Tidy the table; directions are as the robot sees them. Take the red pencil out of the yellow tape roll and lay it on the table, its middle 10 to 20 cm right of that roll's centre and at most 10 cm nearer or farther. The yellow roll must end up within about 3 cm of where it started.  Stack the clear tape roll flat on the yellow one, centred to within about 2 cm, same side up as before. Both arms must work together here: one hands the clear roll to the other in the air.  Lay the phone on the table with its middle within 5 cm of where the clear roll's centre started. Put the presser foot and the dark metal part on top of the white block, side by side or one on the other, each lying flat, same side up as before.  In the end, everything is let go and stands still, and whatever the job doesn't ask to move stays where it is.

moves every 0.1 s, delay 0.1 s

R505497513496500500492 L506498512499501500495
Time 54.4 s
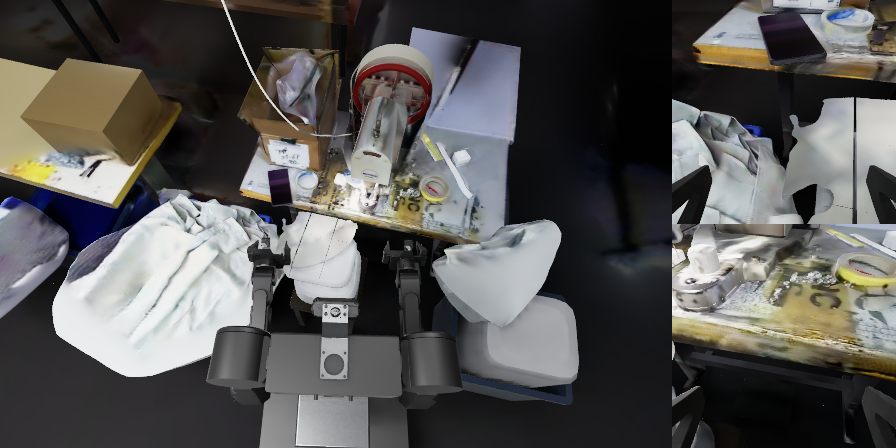C563 R558793381502535594600498499099e568791263 L442797383501540592600503497099e430791265

R510491527494500500492 L512497524497501500494
R519480551492499500482 L522490544496503500486
R528474563489500499487 L527490555495503500490
R536476568489501498480 L532492560494504499485
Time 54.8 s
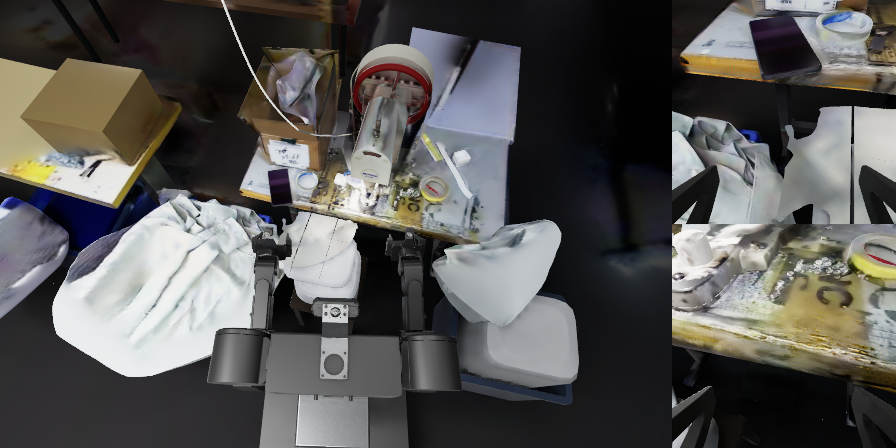C563 R564791398499553585600499502075e573788282 L448793398504545589600504494082e432790281

R534483566488501499488 L535495558493504498491
R536495562486501499481 L533498557492504499485
R537498562486501500488 L534499557492504499490
R540502560486501499482 L535500557492504500484
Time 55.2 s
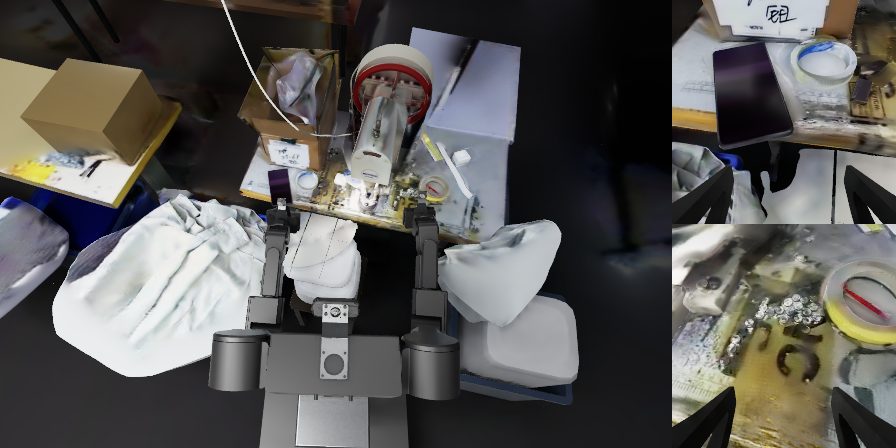C563 R577788421499567574600499502050e581775309 L459789420508552585599502489062e437785306

R540505559486501499490 L535501556491504500491
R540508558485500500480 L535503555490505500485
R538511556485500500486 L535503556491505500490e512457563
R533521537487501500492 L535504555491504500481e513449563
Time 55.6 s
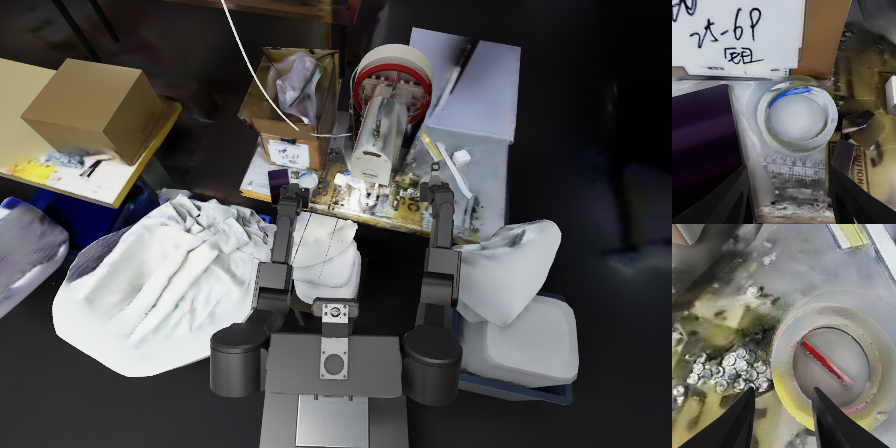C563 R588789440497576565600500504026e586758329 L468786439511558580599502485045e442773327

R529533520488502500500 L535506554490505501487
R520531505490502500500 L530520537491504500493
R513521496493502500500 L524534521491503500500
R507508495496501500500 L515535503491502501500
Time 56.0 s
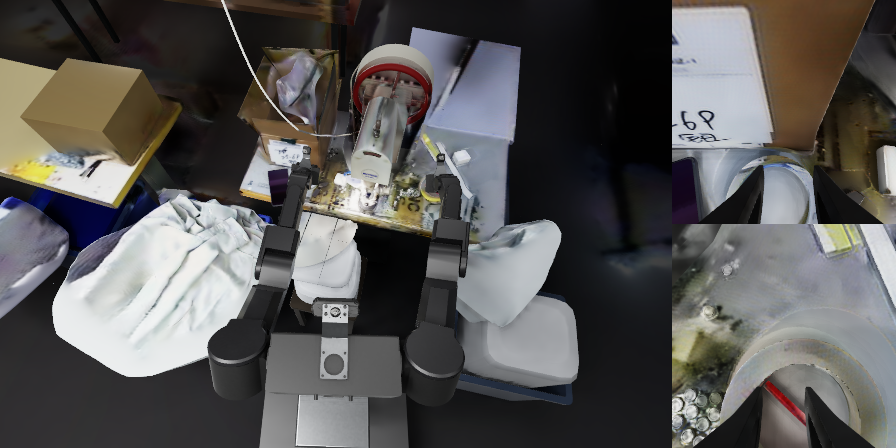C563 R594797445497582557600501503026e587741341 L477788458514563577598501481031e446756345

R504496501 L509528493492501501500
R504496502 L508512495
R504497501 L509505497
R504495501 L509505497
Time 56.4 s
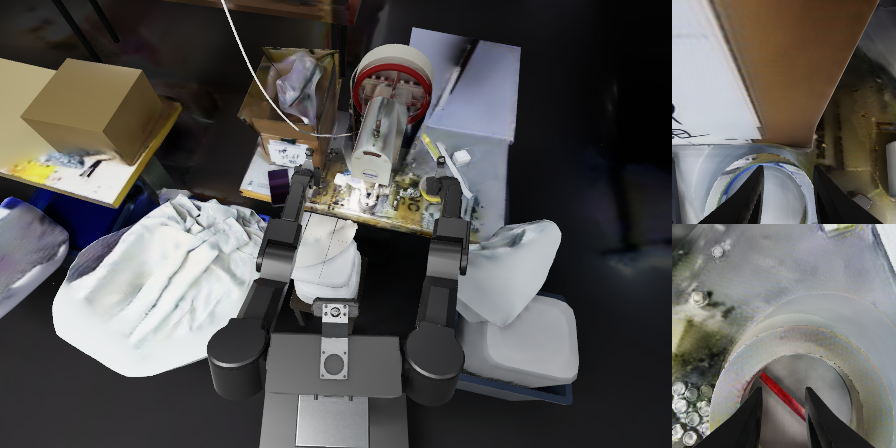C563 R594799444497583556600502503026e588740342 L477791457514566574598501481031e447752347

R504493503 L509505497
R503494503 L508504498
R501497502 L506502499
R499497502 L502501499
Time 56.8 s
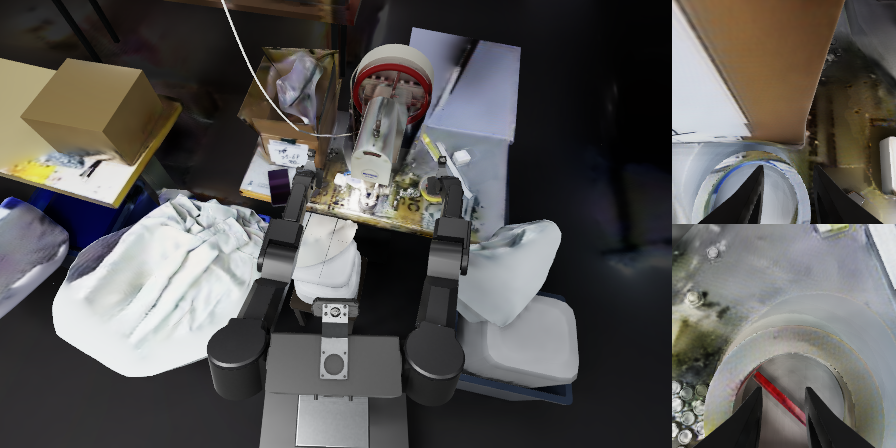C563 R595797445498582557600501503026e588739342 L479793456514567573598500480031e448752347

hold
hold
L500498501
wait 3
R504506493502494500505 L502510498
R508511487504489500505 L505521496
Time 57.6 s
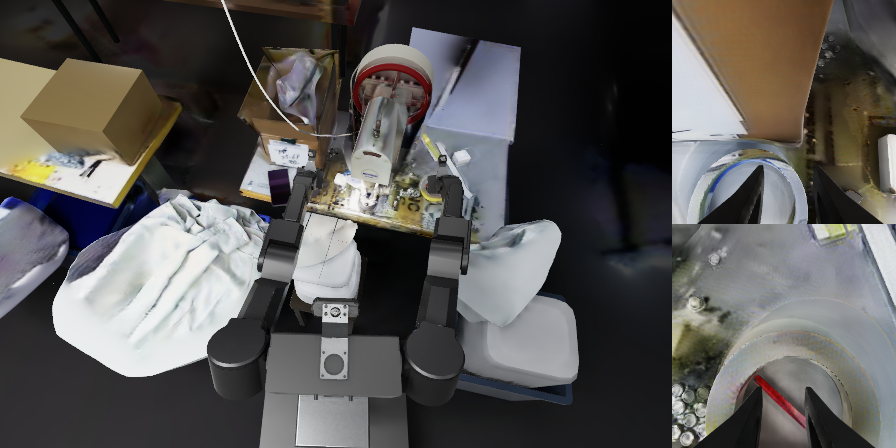C563 R594796445495582558600501507027e589740341 L479793457515565574598501480031e449752347

R517512483503494499500 L504528494
R519515480 L503528493
R508508485 L499517495
R503499490 L498505499
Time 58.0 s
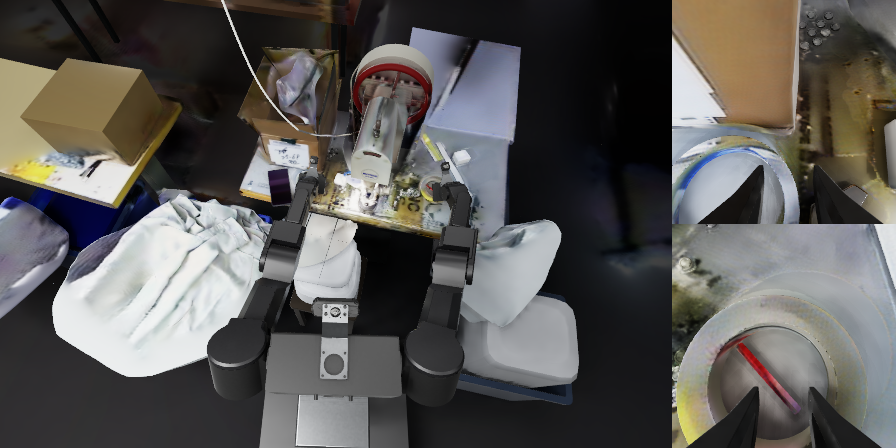C563 R598800439493581558599499513030e593746335 L480802454515567573598500480031e450752347

R507499489 L499498502501500500468
R511502486 L499498501500500501468
R506495497 L498499501500500501482
R499489507 L499499501500500500487
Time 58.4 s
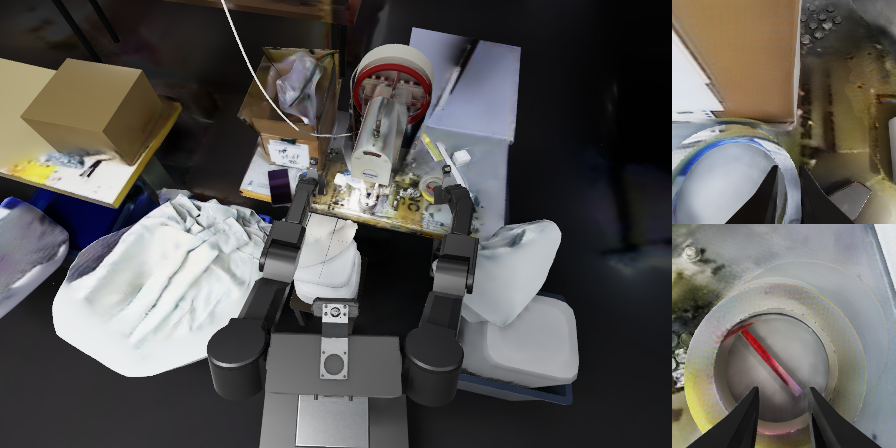C563 R600799436493580559599499513030e594748333 L480802454515567573598500480013e450752347

R494490517 L499500501500500500487
R492490525 L499500501500500501487
R490495516 L499490500
R488504503497499502500 L500479500
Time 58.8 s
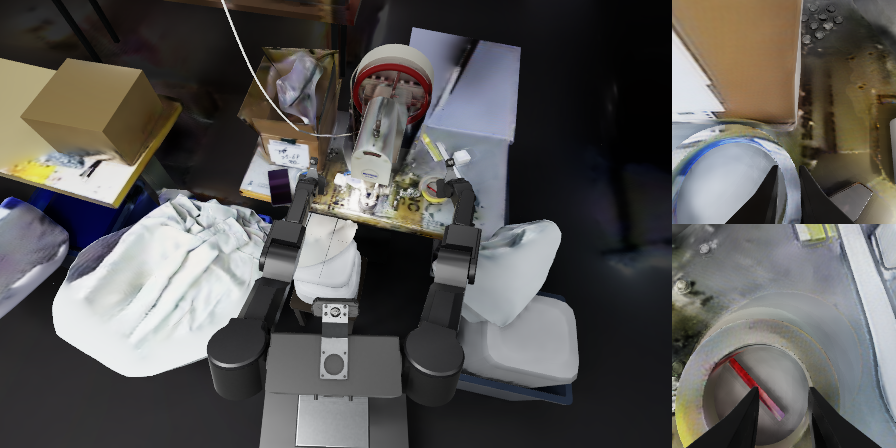C563 R601792444494579561599499512030e593742338 L481801454515569571598500480013e450752347

R492511496 L500470502
R494511496 L498470502503499499490
R494509497 L496482502e491502498
R494509497 L495493501e491500500
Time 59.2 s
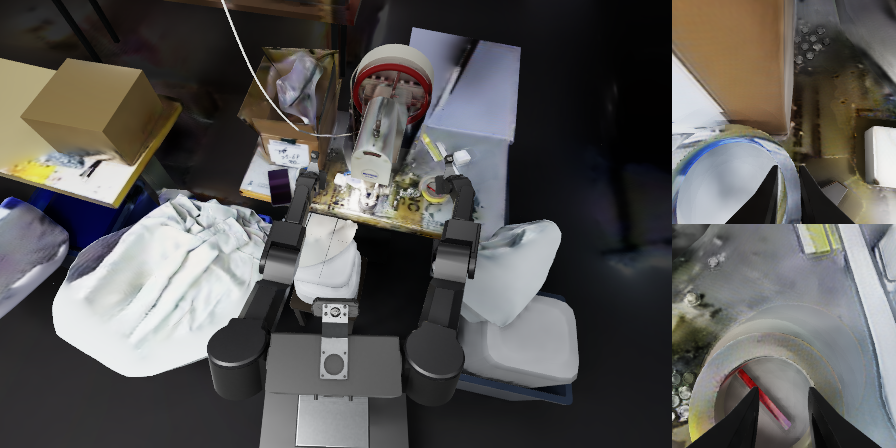C563 R600793444494579560599499512030e593739339 L483792454516567572598497481013e449754346

R494508497 L493501499501501503490
R495506498 L486501501
R497502500 L486501501
R500498501 L487502500
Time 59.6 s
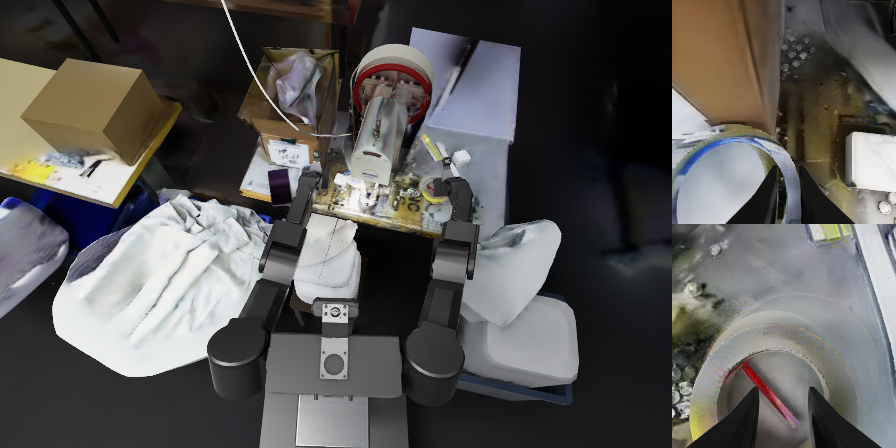C563 R599796443493580559599500512030e592740339 L484792454517567572598498479013e449753347

R500498501 L490502500
R500498501 L496502500
R501498501
R500498501
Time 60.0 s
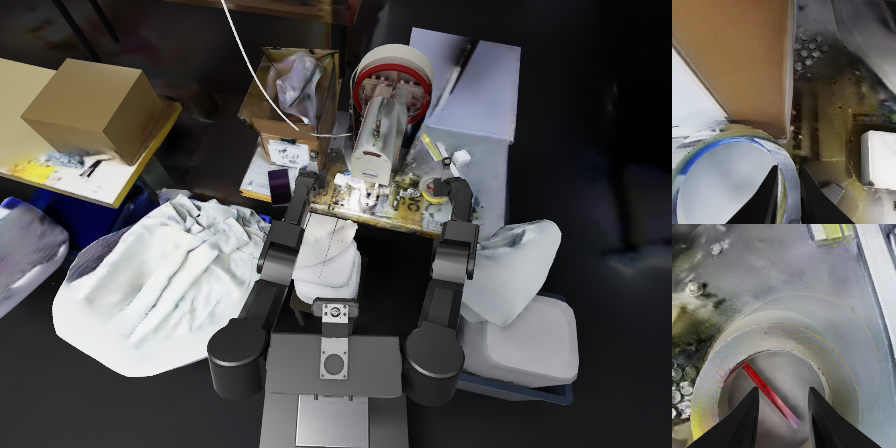C563 R599796443493580559599500512030e592740339 L482792454516567573598499480013e447756345

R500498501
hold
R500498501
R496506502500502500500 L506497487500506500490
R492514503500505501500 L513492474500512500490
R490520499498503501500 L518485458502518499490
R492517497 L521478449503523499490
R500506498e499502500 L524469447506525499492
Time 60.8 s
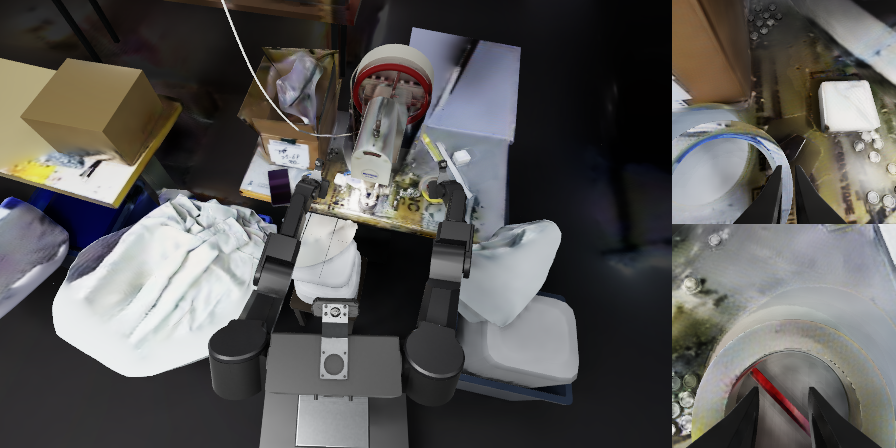C563 R596802443494580560600502509030e590741340 L489792438532570564590499456000e442765337

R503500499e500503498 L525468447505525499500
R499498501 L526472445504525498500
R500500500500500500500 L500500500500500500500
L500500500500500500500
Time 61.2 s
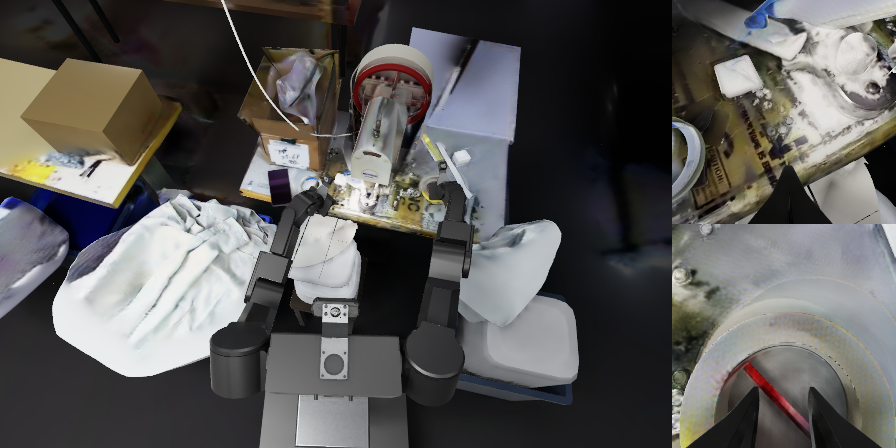C563 R597802442495581559600500508030e589741340 L495784422548566558576501435000e436772329

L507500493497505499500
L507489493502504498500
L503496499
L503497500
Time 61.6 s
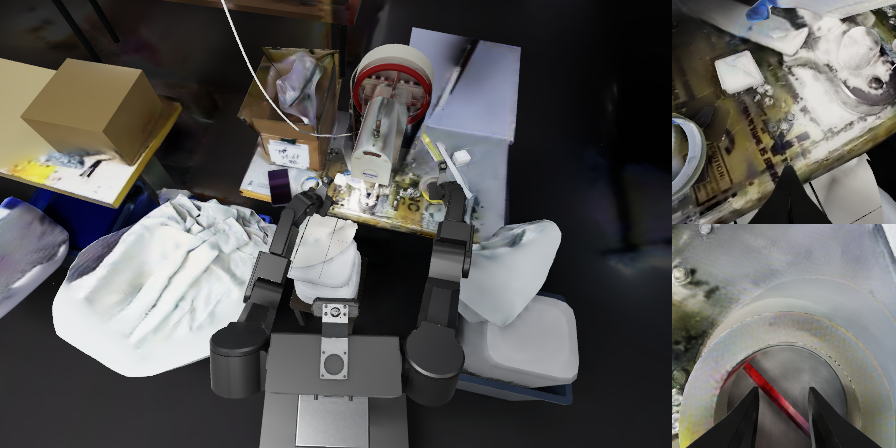C563 R597802442496581559600499508030e589741340 L496785421549569553574499433000e436772328

L504496500
L499496511500497499514
L493495522500494500508
L486495538500490501517
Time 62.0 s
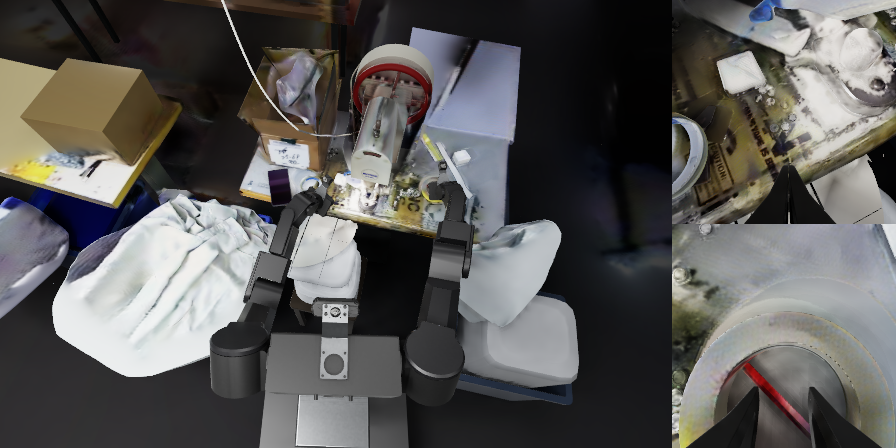C563 R597802442495581559600500508030e589741340 L494785423547569555576500435008e436770331

L484495549500487500510
L484502551498486500521
L485509548497487500516
L491522530496491500509
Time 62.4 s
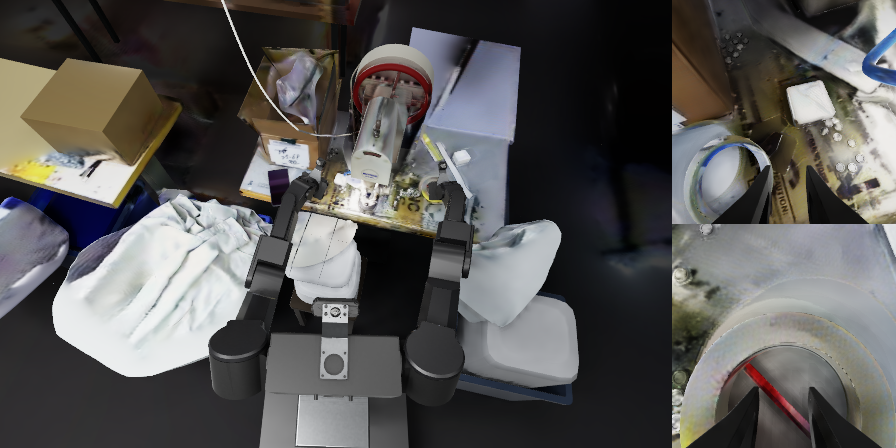C563 R597802442495581559600500508030e589741340 L487784443535568565587502450029e438761339

L496531513496495500500
L502526501496498500500
L504517497496499500500
L507503499
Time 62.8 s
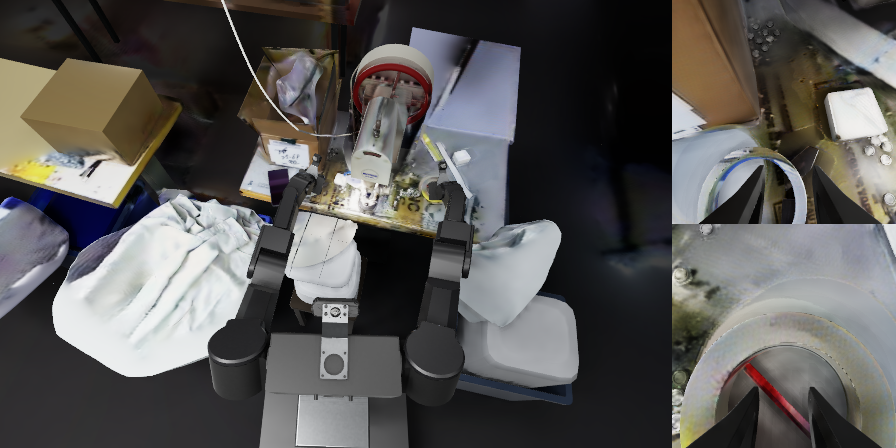C563 R597802442495581559600500508030e589741340 L484791447531570565589501455030e440757344

L508500499
L508500499
L507500500
L506500500
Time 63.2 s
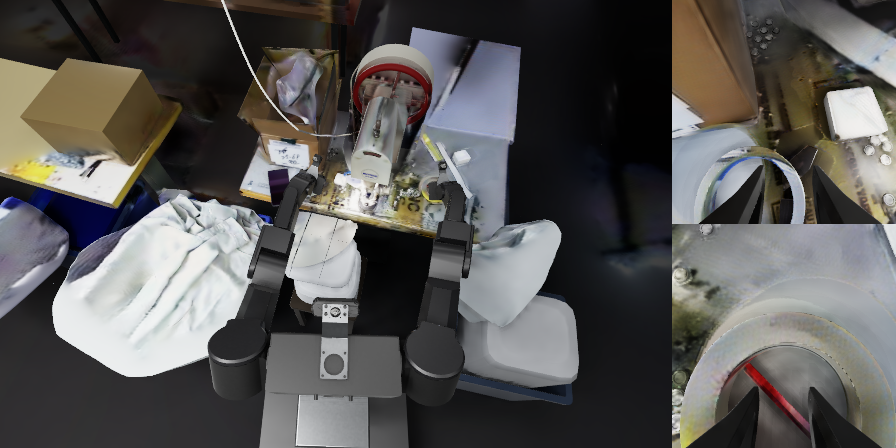C563 R597802442495581559600500508030e589741340 L485791447532570564589501455030e441757344

L502501500
hold
hold
hold
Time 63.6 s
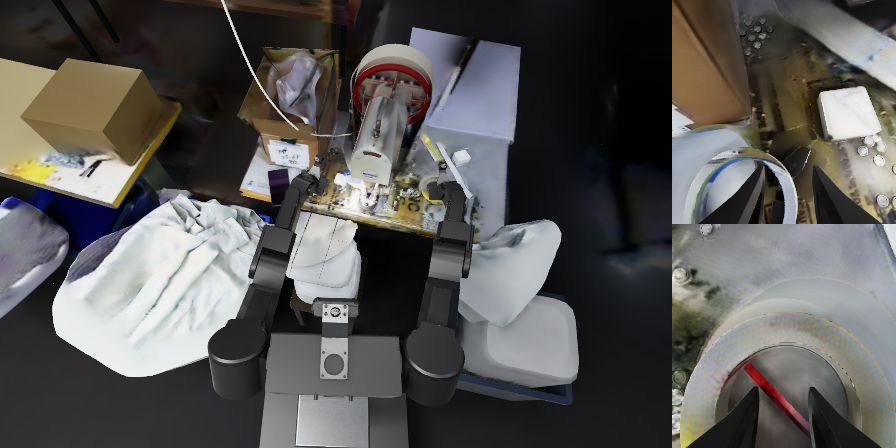C563 R597802443495581559600500508030e589741340 L486792447532570564589501455030e441757344

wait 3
R499500501501500501500 L499505500
L497511500
R500502500 L497516499
R500505498 L497518498498500500500
R500505498e499501500 L498515498
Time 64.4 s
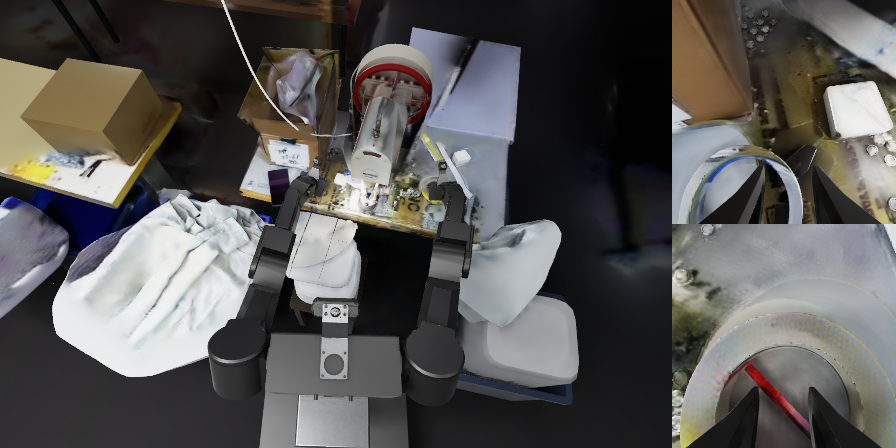C563 R597803443495580560600500508030e589741340 L485796447532570564590500455030e441757344

R500505499 L499512498
R499505499 L500508499
R500508497 L501508499
R499507497 L501506499
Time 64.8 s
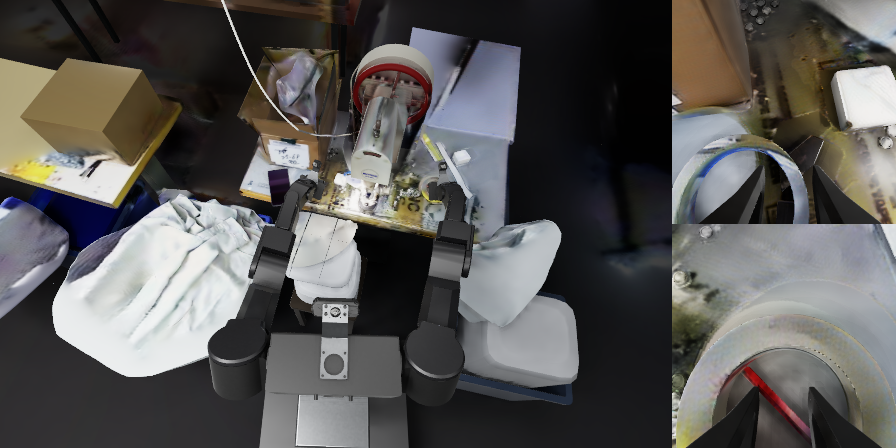C563 R597803443495579561600500508030e589740341 L484800447532570564590499456030e441757344

R499508495e499502499 L502503499
R499503499500501500469 L502499500500501501469
R499503499500501501469 L503498500500501501469
R499505498500500500482 L503498500501501501482
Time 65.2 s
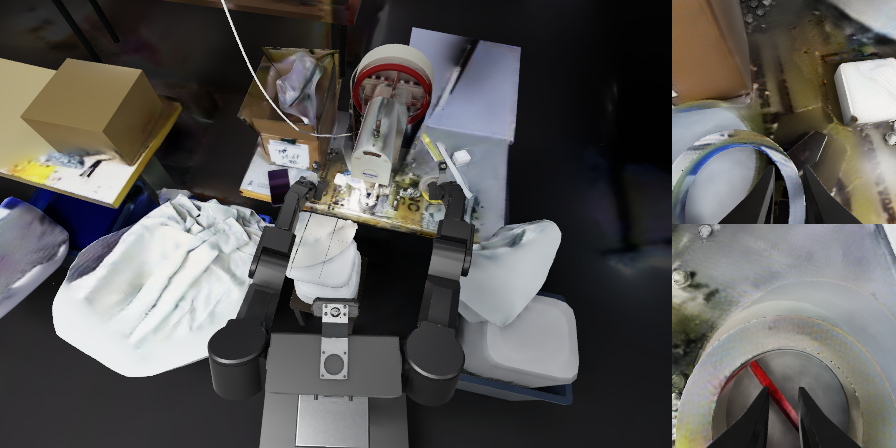C563 R597803443495580560600500508005e589740341 L484801447532571563590499456013e441757344

R500505497 L502499500501501500487
R500505497 L501499500500500500487
R500506497e501499500 L500499500500500500487
R499493501e501501499 L501489500
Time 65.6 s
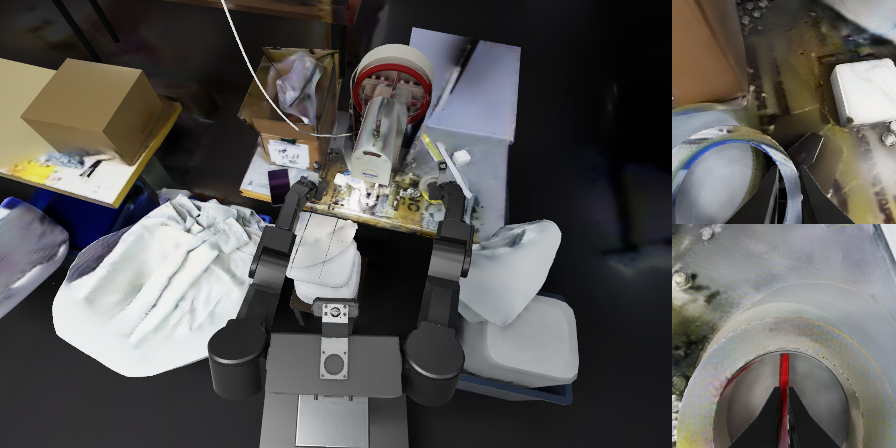C563 R595803444493578562600503507005e589741341 L484801446532571563589500455013e441757344

R503481503498499497496 L500479500
R500470509 L500471502
R500461513503501501496 L499468503
R500467513504501501496 L496481502
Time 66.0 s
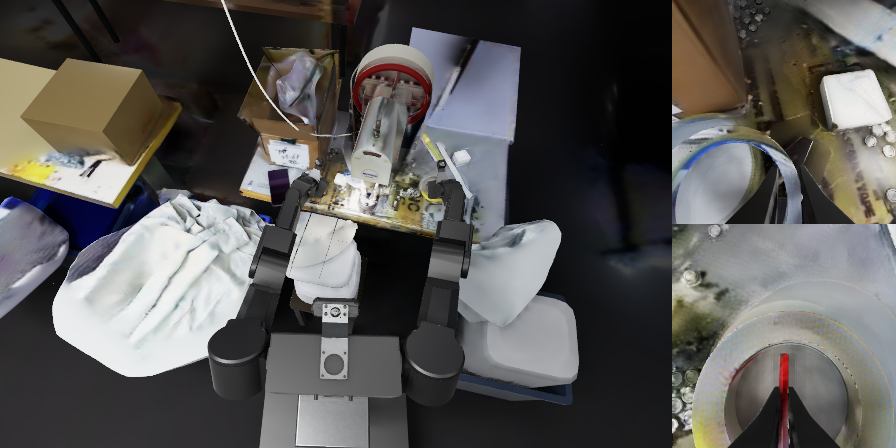C563 R596798443496583556600499509005e589741340 L486793446531572562588501453013e441757344

R500477511505501501496 L494491502
R500487507504501502496 L493498501
R500487507503500502496 L493499501
R500488506503500502496 L492499501
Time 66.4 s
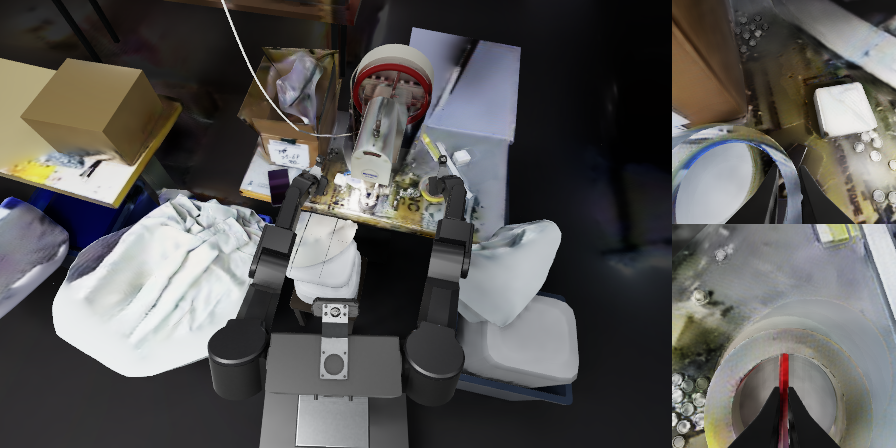C563 R596796444496581558600499508005e589741340 L486791446532571563588502453013e441757344

R501490504 L492499501
R502490504 L495500500
R502492503 L498501499
R501496502 L498502499
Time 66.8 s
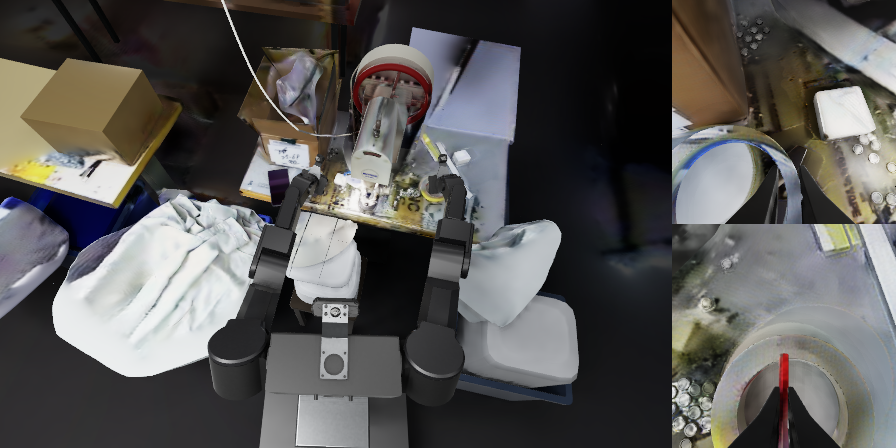C563 R595794445495580559600500508005e589741340 L486791446533571563589500454013e441757344

R501497502 L498501500
R500498501 L498500500
R500497501 L498500500
L498500500
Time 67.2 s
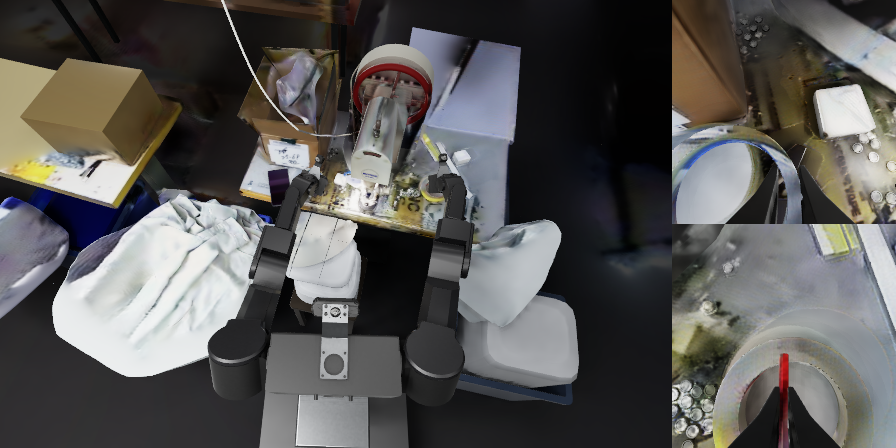C563 R595794445495580560600501508005e589742340 L486791446533571563589500454013e441758343

L498500501
L498501500
L498501500
L498501500
R514499494500503500496 L504496487500505500490
R527499487500506500496 L511492473500510500490
R551500477501511499496 L519485456502517500490
R568511465499514499496 L527480445502522500490
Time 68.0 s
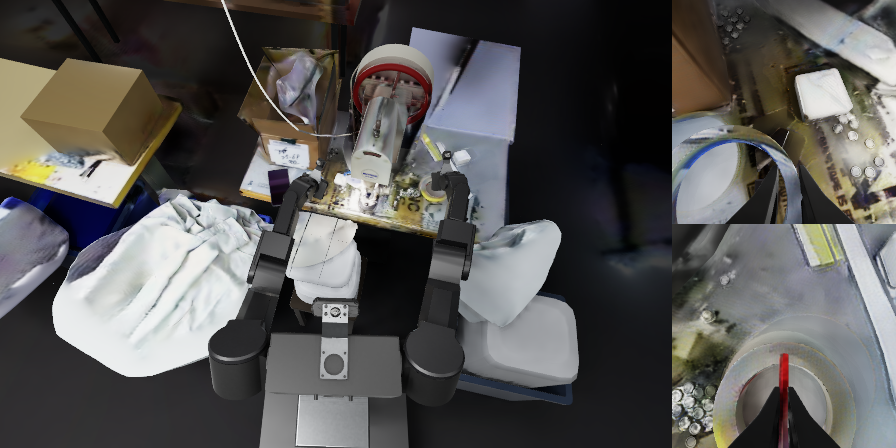C563 R602790443498579561600501502005e592744337 L490790435541573555582498443013e438763338

R572515462499514498496 L529474442504523500490
R568512466499513499496 L529474442505524500490
R561515469500512500496 L529479440504524500490
R560522468499513500496 L530486438503524501490
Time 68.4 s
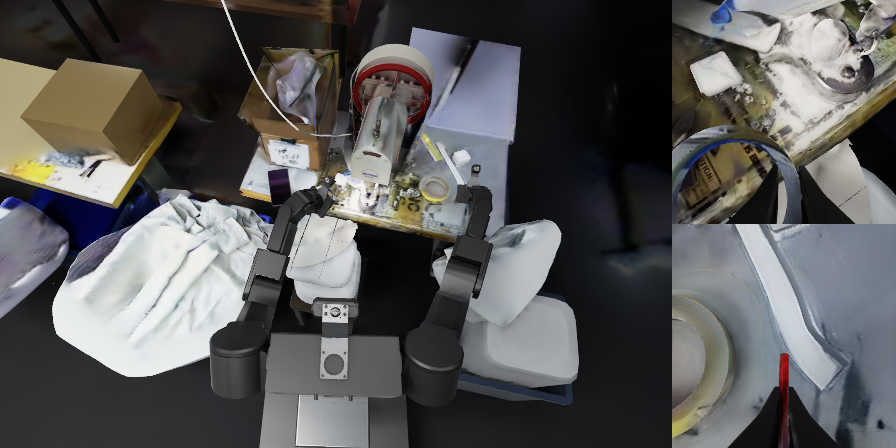C563 R627793431509579561599500485005e600750327 L499782411558571540559498419013e435771328

R539529474497509500496 L531491437502524501490
R517533482496504500496 L532493436502525501490
R502524491497501501496 L525495447502521501490
R499517493496500501496 L520497458502516501490e485497498
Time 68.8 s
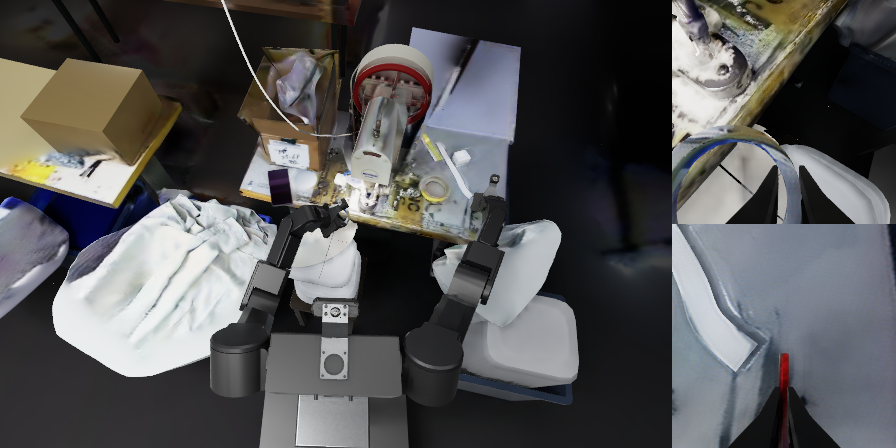C563 R638798425515579560597500476005e604749324 L510779387568570520530498405013e432775323

R499511495498500500531 L511499478502508501490e486495502
R499509495498500500531 L502502492502504503490
R499507496498500500524 L502499499
R499507497499499500506 L502499500
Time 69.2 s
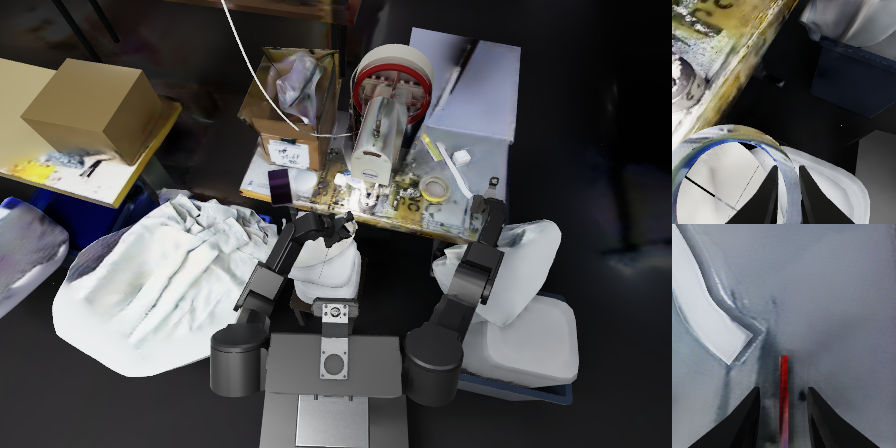C563 R638800425514579559597501476033e604749324 L512780381569571515523499403013e429775322

R499506498 L502499500
R500505497 L502499500
R500504497 L502499500
R496489492 L502499500
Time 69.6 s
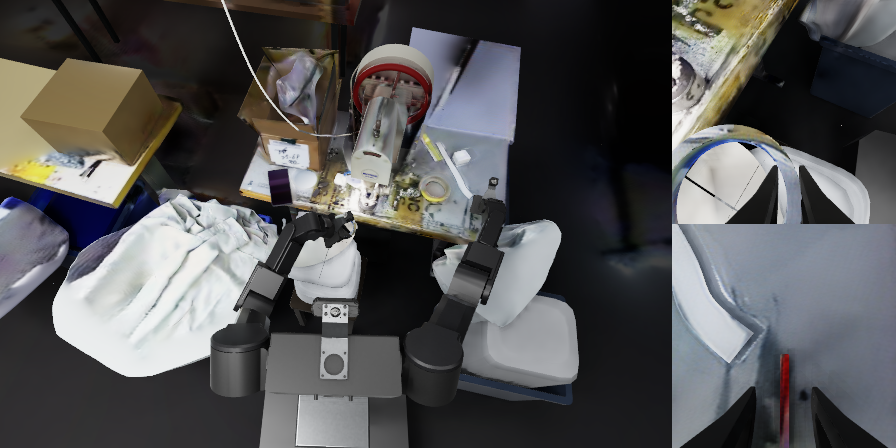C563 R638800424514579559597500476034e604751322 L512780381569571515523499403013e429775322

R492475486499498500500 L502499500
R470466487504488499500 L502498500
R450463490507480500500 L502498500e489492507
R438469488507476500500 L502499500e487490508
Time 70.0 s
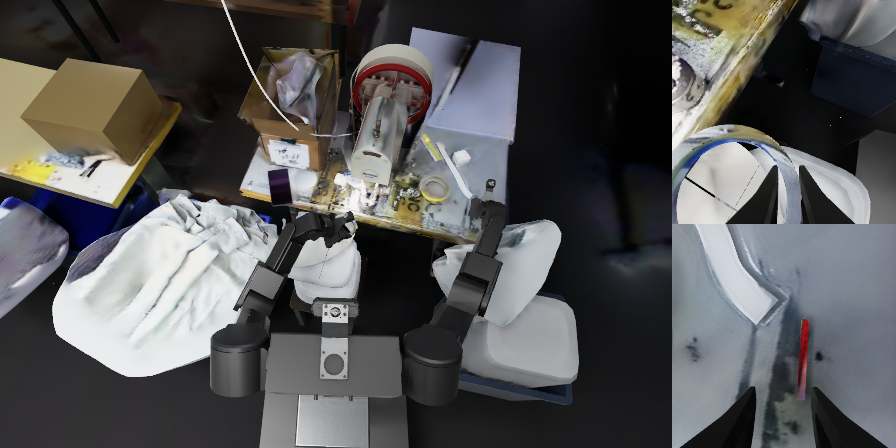C563 R624792416502581558600501495034e603760314 L513779381569570515523499403013e428774323

R434476485506475501500 L496501500
R434477484506476501500 L496501501
R436476484506476501500
R435478484505475502500
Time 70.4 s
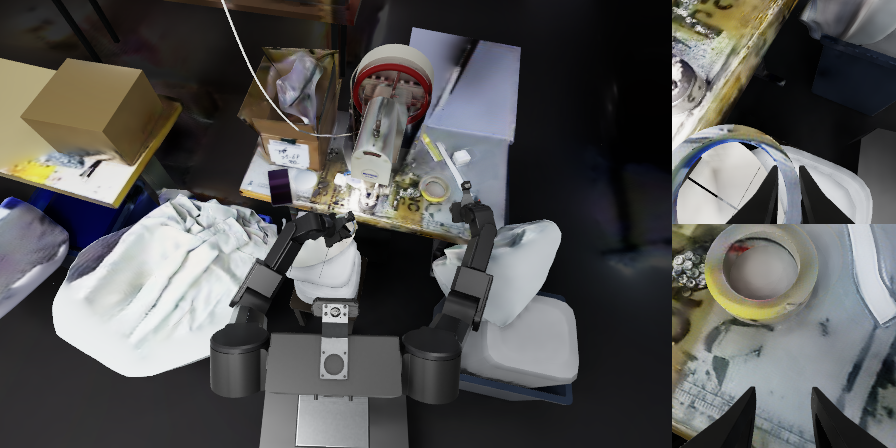C563 R602786411482578559597503525034e600766308 L512779381568571516522500402013e426772325

R435480485504475501500 Le489492505
R433484486504475501500 Le488491506
R429486486503474502500e501497504 L497501500
R429488487503474501500e504491509 L501497501
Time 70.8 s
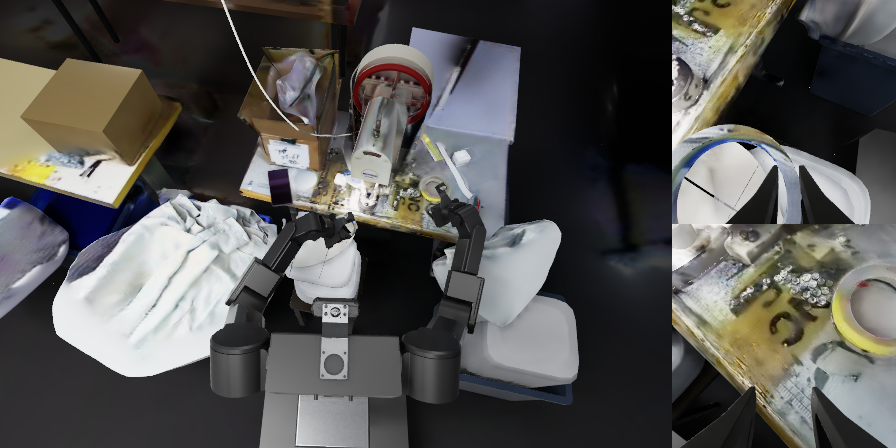C563 R571779405455574551579506561034e598768308 L512780381568571515522500403013e424771326

R434491487503473498500 L503497500
R440486491503474500500 L503498500
R436482497504474501500e498480530 L502499500
R429482500504474502500e494475537 L502500499e494493505
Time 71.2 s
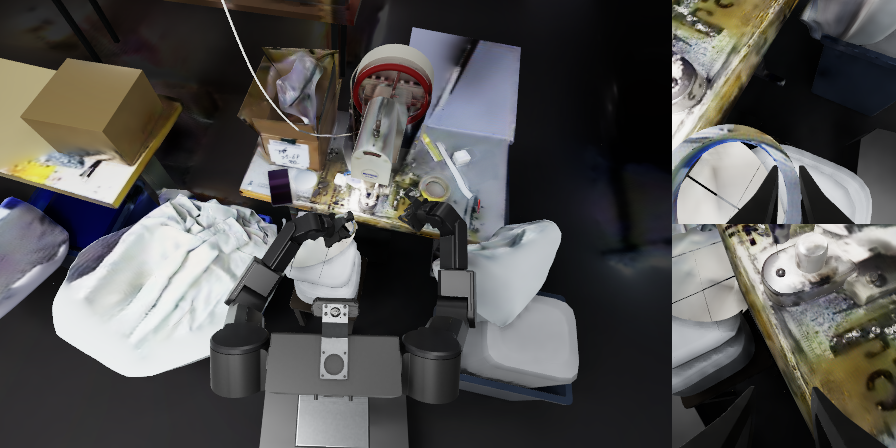C563 R550776401441572536556505583034e596765314 L512780381569571516523500403013e423770326

R432491496503473499500 Le493493505
R434492497502474501500 L496502501
R428490498502473503500e471473544 L496501502
R440490499502478502500e476471539
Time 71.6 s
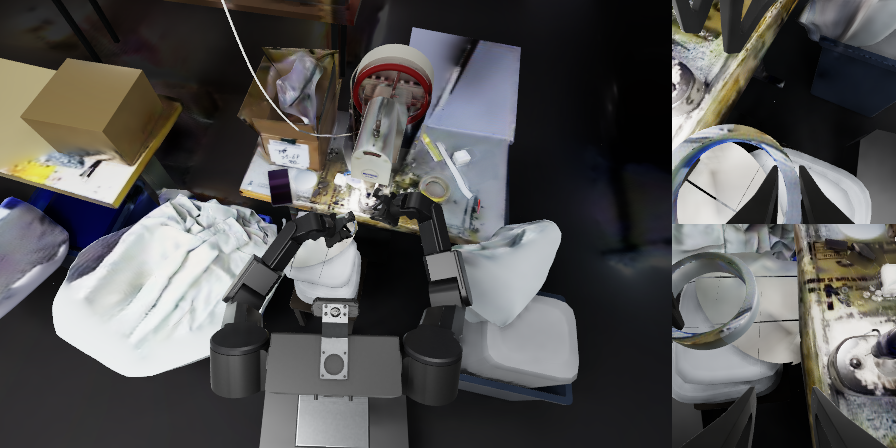C563 R522774399429569514521501598034e591758327 L513779381569571515522500402013e422769327

R460493501501484499500
R480496502500492500500
R490497502
R498496502
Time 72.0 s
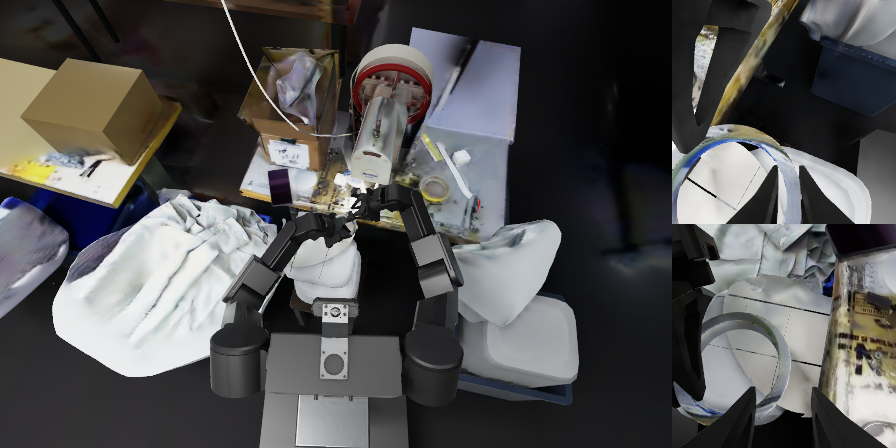C563 R512773399428570504507501600034e585752336 L512779381569571516522500403013e422769327

R500495502
R500495502
R500495502
R500496502
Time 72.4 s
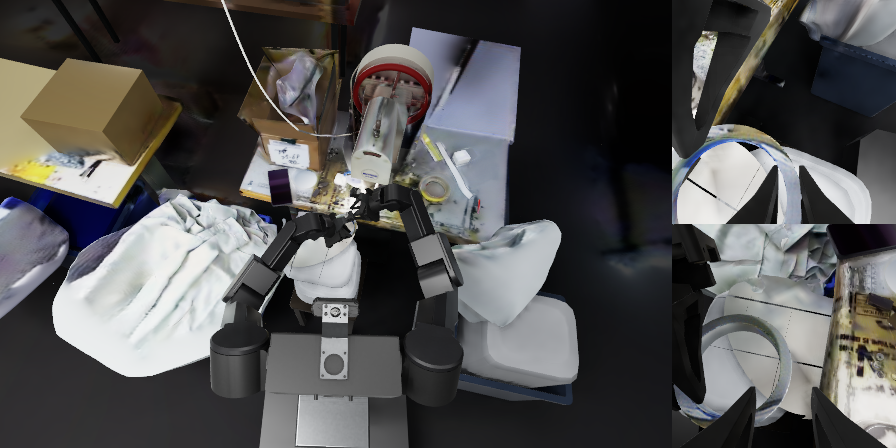C563 R512773399428570504507501600034e584752336 L512779381569571516522500403013e422769327

R500497502
hold
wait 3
R491504500
R481509500
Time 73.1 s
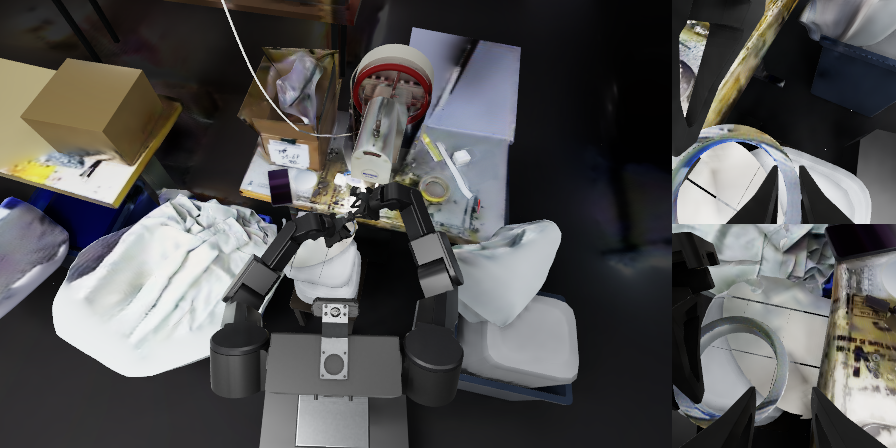C563 R511773400429570505507500600034e582752337 L512779381569571515522500403013e422768327

R475513498
R474513496
R484514498
R492516498
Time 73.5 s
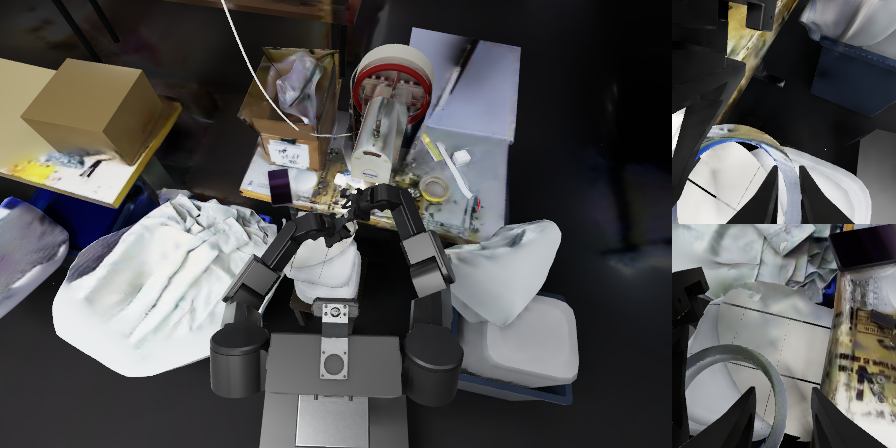C563 R503775400429570505505498600034e578753338 L512779381569571515522500403013e422768327

R496514497497501501500
R497510496
R497506496498501501465
R497505496499500501465
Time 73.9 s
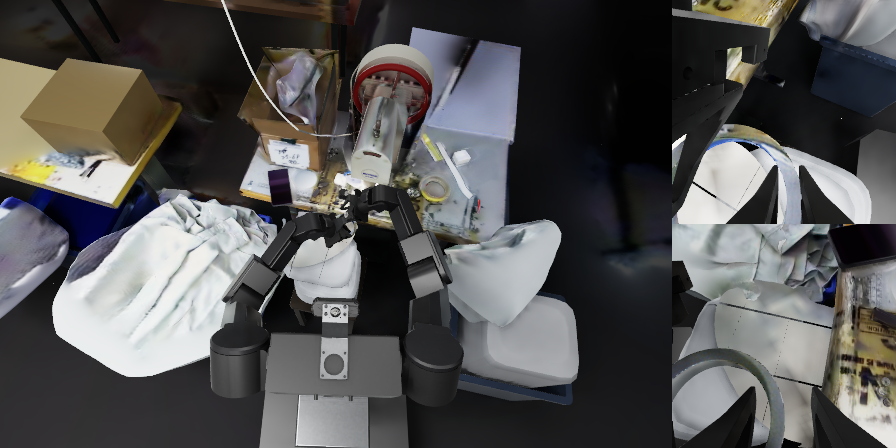C563 R503777401429570505506499600021e577754338 L512779381569571516522500403013e422768327

R497505496499500501479
R499505498499501500490 L501501498
R499504498499501500490 L501501498
R499503498499501500490 L501501498
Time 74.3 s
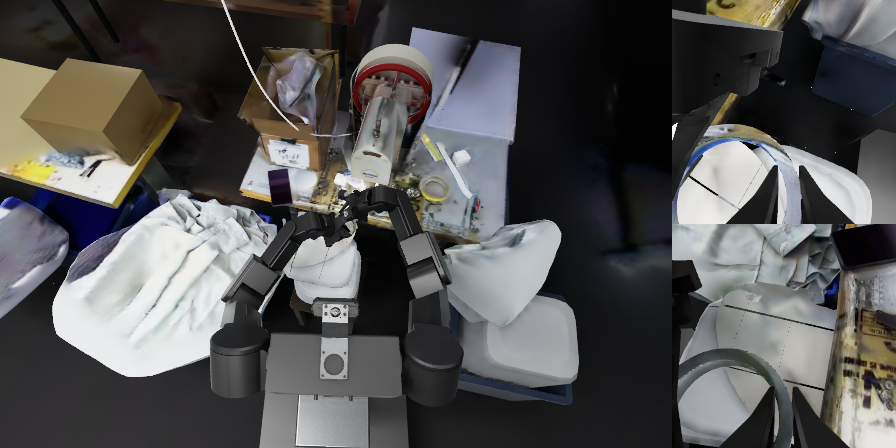C563 R503777400428570505506499600010e577754338 L512780382568571516523500403013e422768327

R499503498 L502500499
R499503498 L502499499
R499503498 L502499500
R499502499 L502498500
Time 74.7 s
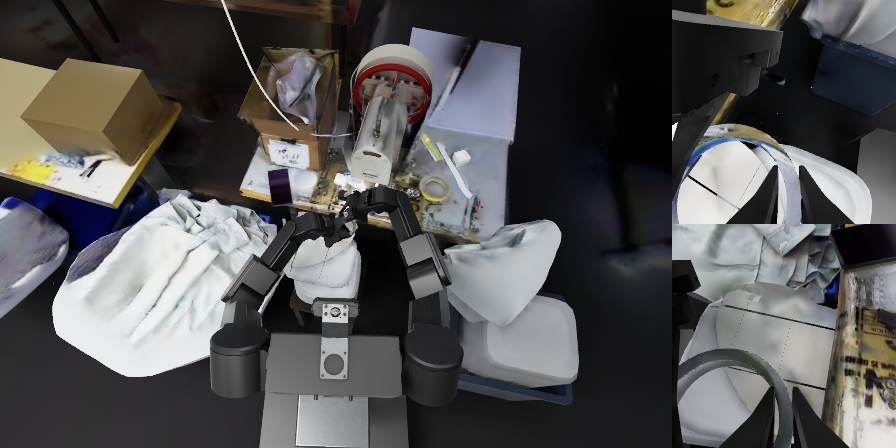C563 R503778400428570505506500600010e577755337 L512780381568571516523499403013e421768327

L501498500
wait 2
L501499500501500500516
L501499500501500500516
L501498499500500499514
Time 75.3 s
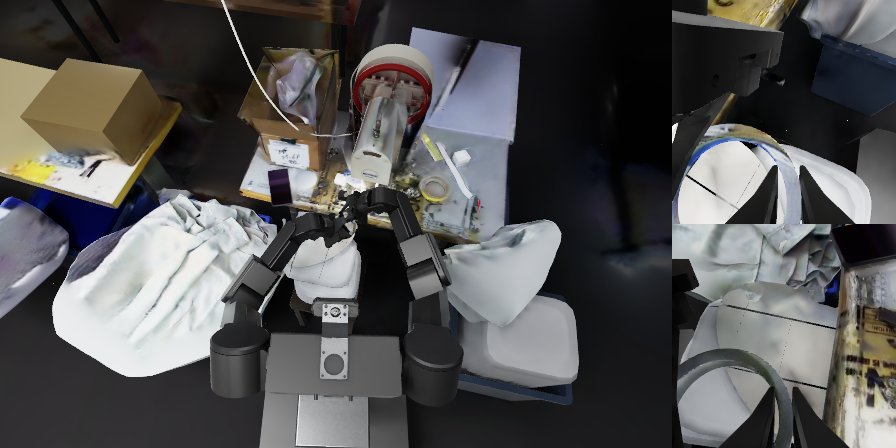C563 R503779400429570505507500600009e577755337 L512780381569571516523499403025e421768327

R499498500501499501492 L499500500
R500497501501499501492 L499502500
R500497501501500500492
R501497501
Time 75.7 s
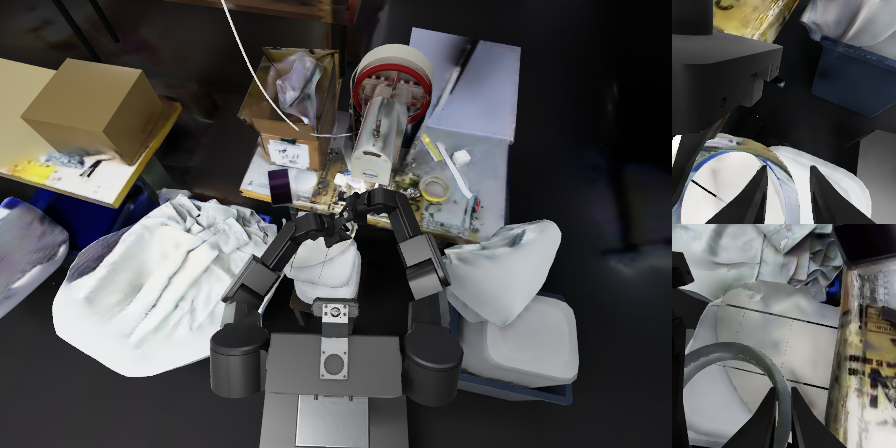C563 R502779399429570504507501600008e577755337 L512779381569571516523500403027e420768327

R500496501 L488492498
R501497501 L477483496
R501497501 L464486514503492498500
R501498501 L452497534504483498500
R514498502500506500492 L450510546503478497512e479499487
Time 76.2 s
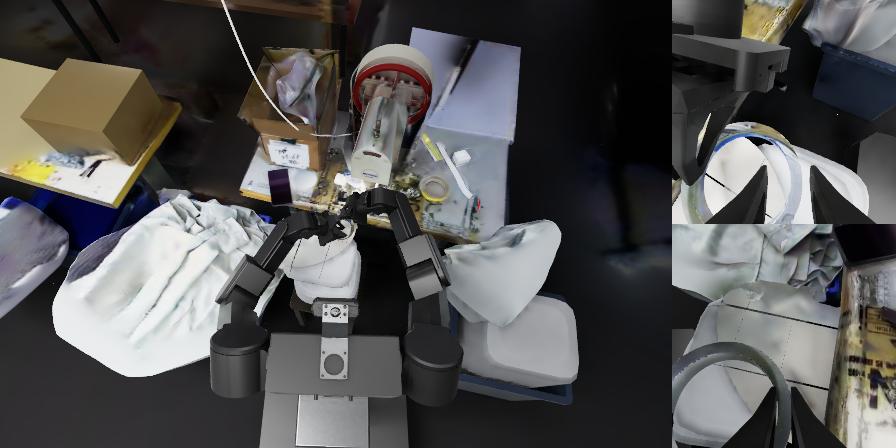C563 R502779399429570504506500600008e578756336 L503773386570567524530502405027e416767325

R528498503500512500492 L453519548502478496512
R549501500500519500492 L456527551500477497507
R567506501500525499492 L457529555500476496500
R570503500501527499492 L465530555501476495500
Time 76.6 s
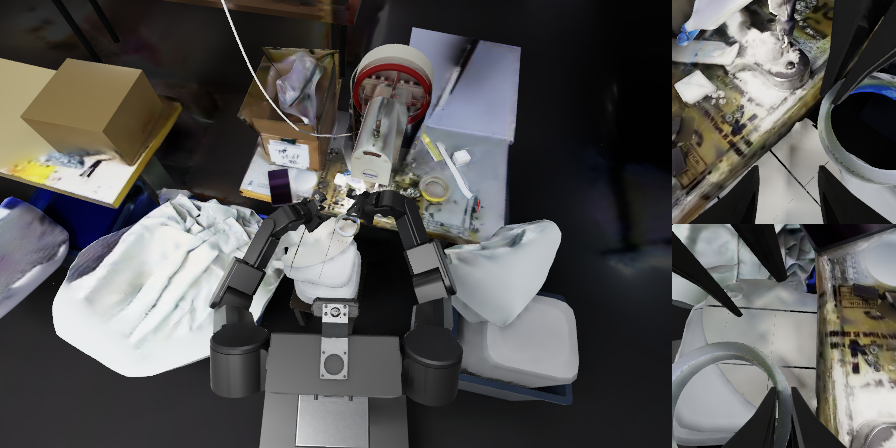C563 R516778401431569521531502595008e584761328 L489777406564559549557505418037e413768324

R566499501501526499492 L471532557500476495500
R562497503502525500492 L484531556500478493500
R565501507501526499492 L491528559501479494500
R565504511500527499492 L493530551500482495500
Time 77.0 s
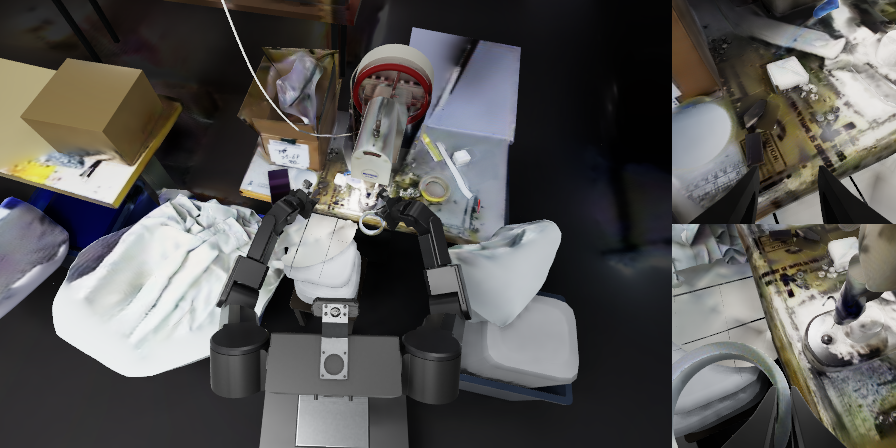C563 R541778403444569546564501576008e594767314 L480787429549551570581504441037e419768326

R564505516500527498492 L494535541499485496500
R561506522500526499492 L498539520497491498500
R562509526500526499492 L501538505495497500500
R563514532499527500492 L501523499497499501500
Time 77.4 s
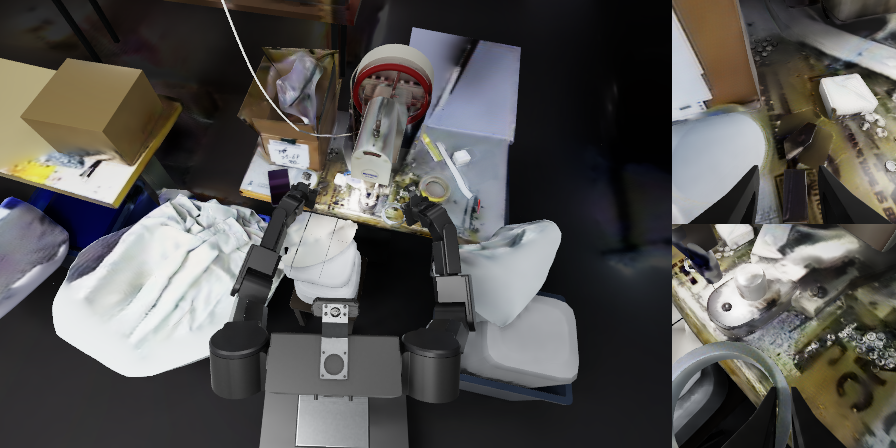C563 R563779412466569564588500547008e597768309 L479797440542548577588500452037e427766332

R563516537498527500492 L500512500
R559514542498526500492 L504504500
R555508546499525501492 L504504499
R549511546499524502492 L504504499
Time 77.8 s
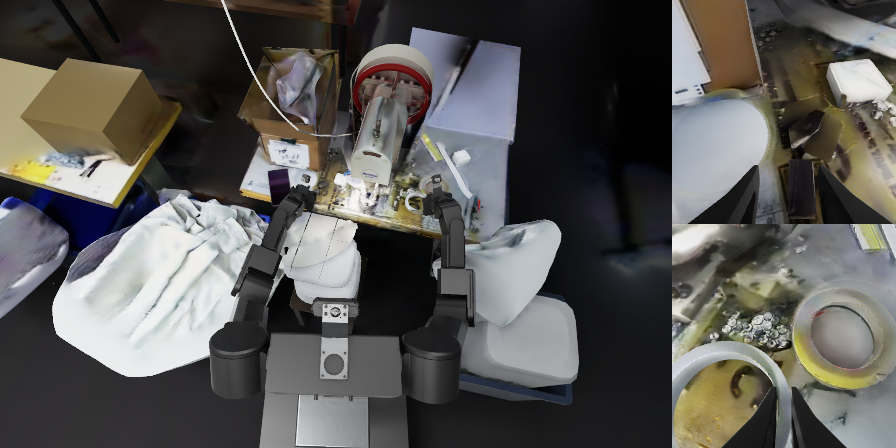C563 R589784427493569572599498511008e596765315 L478799440541549577588500453037e428766332

R549517544498524501492 L504504499
R542517535497520501492 L504503500
R532515527496516502492 L502503500
R516512513496508501492
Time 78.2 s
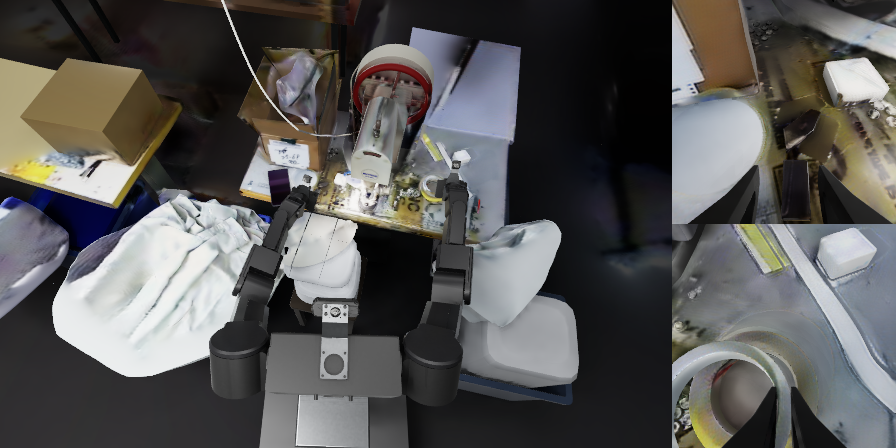C563 R607787441514568572598500482008e593756327 L479800440541550576588500453037e428766332

R503509504497502501492
R500504500
R499505499
R499504499
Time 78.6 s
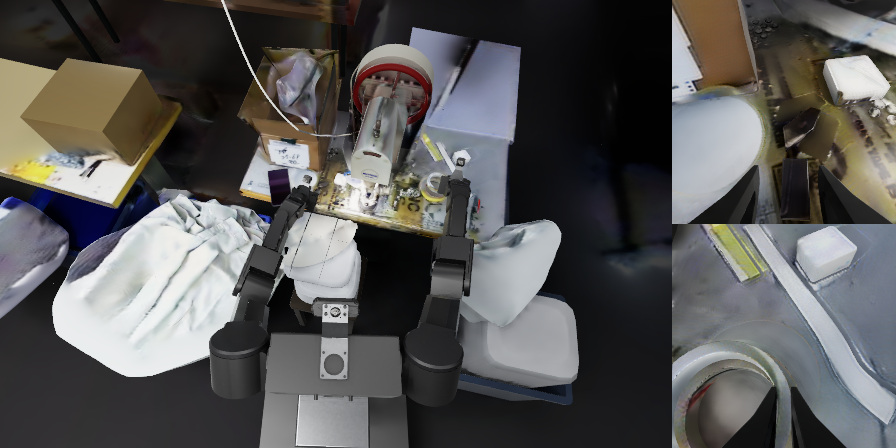C563 R608788442515569571598500479008e592753330 L479799440541550576588500453037e429766333

R499503499
R499503500
hold
R499502500
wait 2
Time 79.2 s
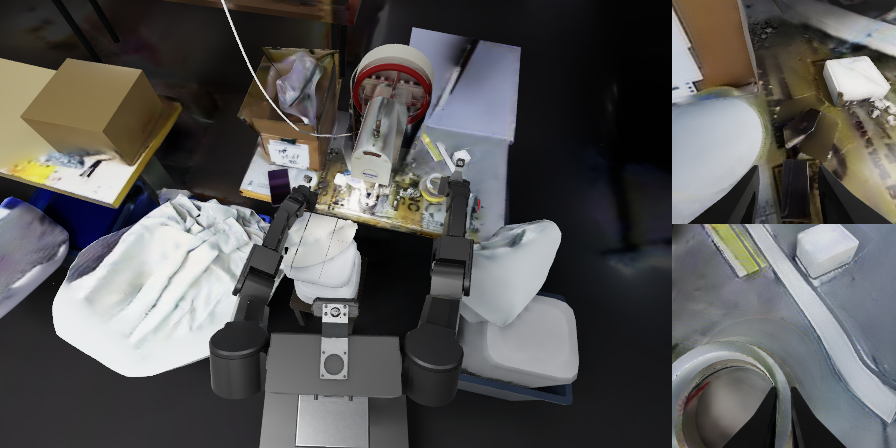C563 R608789442514570570598500479008e592753331 L480800440541550576588500453037e429766333

hold
R498503500 L502502500500502500500
R497507500 L505505500500504500500
R497510500 L503507500500503500500
R498510500 L500508500
R500509499 L500509499
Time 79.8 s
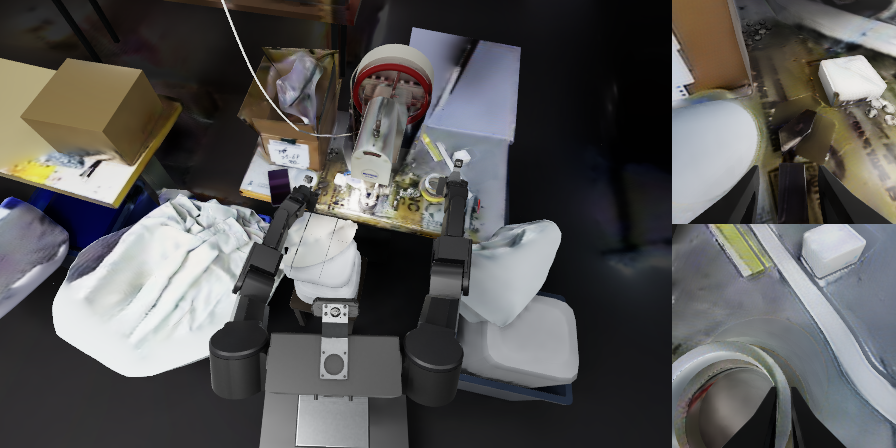C563 R607792442514569571598500480008e591753331 L480801440543549576587500450037e429765334

R500507499 L501508499
R500506500 L502506499
R500506500 L503505499
R501507499 L503503499
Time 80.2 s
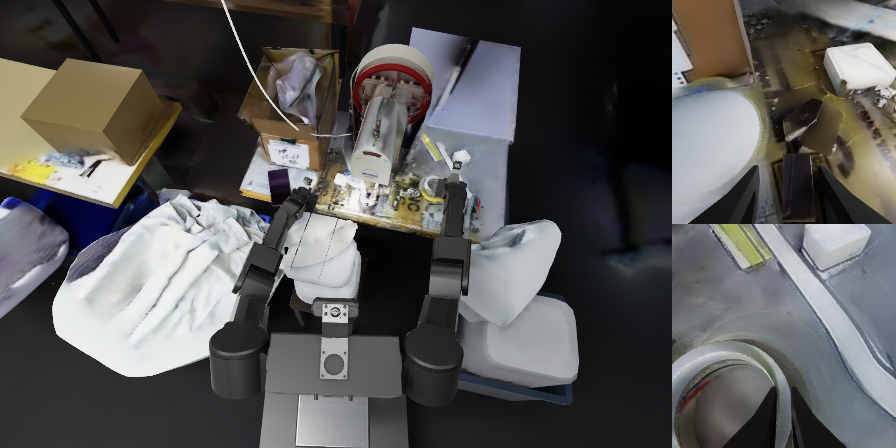C563 R607794442514569570598500480008e591753331 L479803440543549576587501450037e429765334

R501505499 L504503499
R501504499 L504503499499500500474
R501504499 L504503498499500500474
R501503499 L504502498499501499484
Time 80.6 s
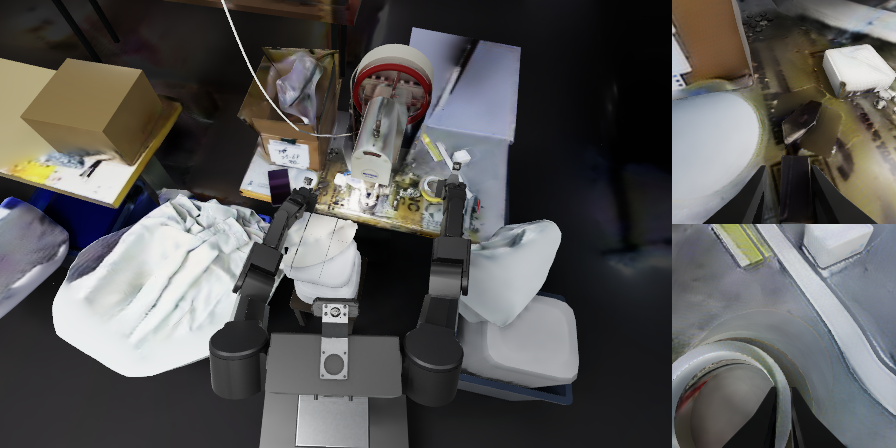C563 R607794442514569571598500480008e591753331 L480803440543549576587500450018e429765334

R501503499 L502502498499501500494
R501503499 L501502499499500500494
R501503499 L501502499499500500494
R500503499498500500520 L501492499499500499504
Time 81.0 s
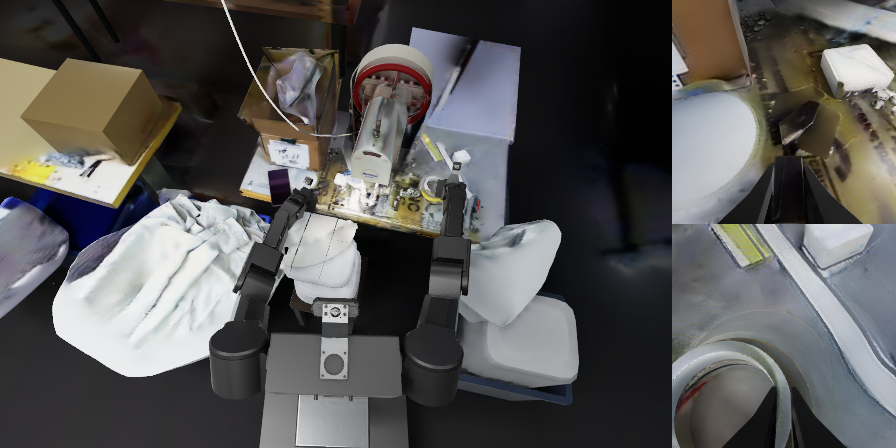C563 R607794442514569571598500480008e591753331 L480803440543549575587500450018e429765334

R500503499499500500520 L501483499
R499488492500500500519 L501473500
R498470486501500500505 L500468500503500499500
R497454478504500499522 L497475501504500499500
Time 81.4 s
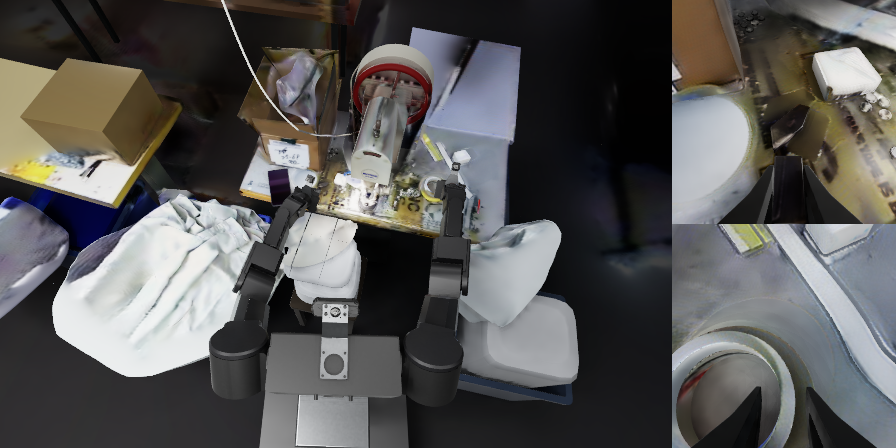C563 R604793440513572568598500481028e591755329 L483798439543553573586501449018e429765334

R500451470504501499521 L496485501503500498500
R506454472506501499513 L493495500
R506459477506500499500 L492496501
R506474487504500499500 L492496501
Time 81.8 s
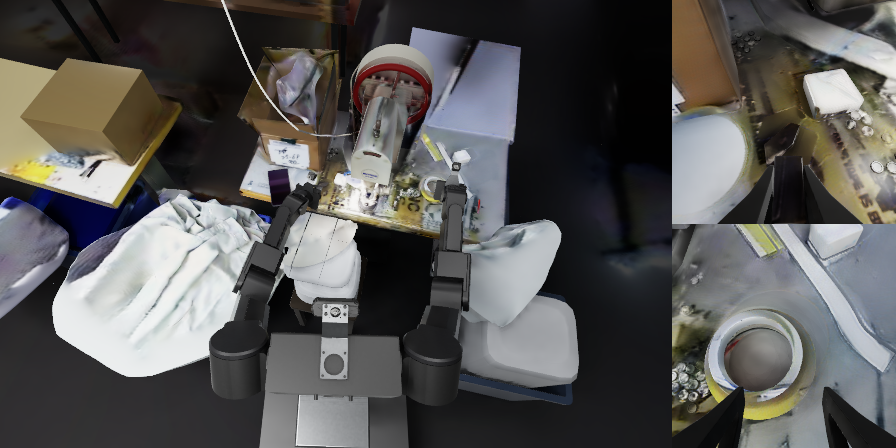C563 R601780430513572568598500481049e593762321 L484796440544551574585501448018e429765334

R507486494504501499500 L492496501
R509494497 L493497500
R509497496 L493498500
R509497497 L495499500
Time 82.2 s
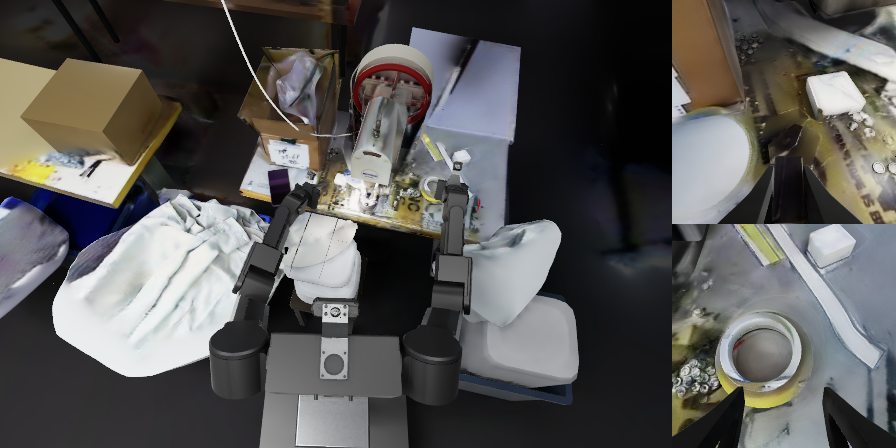C563 R601777429514571569598500481049e594763319 L482795440544550574586500449018e428765334

R509497497 L498500500
R508497497
R505497498
hold
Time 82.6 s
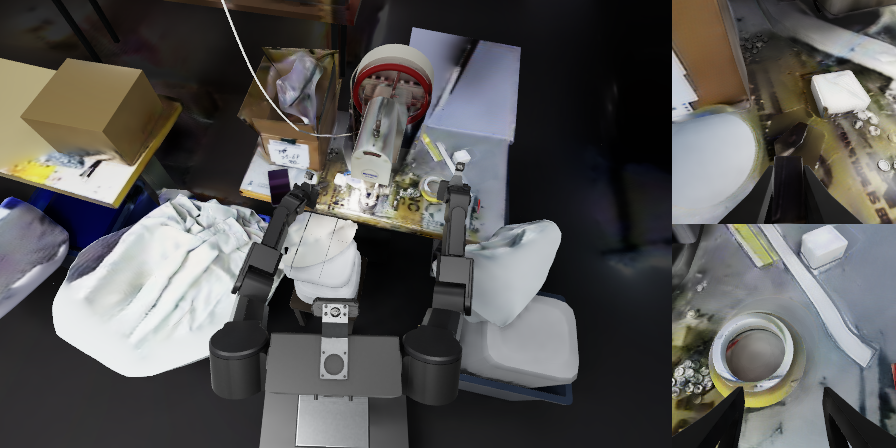C563 R603776428515570570598499480049e595763319 L482795440544550574586500449018e428765334

hold
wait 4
L508499506500498500500
L515498511500497500500
L529498519500496500500
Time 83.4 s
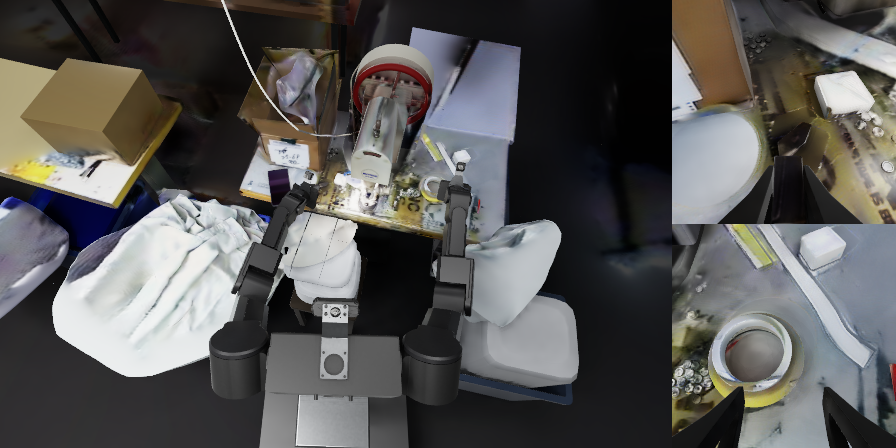C563 R603776428515570570598499480049e595763319 L481795442540550577588500453018e432763336

L544496525500496500500
L552495526500497499500
L548500523499497501500
L535510515497498502500
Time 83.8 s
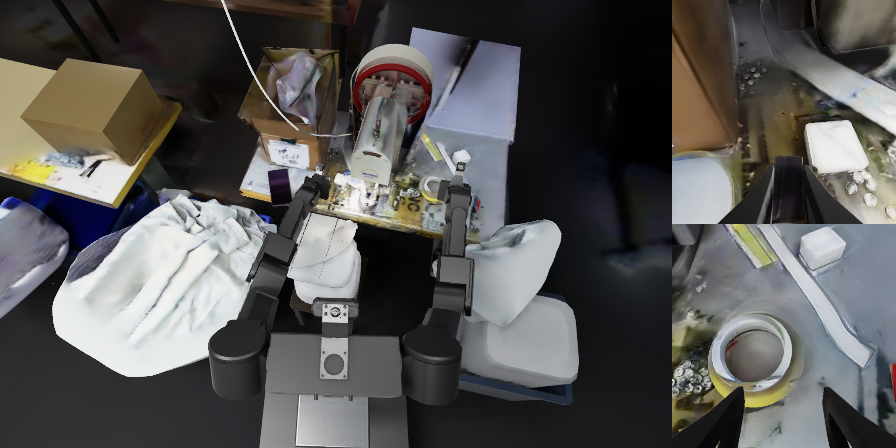C563 R603776428515570570598499480049e595763319 L496792452536547580591498460018e444757344

L528515508497500503500
L519517504497500503500
L515515502498501503500
L512508500499502502500
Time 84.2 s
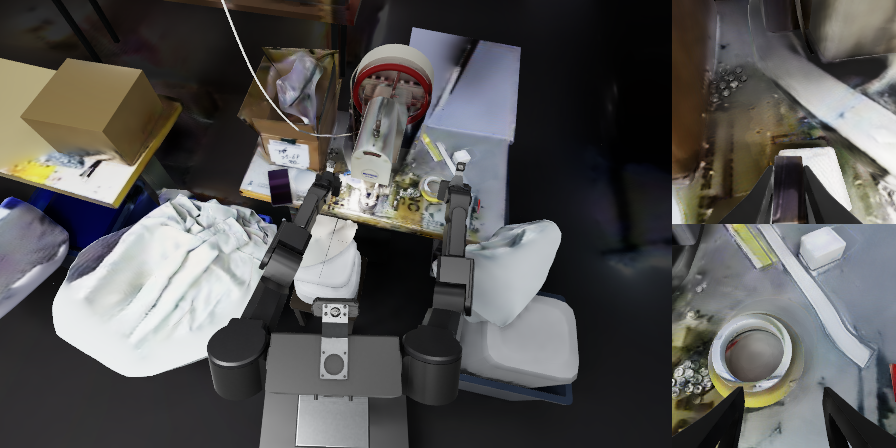C563 R603776428515570570598499480049e595763319 L501797454535548580592498461018e451751348

L509503499499502503500
L508500499
L508498500
L508498500
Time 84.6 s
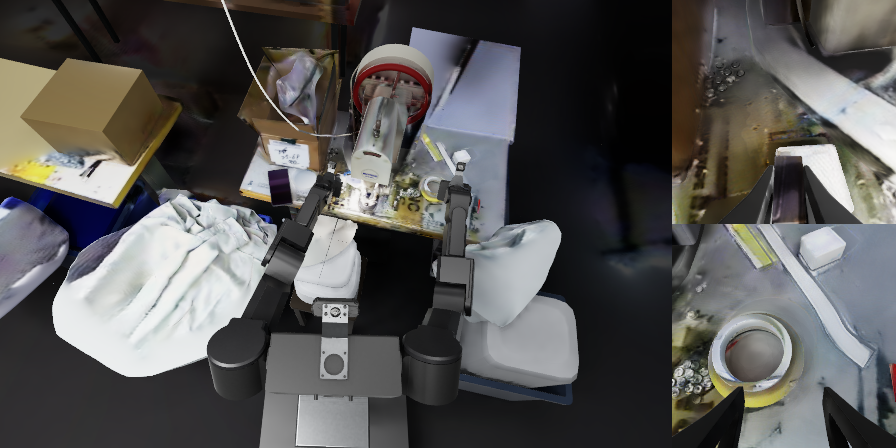C563 R603776428515570570598499480049e595763319 L501797454535549580592498461018e453749349

L508499500
L508497500
L507497500
L503498500
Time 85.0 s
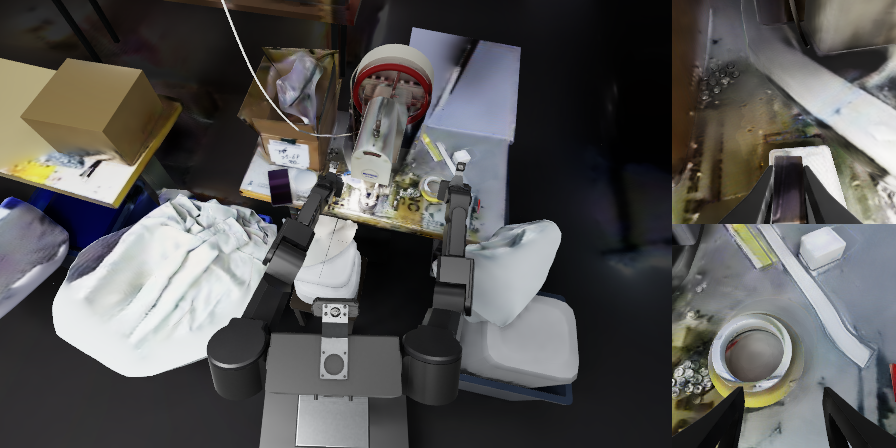C563 R603776428515570570598499480049e595763319 L503797454535549580592500460018e454748350

hold
hold
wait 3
L499500500500499500518
L499501500500499500518
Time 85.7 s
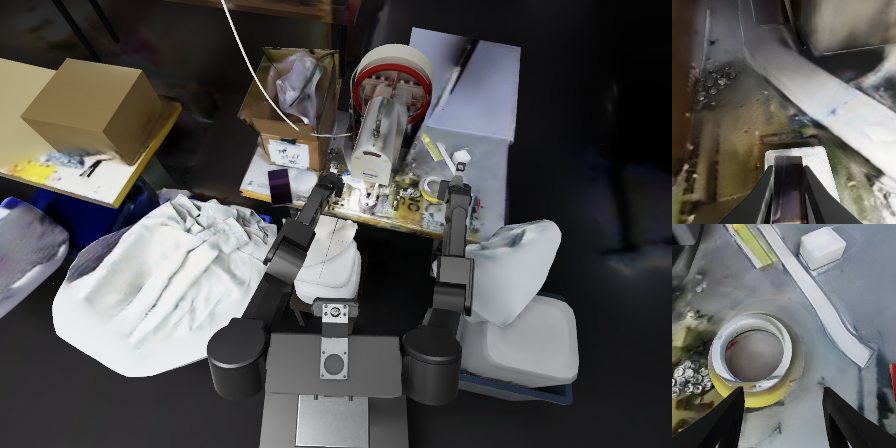C563 R603776428515570570598499480049e595763319 L503797454535550579592500460022e454748350

L500501500499500500513
L500502499
hold
hold
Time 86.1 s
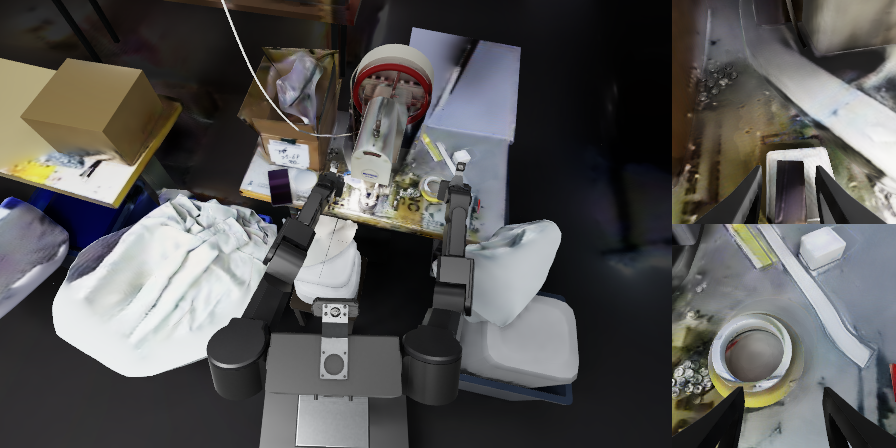C563 R603776428515570570598499480049e595763319 L503797454535550579592500460034e454748350

hold
L500497498
L499493497
L497488493
L493491487
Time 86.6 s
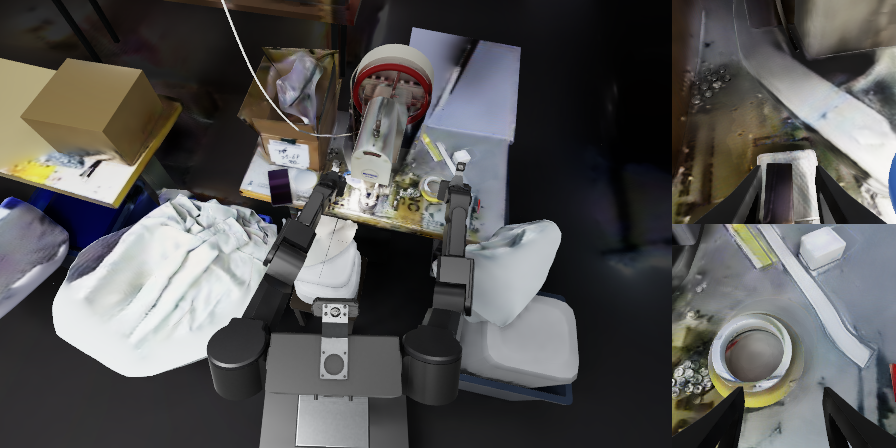C563 R603776428515570570598499480049e595763319 L506794452536551578591499459034e453751348

L474494488502495499506
L459494492502489499506
L462492498502483500513
L470490502502479499510
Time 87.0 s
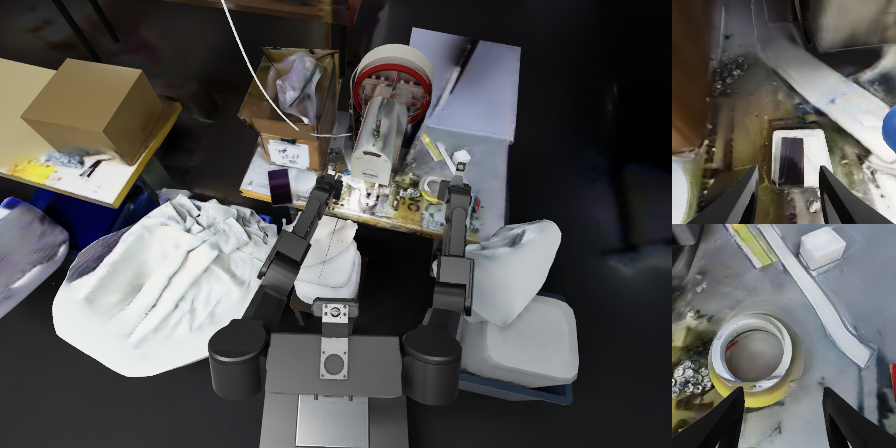C563 R603776428515570570598499480049e595763319 L495793449524551583596501472042e449759342

L480494502501478498521
L487500500501478498517
L499515497499482498510e523494505
L499527498498485499500e523487509
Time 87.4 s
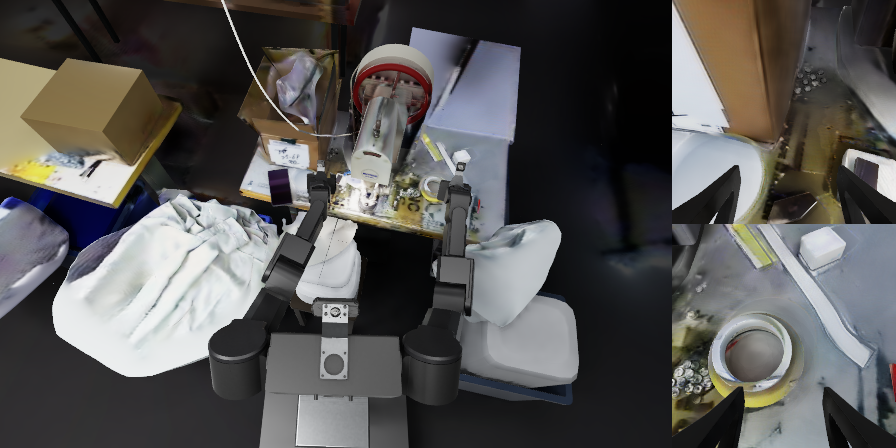C563 R603776428515570570598499480049e595763319 L488790451498547588600498504062e453760341

L495531499497492502500
L498527499496497501500
L500518498497499499500
L499510498
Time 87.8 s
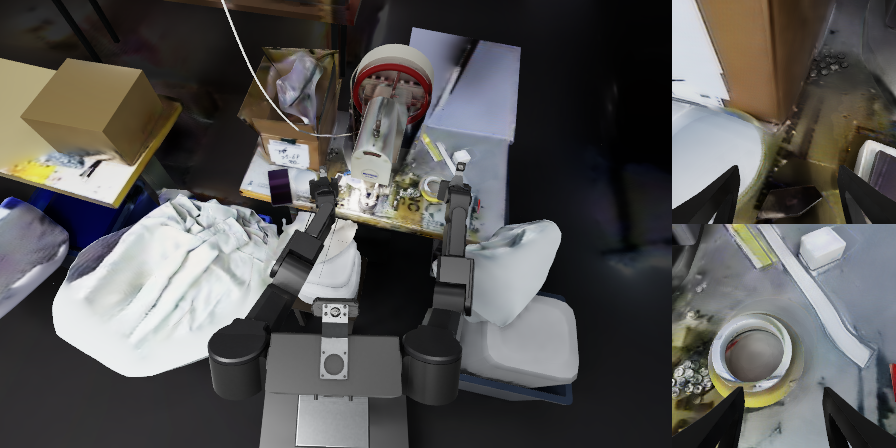C563 R603776428515570570598499480049e595763319 L487799451490549587599501511062e458757343

L499503499
L499502499
L499502499
L499502500
L499502500
hold
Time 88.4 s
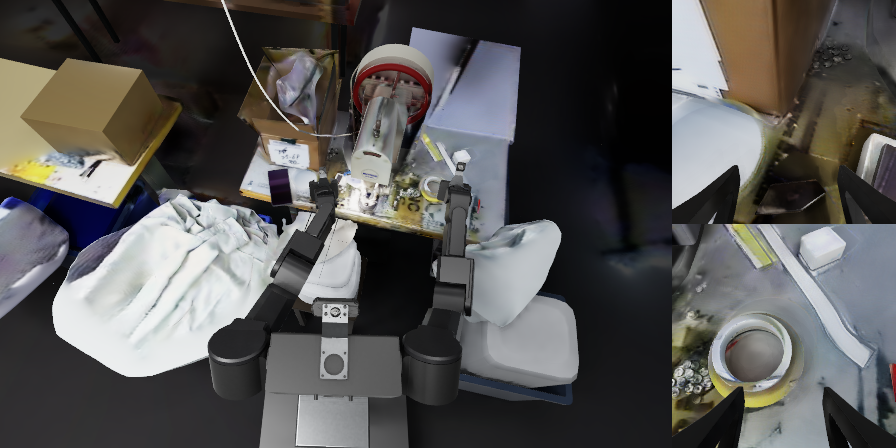C563 R603776428515570570598499480049e595763319 L486799451490549586599500511062e459757343

hold
hold
hold
hold
hold
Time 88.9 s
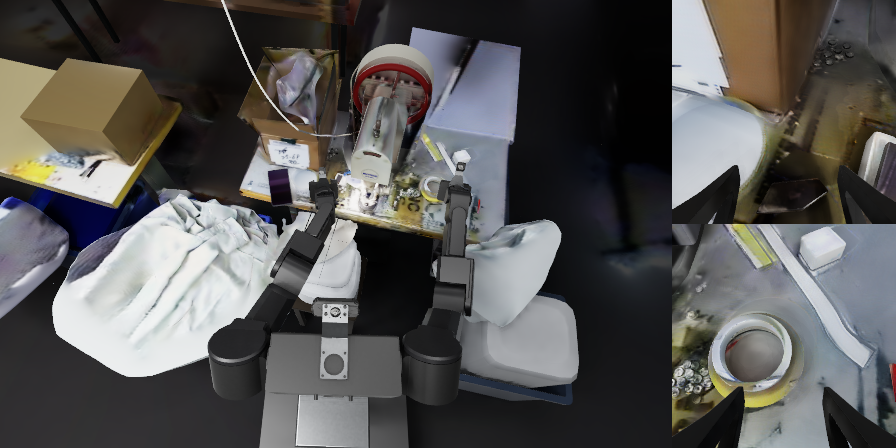C563 R603776428515570570598499480049e595763319 L486799451489549586599500512062e459757343

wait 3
L501502497500499500500
L501504495500497500500
L502507496
L502509497
L498513498
L496509501
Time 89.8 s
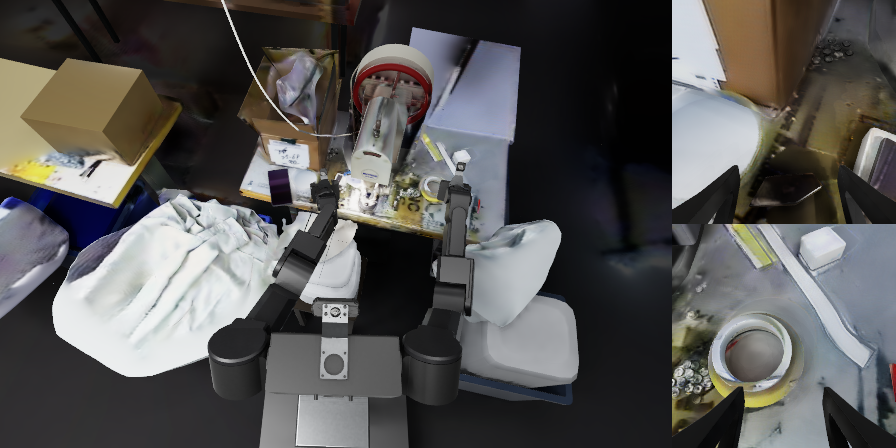C563 R603776428515570570598499480049e595763319 L486802450488549586599500514062e461756344

L498506501
L500504500
L501504499
L500503499
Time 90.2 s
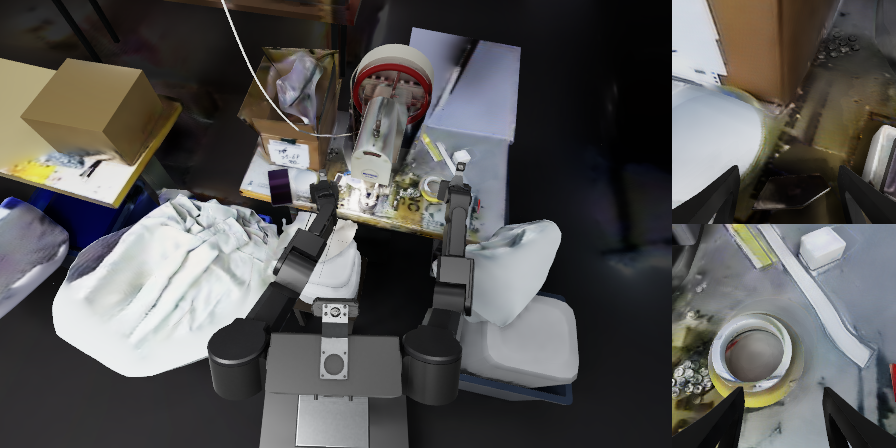C563 R603776428515570570598499480049e595763319 L486803450488549586599500514062e461755344

L499502500500500501476
L499502499500500501475
L499502499499500500485
L499502499499500500493
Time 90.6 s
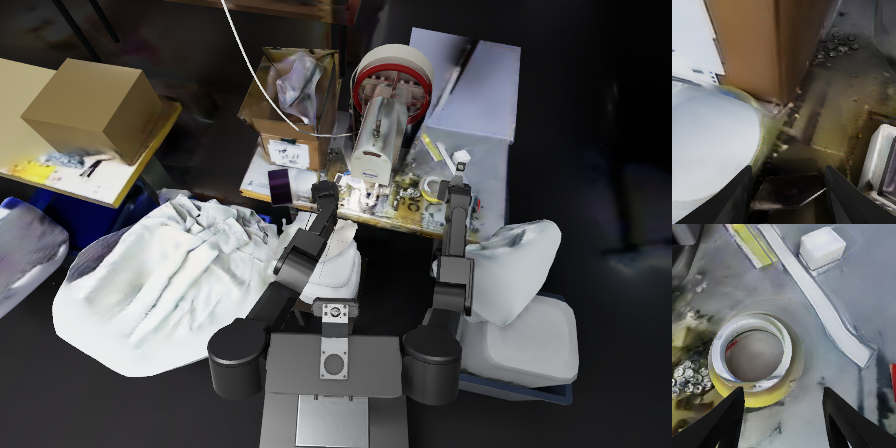C563 R603776428515570570598499480049e595763319 L486803450488549586599500514046e461755345

L499501499500500500493
L499501499500500500493
L498491500
L498483499
L499475500e486506497
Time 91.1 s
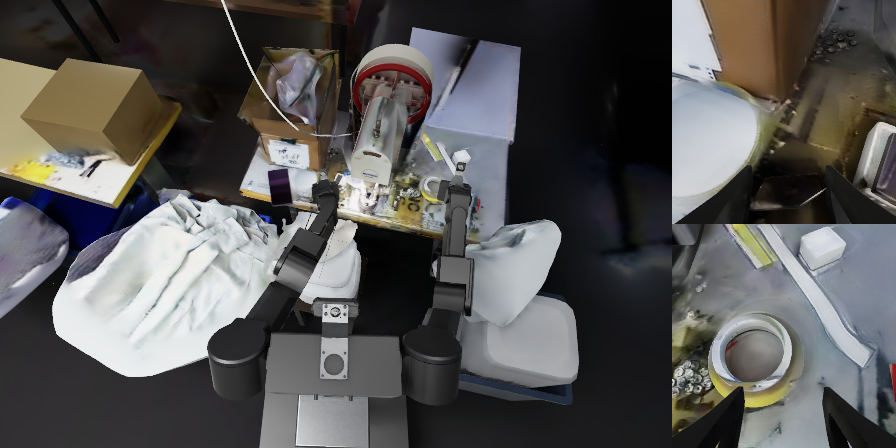C563 R603776428515570570598499480049e595763319 L488802449489553584599499514046e461755344

L497470503504501501490e484502500
L491475506504501503490
L490487505503500503490
L494497502
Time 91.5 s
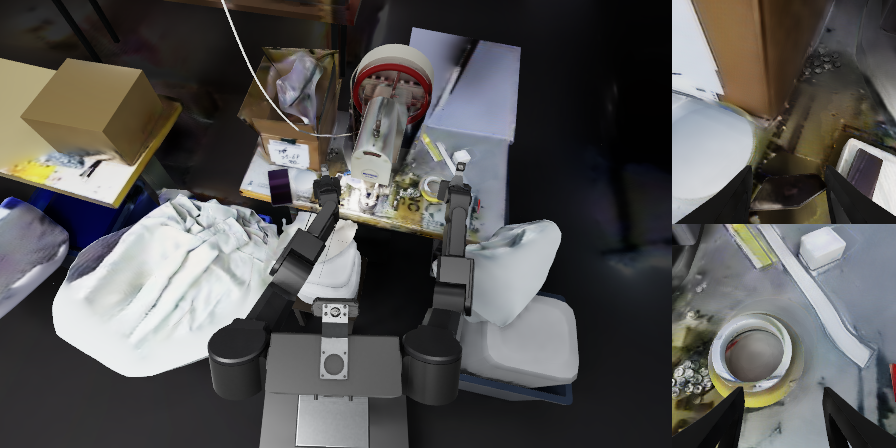C563 R603776428515570570598499480049e595763319 L489795450490551585599498513046e458756344

L495498501
L494498501
L494498501
L494499501
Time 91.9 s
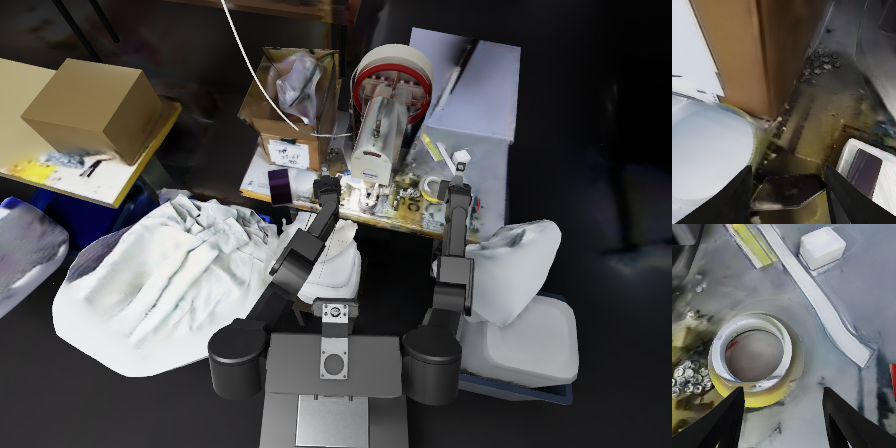C563 R603776428515570570598499480049e595763319 L489795450489551585599499513046e458756344

L495499501
L498500500
hold
hold
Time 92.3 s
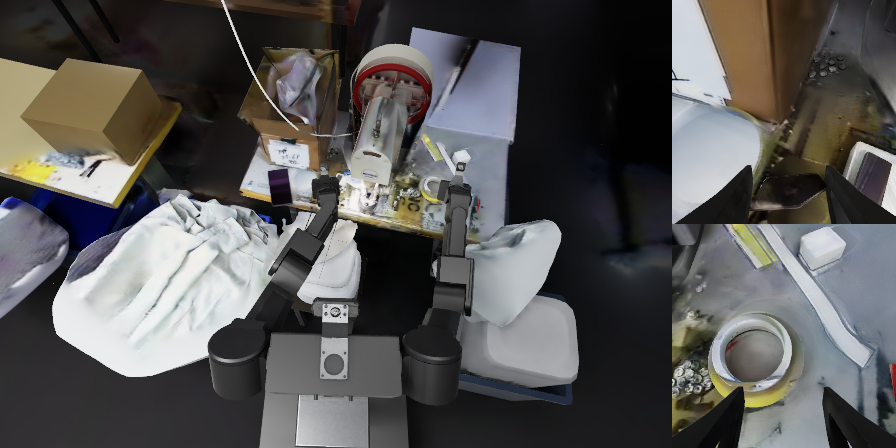C563 R603776428515570570598499480049e595763319 L488794450489550586599500513046e457756344

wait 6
L504499502500506500490
L508498503500512500490
L508496504501519500490
L510495504501524500490
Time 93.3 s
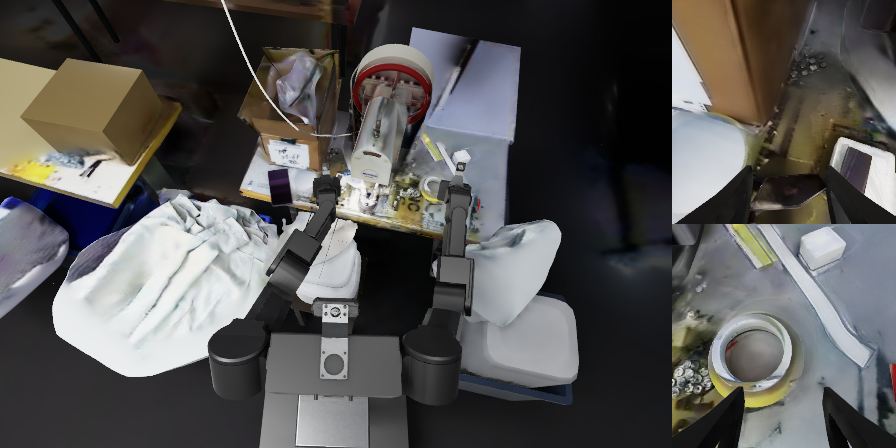C563 R603776428515570570598499480049e595763319 L492794451504550586600500496046e453757344

L509495504501525500490
L511495505500525500490
L516498509500520500490
L517496515500514500490
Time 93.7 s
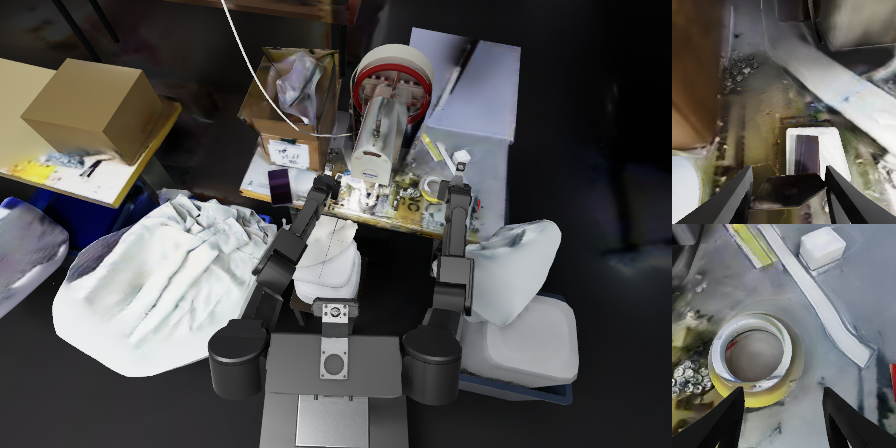C563 R603776428515570570598499480049e595763319 L499793451535549580591500459046e446754346

L514505512498506500490
L515513506
L520512498497501499490
L515508496
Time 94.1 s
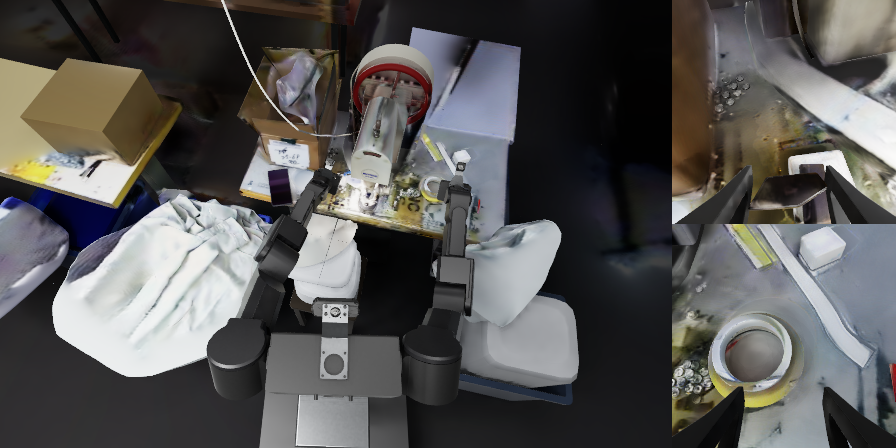C563 R603776428515570570598499480049e595763319 L502796454539550578589501455046e449745351

L506499500
L504499501
L504498501
L504497501
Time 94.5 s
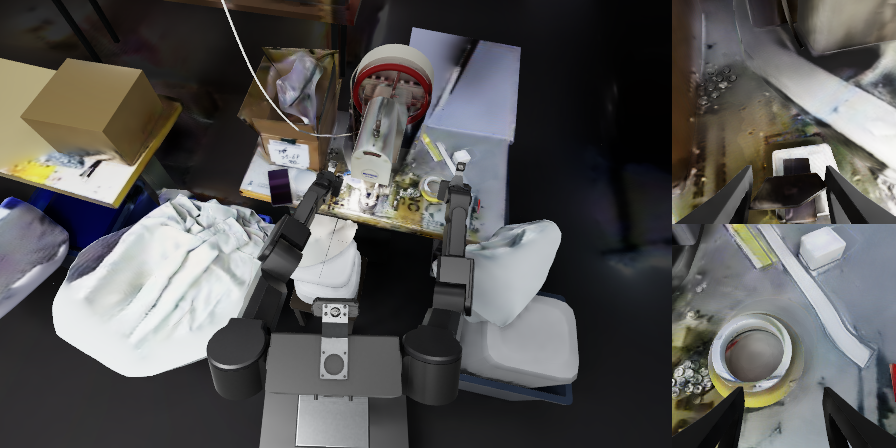C563 R603776428515570570598499480049e595763319 L501797454538550578589501455046e451745352

L506495501
L507496501
L506498500
L503499500
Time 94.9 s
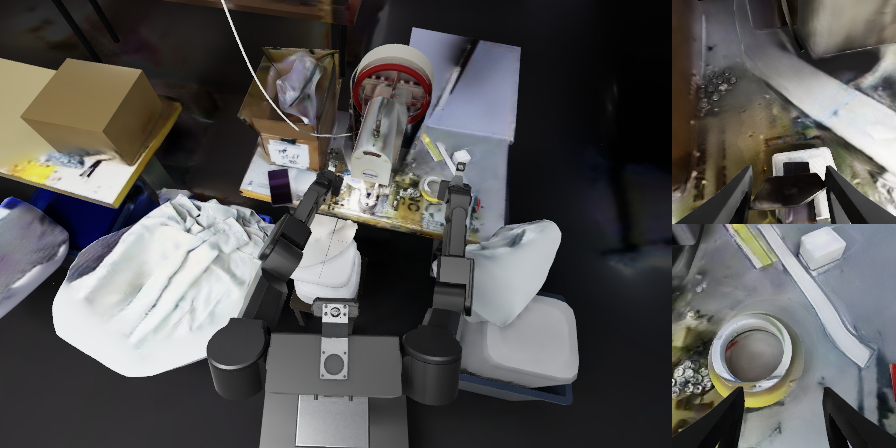C563 R603776428515570570598499480049e595763319 L503796454539550577589500455046e452744352

L500501500
hold
hold
hold
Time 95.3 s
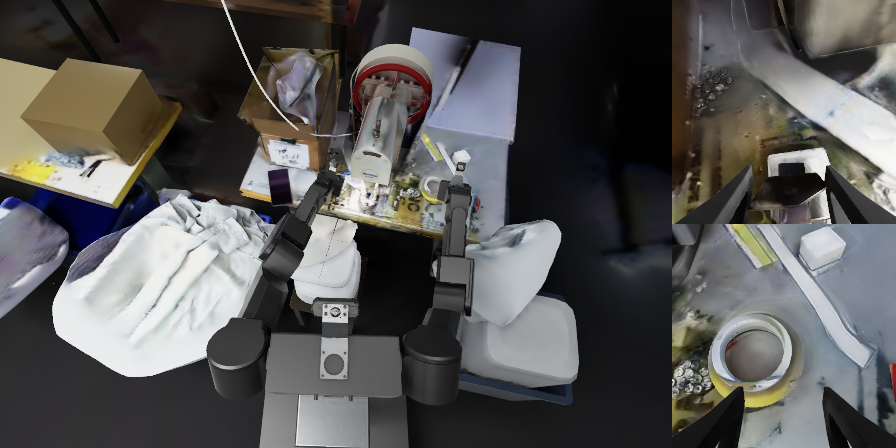C563 R603776428515570570598499480049e595763319 L503796454539550577589500455046e452744352

hold
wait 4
L501501499
L503502498
L503502498500500500518
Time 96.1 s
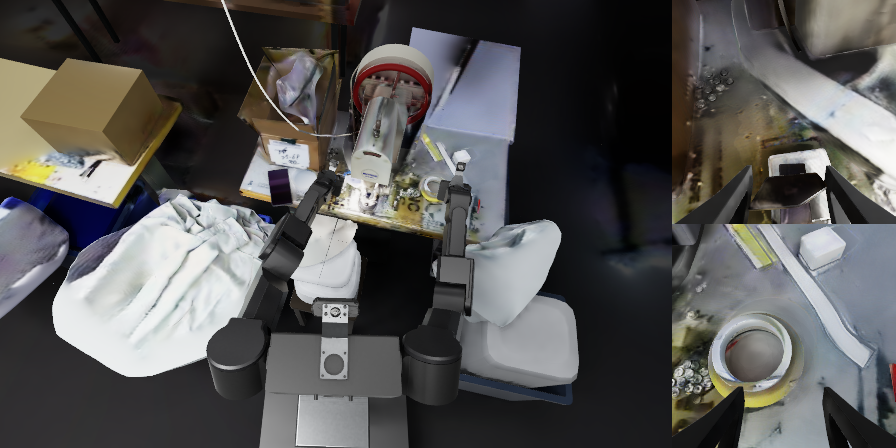C563 R603776428515570570598499480049e595763319 L503796454539550577589500455047e452744352

L503502498500500500518
L502502498500500500514
L501503499
L501503499
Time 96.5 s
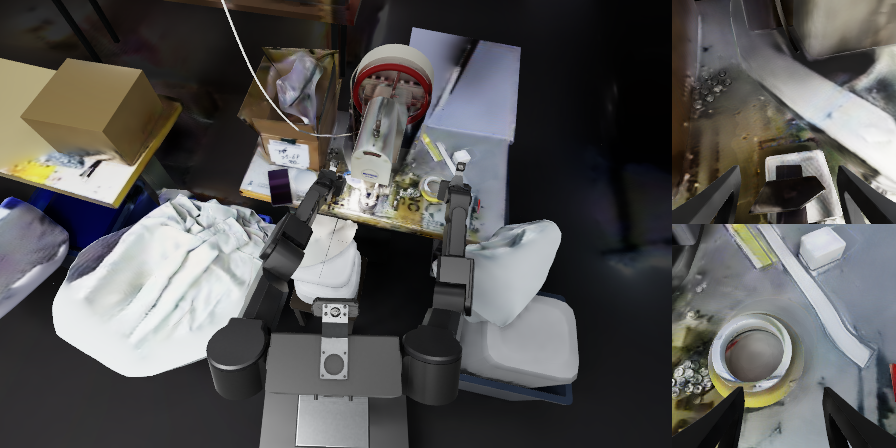C563 R603776428515570570598499480049e595763319 L503796454539549578589500455061e453744352

L501503498
L499502499
L498497498
L496494497
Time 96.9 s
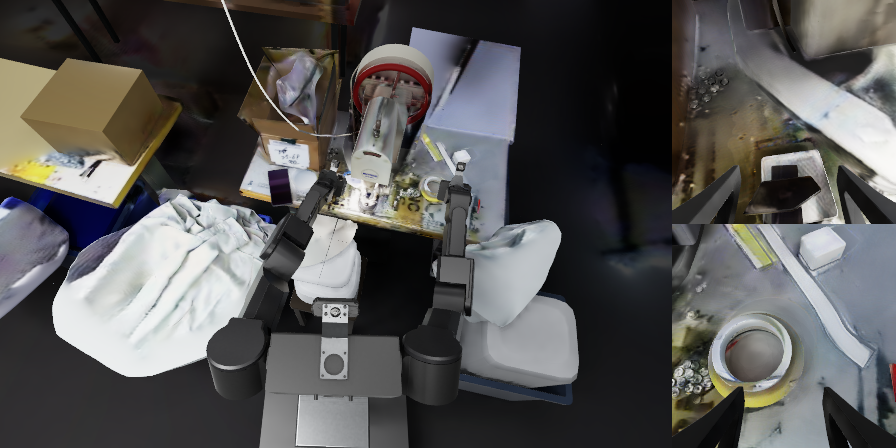C563 R603776428515570570598499480049e595763319 L504796454538551577589500455061e452745351

L496489492
L486489489
L464490490501496500505
L451491491500493500505
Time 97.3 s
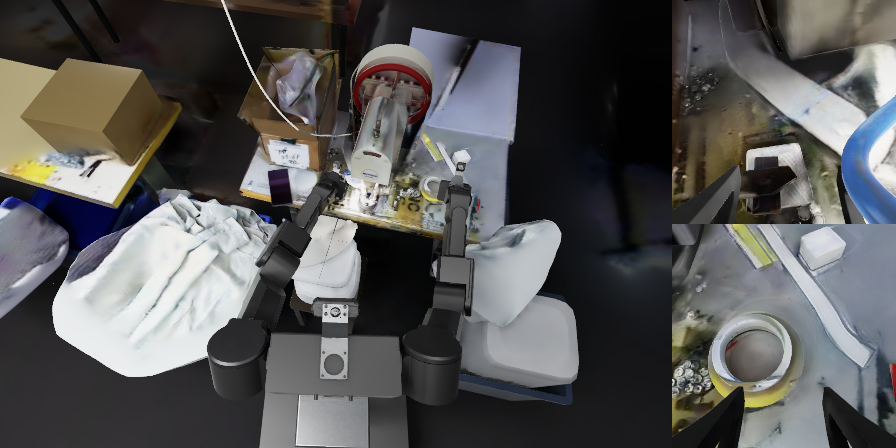C563 R603776428515570570598499480049e595763319 L503794449538553576589500455063e446752347

L436488496499486499512
L427486499498480499510
L427488499497478499515
L429491498497478500511
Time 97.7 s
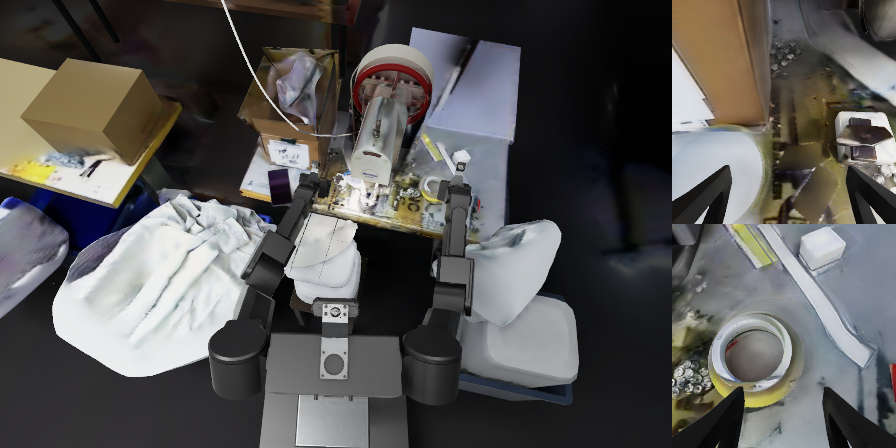C563 R603776428515570570598499480049e595763319 L478791448518557580598499479077e435758341

L428495498496478501522
L425498497495478501517
L431506498496480501510
L438512498497482502500
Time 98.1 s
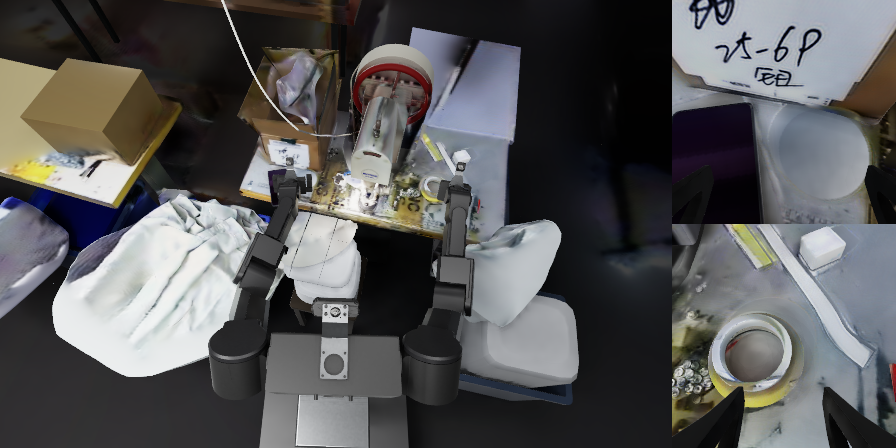C563 R603776428515570570598499480049e595763319 L452791448494563578599498510098e429759339

L464520498497490502500
L482526498498496501500
L491516499
L491508498
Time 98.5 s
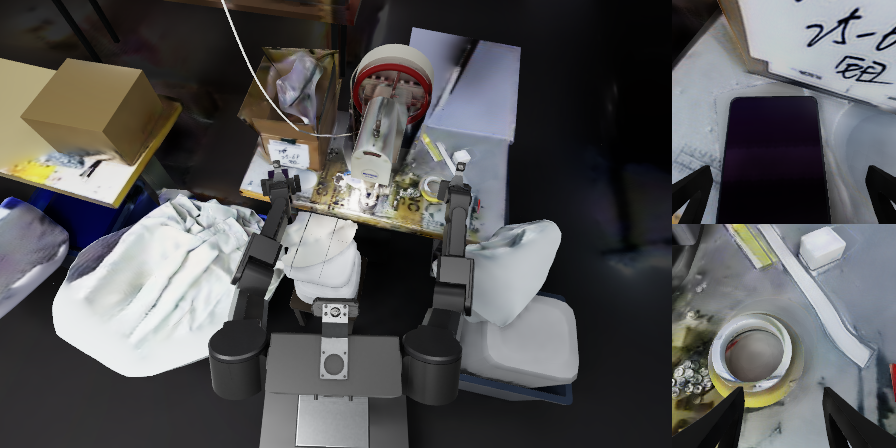C563 R603776428515570570598499480049e595763319 L445797448487563576599500516098e428759339

L493502499
L494501500
L494501500
L494502499
L495502499
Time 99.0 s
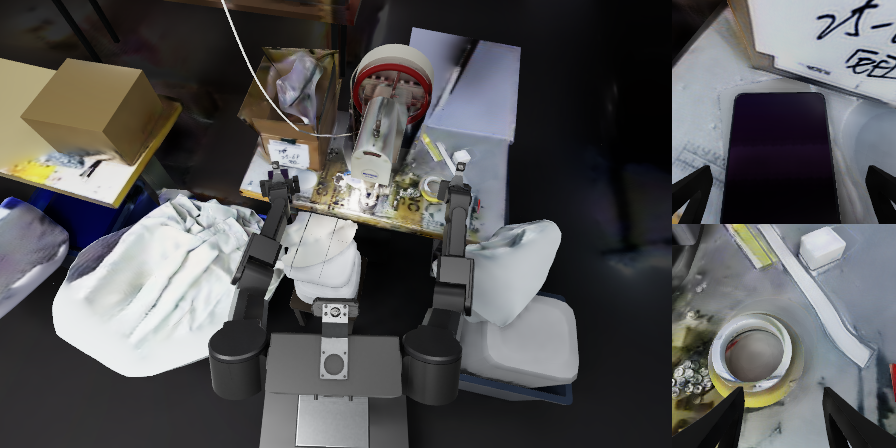C563 R603776428515570570598499480049e595763319 L445797448487564576599500517098e428759339

L496501500
L498501500
hold
hold
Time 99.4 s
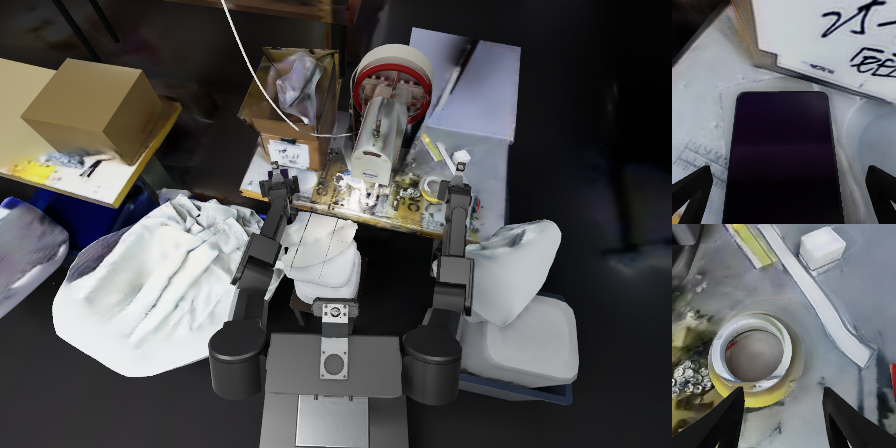C563 R603776428515570570598499480049e595763319 L444798448487564576599500517098e428760339

hold
L499506496
L498512493500499500500
L499515492
L501514494
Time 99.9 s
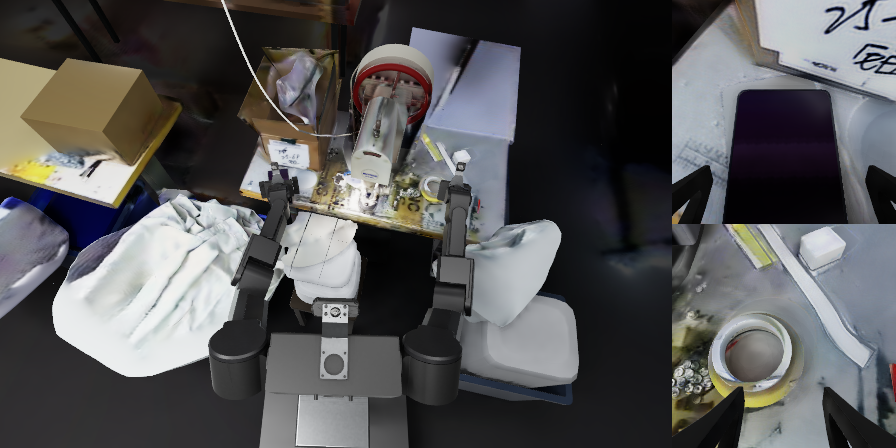C563 R603776428515570570598499480049e595763319 L444801447487563576598500517098e428760338

L501509498
L500507499
L500507499
L502506499
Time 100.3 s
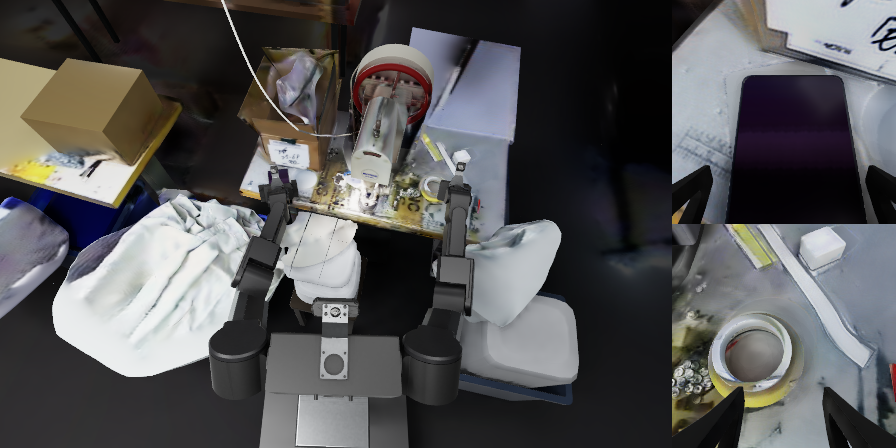C563 R603776428515570570598499480049e595763319 L442803447485563576598501518098e428761337

L503504499
L504503500
L504502500499500499467
L504502499499500499467
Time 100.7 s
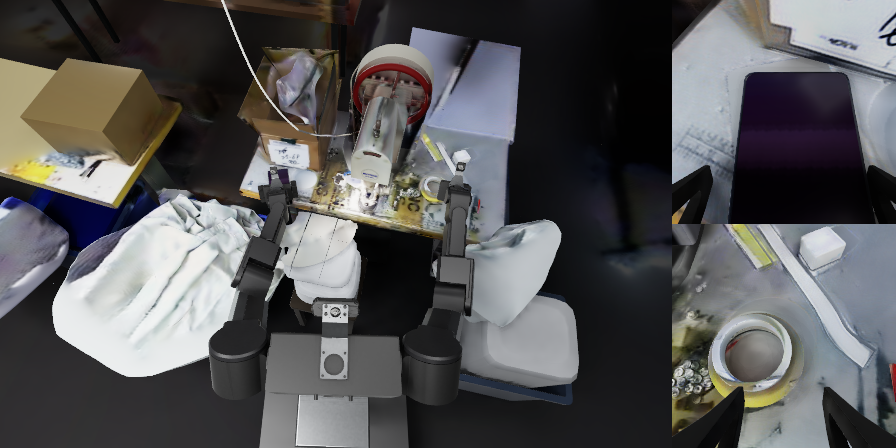C563 R603776428515570570598499480049e595763319 L442803447486563576598501518087e428761337

L505502499500500500479
L504502499500500500484
L505501500500501499484
L506501500500501499484
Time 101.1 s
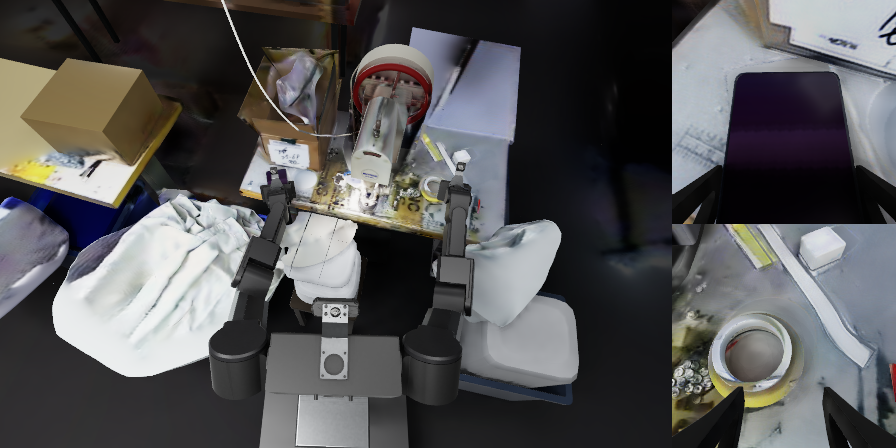C563 R603776428515570570598499480049e595763319 L442803447485563576598501518083e428761337

L504493500
L504486500
L504480500
L502475502
L500478503503501501490
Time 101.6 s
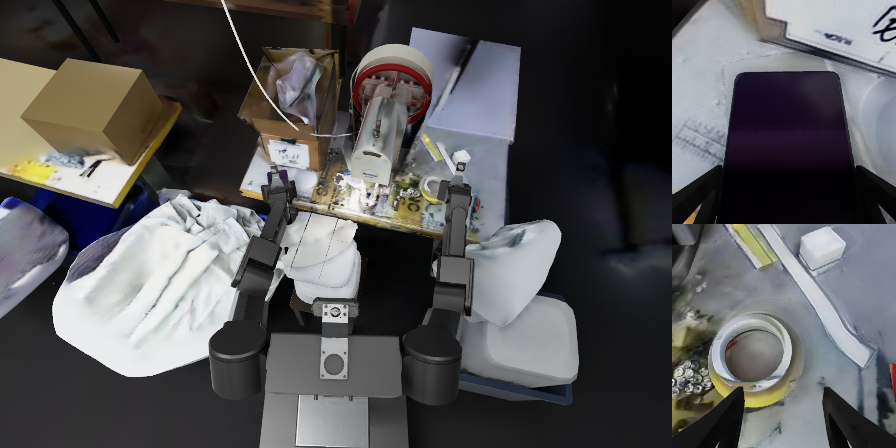C563 R603776428515570570598499480049e595763319 L445801445487567573598499519083e428761337

L499484504503501501490
L498489503503501502490
L497490503503501502490
L497490503503501502490
L497490503503501502490
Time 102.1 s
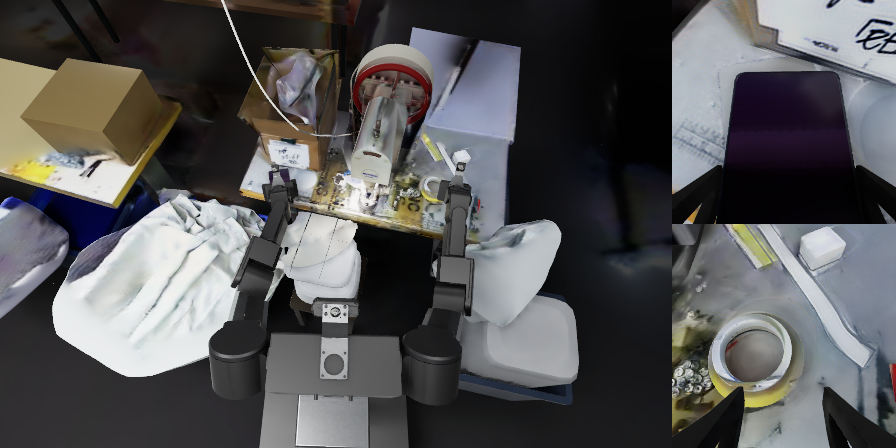C563 R603776428515570570598499480049e595763319 L445800445488566574598498518083e428761337

L496492502
L495495501
L494497501
L497499501
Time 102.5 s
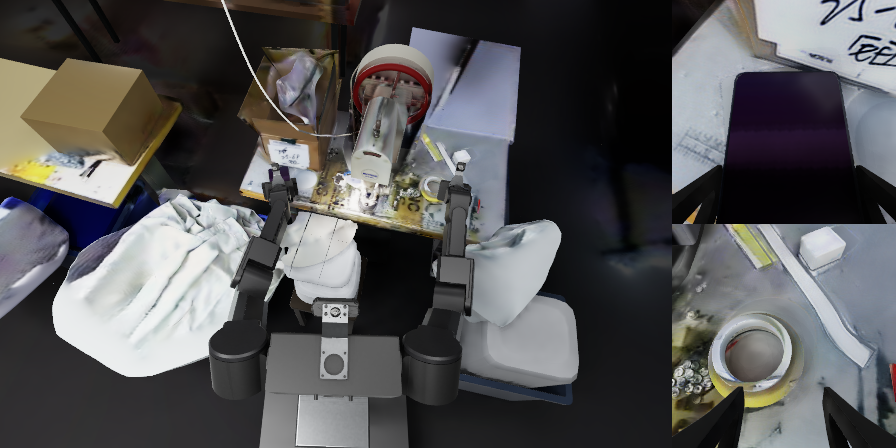C563 R603776428515570570598499480049e595763319 L444798446487565575598499518083e428761337

hold
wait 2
L512500500500505500490
L524499500500510500490
L541500500500516500490
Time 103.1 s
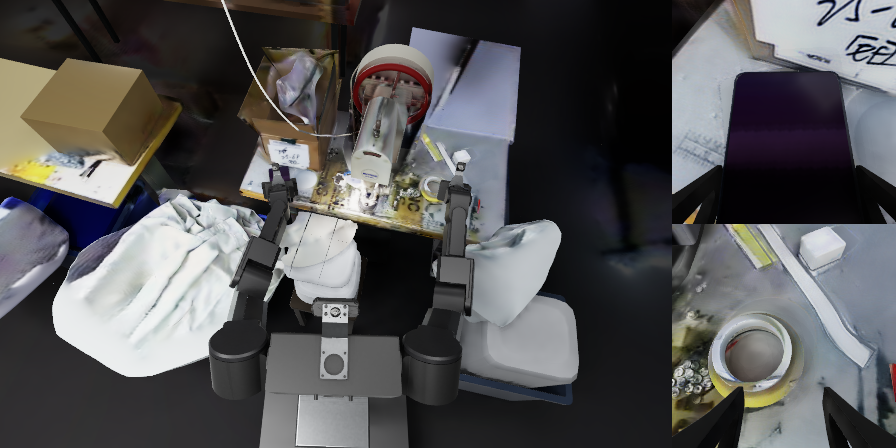C563 R603776428515570570598499480049e595763319 L450798446493564576600500508083e427761337

L552502499500520499490
L555508498499521499490
L554512499499520498490
L533515500499511499490
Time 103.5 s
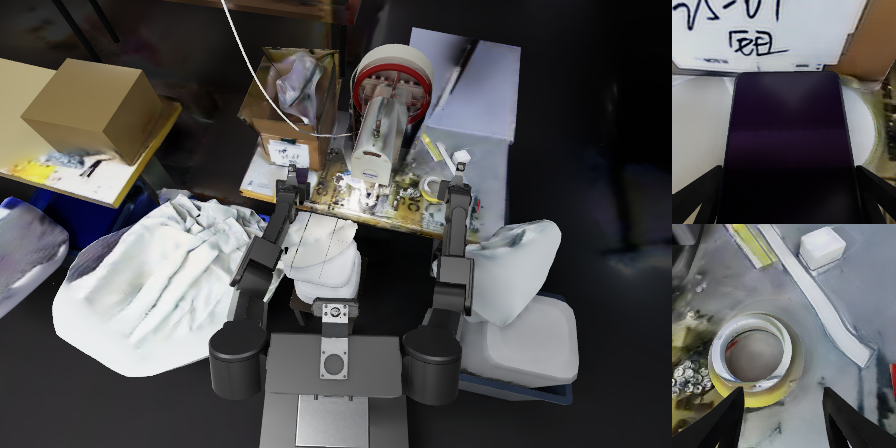C563 R603776428515570570598499480049e595763319 L465799445513563576598502482083e428761338

L517515501499503499490
L508510501
L506505501
L509500501499500498518
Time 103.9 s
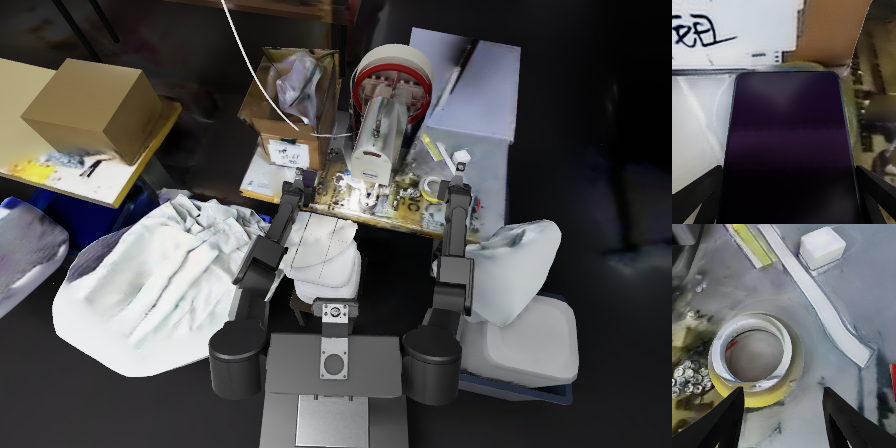C563 R603776428515570570598499480049e595763319 L467803445514564576598502480083e430760339

L510498501499500498518
L511498501499501498516
L510501500
L503505498
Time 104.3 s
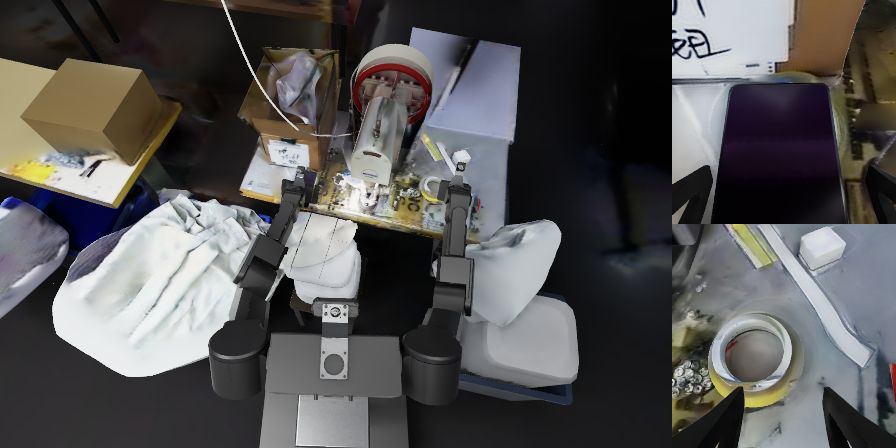C563 R603776428515570570598499480049e595763319 L470801446516563576598501479098e431759340

L499506498
L498505498
L498492496
L498480493
L498471483
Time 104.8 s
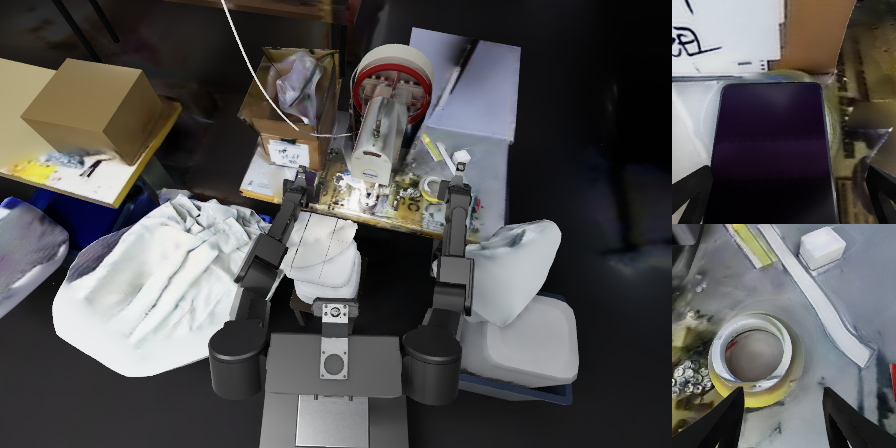C563 R603776428515570570598499480049e595763319 L472799444516567573598500479098e429761338

L499466475504501500500
L493469466504500500500
L493472460504500500500
L497473466505501500500
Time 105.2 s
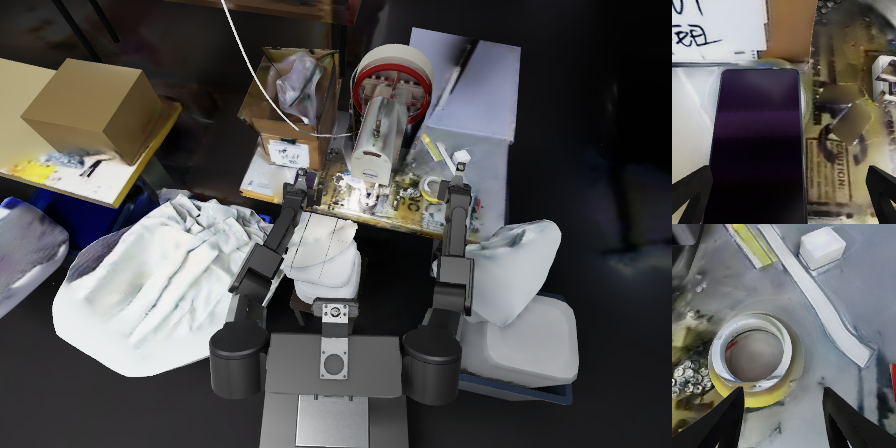C563 R603776428515570570598499480049e595763319 L472791430516567573598498480098e425766331

L497474473505502501500e489514478
L494481487504501501500e494508488
L494488496503499499500
L494495499
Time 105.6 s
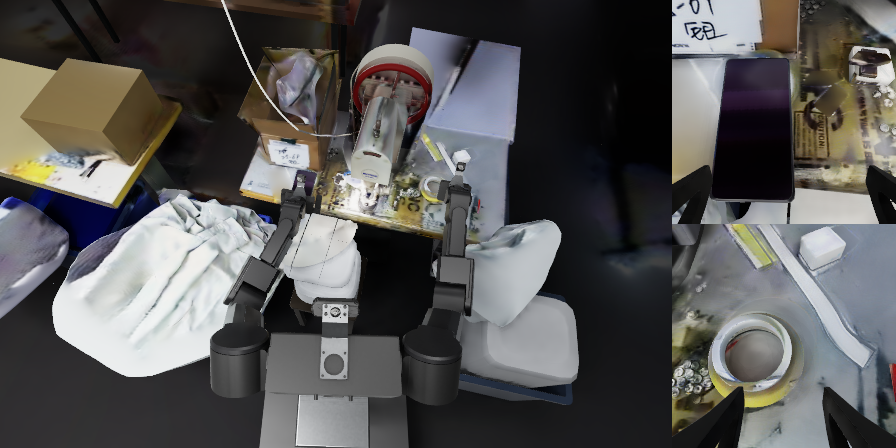C563 R603776428515570570598499480049e595763319 L472787426517565574598499479098e422770326

L495495499
L495495499
L495495499
L495497499
L494500499
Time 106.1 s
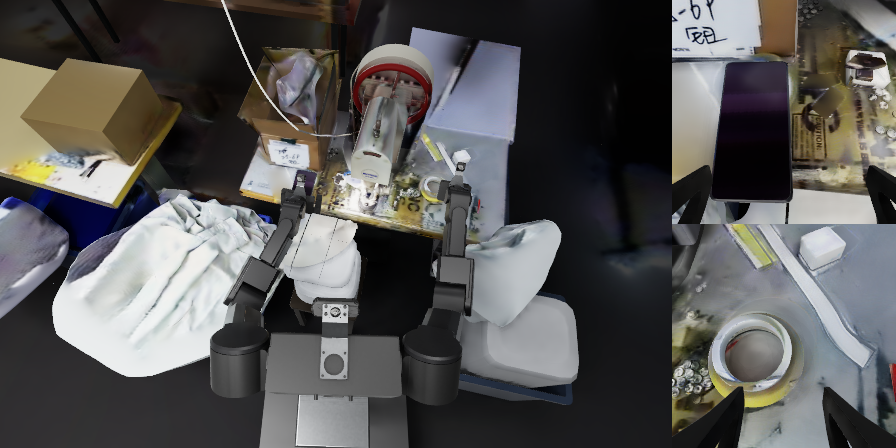C563 R603776428515570570598499480049e595763319 L472785425517564575598499479098e422770326

L495501500
L497500500
hold
hold
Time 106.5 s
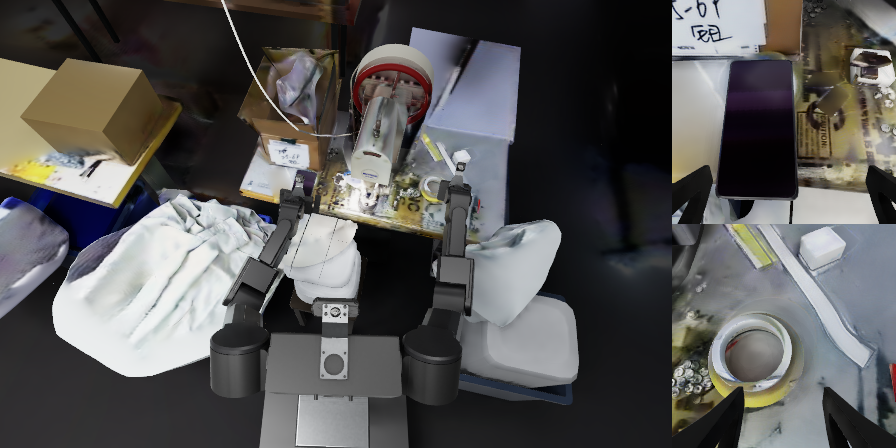C563 R603776428515570570598499480049e595763319 L471786425516564575598499479098e422770326

hold
hold
hold
hold
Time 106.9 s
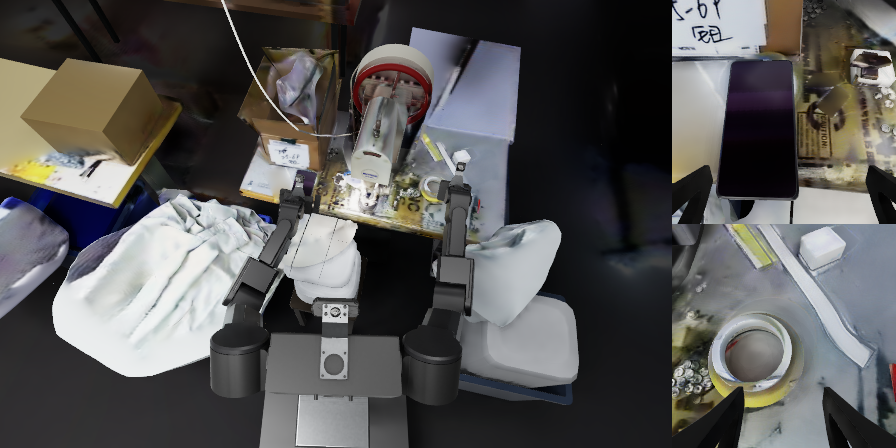C563 R603776428515570570598499480049e595763319 L471786425516564575598499479098e422770325

hold
hold
hold
hold
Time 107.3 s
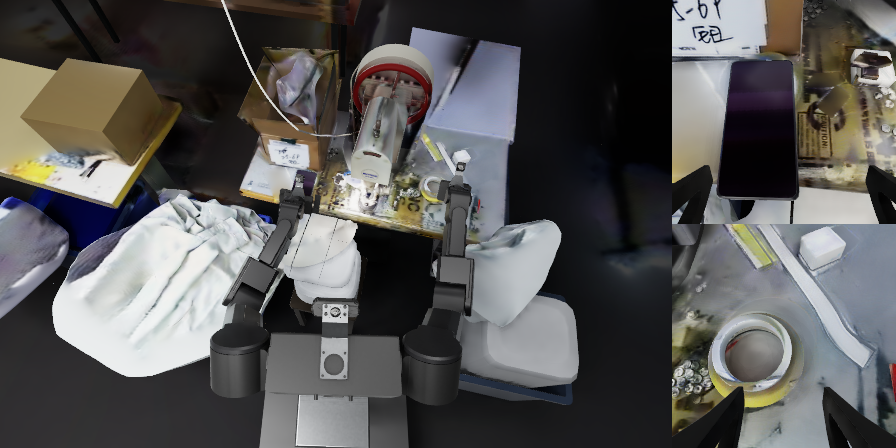C563 R603776428515570570598499480049e595763319 L471786425516564575598499479098e422770325

hold
hold
hold
hold
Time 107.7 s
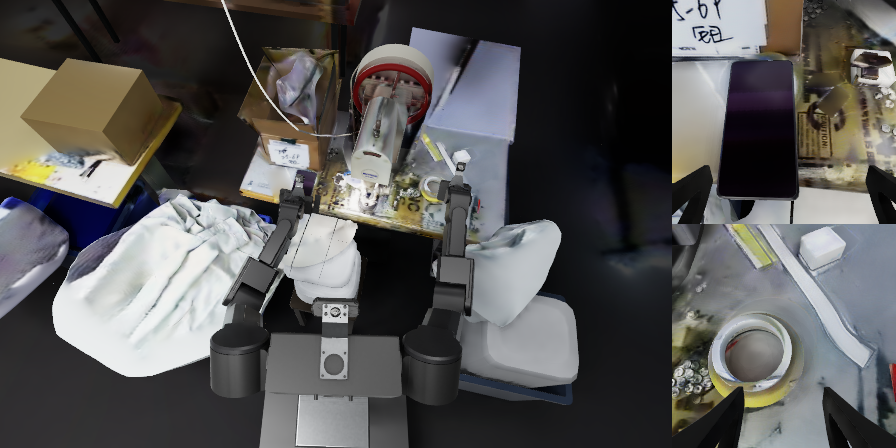C563 R603776428515570570598499480049e595763319 L471786425516564575598499479098e422770325

done
